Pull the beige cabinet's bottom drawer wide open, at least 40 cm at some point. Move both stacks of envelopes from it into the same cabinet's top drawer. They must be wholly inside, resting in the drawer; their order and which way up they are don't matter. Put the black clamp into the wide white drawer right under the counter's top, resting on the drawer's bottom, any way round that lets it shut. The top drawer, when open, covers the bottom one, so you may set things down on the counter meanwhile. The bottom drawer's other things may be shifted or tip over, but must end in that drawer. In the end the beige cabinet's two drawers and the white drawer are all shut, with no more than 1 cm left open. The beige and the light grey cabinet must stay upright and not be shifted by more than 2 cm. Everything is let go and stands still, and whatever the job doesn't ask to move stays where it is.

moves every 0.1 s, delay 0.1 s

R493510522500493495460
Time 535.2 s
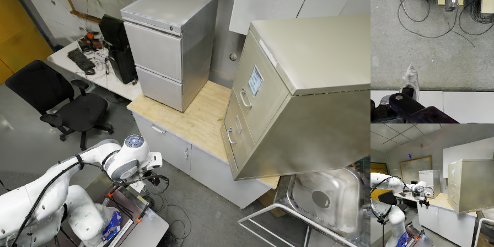C555 R449733320500599489417506555082e362639250

R486520544499486489460
R478530563499480484460
R475536572498478481466
R476538573497477480475
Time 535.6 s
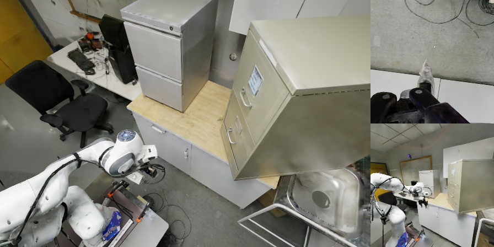C555 R444739335514599491410516541052e364638253

R478538573497476479484
R478537574497476480493
R478538576497475480500
R477539578498475480500
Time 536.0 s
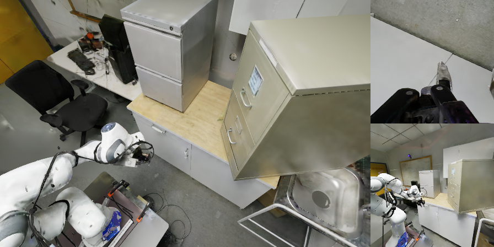C555 R438749356538592495409538516035e369634265

R477538581498475481500
R478538583498475481500
R479539586499476482500
R478540589499476483500
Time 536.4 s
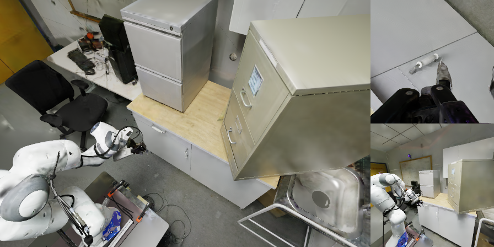C555 R431758376559580506420560489035e377631284

R477542590499477484500
R477542591499477483500
R476543592500478483500
R474544592500478483500
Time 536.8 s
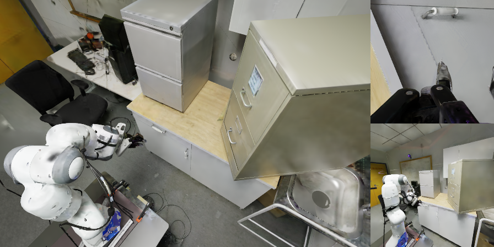C555 R426767399570568522439573468035e391636307

R473544591500478483500
R473544590500479483500
R475544588500479483500
R484534565500486488500
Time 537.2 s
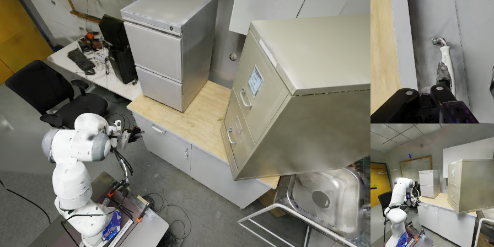C555 R418778423574555539463581455035e400647327

R492523542500493492500
R500511523500497495500
R503501515500498496500
R504496511500498497500
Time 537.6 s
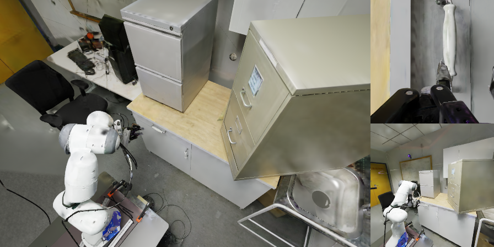C555 R415785431574552543469583453035e402656337

R503495509500499497500
R502497507
R500499504
R499501502
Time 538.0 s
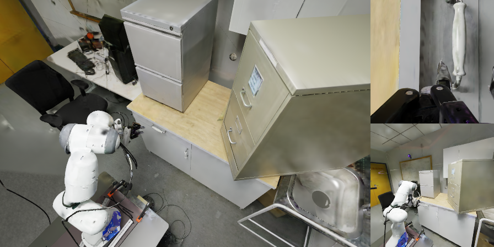C555 R416783433575550544471583453035e401657338

R500503500
R500503500
R501502500
hold
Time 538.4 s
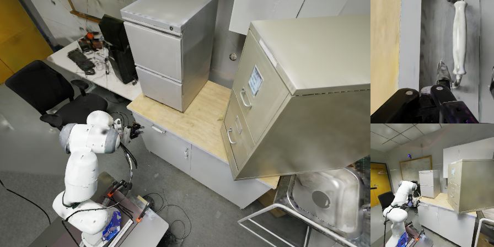C555 R416784433575550544471583453035e401657338

hold
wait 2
R514511507
R528522515
R539532520
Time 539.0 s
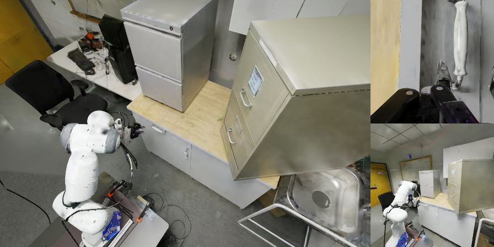C555 R419784435575549544473584453035e403659340

R543540523
R537540522500501503500
R530535521500501504500
R522528519500501504500
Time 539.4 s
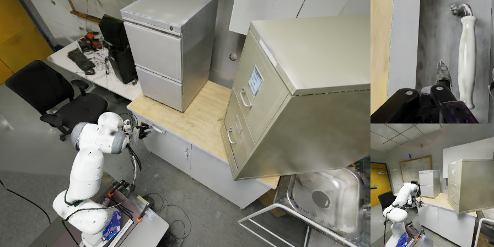C555 R432794439576548543474584453035e407666344

R518523518500500504500
R516519517500500504500
R517518517500499504500
R512513512500499503500
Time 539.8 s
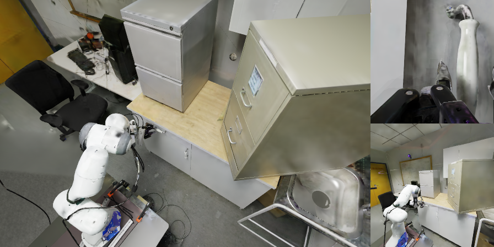C555 R438799443576548543473584453035e410672347

R507510508499499503500
R501506505499499503500
R498504504499499503500
R497502503500499503500
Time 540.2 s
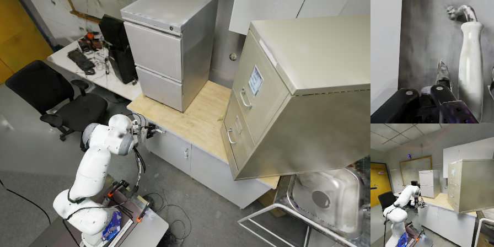C555 R441801445576548543473584453035e411675348

R497502502500499503500
R498502501
hold
hold
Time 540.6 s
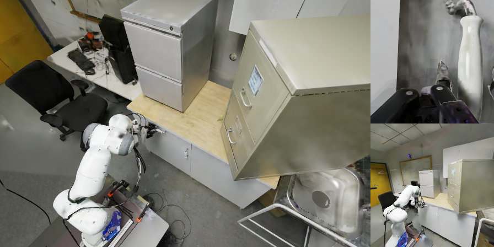C555 R440802446575550543472584453035e411675348

hold
hold
hold
R499499500500500500465
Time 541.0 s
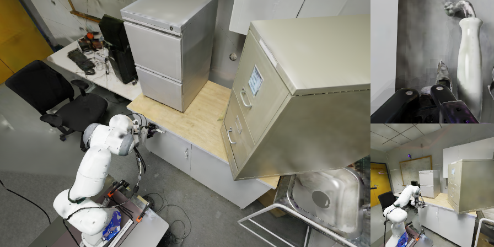C555 R440802445575550543471583453035e411675348

R499499499500500500465
R499499499500501500467
R500499498500501500477
R500499498500501500486
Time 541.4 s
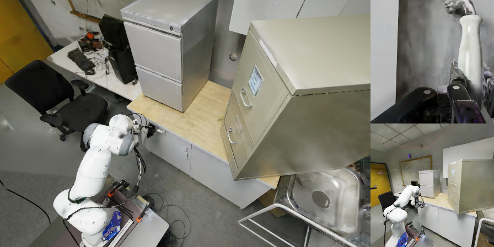C555 R440802446575550544471584453013e411675348

R499500497500501500487
R499500497500501500487
R499500497500501500487
R494500487
R489500478
R479500461
R470500445
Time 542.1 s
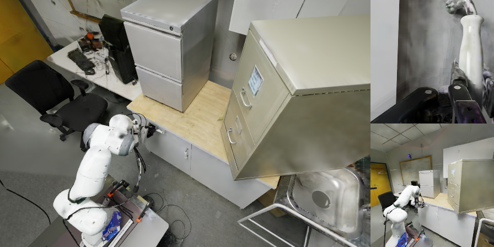C555 R439802445575550543471584453013e411673347

R462500431
R457500422
R454500417
R453500416
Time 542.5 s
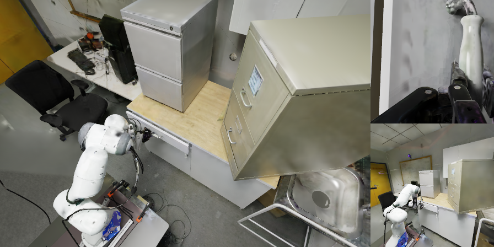C555 R430802430575549543472584453013e408668345

R453500416
R454500417
R454500418
R455500418
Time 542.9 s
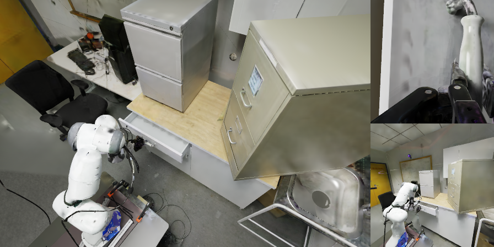C555 R418802411576549543472584453013e402662342

R457500422
R459500426
R465500438
R471500448
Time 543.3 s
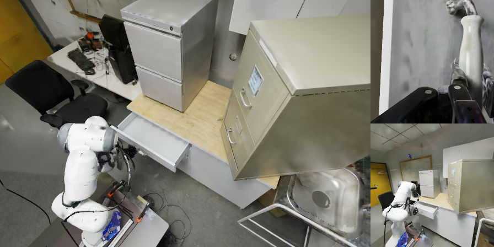C555 R407801394576549543472584453013e397658340

R477500459
R481500465
R483500469
R483500469
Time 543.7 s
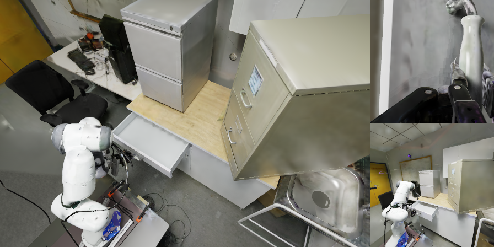C555 R403801386575550543472584453013e393657340

R488500478
R493500486
R497500494
R500500499
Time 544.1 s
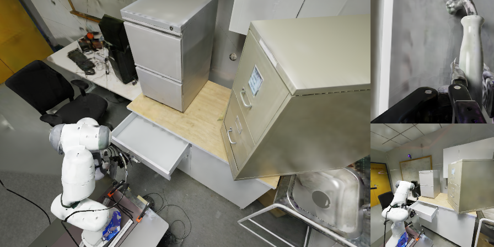C555 R401801383575550543472584453013e392656340

hold
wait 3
R500500499500500501519
R500500499500500501519
R500499498500500501519
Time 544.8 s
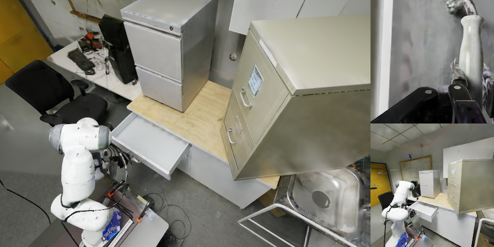C555 R400802383575551543471583452021e392656339

R501497499501500500511
R493481488501506499500
R485466476501512499500
R495457475502522500500
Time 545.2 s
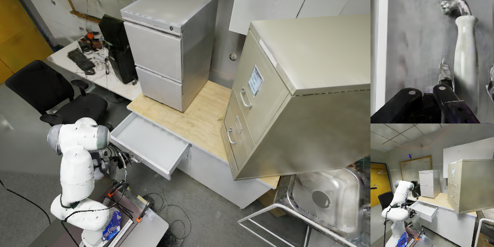C555 R399800380577552538467582454032e390653337

R510453480503528500500
R529454485502533499500
R539460489501536500500
R545464491500537501500
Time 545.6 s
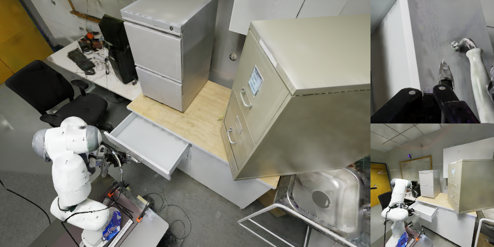C555 R402787374585551515455584471032e388646329

R548465492499538501500
R558462495498536499500
R567458498497534498500
R574456502497528496500
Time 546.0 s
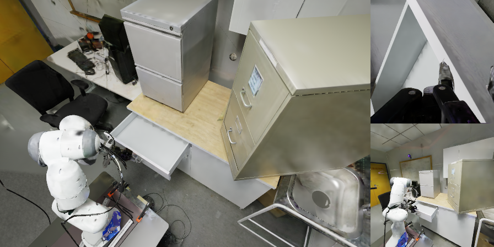C555 R417776372584552484447585493032e391642322

R577456504497523495500
R578457506497517493500
R577458506496513493500
R577459509495508492500
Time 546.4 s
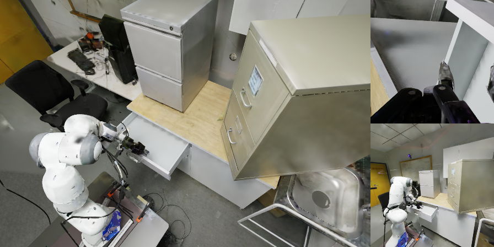C555 R440764374582548468452587506032e395640318

R579459512495505491500
R581460515495502490500
R582461515495501489500
R582461517494499489500
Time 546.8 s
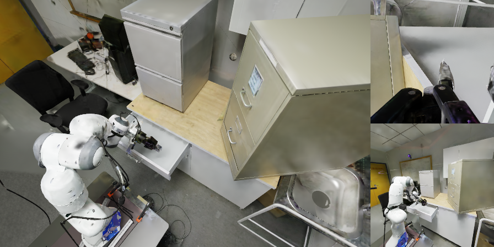C555 R462752377584541465460591509032e399640316

R583462517494498488500
R583464519493497488500
R583467520493496489500
R583470522493496489500
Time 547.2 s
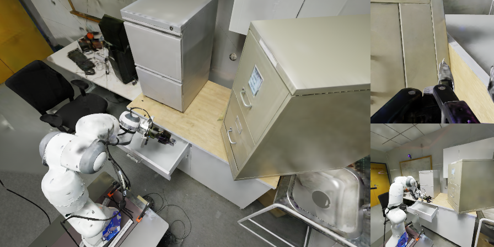C555 R485738381590530467471595507032e403640315

R584473523494495490500
R585474524494495490500
R586474524494495490500
R587474525494495489500
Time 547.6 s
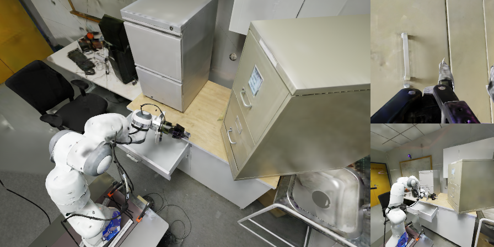C555 R508727386594519472482598505032e408643316

R587474525494495489500
R564486519494497493500
R541498513494499496500
R522506509494500498500
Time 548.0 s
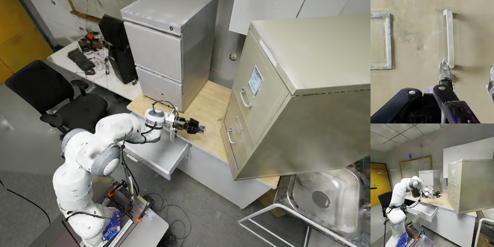C555 R527719390596510475490599504032e413646318

R513508507494500499500
R510507505494500499500
R510506504494500499500
R509505502496501499500
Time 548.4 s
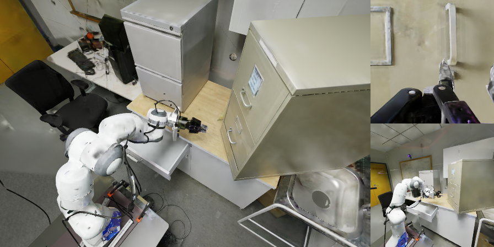C555 R528720392597510476490600501032e415647320

R508504500497501499500
R505502498
R502500498
R499498499
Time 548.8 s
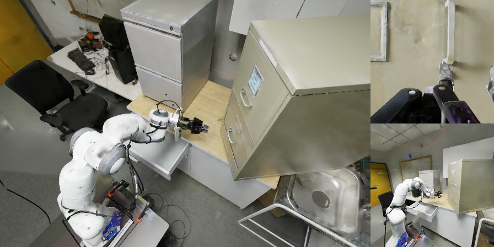C555 R531721392597508475491600498032e417649321

R498497499
R497498499
R498499499
R499499498
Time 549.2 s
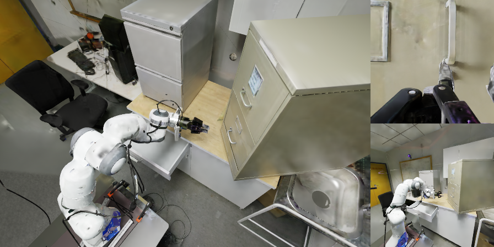C555 R530721392597508475491600498032e417649321

R499499498
R499499498
R499499498
R499499498
R517501492
R536502486
R552504482
R562506482
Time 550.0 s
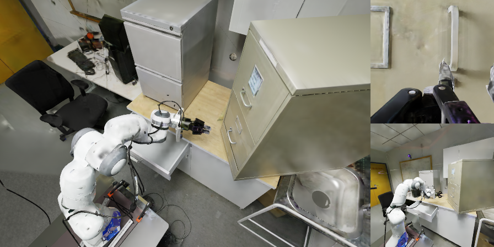C555 R536720388596507474492600498032e419650320

R558508487
R550509494
R540510500
R534510505
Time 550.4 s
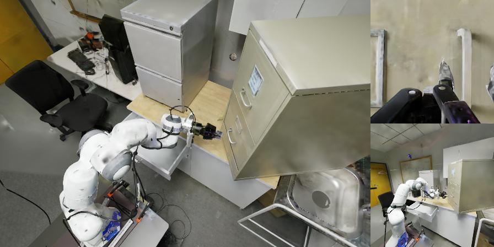C555 R551721380596508474492600499032e424652318

R532509506
R533509505
R526508506
R518507507
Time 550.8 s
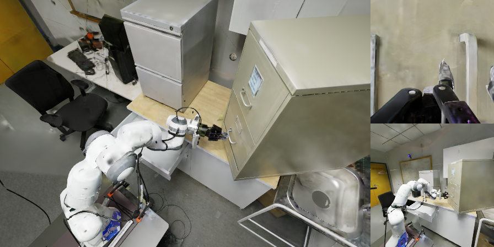C555 R558722379596508474492600499032e427654319

R511506509
R507506510
R506505509
R506505509
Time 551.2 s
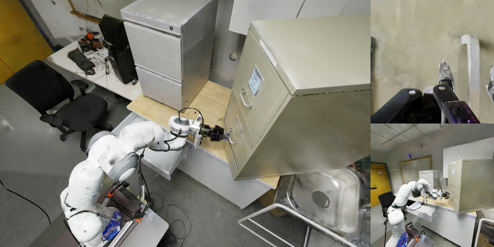C555 R560722379596508474491600499032e429656319

R505504507
R504503505
R502502503
hold
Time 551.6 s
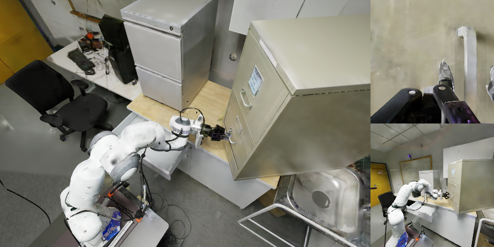C555 R561723381596508475491600499032e429657320

hold
R499498500
R499498499
R499499498
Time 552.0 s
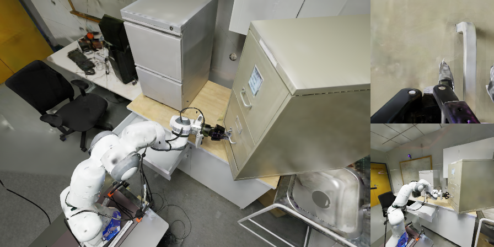C555 R562723381597508475491600499032e429657321

R499499498
R499500498
R498500498
R498500498
R498500498
R498500498500501501468
R498500498500501501468
R497500498500501501471
R497500498500501501480
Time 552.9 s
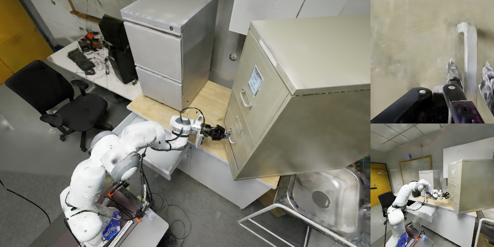C555 R561723381597508475491600499011e429657321

R497499498500501500489
R497499498500501500489
R496499498500501500489
R496499498
R484499496
R472499494
R451499491
R431499488
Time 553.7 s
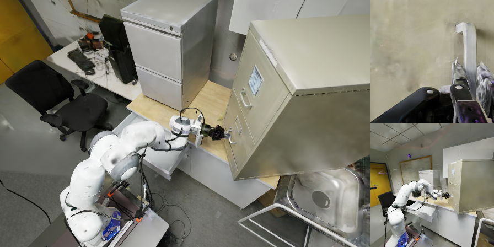C555 R560723381597508475491600498011e428655320

R414499485
R403499483
R398499483
R398499483
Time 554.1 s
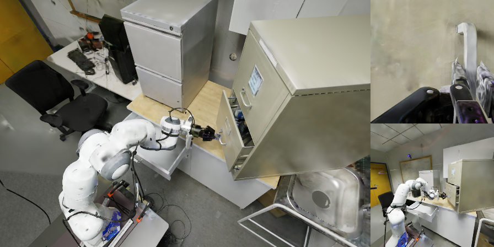C555 R541723379596508474491600497011e419649318

R399499483
R401499483
R403499484
R404499484
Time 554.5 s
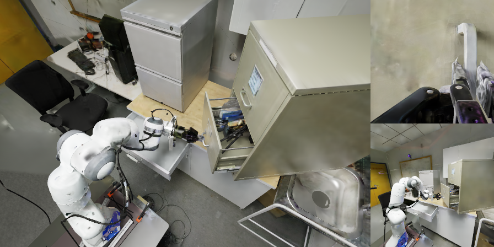C555 R517723376596508473491600497011e408641313

R405499484
R406499484503498500490
R407499484503498500490
R408499485503498499490
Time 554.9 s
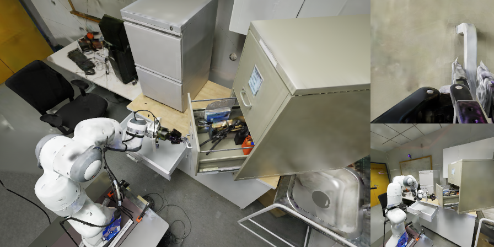C555 R494723373596509473490599497011e399636308

R409499485502499499490
R409499485502499499490
R413499486502499499490
R416499486503498499490
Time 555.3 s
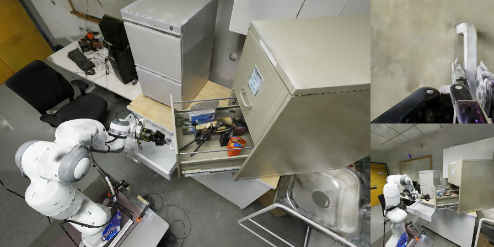C555 R471723371596509473490599497011e391634304

R430499488503498498490
R443499490503499498490
R456499492503499498490
R465499494
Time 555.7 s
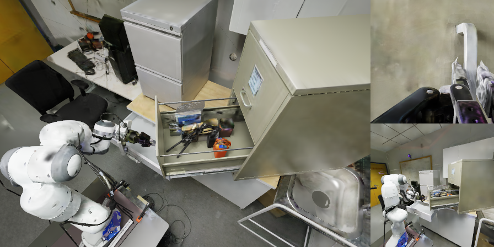C555 R454723369596509474490599497011e385633301

R469499494
R468499494
R477499496
R485499497
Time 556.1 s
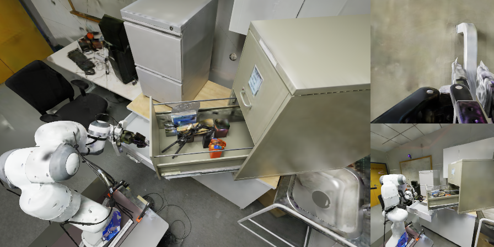C555 R448723368596509474490599497011e384633301

R494499499
R500499499
hold
hold
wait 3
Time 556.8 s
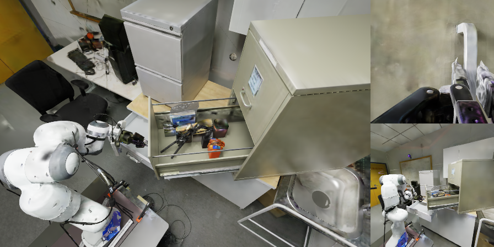C555 R448723368596509475490599497011e384633301

hold
hold
hold
hold
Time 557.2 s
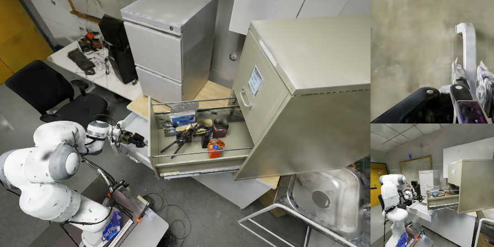C555 R448723368596509475491600499011e384633301

hold
hold
hold
hold
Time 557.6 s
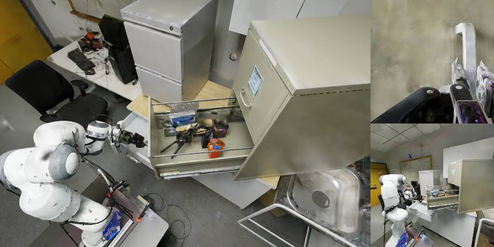C555 R448723368596509475491600500011e384633300

R500498500499500500521
R500498500499500500521
R499498500499500500521
R499500503500500501512
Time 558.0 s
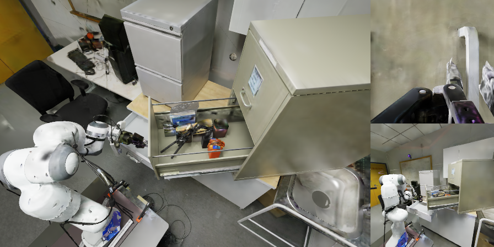C555 R448722367596507475493600499028e383632300

R482491509504502504500
R464481515508505507500
R466464518516509513500
R475450520522513517500
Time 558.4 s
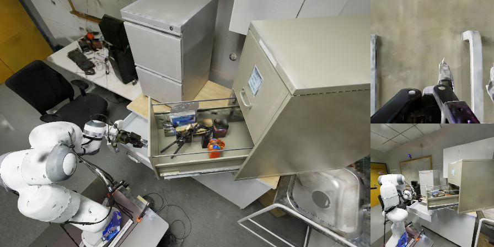C555 R441718368595511472490599506032e381632296

R489442519526515520500
R498440518527516522500
R503443518527515524500
R505447520528514525500
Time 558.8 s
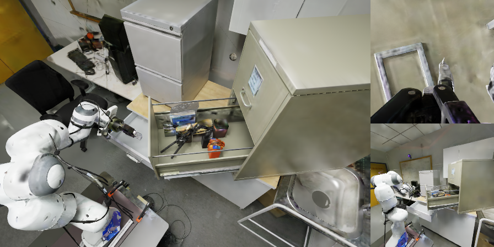C555 R438701369587533463480591536032e378631286

R505449522528514525500
R505449523529513524500
R505448525529513524500
R506448526529513523500
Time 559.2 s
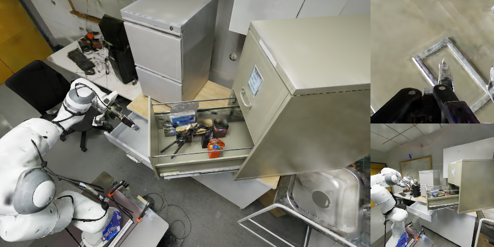C555 R438685370571560463473572565032e376630278

R508447526529513523500
R510447527529513522500
R515448528530514522500
R518449529530514522500
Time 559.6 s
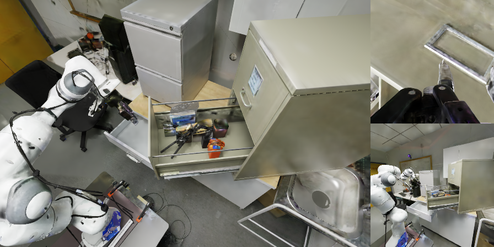C555 R439671373553581474473545585032e377631275

R527454531530515522500
R535457533530515522500
R552472536528514521500
R567484540525513520500
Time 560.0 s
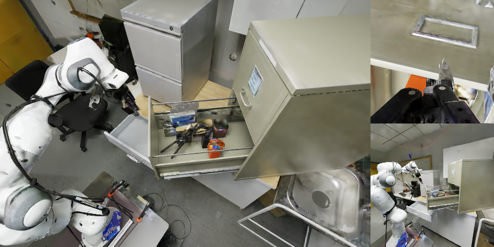C555 R445659376532594494482513597032e380630276

R577506540518508516500
R583521539512504513500
R582535537505499508500
R580541534501496505500
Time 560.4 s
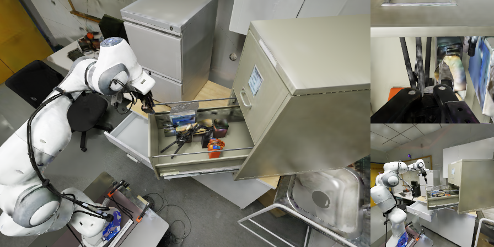C555 R464665381518598505490497599032e387630282

R577544532499493502500
R576545530498492501500
R558529525500493500500
R541513520501495500500
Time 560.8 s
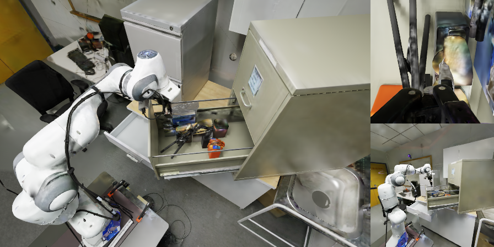C555 R482681385514599501487501599032e395632292

R526498516503496499500
R517489514503497498500
R515488512504497498500
R514490511503497499500
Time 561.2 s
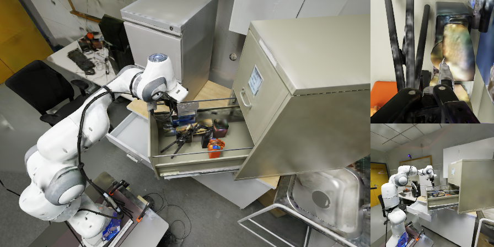C555 R485682387514599502485500599032e399633295

R514494509502498499500
R512498507
R508500506
R503501505
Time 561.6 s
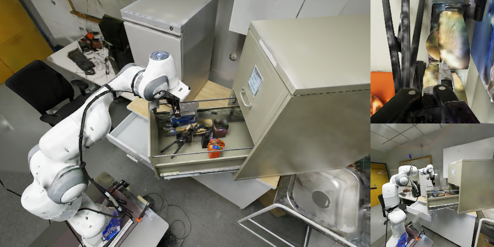C555 R489680388515599504484499599032e400633297

R500500503
R498499500
R498499498
R498499497
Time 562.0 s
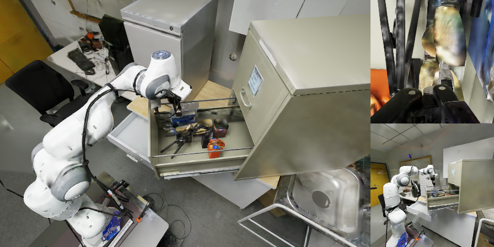C555 R489680390515599504483499599032e401634298

R498499497
R498499497
R498499497
R497500497
R497500497
R498501498
R498502498
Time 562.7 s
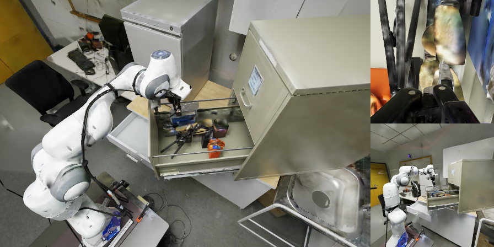C555 R489679390515599504483498599032e401634298

R498502498
R498503498
R498502498
R498501498
hold
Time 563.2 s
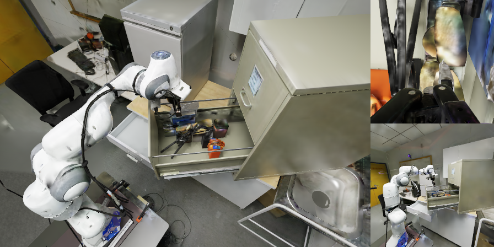C555 R489680389515599504483499599032e400634298

hold
hold
hold
hold
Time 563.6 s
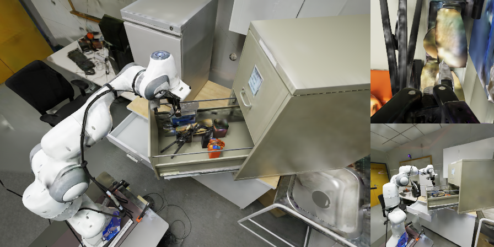C555 R489680389515599504483499599032e400633297

hold
R504517501500500500522
R508534502500500500522
R512549503501500500519
R515557504501499499510
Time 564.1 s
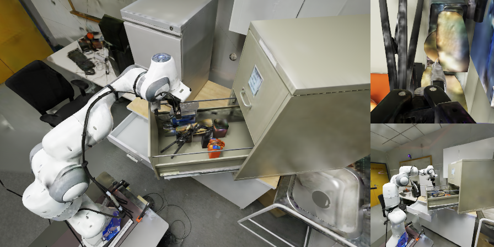C555 R489686389514599503483499599052e400634297

R513556503
R510552503
R508545502
R507539502
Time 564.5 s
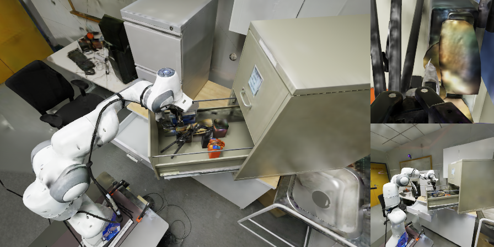C555 R491703389514599503483499599054e401634297

R507533501
R507529502
R507527502
R508527502
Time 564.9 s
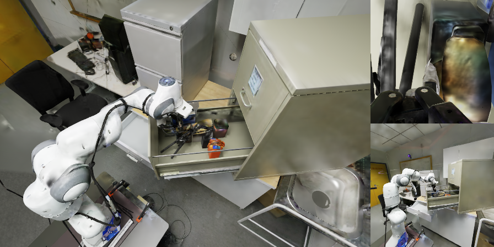C555 R491712389514599503482499598054e401634298

R508519502
R509512502
R509505503
R509502503
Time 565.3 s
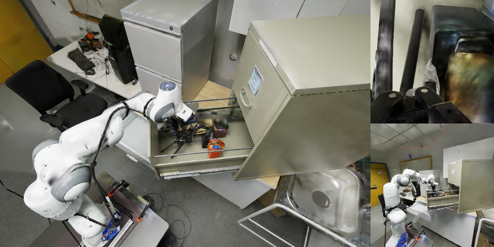C555 R490717389514599503482499598054e401634298

R509501503
R509501503
R507502503
R505502502
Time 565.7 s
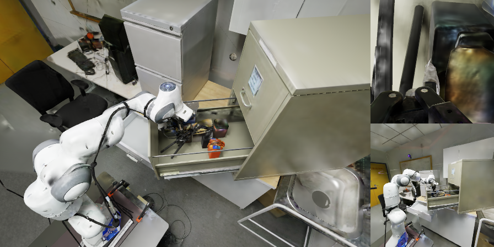C555 R492716389515599504483498598054e401634298

R503501502
R501500502
R501499502
R501498501
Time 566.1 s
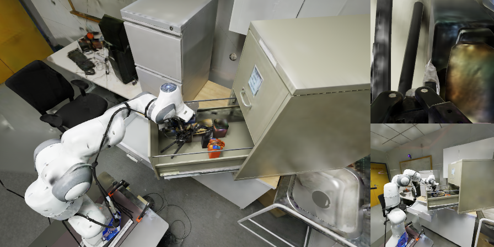C555 R492717389515599504483498598054e402634298

R501498501
R501498501
R501499501
R501499500
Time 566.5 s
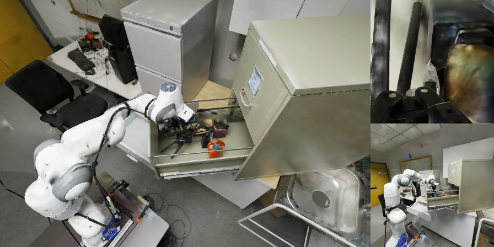C555 R492717390515599505483498598054e402634298

hold
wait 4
R500500499500500501460
R500499499500500501460
R499499499500500501460
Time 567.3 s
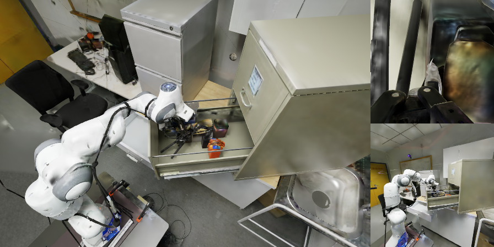C555 R493717390515599504483498598042e402634299

R499499500500500501460
R499499500500500501461
R499499500500500501461
R499499500500500500461
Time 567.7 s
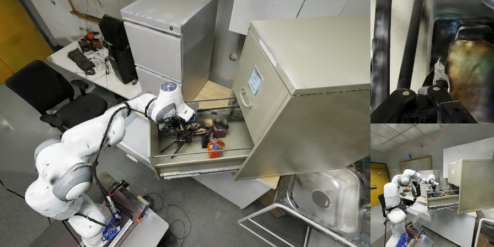C555 R493717390515599504483499598039e402634299

R499498500
R499489500
R499479500
R499468501
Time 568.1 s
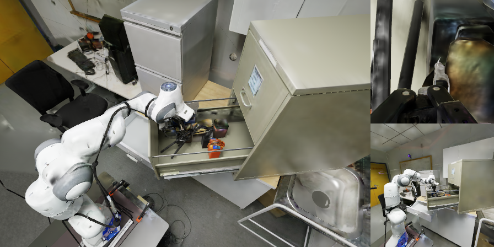C555 R493716389515599503483499599039e402634299

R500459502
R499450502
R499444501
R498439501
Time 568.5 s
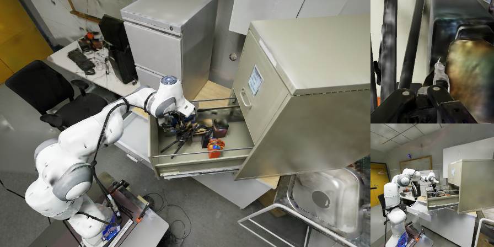C555 R493706389515599503484500599039e402634299

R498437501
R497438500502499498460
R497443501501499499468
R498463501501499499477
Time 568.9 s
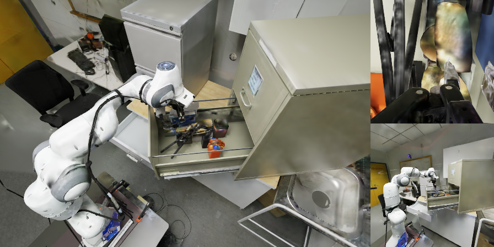C555 R493687389516599504484498599015e401634298

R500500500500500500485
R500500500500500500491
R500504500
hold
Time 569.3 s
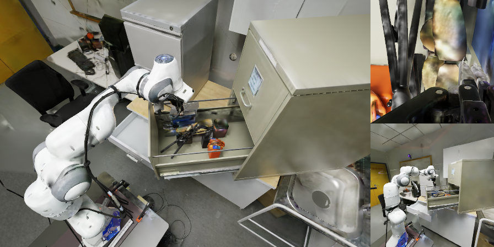C555 R493683389516599504484499599000e401634298

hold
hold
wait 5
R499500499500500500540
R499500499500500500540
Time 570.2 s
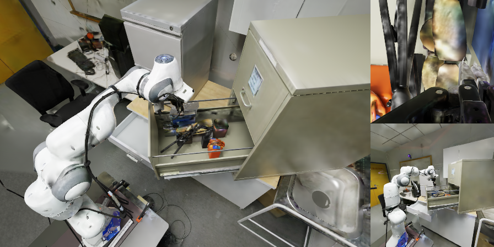C555 R493683389516599504484499599003e402634298

R499501500500500500540
R499502500500500500540
R499502500500500500534
R499502500500500500525
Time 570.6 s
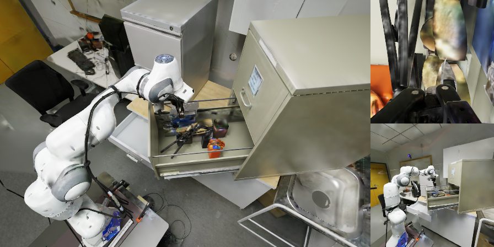C555 R493683389516599504484498599037e402634298

R499518499500500500517
R499533497500500501509
R499546496
R499554495
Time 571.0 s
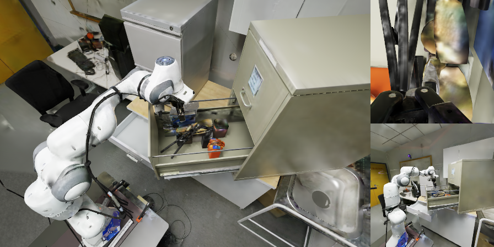C555 R493689389516599503484499599054e402634298

R498553496
R496549496
R496542497
R496536497
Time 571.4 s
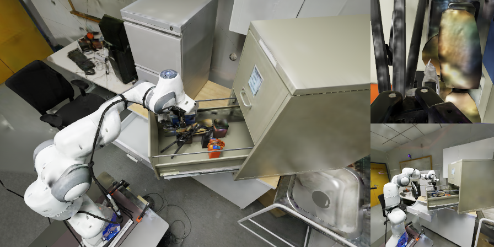C555 R494704388515599503484500599054e402634298

R496530497
R496527497
R497526497
R497526498
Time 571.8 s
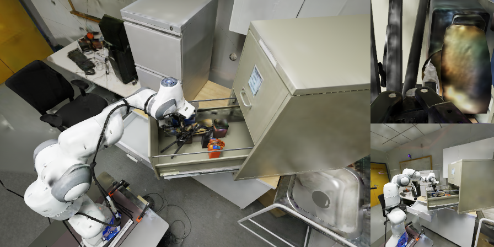C555 R493712388515599503483499599054e402634298

R498519498
R498513499
R499507499
R499504499
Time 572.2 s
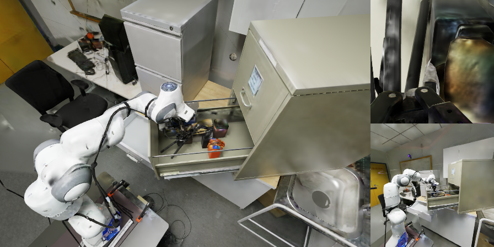C555 R493716388515599503483499599054e402634298

R499503499
R499503499
R499503499
R499503499
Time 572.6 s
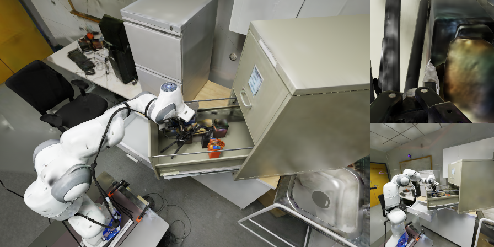C555 R493716388515599504483498599054e402634298

R499503499
R499502499
hold
hold
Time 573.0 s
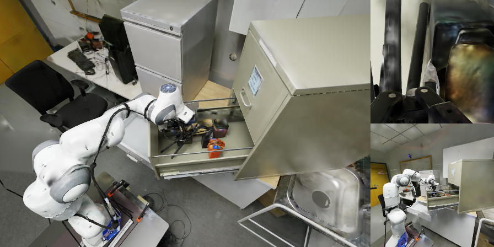C555 R493717388515599504484498599054e401634297

hold
hold
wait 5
R501499500500499500460
R501498500500499500460
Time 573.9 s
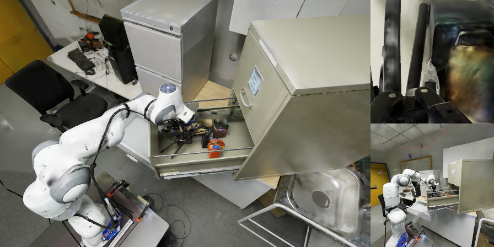C555 R492717388515599504484498599051e401634297

R501498500500499500460
R502499500500500500460
R501500500500500500461
R501499500500500500461
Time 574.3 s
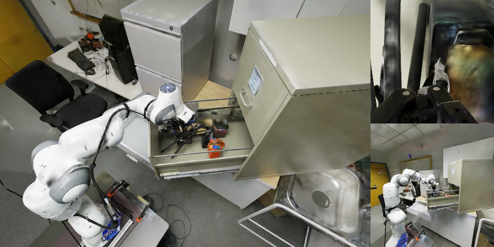C555 R492716388516599505484498599039e401634297

R501499500500500500461
hold
R501489500
R501480500
R501469500
R500458500
R499447500
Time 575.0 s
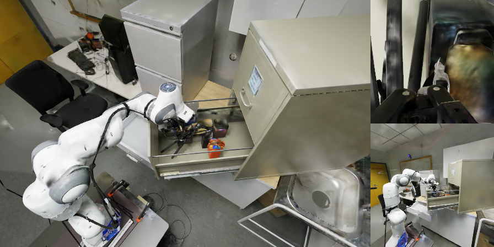C555 R493713388516599505485498599039e401633297

R499440500
R499437501
R499436502500498499490
R499437502
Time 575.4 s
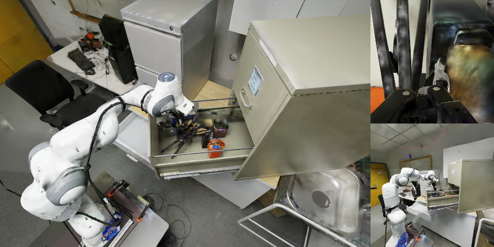C555 R493697387516599505486497599039e400633295

R499438502
R500454502
R500470503
R501485503
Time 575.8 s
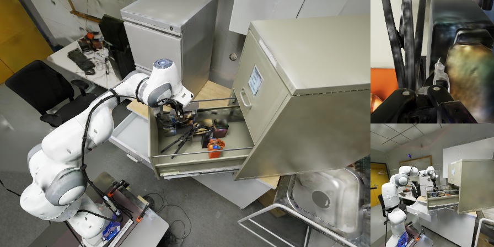C555 R493683387518598506486497599039e400633295

R501493504498497501490
R501494504498497501490
R501493504
R501493505
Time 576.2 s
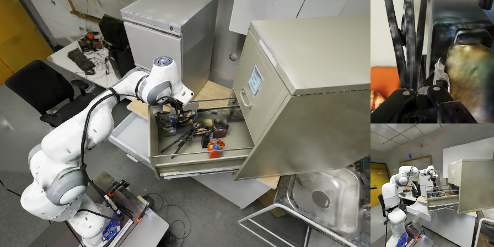C555 R493683387517598505485498599039e400633296

R501494504
R500497503
hold
hold
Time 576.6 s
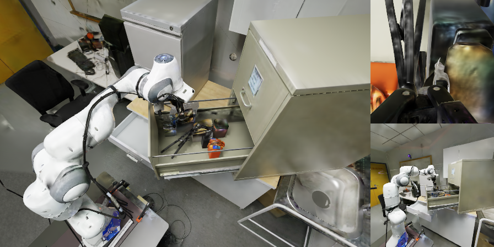C555 R493681388517598504483499599039e401634297

R498501500
R498500499
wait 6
R496475502500496493490
R493450506500491486490
R489433510496483478490
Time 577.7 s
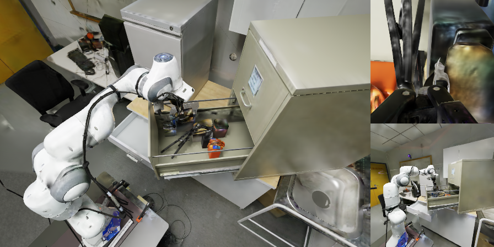C555 R493678389520598504481500598039e400633297

R485426512493478474490
R482433516490475473490
R481441520488473474490
R479451527488470477490
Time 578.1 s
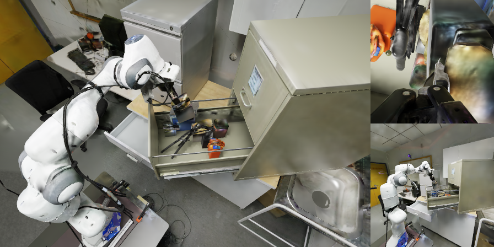C555 R487656393543590505460514590039e395632294

R477458533489467480490
R473465541490465484490
R471470547492463486490
R466480554493462490490
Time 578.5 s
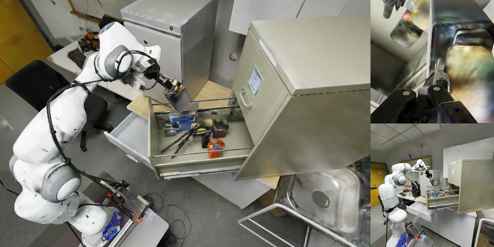C555 R477646403553584512436531570039e392632294

R462487559493462493490
R459507563495469498490
R457524568497476502490
R459542567499486505490
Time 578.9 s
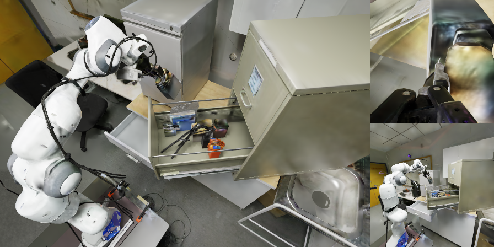C555 R465646418550583523418537545039e392632298

R461552565500493507490
R463559561501500509490
R465562557503506510490
R466565554504511511490
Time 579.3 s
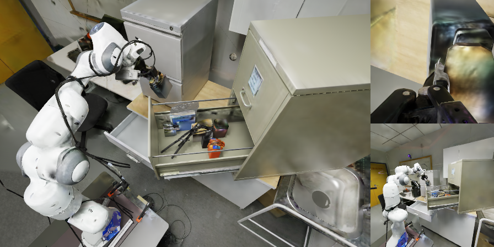C555 R453663433542588523414531540039e393635306

R466566551504514511490
R467568548505517512490
R468569547505518512490
R469570546505520513490
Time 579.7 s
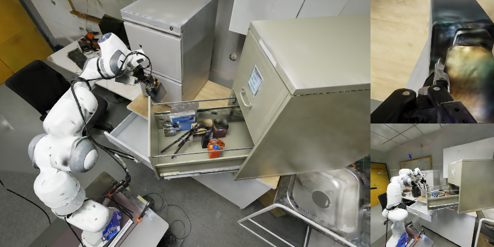C555 R443685445536592518418521553039e395639316

R469570546505521513490
R469571546505521513490
R468571546505521513490
R468572546505521513490
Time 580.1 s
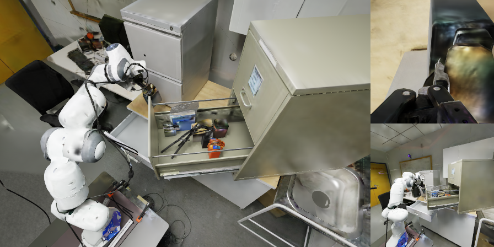C555 R434707455528595513428511569039e396646327

R468572546505521513490
R470569544505521512490
R471567543504520512490
R477557537503516510490
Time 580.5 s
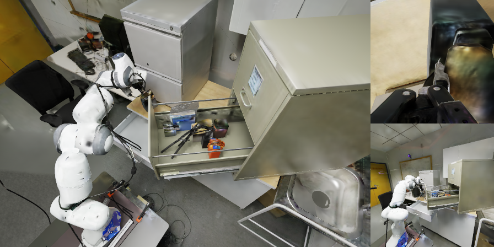C555 R425729465519598511442503581039e397655338

R483548531503513508490
R490539524502510506490
R495533518502507504490
R497530514501505503490
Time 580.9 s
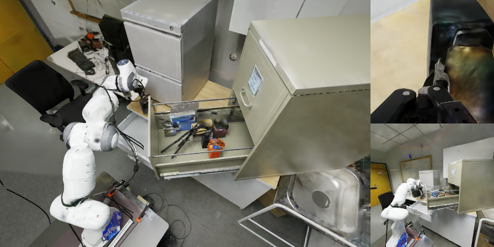C555 R421743470515599509449500586039e398664345

R498530512501504503490
R499521510501504502490
R499512510502504502490
R499505509503503501490
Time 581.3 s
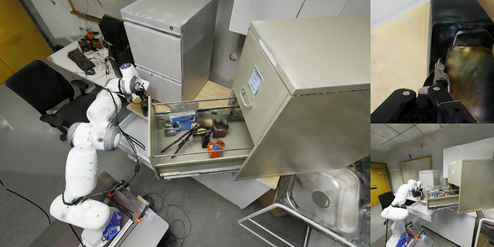C555 R421750471514599507450501587039e398667347

R499504508502503501490
R499503507502503502490
R499503507502503502490
R499503506502502501490
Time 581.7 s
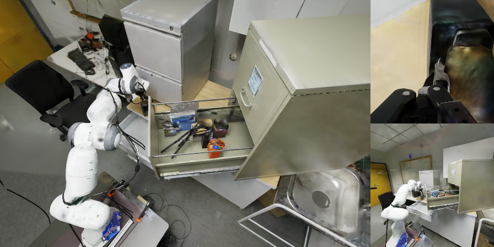C555 R421750472513599508451500587039e398668348

R499503505
R500503503
R500503501
R500503501
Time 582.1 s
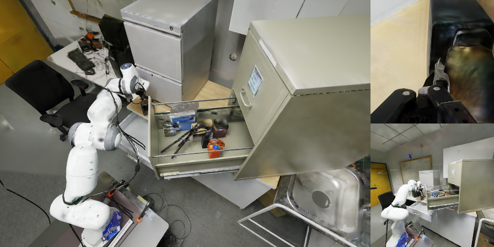C555 R421750473513599509452498588039e398668348

R500503500
R500503500
R500503500
R500503500
R500503500
R500503500
R500503500
R500503500
R500502500500500500517
R500502500500500500517
R500502500500500500517
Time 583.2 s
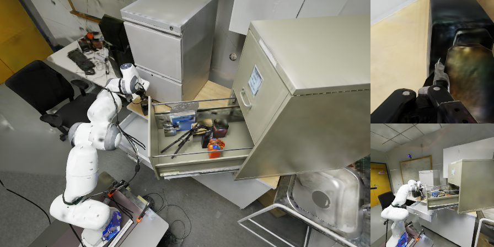C555 R421750474513599509452498588044e398669348

R500500499500500500512
R503471495502499500500
R506443492504499499500
R518424482503495498500
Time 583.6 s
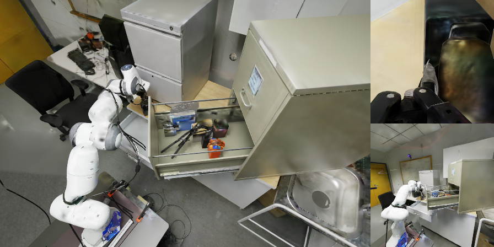C555 R421749475514598512452496588056e398668347

R529416471501492497500
R539420459498489496500
R544427451496487496500
R545434447494485495500
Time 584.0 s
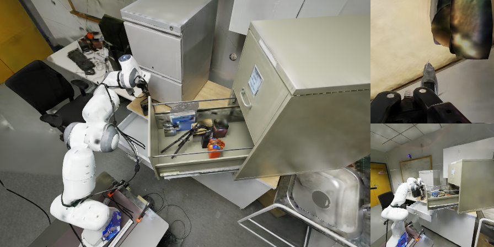C555 R432725471518597517446495584056e400660341

R544438446494485495500
R543440445494485495500
R542441445494485496500
R543444443494486496500
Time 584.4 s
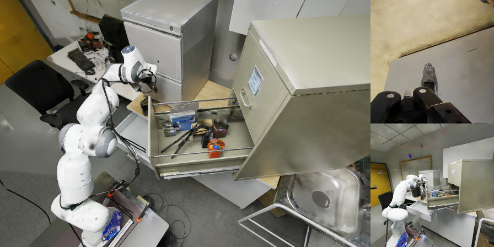C555 R447707460521596517436500577056e402652332

R544445443494487496500
R546449441494488496500
R547452440494488496500
R548456439495489497500
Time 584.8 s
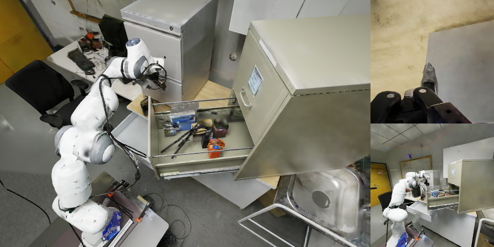C555 R463690447525595517429506570056e404646325

R549459439495490497500
R550464437496492497500
R550467436496493497500
R550471435496494498500
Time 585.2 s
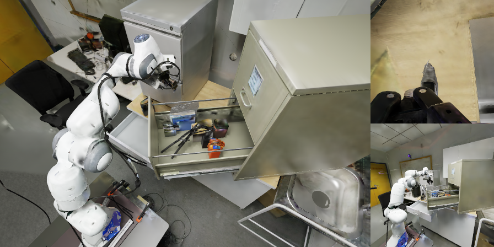C555 R481678432528594517425510566056e407643318

R549475434496495499500
R550482434497500500500
R551488434497505501500
R548503438498515503500
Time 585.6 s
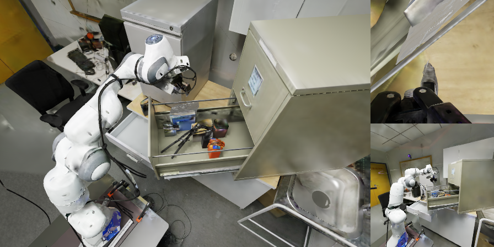C555 R499671415531594516427512567056e409641312

R545515443499523505500
R534527453500529507500
R526534463501534508500
R518540473502536509500
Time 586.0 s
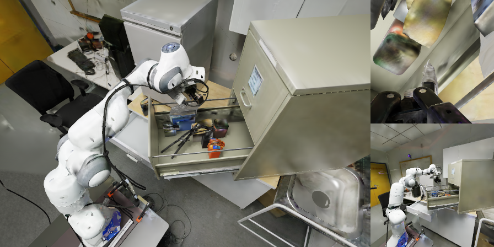C555 R513676401530595510446509584056e412641310

R514542478503537509500
R507530484502526507500
R501517488501516504500
R497505491500507503500
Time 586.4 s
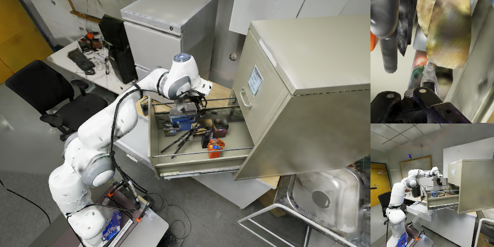C555 R518687397526596504472504596056e415643312

R494498492500504502500
R494497492
R494497492
R494497492
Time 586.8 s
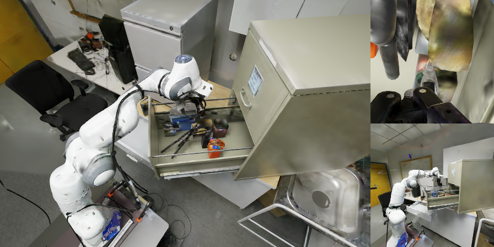C555 R518687397526596504475503597056e415643312

R494498493
R495499494
R496501497
R497502499
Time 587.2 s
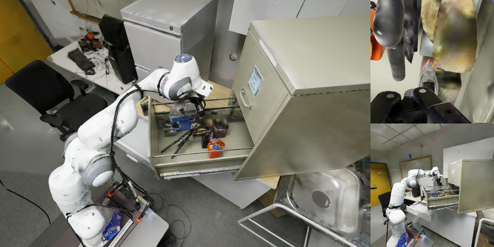C555 R517686395525597503475504597056e415643311

R498503500
R499502500
hold
hold
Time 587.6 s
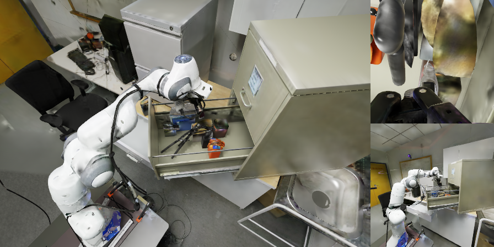C555 R516687395524597503475504597056e415642311

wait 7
R507511505502498503506
R513522508503497506506
R516533510503496508500
R519540510502495508500
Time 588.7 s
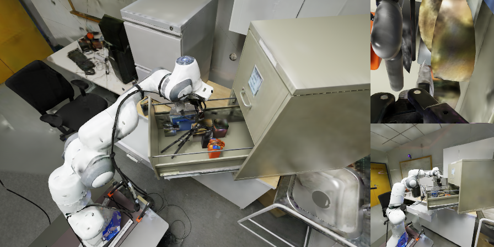C555 R517691395520598505475500597062e416643311

R516542509501496507500
R512540509500497506500
R508536507499500504500
R506534505499503503500
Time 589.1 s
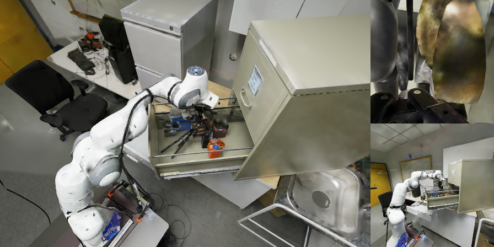C555 R520703395513599505475498597062e420646313

R504532503499505502500
R501538499498507503500
R499545498497506504500
R498552496497504504500
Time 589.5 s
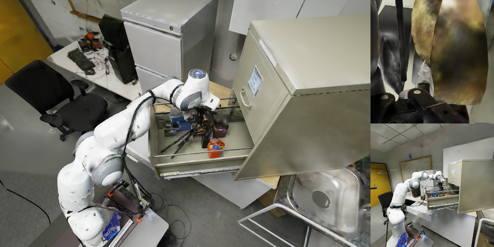C555 R521707396513599505479498598062e421647314

R500541498498502502500
R502522501
R502507501
R503499501
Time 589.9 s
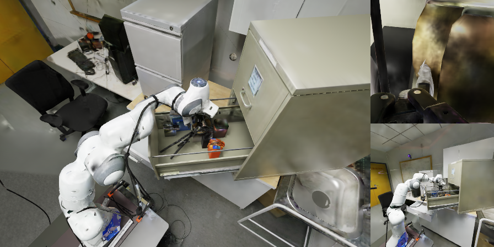C555 R520718395510599503481499598062e422648314

R503498501
R502498501
R502499501
R502499500
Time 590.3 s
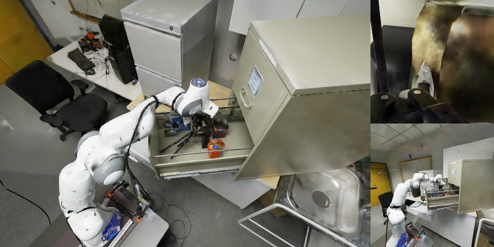C555 R521718395511599503481499598062e422648314

hold
hold
hold
hold
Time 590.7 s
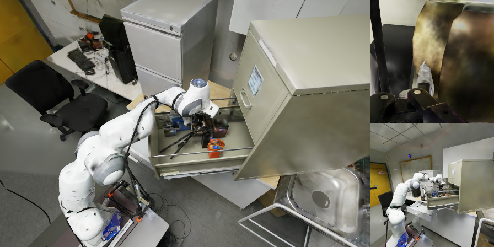C555 R521717395511599503481499598062e422648315

hold
hold
R500499501500500500460
R500499501500500500460
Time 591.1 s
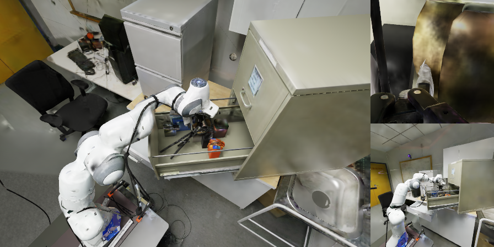C555 R521717395511599503481499598059e422648315

R500499500500500500460
R501500499499500501460
R500500499499500501460
R500500499499500501460
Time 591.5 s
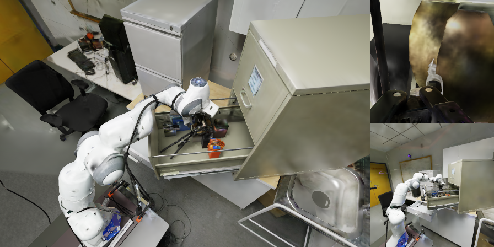C555 R521717396511599504481499598049e422648315

R501499500499500501460
hold
R501491500
R501482500
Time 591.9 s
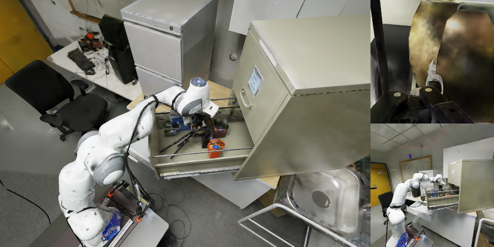C555 R521717395511599503481499598049e422648315

R500473501500500499490
R500465502
R495458502502500495490
R489453501503500492490
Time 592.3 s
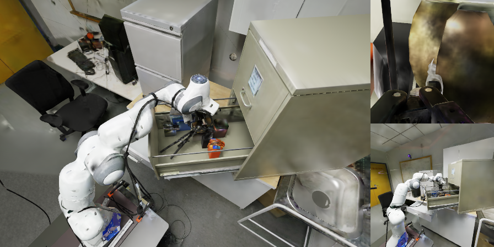C555 R521711396511599503481499598049e421647314

R483449499503500489490
R480447496503500487490
R483461494502501489490
R488477493501501492490
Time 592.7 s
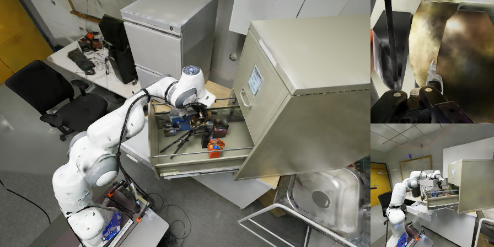C555 R516697397519598507481497598049e417644312

R495491492500501494490
R500498493500500495490
R502500495500500496490
R501498496500500496490
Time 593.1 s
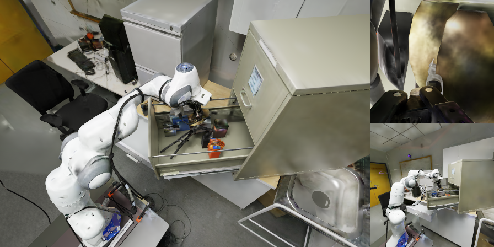C555 R515696396522597507481497598049e413641309

R499495497500500497490
R498494498
R497495499
R499498500
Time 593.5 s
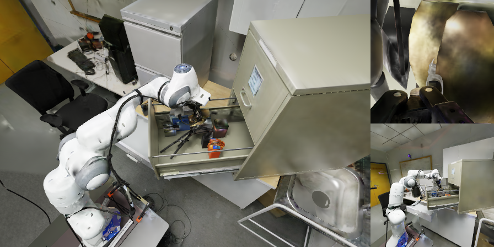C555 R515695395524597507481498598049e412640308

hold
R501502501
R502502502
R502501502
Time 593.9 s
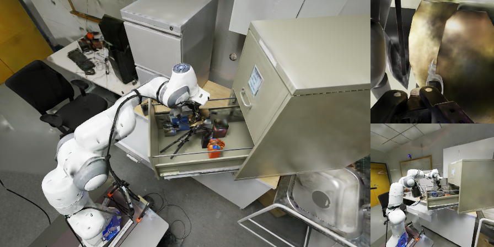C555 R514695395524597507481498598049e411640307

R502500502
R502500502
R502500502
R502500502
R502500502
R492475500501499496490
R483450497503498493490
R474427492498493488490
R467413485493489485490
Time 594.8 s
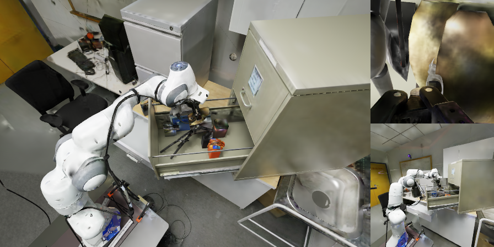C555 R514686396530595508479499598049e409638306

R465413479485484484490
R467420478480479484490
R463429493482478486490
R459435509487478488490
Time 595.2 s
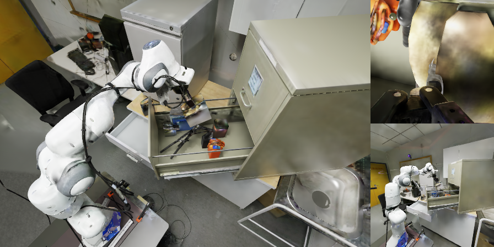C555 R503660392546589500465518592049e401635301

R452443527495481492490
R448448538501483496490
R446455546507486499490
R446459550510488501490
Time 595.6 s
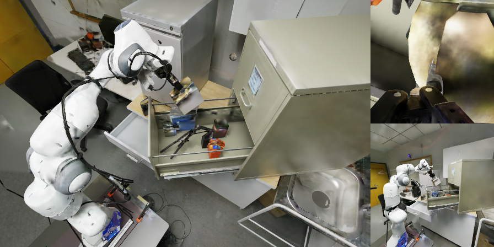C555 R488644403553585509453520586049e398634301

R444475556512491504490
R443490563513494507490
R447517564511497509490
R453537565509499510490
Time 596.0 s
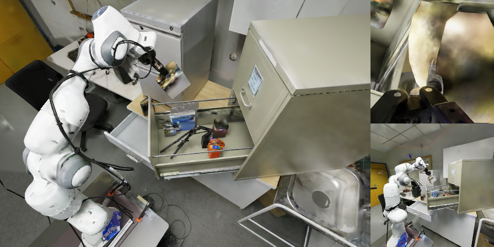C555 R472638419550584523447509584049e396635305

R462557557505502511490
R468570549502504512490
R474579539499505512490
R477582533498506512490
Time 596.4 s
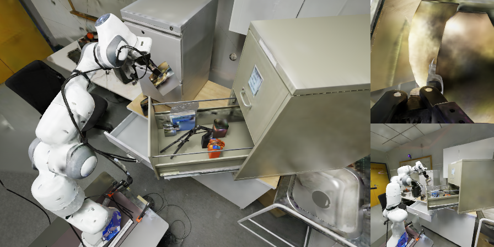C555 R462657435542587524450501586049e397637311

R480583527497506512490
R481583523496507512490
R483584520495507511490
R483584519495507511490
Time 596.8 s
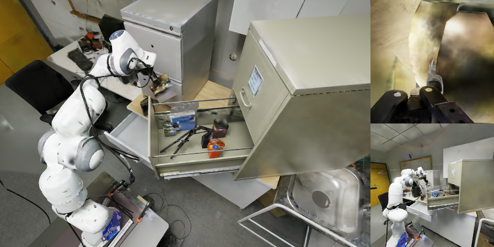C555 R458682443535592517457500590049e399641319

R484585519495507511490
R484585519495507512490
R484585518495508512490
R484584519494508512490
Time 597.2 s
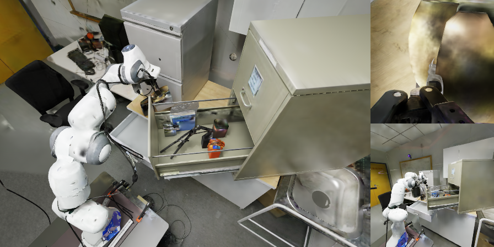C555 R455708449527596509464502593049e402648327

R485581519494508511490
R485577521495508511490
R488564519496506509490
R490552517497505508490
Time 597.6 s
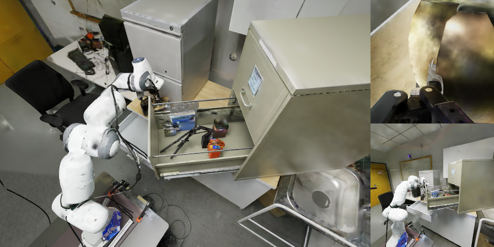C555 R452734453519598501471505596049e405656336

R493539513498503506490
R494531510498502505490
R494527507498501505490
R494527505498501504490
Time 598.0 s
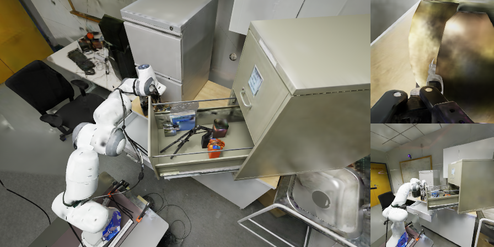C555 R452747455516599497473507596049e407663341

R495518504499501504490
R495510504499501503490
R496502504
R495501502
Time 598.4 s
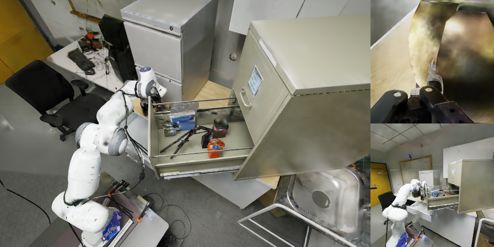C555 R452751456515599497473507596049e408665343

R495501501
R495501501
R495501500
R496501500
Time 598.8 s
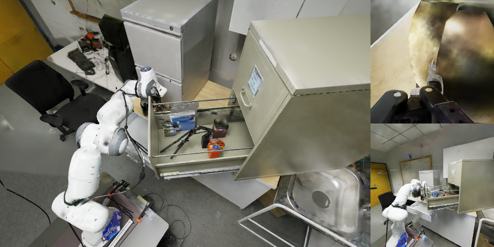C555 R451751456514599497474507596049e408666344

R497501499
R498501499
R499501498
R500501498
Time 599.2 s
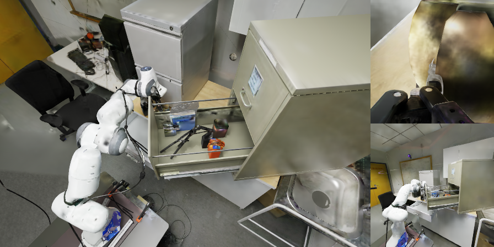C555 R450751456513599496474507596049e408667344

R500501498
R500501498
R500501498
R500501498
R500501498
R500501498
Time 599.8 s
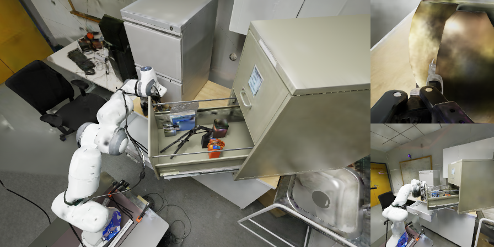C555 R450751456513599496474507596049e408667344

R501501498500500500515
R501501498500500500515
R501500498500500500515
R501500499500500500510
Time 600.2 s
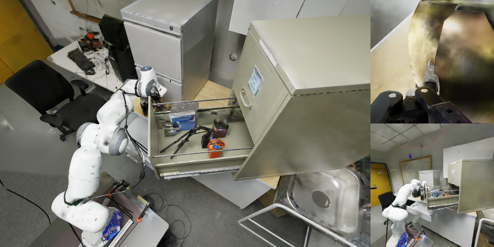C555 R450751456513599496473508596063e408666344

R502475498503498499500
R503450497504497497500
R508428488502491494500
R512415479499485491500
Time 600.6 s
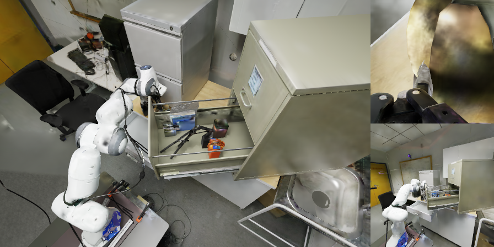C555 R451743456514599498470506595064e407663342

R516412469495480488500
R520416464492476486500
R521421462491475485500
R522425461490474484500
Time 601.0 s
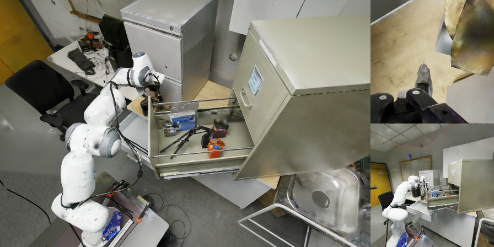C555 R455717449524597498451514586064e404654335

R522427460490475484500
R522428458490476485500
R523429455492479488500
R525430452494482490500
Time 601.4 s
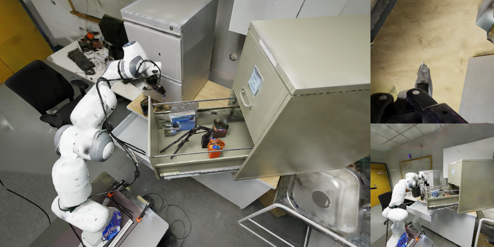C555 R461695438536593497433528569064e401647326

R528436445497489495500
R530441440500496499500
R530456436504507506500
R527469436509515514500
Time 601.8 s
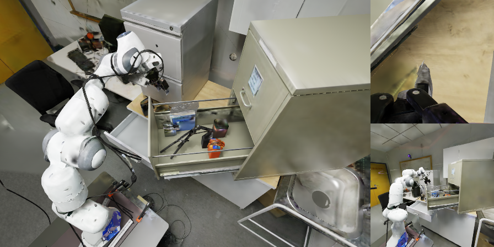C555 R469676423537593499430529565064e400640316

R523486440510521518500
R521497444510525520500
R517510450508528521500
R514518455506531522500
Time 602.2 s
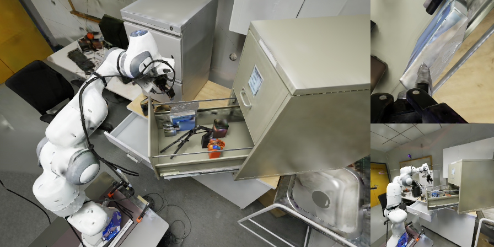C555 R476671405517598503441508580064e402637307

R511527460504532522500
R510532462502533522500
R508538465500533523500
R507541466498533523500
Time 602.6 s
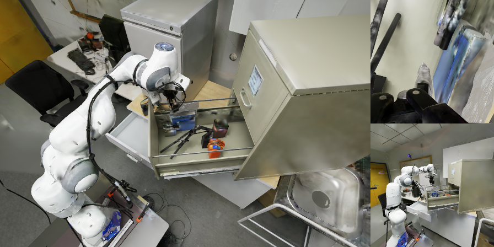C555 R480680393495600505466493594064e405636303

R504531477498525516500
R502519488498516509500
R499509497498510503500
R496503501498507501500
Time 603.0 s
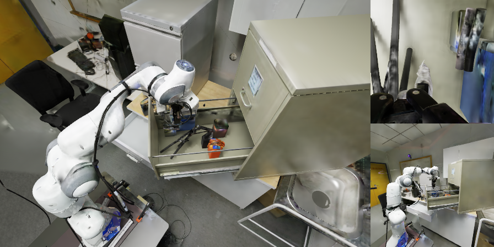C555 R481687387482598507484490598064e407636302

R497501501498506500500
R497501501499505500500
R498501501499504500500
hold
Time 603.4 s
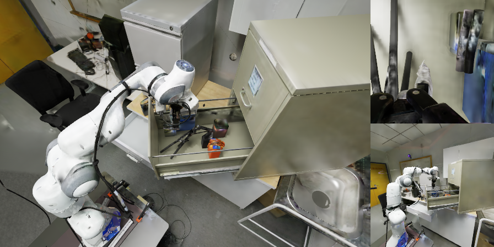C555 R480687388482598507487491599064e407636302

hold
R501501498
R501500498
R502500498
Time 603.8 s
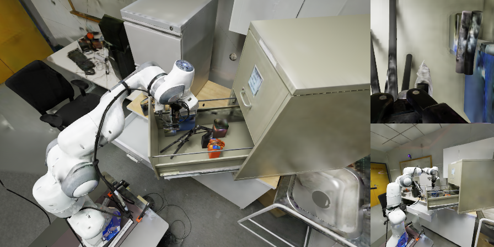C555 R480687388481598507489491599064e407636302

R502499498
R502499498
R501500499
R501500499
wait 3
R491512502503497505483
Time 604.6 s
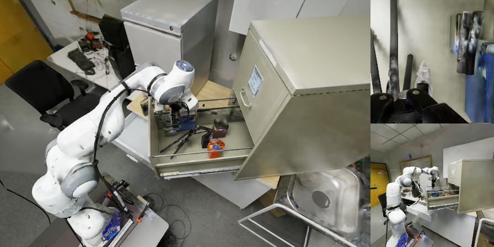C555 R480687388481598507489491599064e407636301

R481523504506495510483
R475528506508494513486
R473533507509493514495
R471535508510493514500
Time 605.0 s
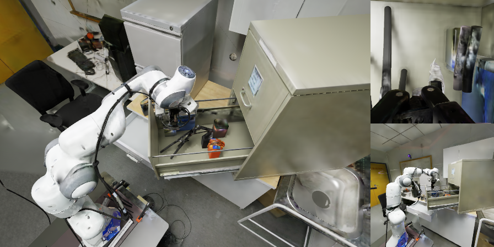C555 R475695389472596510486486598046e406636301

R475528508509494511500
R479530509507496509500
R482531511506497506500
R485533512505498504500
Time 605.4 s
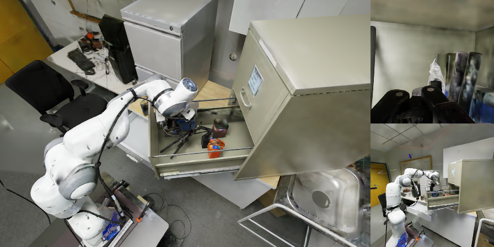C555 R469705391463592513484480597046e406636301

R488532512504498503500
R491524510504499502500
R494520510504499502500
R497516509504499502500
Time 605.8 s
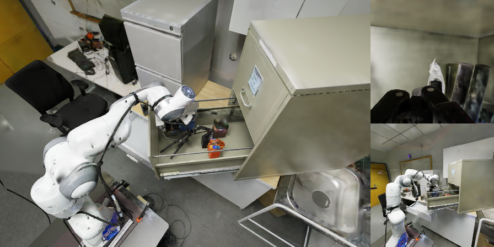C555 R466714393462592514484479596046e406636301

R498514509503499502500
R499510508503499502500
R499509509503499502500
R499509510503499502500
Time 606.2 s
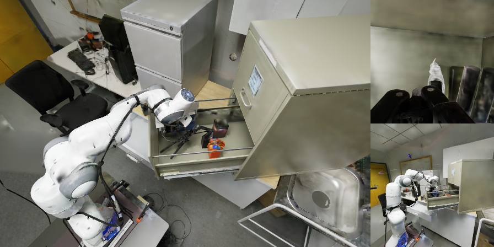C555 R466717393462592514484479596046e406636301

R500510510503499502500
R500511510503499501500
R500513510503499501500
R500513509
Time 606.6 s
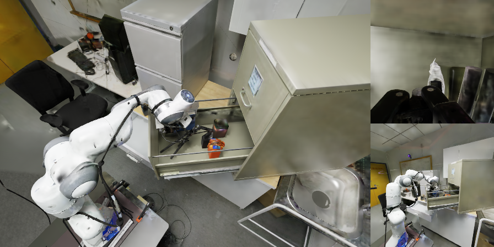C555 R466718394462591515484477596047e406636301

R500513507
R500513505
R500513505
R500513503
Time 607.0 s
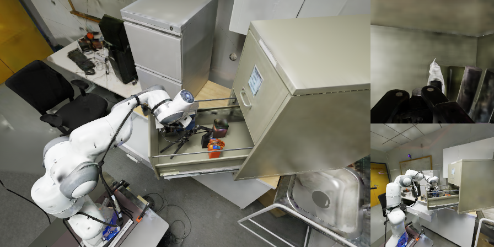C555 R466718395462591517484476596047e406636301

R501512503
R501512502
R501512502
R501512502
R501512502
R501512502
R501512502
R501512502
R501512502
R501504502499499502505
R501496503499499502505
R500495504499499502505
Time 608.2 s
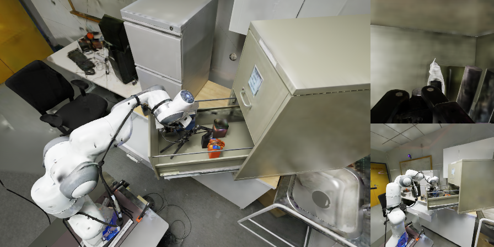C555 R466719395462591517483476596051e406636301

R500493506
R500493506
R500494506
R501497506
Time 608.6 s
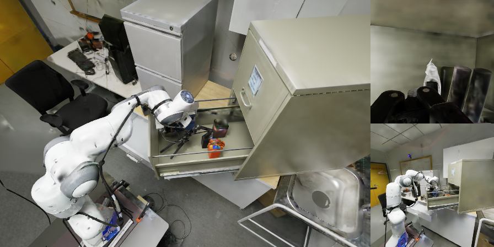C555 R465719395462591516483476596052e406636301

R501500505
R502500505
R502501505
R502502505
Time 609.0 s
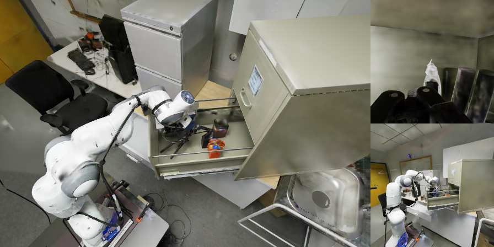C555 R465720395461591516483476596052e407636302

R502502505
R502502505
R502500505
R502499505
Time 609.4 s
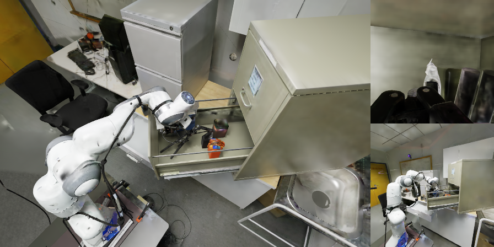C555 R465722395461591515484477596052e407637303

R502498505
R502497505
R502497505
R502497505
R502497505
R502497505
R502497504
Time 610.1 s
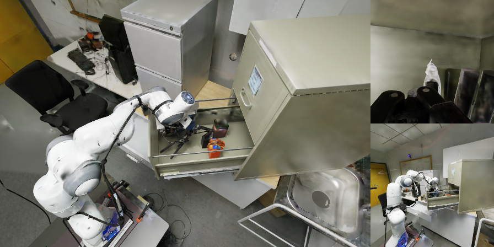C555 R465722396461591515483477596052e407637303

R503497503
R502498502
hold
hold
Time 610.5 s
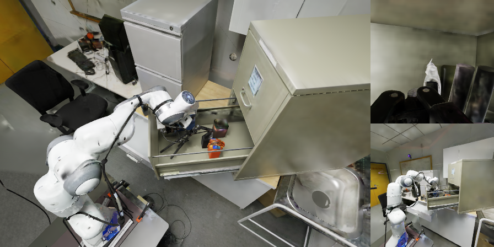C555 R466721397461591516483476596052e407637303

hold
hold
hold
hold
hold
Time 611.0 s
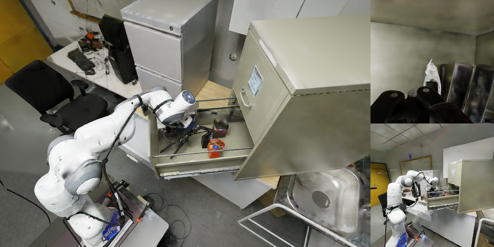C555 R466721397461591516483476596052e408637303

hold
hold
hold
hold
R500500500500500500460
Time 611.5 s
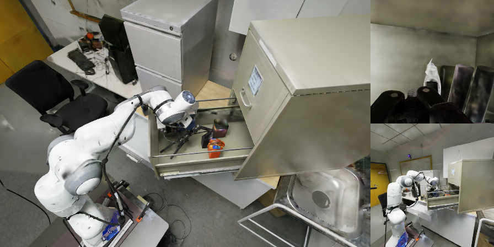C555 R465721397460591516483476596052e408637303

R500500499500500500460
R501500499500500500460
R501500499500500500460
R501500499500500499465
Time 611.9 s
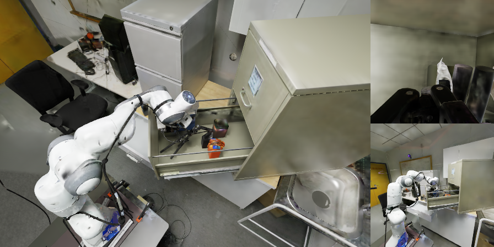C555 R465721396460590516483476596035e408637303

R501500499501500499465
R501499499501500499465
R501499498
R503495491
R505492485
R506484480
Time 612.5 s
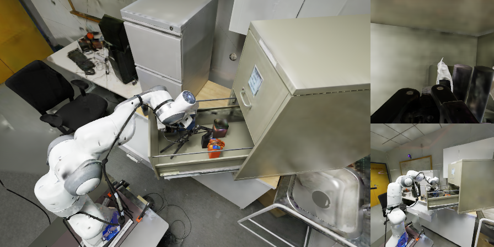C555 R466721396461591516483476595034e407637303

R506477476500500500466
R506464476500500500467
R507452479500500499467
R508443482
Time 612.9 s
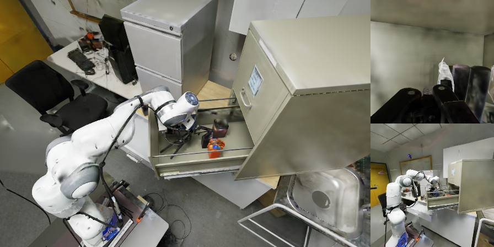C555 R468714390459590517484475595033e407636300

R509439484
R508456488
R506474491
R504489494497501498490
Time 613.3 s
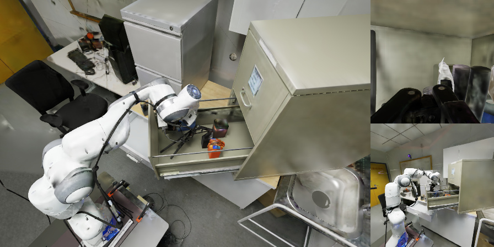C555 R470700387460590519482473595033e406635298

R502497496496501499490
R502499496497501499490
R502498497497501499490
R502498498497502499490
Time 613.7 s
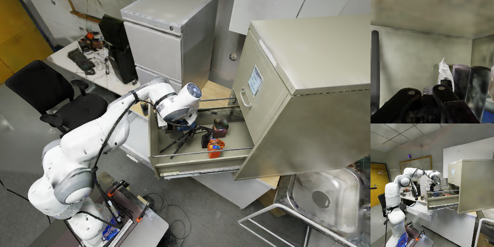C555 R470700386460590517482474595033e406635298

R502498500
R501498501
hold
hold
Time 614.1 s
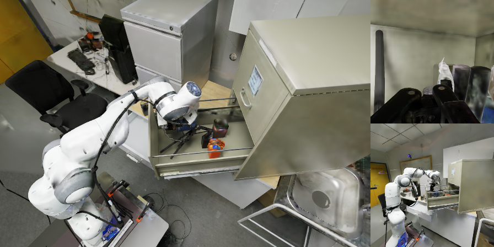C555 R471699386461591516483476596033e406635298

hold
hold
hold
hold
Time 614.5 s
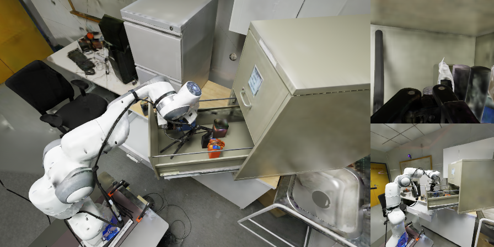C555 R471699386461591516484476596033e406635298

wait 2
R498474500499500495490
R496449501498500490490
R491431502496500480490
R486423503495501471490
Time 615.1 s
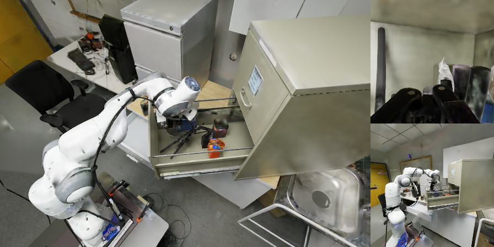C555 R471690386468594513482480596033e404634297

R481427504494501465490
R479433504493501463490
R481439505493501463490
R485444507494501462490
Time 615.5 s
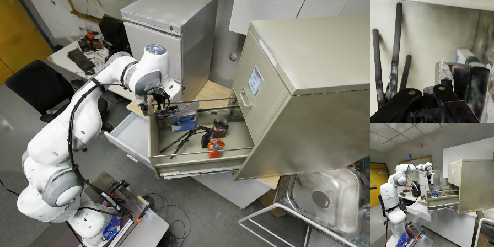C555 R465668387503600503478498598032e395632293

R484448509493498463490
R481449510492496463490
R473454511490490466490
R466459511488486468490
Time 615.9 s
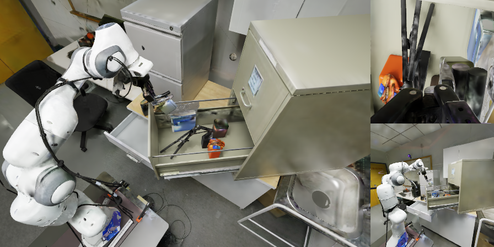C555 R460652389541591493479517596031e388631291

R458469511485481473490
R453477511482477476490
R449489510479472482490
R448498509476469485490
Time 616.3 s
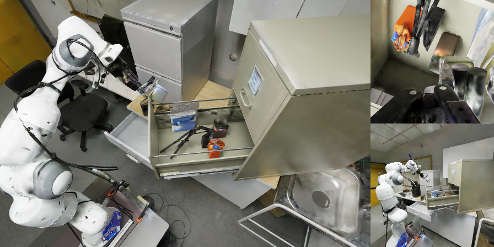C555 R446642394563577489470537588031e384631291

R447507507474467490490
R447513506472466493490
R447521505471465496490
R448527505471465497490
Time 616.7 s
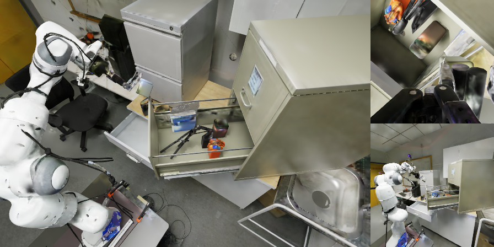C555 R429645398570571492449557564031e381631290

R450541505470468498490
R451554505469470498490
R459569504470477499490
R466580504472482499490
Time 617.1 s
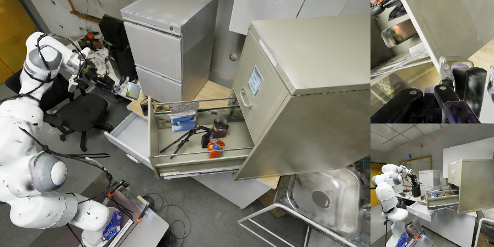C555 R414657401572569492436570532031e379631292

R477588504476489500490
R484591503479494500490
R492592501482500500490
R495592500486504499490
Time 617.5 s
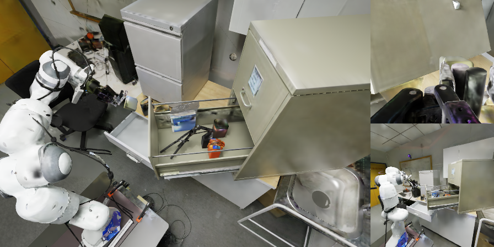C555 R409681403572567482434574514031e381633299

R499592499488507498490
R501591497490509498490
R504590497492511497490
R507589496493513497490
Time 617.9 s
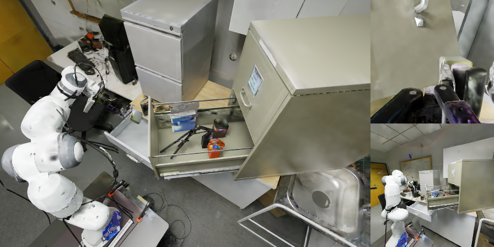C555 R410708403569564468436576514031e384637312

R510588496493514496490
R511588496493515496490
R511587497494515496490
R510587500494515497490
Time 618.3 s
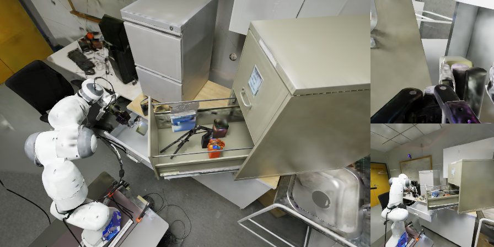C555 R415734401565559452442579519031e389645327

R508587501495515497490
R507587502495516497490
R506588502495516498490
R504588502495517498490
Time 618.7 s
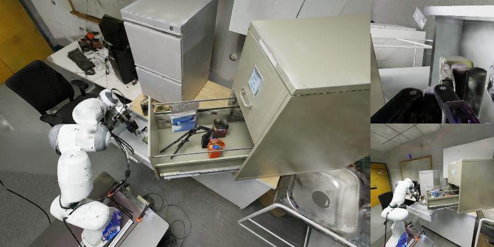C555 R420758400558554439449582525031e393659341

R502583502495515498490
R501577502495513497490
R497562503495510496490
R494549503495507496490
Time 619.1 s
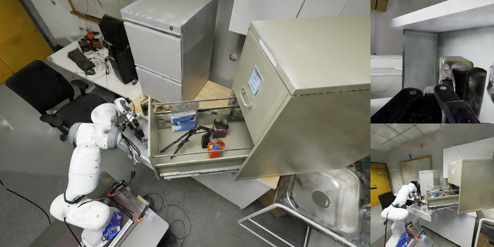C555 R424782400550550429455585528031e396676352

R492538503495504495490
R491531502494503494490
R491528501493501492490
R491528500493501491490
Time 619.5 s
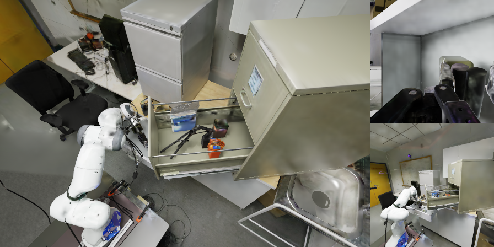C555 R424794400549545425461588527031e394689358

R492521500494500494490
R493512500496499496490
R494503501497499498490
R495500502
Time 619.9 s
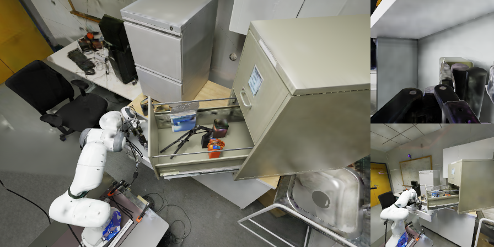C555 R423799400551539423466591524031e392698360

R495499501
R495499499
R495499498
R496499498
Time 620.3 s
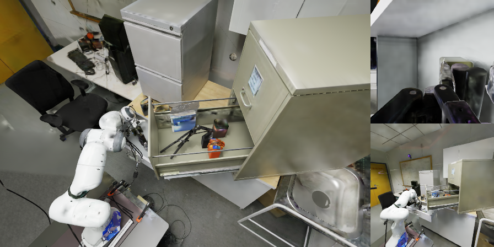C555 R423799401551539424467591524031e391699361

R498499499
hold
R501499499
R502499499
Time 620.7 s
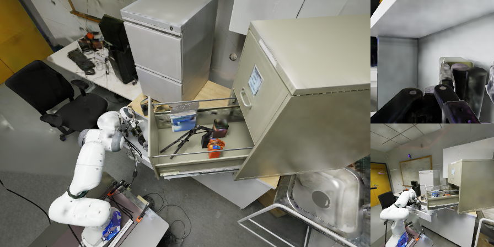C555 R422799400552538424466591522031e389699361

hold
hold
hold
hold
R499500500500501500515
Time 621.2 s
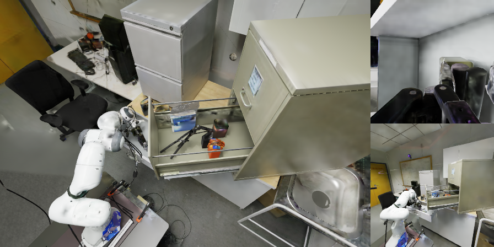C555 R422799400552538423466591522031e389699361

R499500500500501500515
R499500500500500500515
R499501501501500500509
R490497506
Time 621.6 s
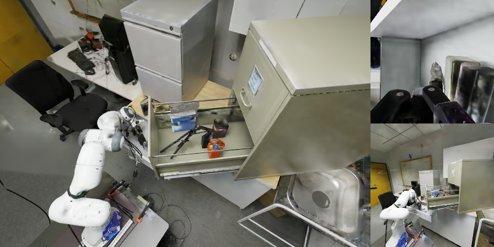C555 R422798400552537423466592522046e389699361

R481492511
R472485513504501500500
R466481513506501500500
R459474506516503498500
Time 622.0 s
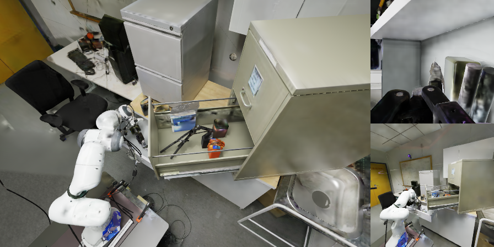C555 R417795403551539423465591524046e387696360

R454466497526505497500
R451459489534507496500
R451452480538508496500
R453449472540509496500
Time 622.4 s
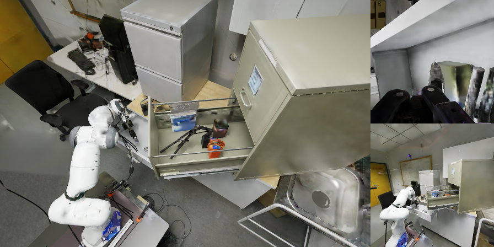C555 R402786408548557433470582549046e385681355

R456450466541509495500
R456455462542507495500
R454460460542504495500
R452475460538494496500
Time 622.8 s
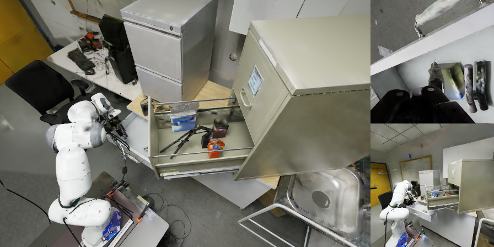C555 R387771407547577457479557579046e382656338

R451486462534485495500
R459505468525474493500
R466520474517467491500
R476532481508463491500
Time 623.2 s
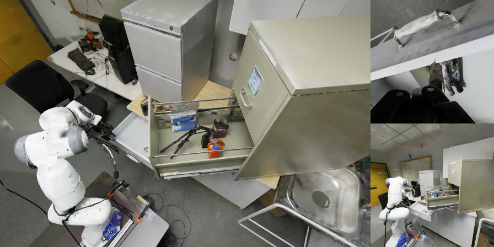C555 R371768401558581489464536586046e377643323

R481540487502462491500
R485544492497461491500
R485546495494461491500
R484549496491460491500
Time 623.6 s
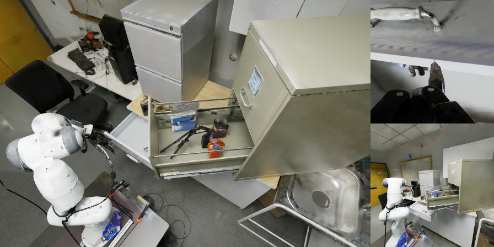C555 R366777400566574513440542568046e373643323

R482549496490460491500
R481550495489459491500
R481550495488459491500
R485549499488461492500
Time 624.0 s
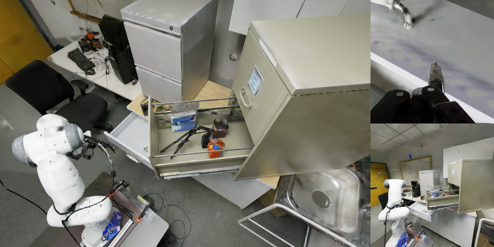C555 R361790401565569532425554537046e370648330

R489547504489463492500
R498535509491474495500
R504524513493484498500
R506515515495491500500
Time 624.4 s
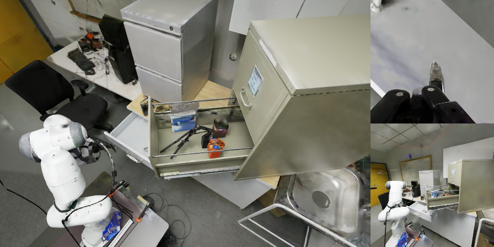C555 R362799405561567543423562513046e369653335

R505510517497493501500
R506510518499496503500
R509510521501498504500
R519510536506504506500
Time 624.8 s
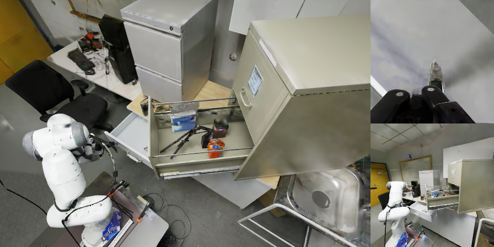C555 R364799410561567544423562512046e370655337

R527510551511509507500
R535510564516514509500
R541510571518516510500
R545510575520518510500
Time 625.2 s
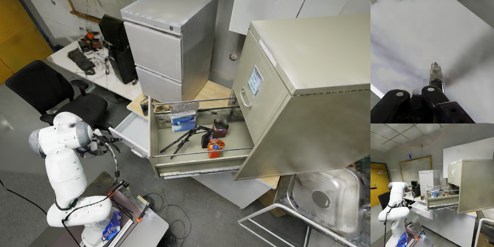C555 R372799424562564544422555531046e373659341

R546511575521518510500
R544512575521518510500
R542513575521518510500
R539512573521518509500
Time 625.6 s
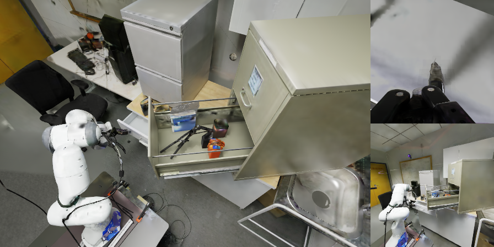C555 R386798444567561543427540556046e377667348

R538511572520517509500
R532510561516513507500
R526510551512510506500
R520509542508506504500
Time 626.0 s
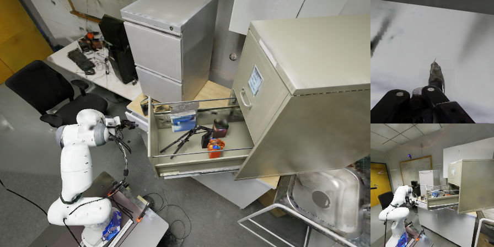C555 R398799461570557543436525572046e380676354

R515509535505503503500
R513509532503501502500
R513509532
R509509524
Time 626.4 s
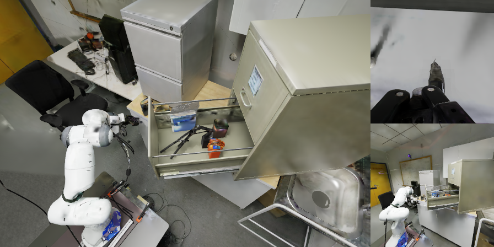C555 R403799469571556542439521576046e381682356

R505508517499498502500
R500508509499497502500
R498506506499497501500
R498506506499497501500
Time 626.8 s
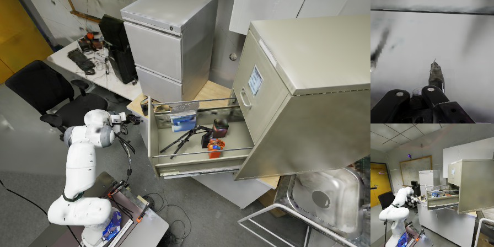C555 R403800470572556541439521577046e382684357

R499506506499497501500
R499506506499497501500
R498506506499497501500
R499506506499497501500
R499506506499497501500
R499506506499497501500
R498506506499497501500
R499506506499497501500
R499506506499497501500
R498506506499497501500
R498506506499497501500
R499506506499497501500
R491498483499497501486
R484491461498498500486
R491470446497500499489
R499450436496502498500
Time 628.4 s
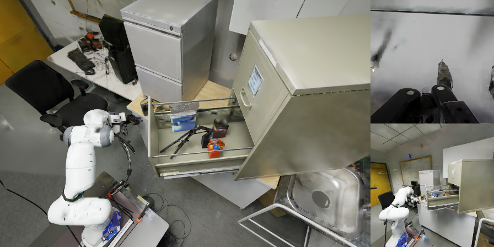C555 R402798467572556541440522577032e381679355

R508434433495504497500
R516425432495505497500
R519424431496504497500
R520427431496504497500
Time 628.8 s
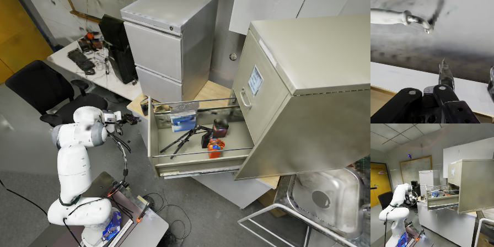C555 R407778455577553535446525580032e381663345

R520430431498504498500
R521431432499504498500
R520432433500504498500
R520432434501504498500
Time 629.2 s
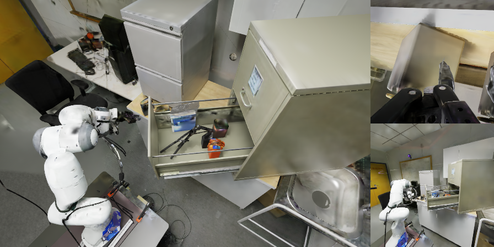C555 R414755441582549530453525585032e382648330

R520432435502504498500
R520432436503504497500
R520433438504505497500
R521434439504505497500
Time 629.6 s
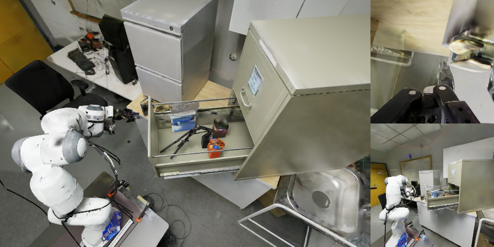C555 R420732428586543527461522589032e382637312

R521435440505506497500
R522436442505506497500
R524437444506507496500
R525438446506508496500
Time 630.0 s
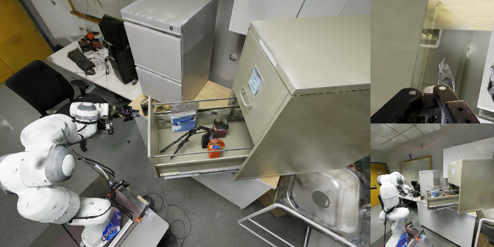C555 R428709414591537521471516594032e382631293

R526439448507509495500
R527441450507510495500
R526450457506508496500
R526460464505507496500
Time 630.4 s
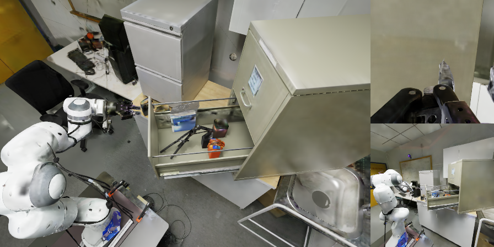C555 R436687401595529513484508598032e382630279

R527479477502504498500
R529494487
R528505496
R525509502498497499500
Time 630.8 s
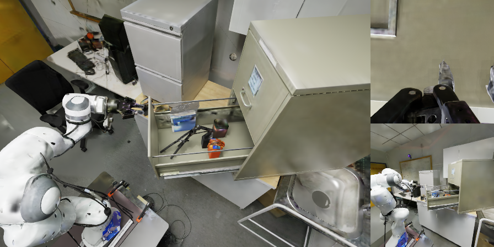C555 R445679395596528507492505600032e382630273

R524510506498496499500
R523510508497495498500
R534511511495497497500
R549510513494499496500
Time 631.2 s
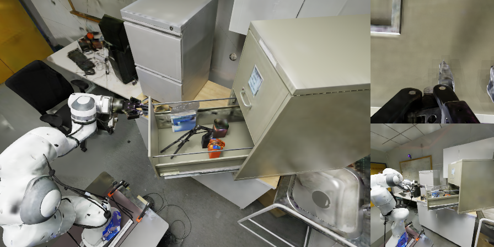C555 R450679395596527506492505600032e382630274

R570510516493502495500
R587510518492505495500
R598510519491507495500
R602511520490508495500
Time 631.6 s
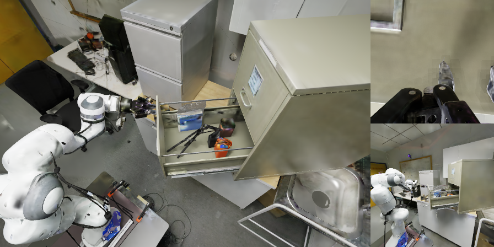C555 R464678396597524502496509600032e385630280

R603511520490508494500
R601511519489508494500
R599511519489508494500
R597511519490508495500
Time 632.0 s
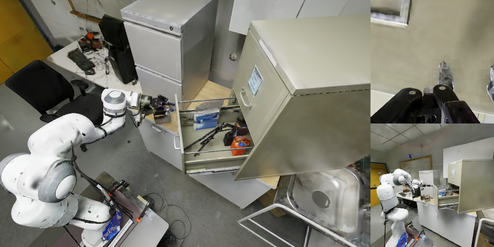C555 R489678399598518491506516599032e390632294

R596511519490508495500
R597511519490507495500
R598511519490507495500
R599511519490507494500
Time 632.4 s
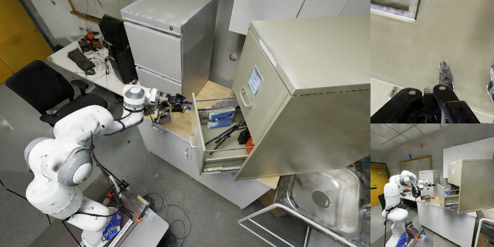C555 R511678401597513481516522596032e398637309

R600511519490507494500
R600511520490507494500
R594511519490506495500
R589511519491505495500
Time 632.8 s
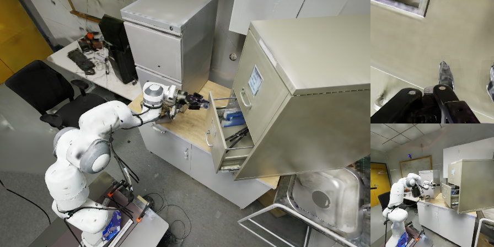C555 R534678403595507471526528592032e408646322

R575511517492503496500
R564511516494501498500
R554510516495499499500
R548510515497498500500
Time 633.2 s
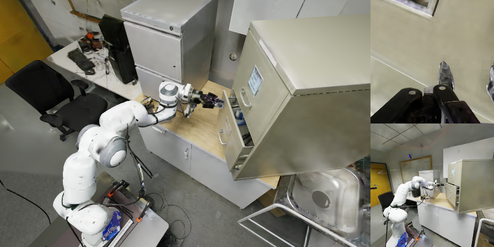C555 R550678405594502465532531589032e417657331

R545510515497497501500
R545510515498496502500
R536510513498496502500
R528510512498496501500
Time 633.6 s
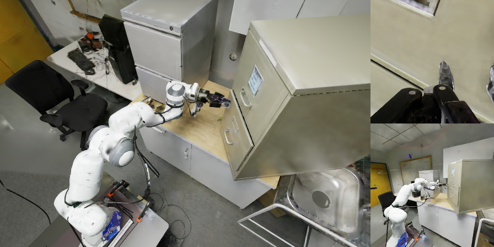C555 R558679406593502465533531589032e422664335

R516510510498496501500
R507510509498496501500
R506510508498495502500
R505510508498495502500
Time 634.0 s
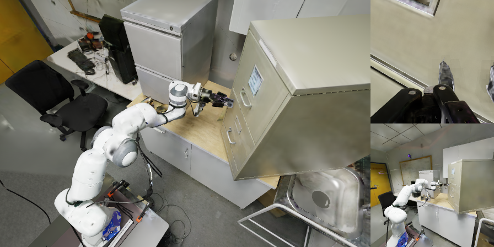C555 R560679406593501464533531589032e423666335

R505510508498495502500
R505510508498495502500
R505510508498495502500
R505510508498495502500
R505510508498495502500
R505510508498495502500
R505510508498495502500
R505510508498495502500
R505510508498495502500
R505510508498495502500
R505510508498495502500
R489505505493496502508
R473500502489496503508
R472488498479498506505
R475475493471500509500
R478466486466503511500
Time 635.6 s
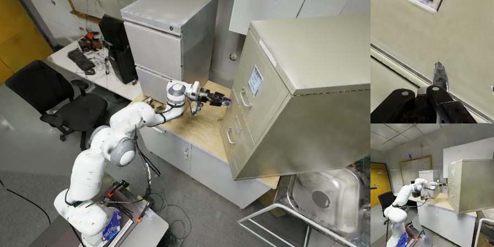C555 R556676407594500465531545584040e421663335

R480464482464504512500
R478467480463506513500
R476470481463506514500
R474471482463506515500
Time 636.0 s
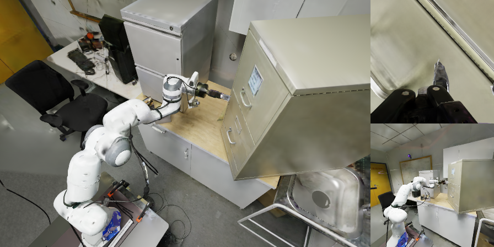C555 R551663401591498459529574560040e418659333

R474472483463506515500
R475471482463506515500
R476470480463506515500
R490471475466506514500
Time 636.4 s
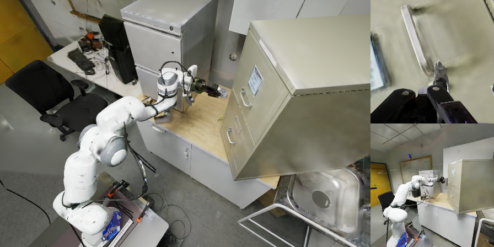C555 R545652397588496453519594528040e415656331

R504471469468505512500
R521481469478503508500
R533490470486501505500
R536498479492499503500
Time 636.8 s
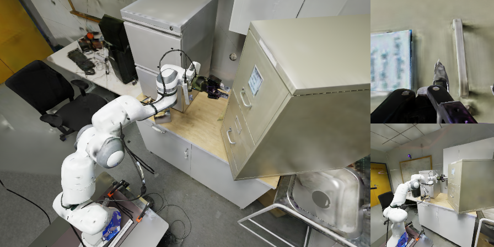C555 R548644387586494449510599505040e415654329

R534501485495498502500
R530501491497497501500
R528500495498497500500
R520500501498497500500
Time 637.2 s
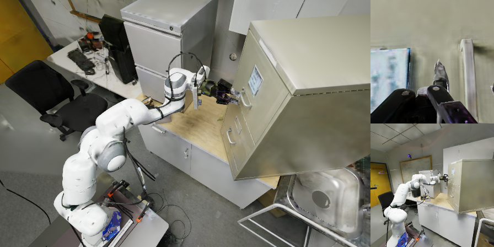C555 R557643380586494449508600502040e418654326

R513501505498497500500
R507502509498497500500
R504502511498497500500
R503502510498498500500
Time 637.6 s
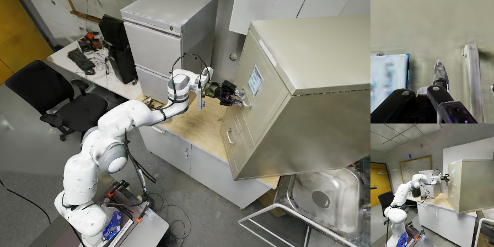C555 R560643378586494449508600502040e420654326

R503501510
R503501508
R502501506
R502500503
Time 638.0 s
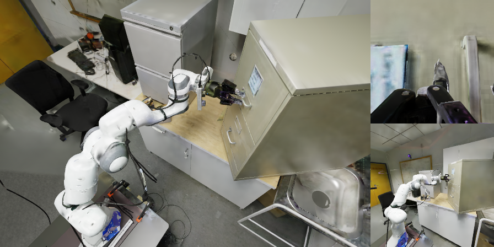C555 R560644381587494450508600501040e420655327

hold
R501498499
R501499498
R501499498
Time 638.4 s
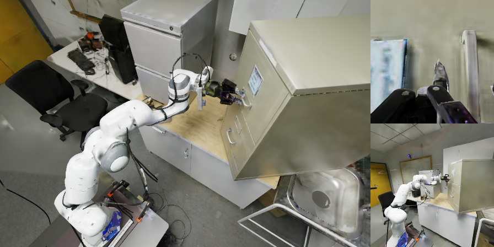C555 R561643381587493451508600501040e421656327

hold
hold
hold
hold
R499500500500500500460
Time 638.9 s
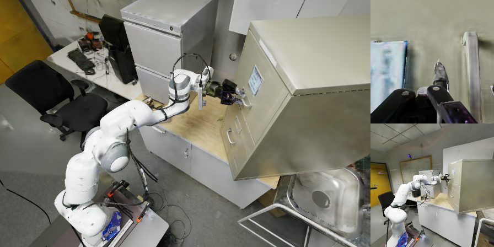C555 R561643381587493450508600501040e421656327

R498500500500500500460
R498500500500500500464
R498500500500500500473
R497500500500500500482
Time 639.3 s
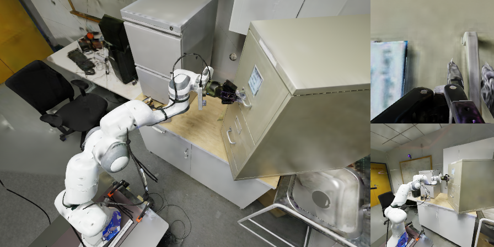C555 R561644381587493450508600500011e421656327

R497497500500499500489
R496497499500499500489
R496497499500499500489
R485497498
R473497496
R452497493
R433497489
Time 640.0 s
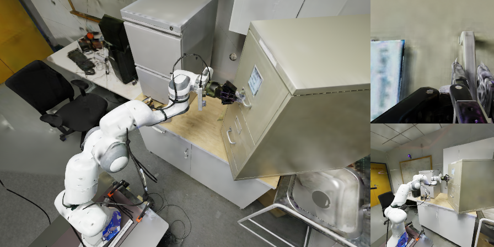C555 R560644381587493451508600500011e418653326

R415497487
R404497485
R398497484
R397497484
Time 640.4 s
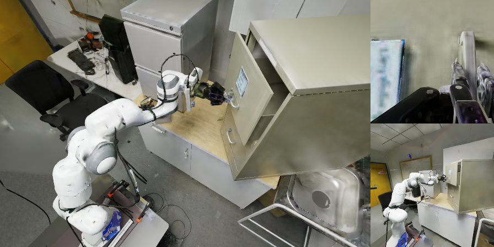C555 R542644378586494450507600499011e409645319

R398497484
R399497484501498498490
R401497484501498497490
R402497485501498497490
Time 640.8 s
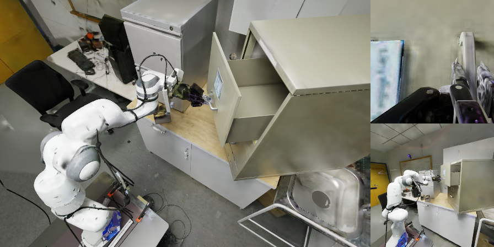C555 R519644376586495449506600500011e399637309

R402497485501498497490
R403497485501498497490
R403497485502498497490
R403497485502498498490
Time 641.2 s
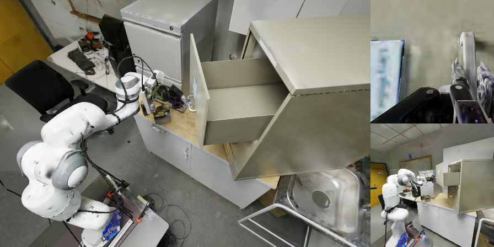C555 R497644373586494449506600499011e392633299

R403497485502498498490
R403497485502498498490
R404497485502498498490
R404497485502498498490
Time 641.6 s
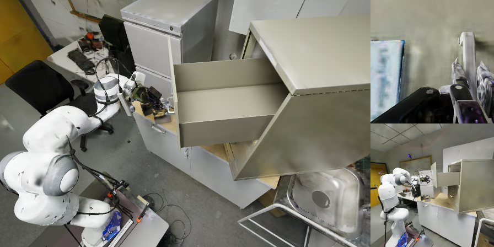C555 R475644371586494449506600499011e387631292

R408497486502498497490
R413497487502498497490
R427497489502498497490
R439497491502498497490
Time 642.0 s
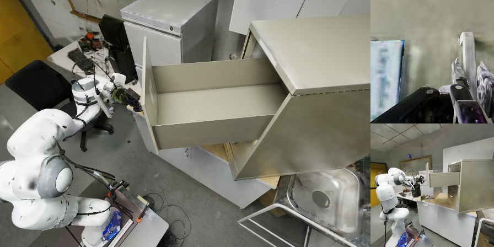C555 R454644368586494449506600499011e384630288

R451497493502498497490
R458497494502498497490
R461497494502499497490
R460497494502499497490
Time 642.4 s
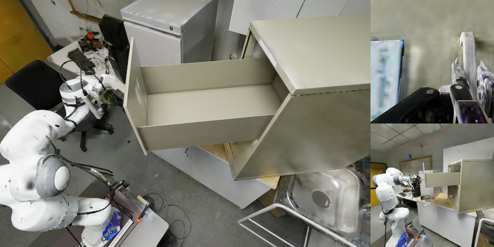C555 R445644367586494450506600499011e382630287

R469497496502499497490
R478497497502499497490
R487497499502499497490
R493497500502499497490
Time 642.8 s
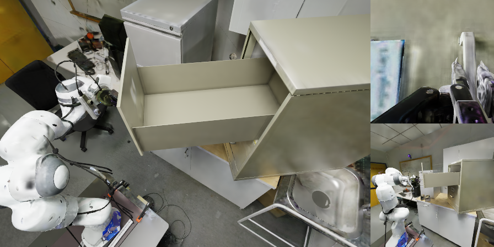C555 R442644367586494450506600499011e382630287

R493497500502499497490
R493497500502499497490
R493497500502499497490
R493497500502499497490
R493497500502499497490
R493497500
R493497500
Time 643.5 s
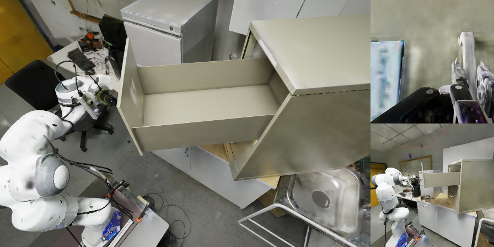C555 R442644367586494450507600501011e382630287

R493497500
R493497500
R493497500
R493497500
R493497500
R493497500
R493497500500499499521
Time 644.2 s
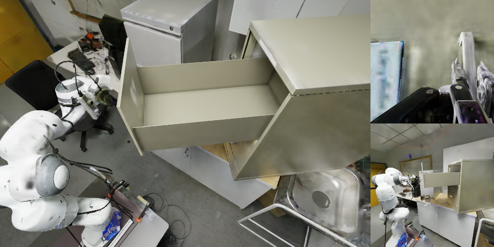C555 R442644367586494450507600501011e382630287

R493497500500499499521
R493497500500499499520
R496501497499500500512
R486510510502499506500
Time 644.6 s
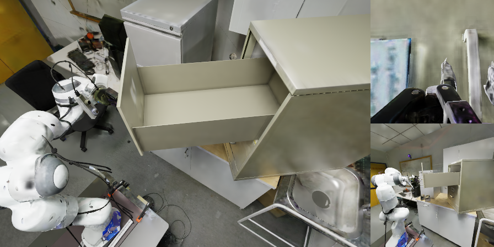C555 R439642368588493452509600502032e381630287

R472519524504497511500
R473533536509492521500
R479544546512489528500
R491554556516489531500
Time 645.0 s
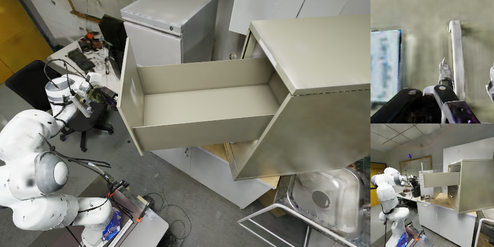C555 R432648375591507460496600508032e381631289

R499560561519492530500
R503564567520495527500
R505567570520498525500
R505569572519500523500
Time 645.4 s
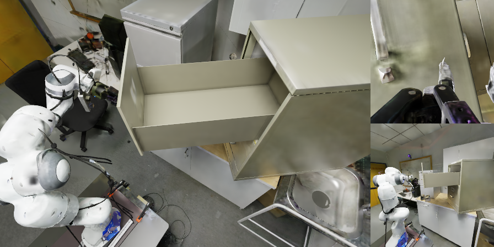C555 R431664392589537474470592525032e382631293

R504569573519501521500
R504568573520502521500
R503566572520504520500
R504565571522507521500
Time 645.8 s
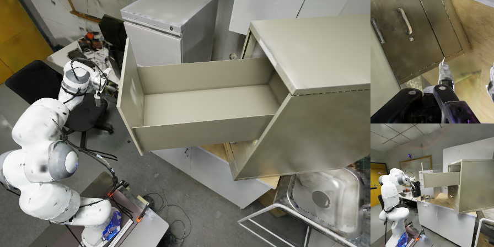C555 R433684412581556485454579541032e384634303

R505564571523510522500
R507562570525514524500
R509560569526517525500
R511554563526521525500
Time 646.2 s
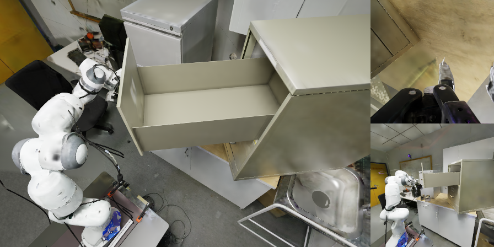C555 R434702430567574494445555563032e387638314

R512548558525523524500
R512542552524525524500
R512537548524526523500
R512532543523527523500
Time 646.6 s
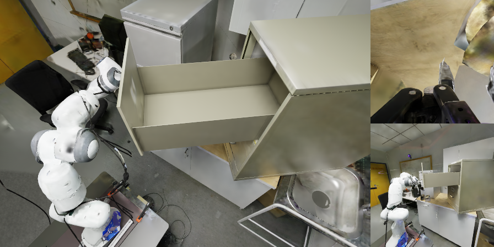C555 R438715444549587501453526585032e392643323

R513529540522528523500
R511519529516521517500
R508511520510513511500
R504505513506507506500
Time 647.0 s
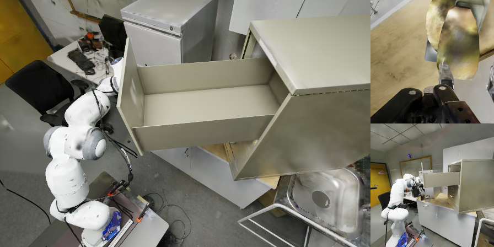C555 R441722451536593507470504595032e396646328

R501501510504504504500
R501500508503503503500
R501501508502503503500
R502502506502502503500
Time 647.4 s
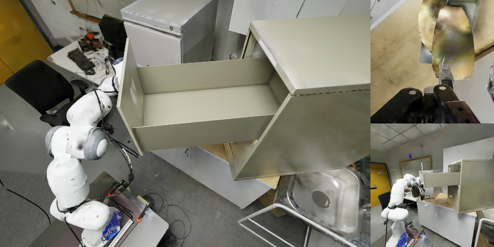C555 R440722452534594509472501596032e396647328

R504502505
R504502503
R503501501
hold
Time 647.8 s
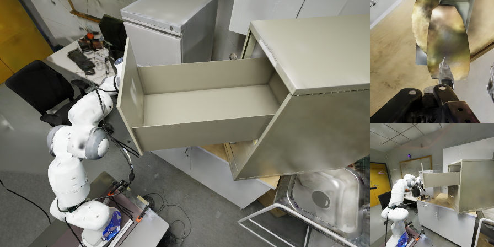C555 R441723454533594509474500596032e397648329

hold
hold
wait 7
R505516498500499497538
R511533498501499495538
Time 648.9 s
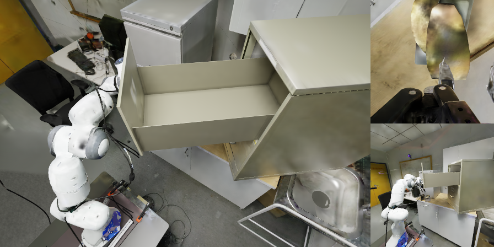C555 R441723454533594510474499596034e397648330

R517548498501499493535
R521556496501499492527
R520552497501500493518
R517543497501501494510
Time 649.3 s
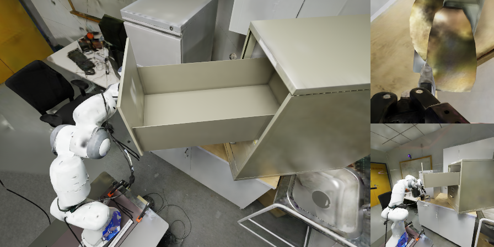C555 R446737454536592511471500596068e398650331

R514533498501501495500
R513527499501501495500
R513525500501502496500
R513525501501502497500
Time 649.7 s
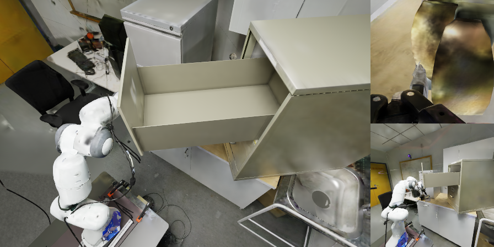C555 R449746454538592512470500595070e399652334

R510519500501502497500
R508513500501502497500
R506506499501502497500
R504502499501501497500
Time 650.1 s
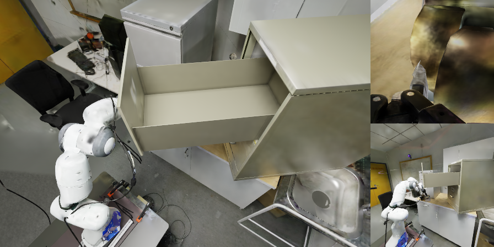C555 R451750454538592511471500596070e400654335

R504501499501501497500
R504501499501501497500
R503502498
R501503498
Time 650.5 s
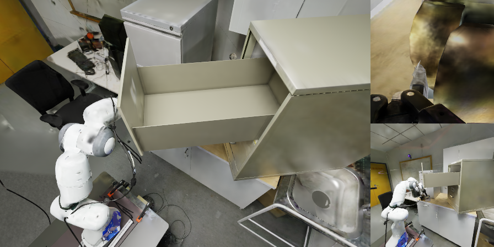C555 R452750455540591512471500596070e400654336

R500502498
R500501498
hold
hold
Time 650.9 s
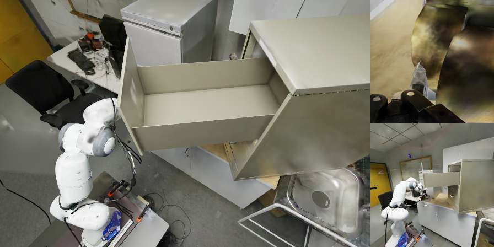C555 R452751454541590512471500596070e400654336

hold
hold
R500499499500500500460
R500498499500500500460
R500498499500500500460
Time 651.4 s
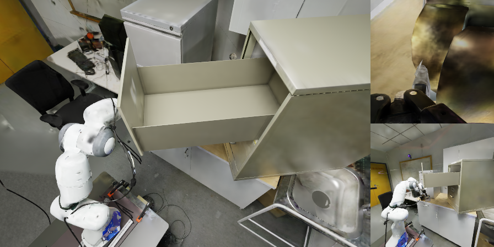C555 R452751455541590512471500596058e400654336

R500498499500500500460
R500499498499500500460
R500499498499500500460
R500498498499500500460
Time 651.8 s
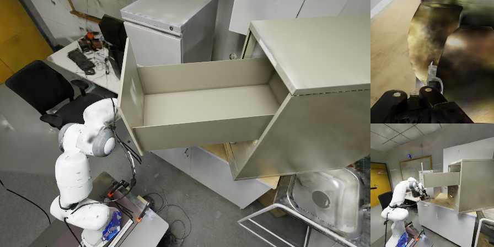C555 R452751455541590512471500596049e400653335

R500498499499500500460
R500490499
R500481499
R500469499
R499457501
R498444502
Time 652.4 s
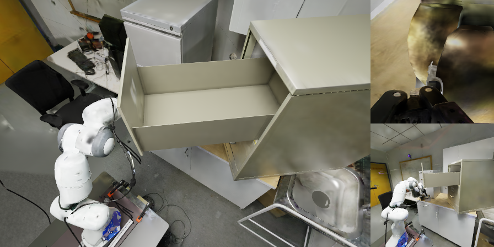C555 R453747453542590511473501596049e399652334

R497436504
R495450505
R493467506
R493485507500498503490
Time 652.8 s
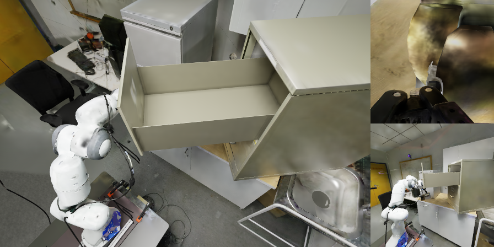C555 R453732452543590512473500596049e398649330

R494495508499498503490
R494497508499498503490
R495497508499498502490
R496496509
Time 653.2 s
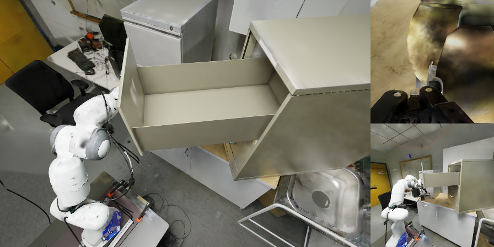C555 R452732452542590511473501596049e398648330

R498497508
R499498506
R501500504
R501501502
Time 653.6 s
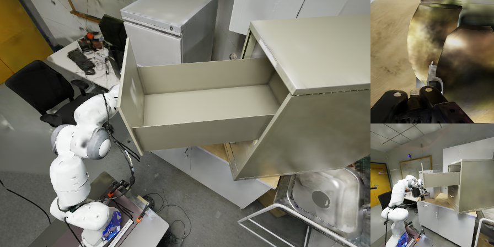C555 R452731454541591512472501596049e398649331

hold
hold
hold
R500498498
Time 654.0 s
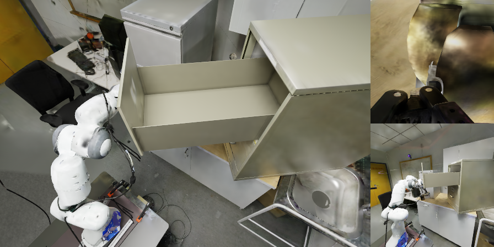C555 R452731455541591511472501596049e398649331

R500498498
R500499498
R500499498
R500499498
R500499498
R487476493498490499490
R474454488496479499490
R461434482494469498490
R454423476493465498490
R452422470492462498490
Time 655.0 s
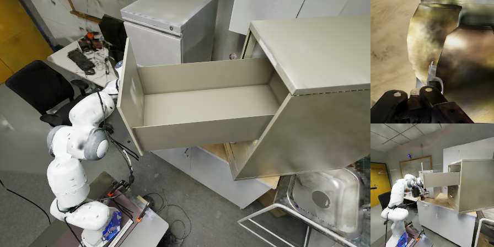C555 R444716455539590517449506586049e396645325

R454427468492461497490
R456432469492461497490
R459435471492461497490
R461435471492463497490
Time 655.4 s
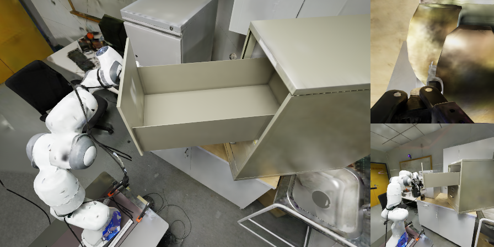C555 R429692448533591524420513559049e391637313

R464433473493464496490
R467429474495466496490
R469426475497468496490
R473425475499471497490
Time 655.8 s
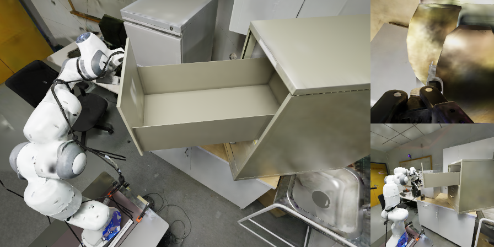C555 R416670440526592528405519527049e388634304

R475424474500473497490
R479424473502477497490
R481424472504479497490
R485424471506483497490
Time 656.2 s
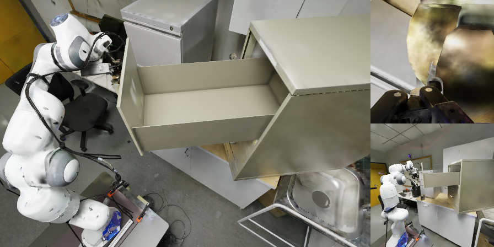C555 R408647430520591535402521502049e386632296

R487424470507486498490
R491424468509490498490
R494424467511493499490
R499424466513497499490
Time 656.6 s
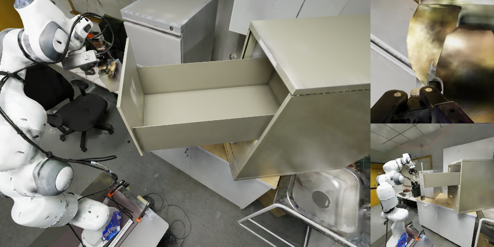C555 R403624418517588544403524491049e384631289

R504425464514500500490
R510426462516504501490
R513427462518506502490
R516427461519509503490
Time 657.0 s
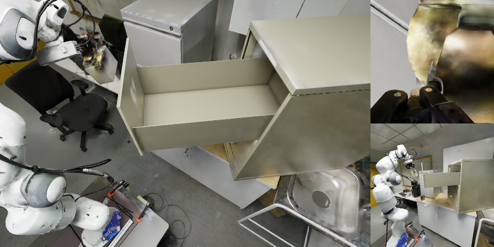C555 R402601404518580557403525495049e382630282

R517428460520511503490
R517428460521513504490
R517428461521514505490
R523428462521515506490
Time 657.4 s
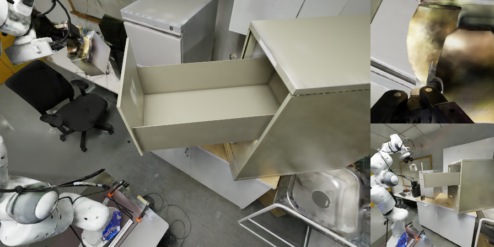C555 R404580388523569569403524509049e380630274

R529428463522515506490
R542434465521517506490
R552438467520519506490
R565448471518520505490
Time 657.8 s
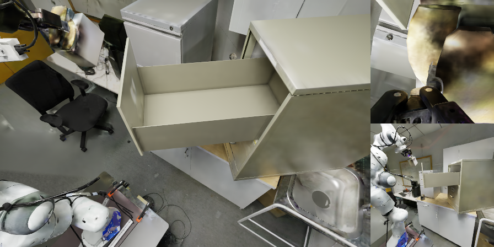C555 R412561372531556577405517526049e380631271

R574456476516521505490
R584468483514522505490
R590476490512522505490
R594484496511522505490
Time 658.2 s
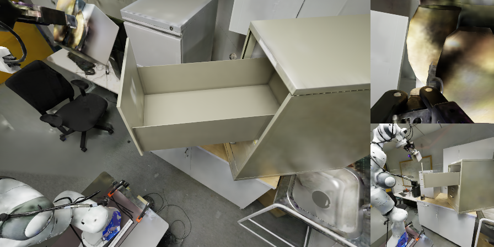C555 R432553360544549575411510545049e382631271

R596489499509522504490
R595498503507519504490
R594505506506516504490
R585521515501509504490
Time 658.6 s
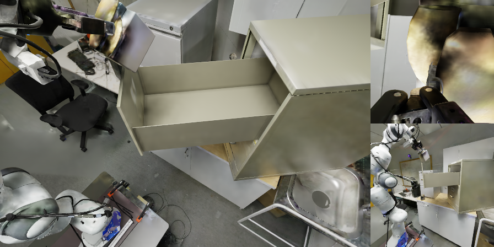C555 R458555355554550568421503561049e387630275

R577535522497502504490
R560551532491493504490
R546562538488486504490
R532570542486481504490
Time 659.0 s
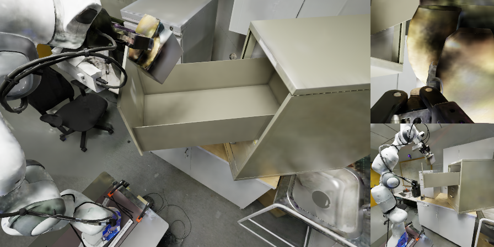C555 R475569360547559566418503557049e392631279

R522575543484477505490
R517576543484475505490
R515576543483475505490
R516576543483476505490
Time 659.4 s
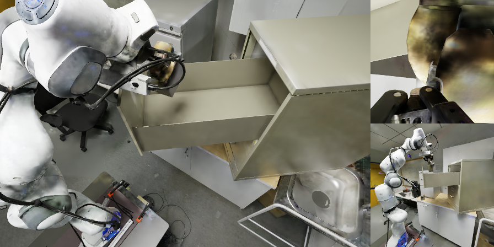C555 R478593371525574563405504532049e397631284

R518577544483476504490
R520576544483477504490
R522575544483478503490
R523551532489486501490
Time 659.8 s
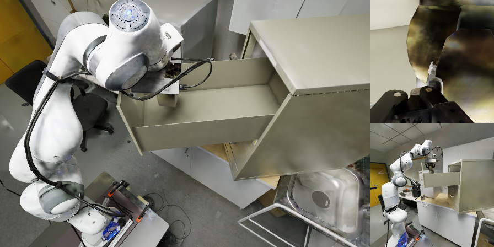C555 R478617383500585552400498503049e404634294

R523528520494494498490
R520508509498500497490
R515495500500502497490
R513492497501503498490
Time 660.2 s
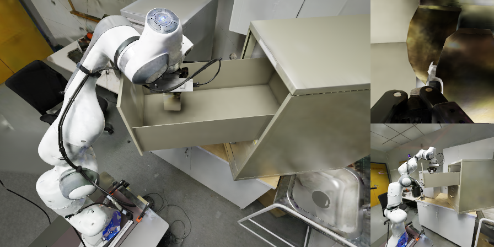C555 R481625388496589546400498495049e411638302

R514494498501503498490
R514499501501503498490
R511503504
R507504505
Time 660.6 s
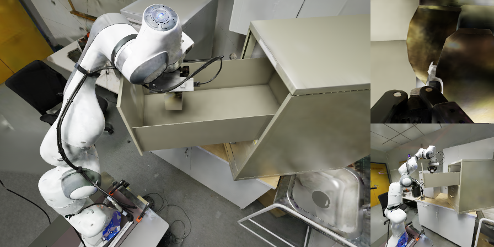C555 R483623386498588547400500497049e412639303

R504502505
R502499503
R500498501
R499497499
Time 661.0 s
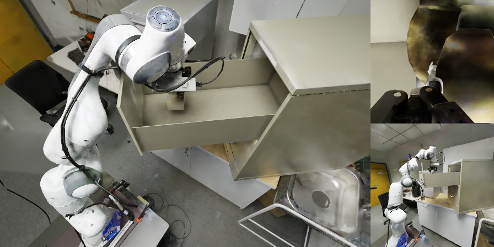C555 R485624388499588547400500497049e413639304

R498498499
R497499498
R497499498
R497500498
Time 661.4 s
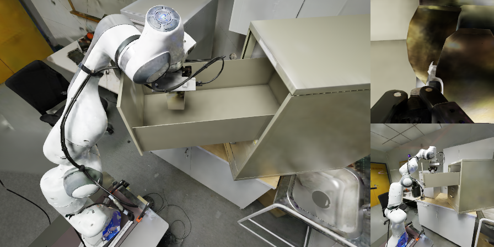C555 R485624388499588547400501498049e413639304

R498501499
R498502500
R498503500
R498503500
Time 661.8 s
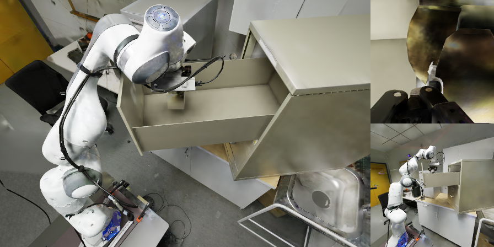C555 R485623388499588547400501497049e413639303

R499502500
hold
hold
hold
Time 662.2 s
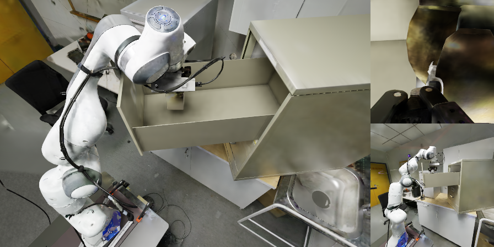C555 R484624388499588547400500497049e412638303

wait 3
R500509500498501500490
R500517500
R499524500497500500490
R496528499497499501490
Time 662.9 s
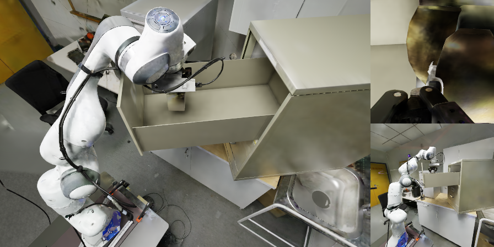C555 R486627388501589545400501499049e410637302

R495529498497499502490
R495529497497498502490
R495520496
R496512496
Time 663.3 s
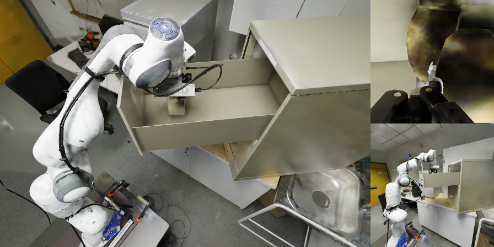C555 R485635388499591542400500499049e406635299

R497504496
R498502497
R499501498
R499501499
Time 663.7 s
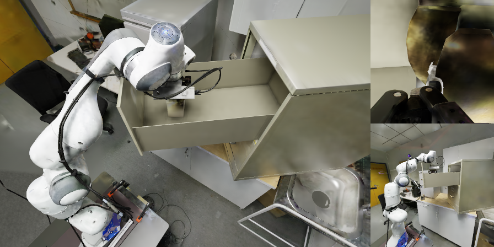C555 R484636388499591542400499498049e405635297

hold
hold
hold
hold
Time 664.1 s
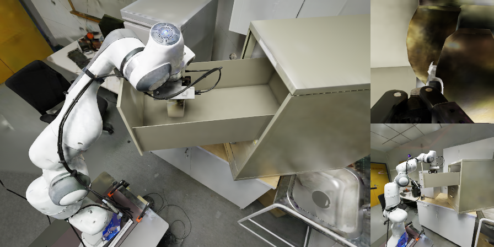C555 R484636388499591542400500498049e404634297

R500501499500500500515
R500500499500500500515
R500500499500500500516
R500500499500500500510
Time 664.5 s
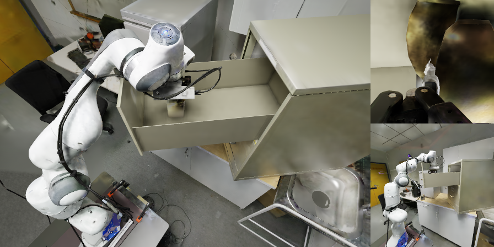C555 R484636387499591542400500497062e404634297

R501475496502500498500
R501454494503499497500
R501452494503499497500
R499441498510496492500
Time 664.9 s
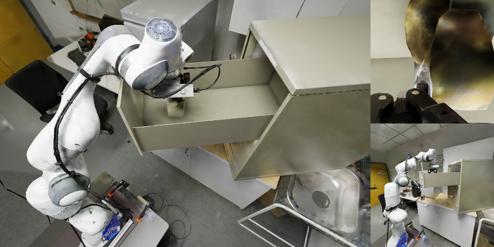C555 R482627385500589546400501497064e405635297

R500436505517494486500
R495430510523491481500
R489423510528490479500
R475424516528490480500
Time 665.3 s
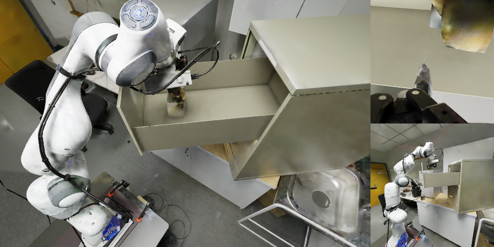C555 R483606387513577563403522493064e403634294

R465430521526491482500
R454445534519495485500
R448457545514498489500
R444471555508502493500
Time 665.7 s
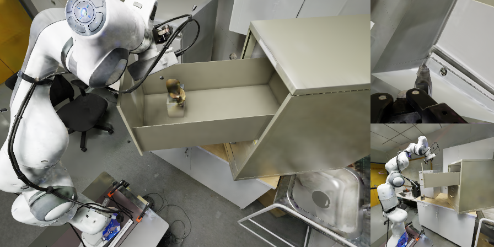C555 R471583395521556580410543494064e396631287

R445479561505506498500
R446489564502509501500
R449495566501512503500
R453508566499515506500
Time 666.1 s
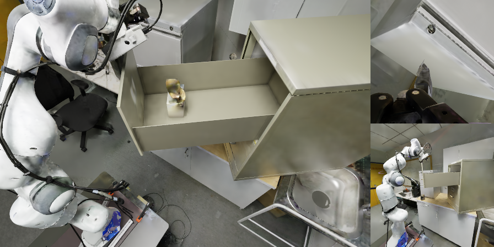C555 R452579413527553580411546499064e392631290

R457519567499518508500
R463536563498520510500
R468549559498521511500
R475561550498522512500
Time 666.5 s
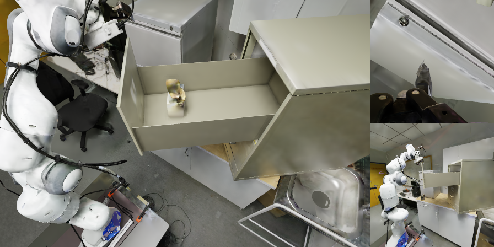C555 R437588431536558573409541512064e390632298

R480571543497522513500
R485578535497522514500
R487582529497522514500
R490585524497522514500
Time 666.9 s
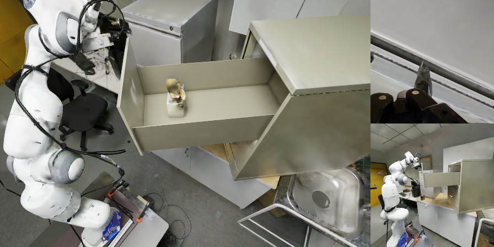C555 R430609443542565563409531528064e388633302

R491588521496521514500
R493589519496521514500
R493589519496522514500
R494588519496522514500
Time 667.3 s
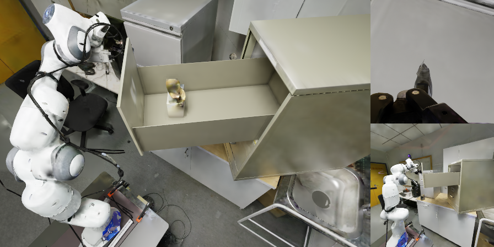C555 R425635449543574552412521543064e388634305

R493588520496522514500
R493588521496522514500
R493588521496523513500
R493588522496523513500
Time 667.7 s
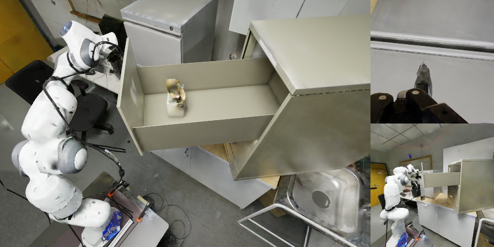C555 R421661455541582540419512558064e388636311

R492588522496523513500
R492588522496522513500
R491588522496522514500
R490589523496522514500
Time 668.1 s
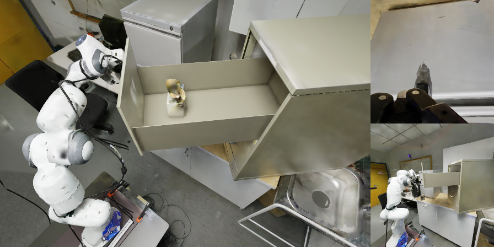C555 R418687460539587529431507572064e388641321

R489588524496522515500
R488588525496522515500
R488587527496522515500
R492560524498517511500
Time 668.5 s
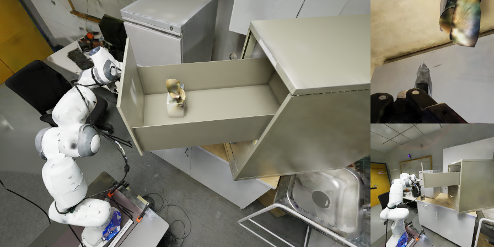C555 R414713464532593518444503583064e389648330

R497535519499512507500
R500512514500508505500
R500500509501506504500
R501498506500506503500
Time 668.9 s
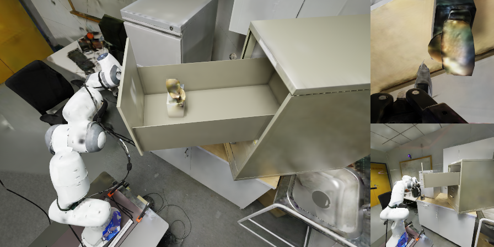C555 R413722468529594516448501585064e389653337

R501501504500506503500
R502503502499505502500
R503504502499503501500
R502503502
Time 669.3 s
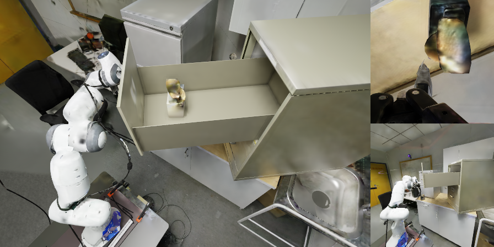C555 R413722469527595515452500588064e389654337

R501502501
hold
hold
R500498499
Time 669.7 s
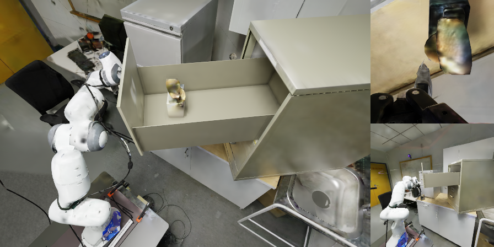C555 R413722469528595515452500588064e389655339

R500498498
R501499498
R501499498
R500500498
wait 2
R505517501500498500500
R509534503
R513548506500496500500
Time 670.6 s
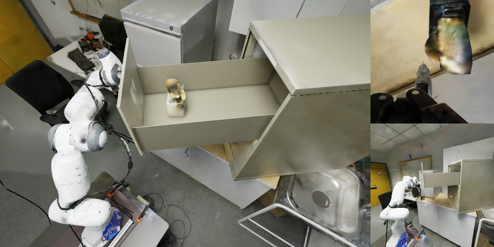C555 R414724469528595514453501588064e390656339

R516557509501495500500
R515553510501495500500
R514544509501495500500
R511535508501495500500
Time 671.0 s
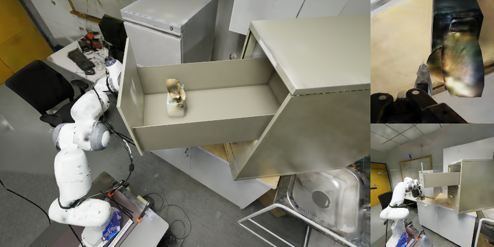C555 R417740471527595514452501588064e391659342

R510528508501495500500
R509526507501496500500
R509527508501496500500
R507520507502496500500
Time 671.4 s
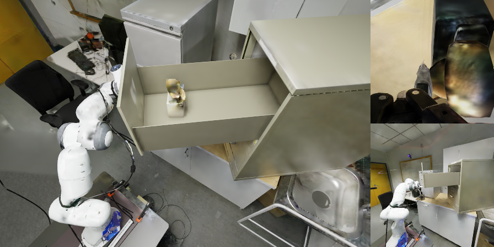C555 R419747472527595514451501587064e392661344

R506514506502496499500
R504507505502496499500
R503503503501496499500
R503502503501496499500
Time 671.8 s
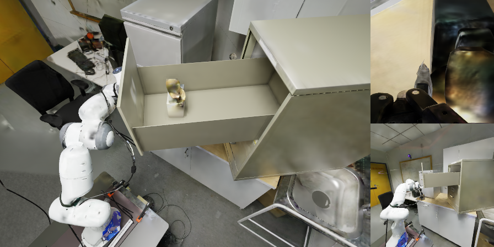C555 R420750472526595514451501587064e393663345

R503502503501496499500
R503502502501497499500
R503503501
R502502500
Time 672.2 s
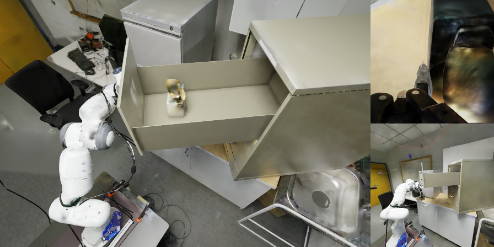C555 R421750473527595516448500586064e393663345

hold
hold
hold
hold
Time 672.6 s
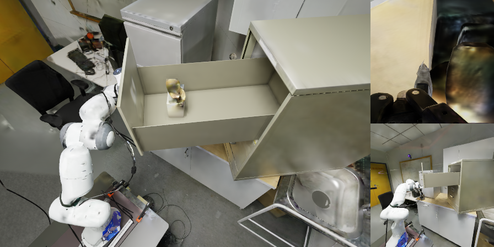C555 R421751473527595516448501585064e393663345

hold
hold
hold
R500499499500500500460
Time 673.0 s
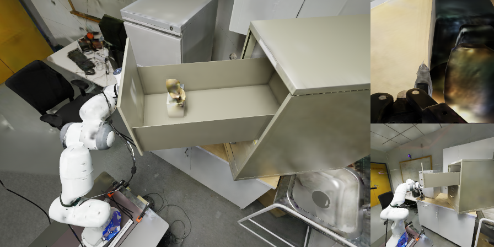C555 R421751473527595516448500585064e393663345

R500499499500500500460
R499499499500500500460
R500498499500500500460
R500498499500501500460
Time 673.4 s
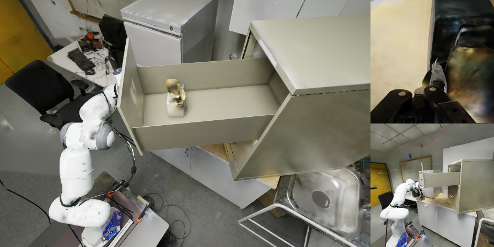C555 R421750473527595516448500585039e393663345

R500499499500501500461
R500498499500501500461
R500498499500501500461
R500490499
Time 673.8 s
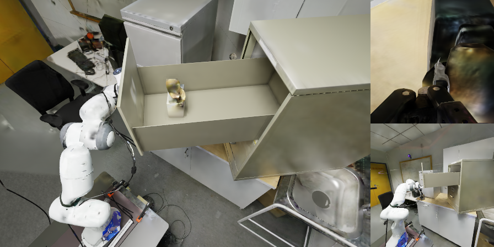C555 R421750473527595516448500585039e393662345

R500481499
R500469499
R500457499
R499444500
R498436501
R498450502
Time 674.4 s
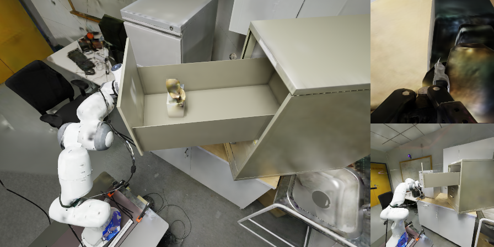C555 R422739472528595516449500586039e393660343

R497467502
R496484503
R496494503499498502490
R496496504499498502490
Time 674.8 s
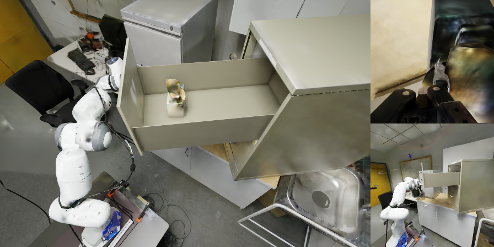C555 R422732472529594516449501586039e392658341

R496496504
R497496505
R498496505
R499498505
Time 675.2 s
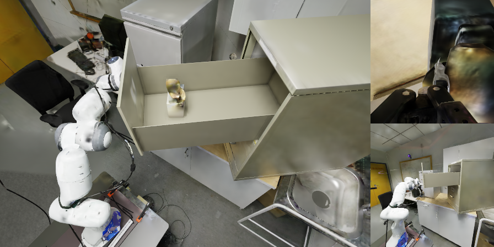C555 R421731472527595516448500585039e393658341

R500500504
R500501502
hold
hold
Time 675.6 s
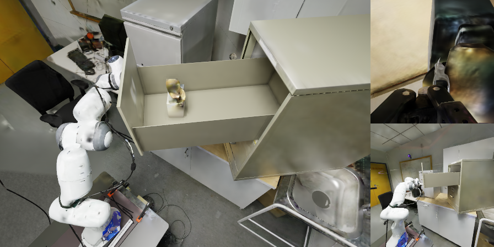C555 R421731473526595516448500585039e393659342

hold
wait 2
R497472498502495495490
R494446497504490491490
R493421494506486486490
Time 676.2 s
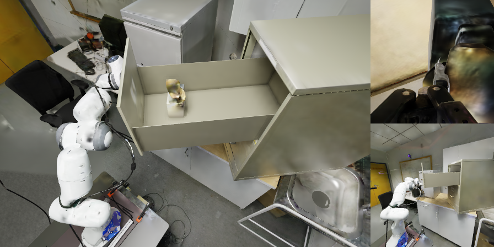C555 R420727474527594518445500583039e392658341

R494406490507485483490
R497402484507485482490
R500406481507485482490
R504411478507485482490
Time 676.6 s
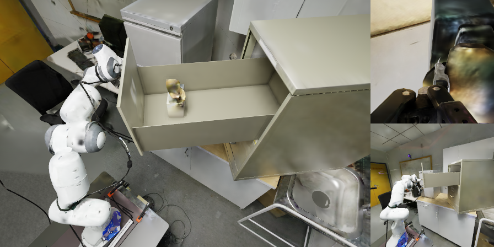C555 R416698475537588531433502574039e389650334

R507415477506486483490
R510417476506487484490
R511417476507487484490
R514418475507488485490
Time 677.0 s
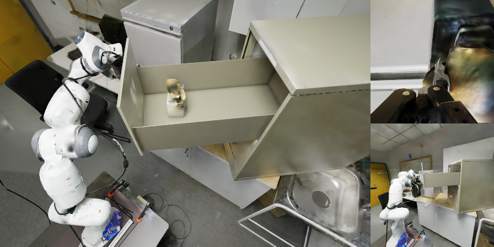C555 R417670471543580542424507564039e387643324

R516418474508489486490
R519419473508490487490
R523419473508491488490
R528420473509493489490
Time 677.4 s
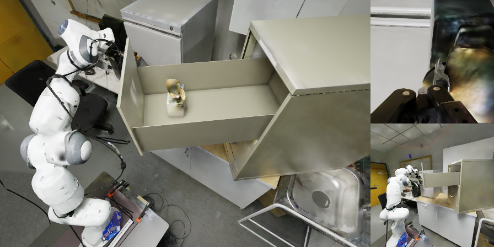C555 R420645463547572552419511557039e387638315

R532420473509494490490
R536422473509495492490
R538423473509496494490
R539426472509497496490
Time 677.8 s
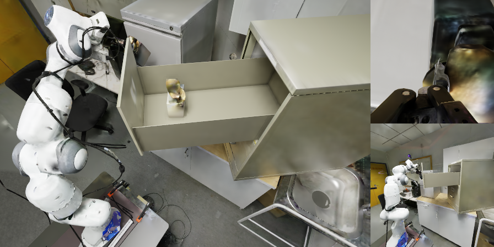C555 R429621453549564559418513555039e388635308

R540427471509498497490
R543431467508500498490
R546435464507501498490
R550441459506503498490
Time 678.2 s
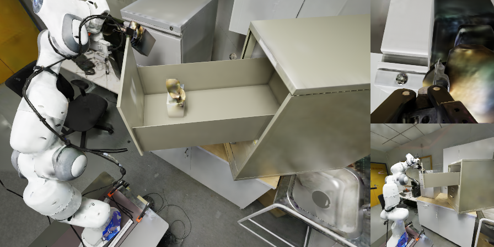C555 R441600441550559564418510556039e390634305

R553447455505505498490
R557456451504507499490
R559462448503509499490
R561472444502511499490
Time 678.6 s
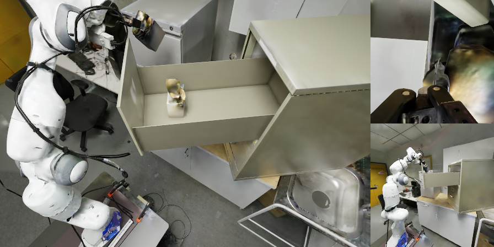C555 R456586425555556562422508562039e393634302

R563479442501512499490
R563487440501513500490
R563491438500514500490
R563494437500515500490
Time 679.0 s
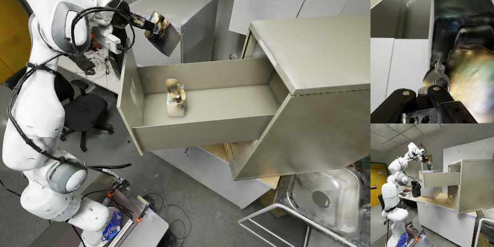C555 R474581405562557554431507572039e395633299

R563496436499515500490
R563497436499515500490
R564498436499515500490
R564498436499514500490
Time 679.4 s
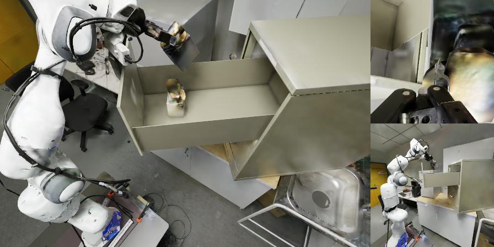C555 R491580384569559542444507582039e397632295

R564499435498513501490
R556512437494504504490
R549524439491496506490
R532538453488485509490
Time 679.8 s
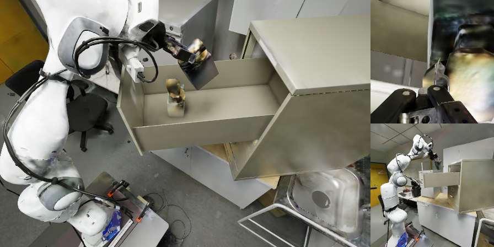C555 R505584363568565534448509585039e400632292

R517546465486477511490
R502552479486471512490
R494554488486469512490
R491554493487468512490
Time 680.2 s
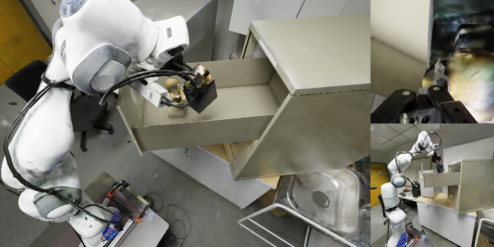C555 R504598354546579540425511566039e403633290

R490554494487468512490
R491555494487469512490
R492555493487470512490
R497549494489476509490
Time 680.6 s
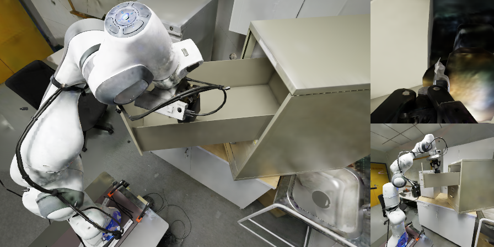C555 R496615353518590539406504533039e406634290

R502543495491483506490
R507537495494491503490
R507535495496495502490
R506536493496499501490
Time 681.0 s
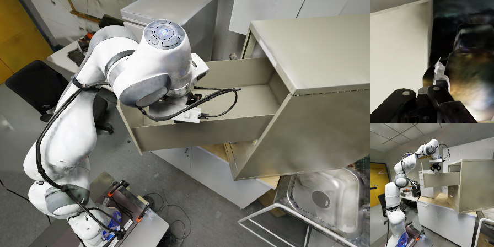C555 R494627353505594534401500516039e408635292

R505537493496501500490
R504527494498502500490
R502518494
R503510494501503498490
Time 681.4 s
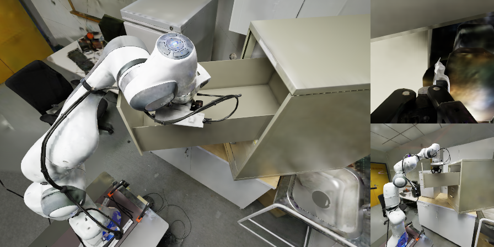C555 R494635353502595530401498514039e406634290

R505506494501503498490
R506505495500503497490
R507506495500503498490
R506506497500503498490
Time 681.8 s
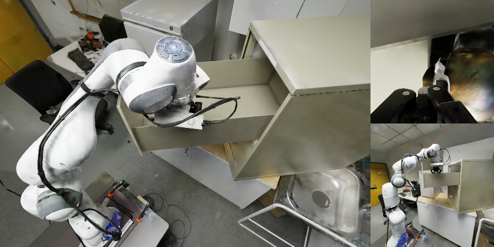C555 R495635352504595531401499515039e404633289

R504507498
R502506499
R500504500
R500503501
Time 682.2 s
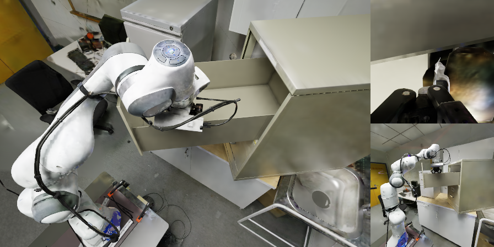C555 R496635351506595531401501516039e402632287

R500503501
R500503502
R500503502
R500503502
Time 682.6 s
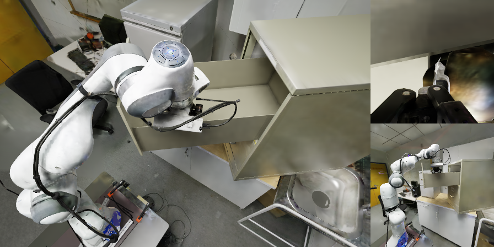C555 R496635351506595531401501517039e402632286

R500503502
R500503502
R500503502
R500503502
R500503502499500501517
R500502502499500501517
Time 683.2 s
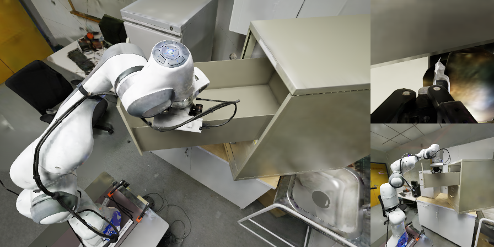C555 R496635351506595531401501517039e402632287

R500502502499500501517
R500500501499500501511
R498471495502498499500
R497445490505497497500
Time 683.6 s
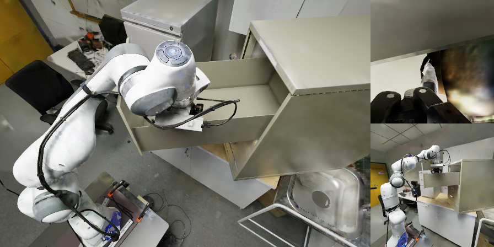C555 R495637353504595530401499517056e403633288

R498443490506497496500
R497438490513492490500
R495439493519486485500
R484433492526486485500
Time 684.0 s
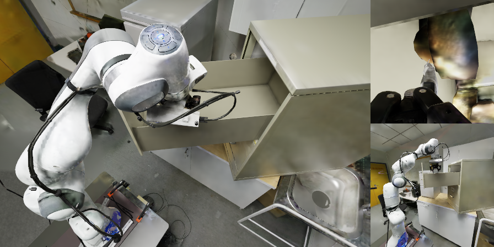C555 R492621351508592539401504513056e405633288

R473426487531488487500
R456426482532499497500
R445431480530507506500
R440441482526516515500
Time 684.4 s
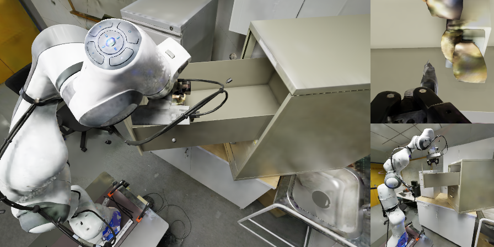C555 R484600348515577562401510512056e396631279

R438449487523521521500
R442457491519524525500
R445461492517525527500
R450466492515527527500
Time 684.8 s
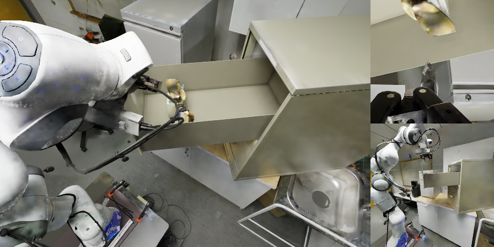C555 R465585345516567572408484535056e385631270

R452469491514528526500
R455477490511531523500
R456484488508534520500
R462498487502537514500
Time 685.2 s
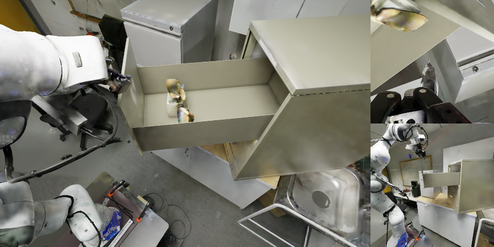C555 R451577344521564574429458557056e375632266

R467509487497539510500
R475522488492539503500
R483531489488538499500
R490540489484537494500
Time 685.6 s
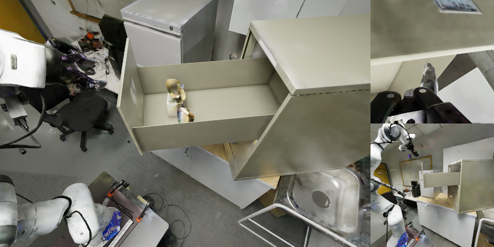C555 R440581342542571557459458581056e362634267

R495545488481536492500
R497549488479535491500
R498550487478534490500
R505547487480531491500
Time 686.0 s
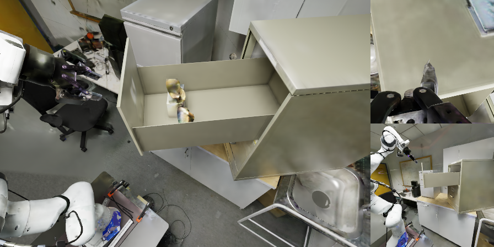C555 R438593341561575524488479597056e350638273

R513543487482528492500
R521529489488519495500
R527516492493511497500
R529505495497505498500
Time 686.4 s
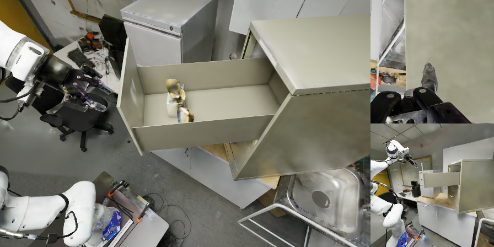C555 R441604339567574498509494599056e343641279

R529500497
R534498501500500498500
R540497503501499497500
R555497506502497495500
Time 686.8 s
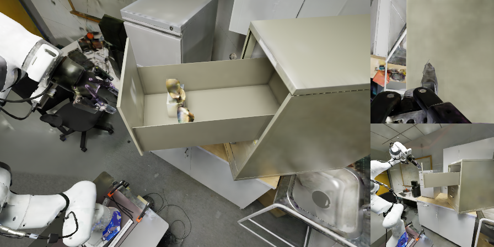C555 R447605339568574497511494599056e344640281

R500500500500500500500
R500500500
R495499499
R496499499
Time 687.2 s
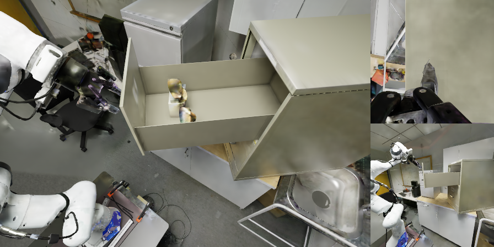C555 R449605339568573497511494599056e345640281

R496498499
R497499499
R497499499
R501499500
R505498501
R509498502
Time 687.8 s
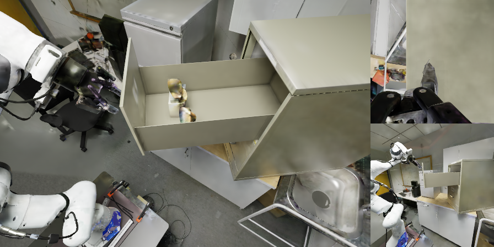C555 R449605339568573497511494599056e345640281

R513498502
R521497504
R528496505
R542496507501499498500
R557496510502498497500
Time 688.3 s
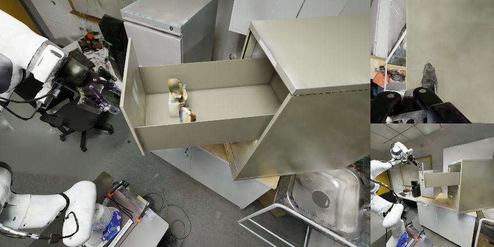C555 R450605339567574496511495599056e346639281

R576496513503497495500
R591495515505496493500
R601495517506495491500
R605494517506494490500
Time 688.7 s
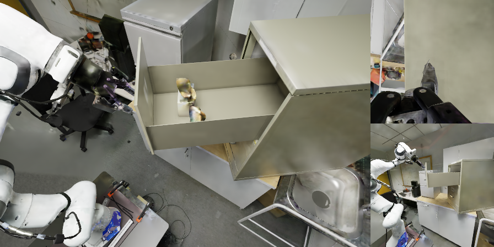C555 R464606341569572500510491599056e351637282

R604494516505493489500
R601493515505493489500
R597493514505493489500
R595492513505494489500
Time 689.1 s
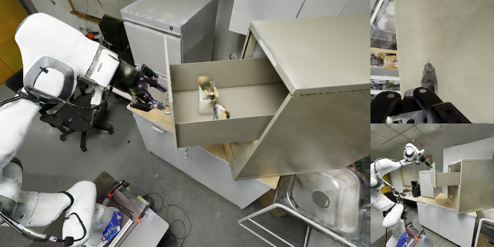C555 R489606345574567507504485599056e361633283

R594492512505494489500
R593491511505494489500
R594491511505494489500
R595490511505494489500
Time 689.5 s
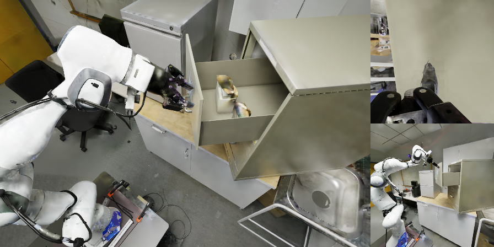C555 R510606348578561514499480598056e373631284

R596489511505494489500
R597489511505493489500
R597488511505493489500
R597487510505494488500
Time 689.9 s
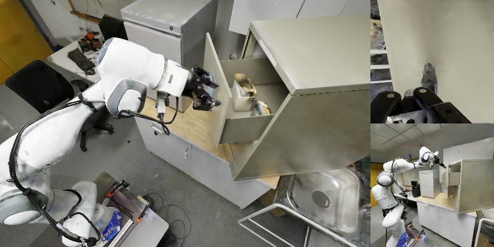C555 R531606350581555520492476597056e387631286

R592487509505494489500
R587486508505495489500
R574486506504496490500
R564486504503497492500
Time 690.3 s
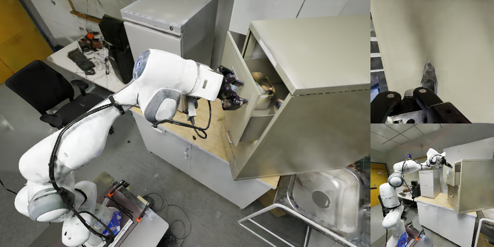C555 R551606353584549525488472595056e403633288

R555487503501497493500
R551487502500498494500
R548487501499498494500
R548487501499498494500
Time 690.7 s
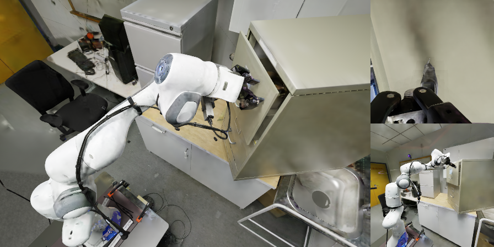C555 R562606354584547527487470594056e415637291

R538487500499498494500
R530488498498498494500
R516488496498498494500
R505488495498498495500
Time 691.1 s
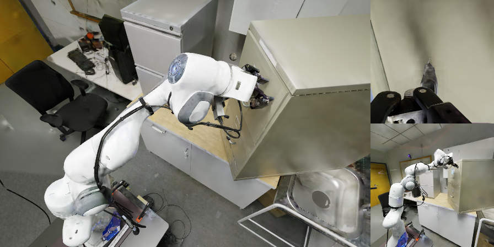C555 R568606355584546527486469594056e422640293

R502488494498498495500
R502488494498498495500
R502489494498498495500
R502489494498499496500
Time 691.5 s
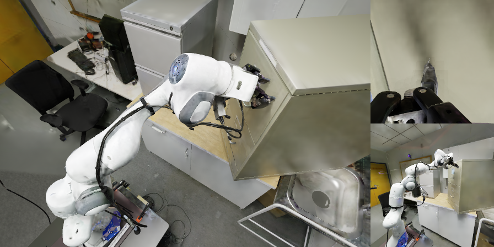C555 R568606355585546527486470594056e422641293

R502490494498499496500
R502492494498499496500
R502494494
R502498495
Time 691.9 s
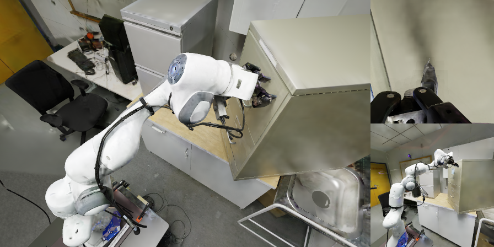C555 R568603354586543528484472595056e422641293

R502500496
R502501497
R501502498
R501502498
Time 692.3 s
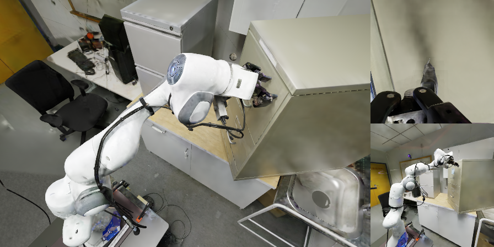C555 R568603354586543528483472595056e422641293

R501502498
R501502498
R501502498
R501503499
R501503499
R501503499
R501503499
R481503496
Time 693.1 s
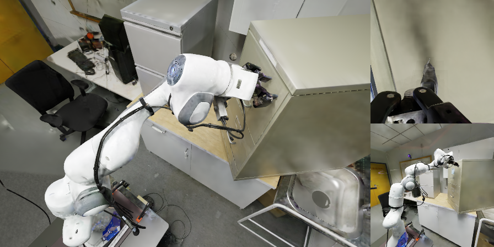C555 R568603354586543528483472595056e421640292

R461503493
R442503491
R425502490
R415504490499500503500
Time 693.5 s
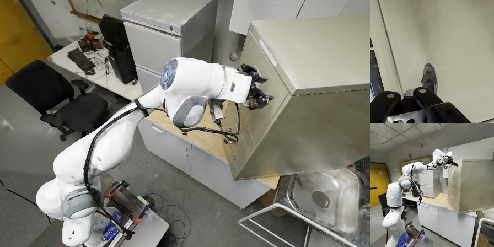C555 R561602352587541528482472594056e411636289

R412507489499500503500
R433510492499501503500
R456512495
R476512499
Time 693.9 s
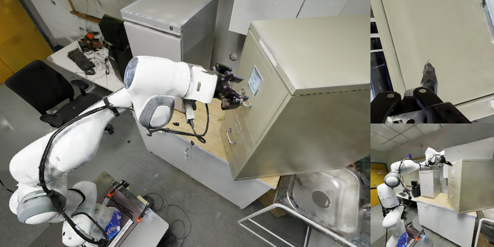C555 R541600349587542528483472595056e394631286

R489511503
R494508506
R494504508
R493501508
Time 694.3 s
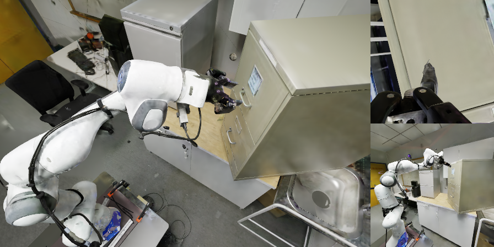C555 R540604348586543527484473595056e389630285

R493498507
R494498505
R497499502
hold
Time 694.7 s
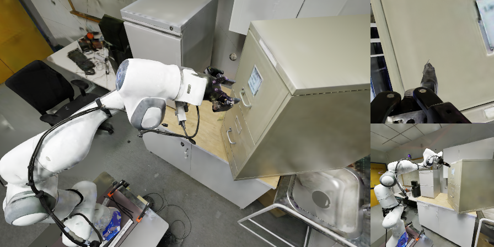C555 R538603350586542528483472594056e389630285

R501501498
R501502498
hold
hold
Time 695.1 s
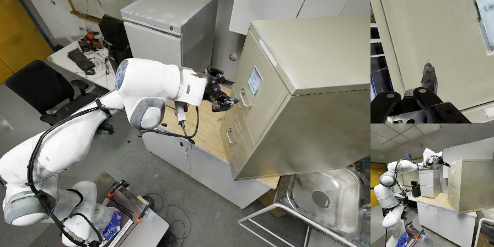C555 R539603350586543528484472594056e388630285

hold
hold
hold
hold
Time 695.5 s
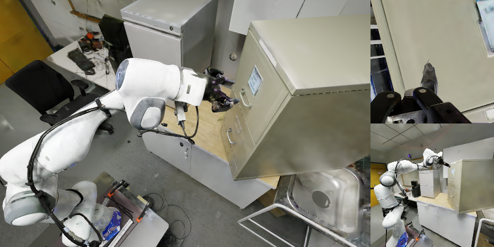C555 R538603350586543528484472595056e388630285

hold
hold
hold
hold
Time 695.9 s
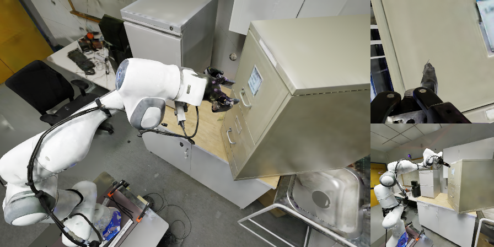C555 R538603350586543528484472595056e388630285

hold
hold
hold
hold
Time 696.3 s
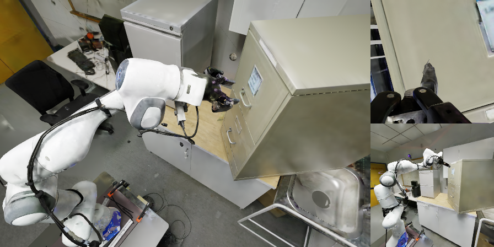C555 R538603350586543528484472595056e388630285

hold
hold
hold
hold
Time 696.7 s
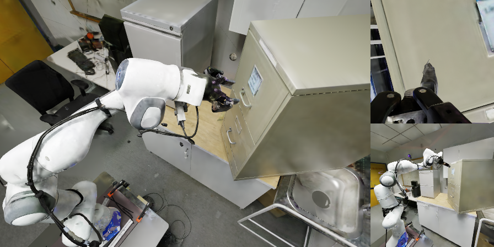C555 R538603350586543528484472595056e388630285

done
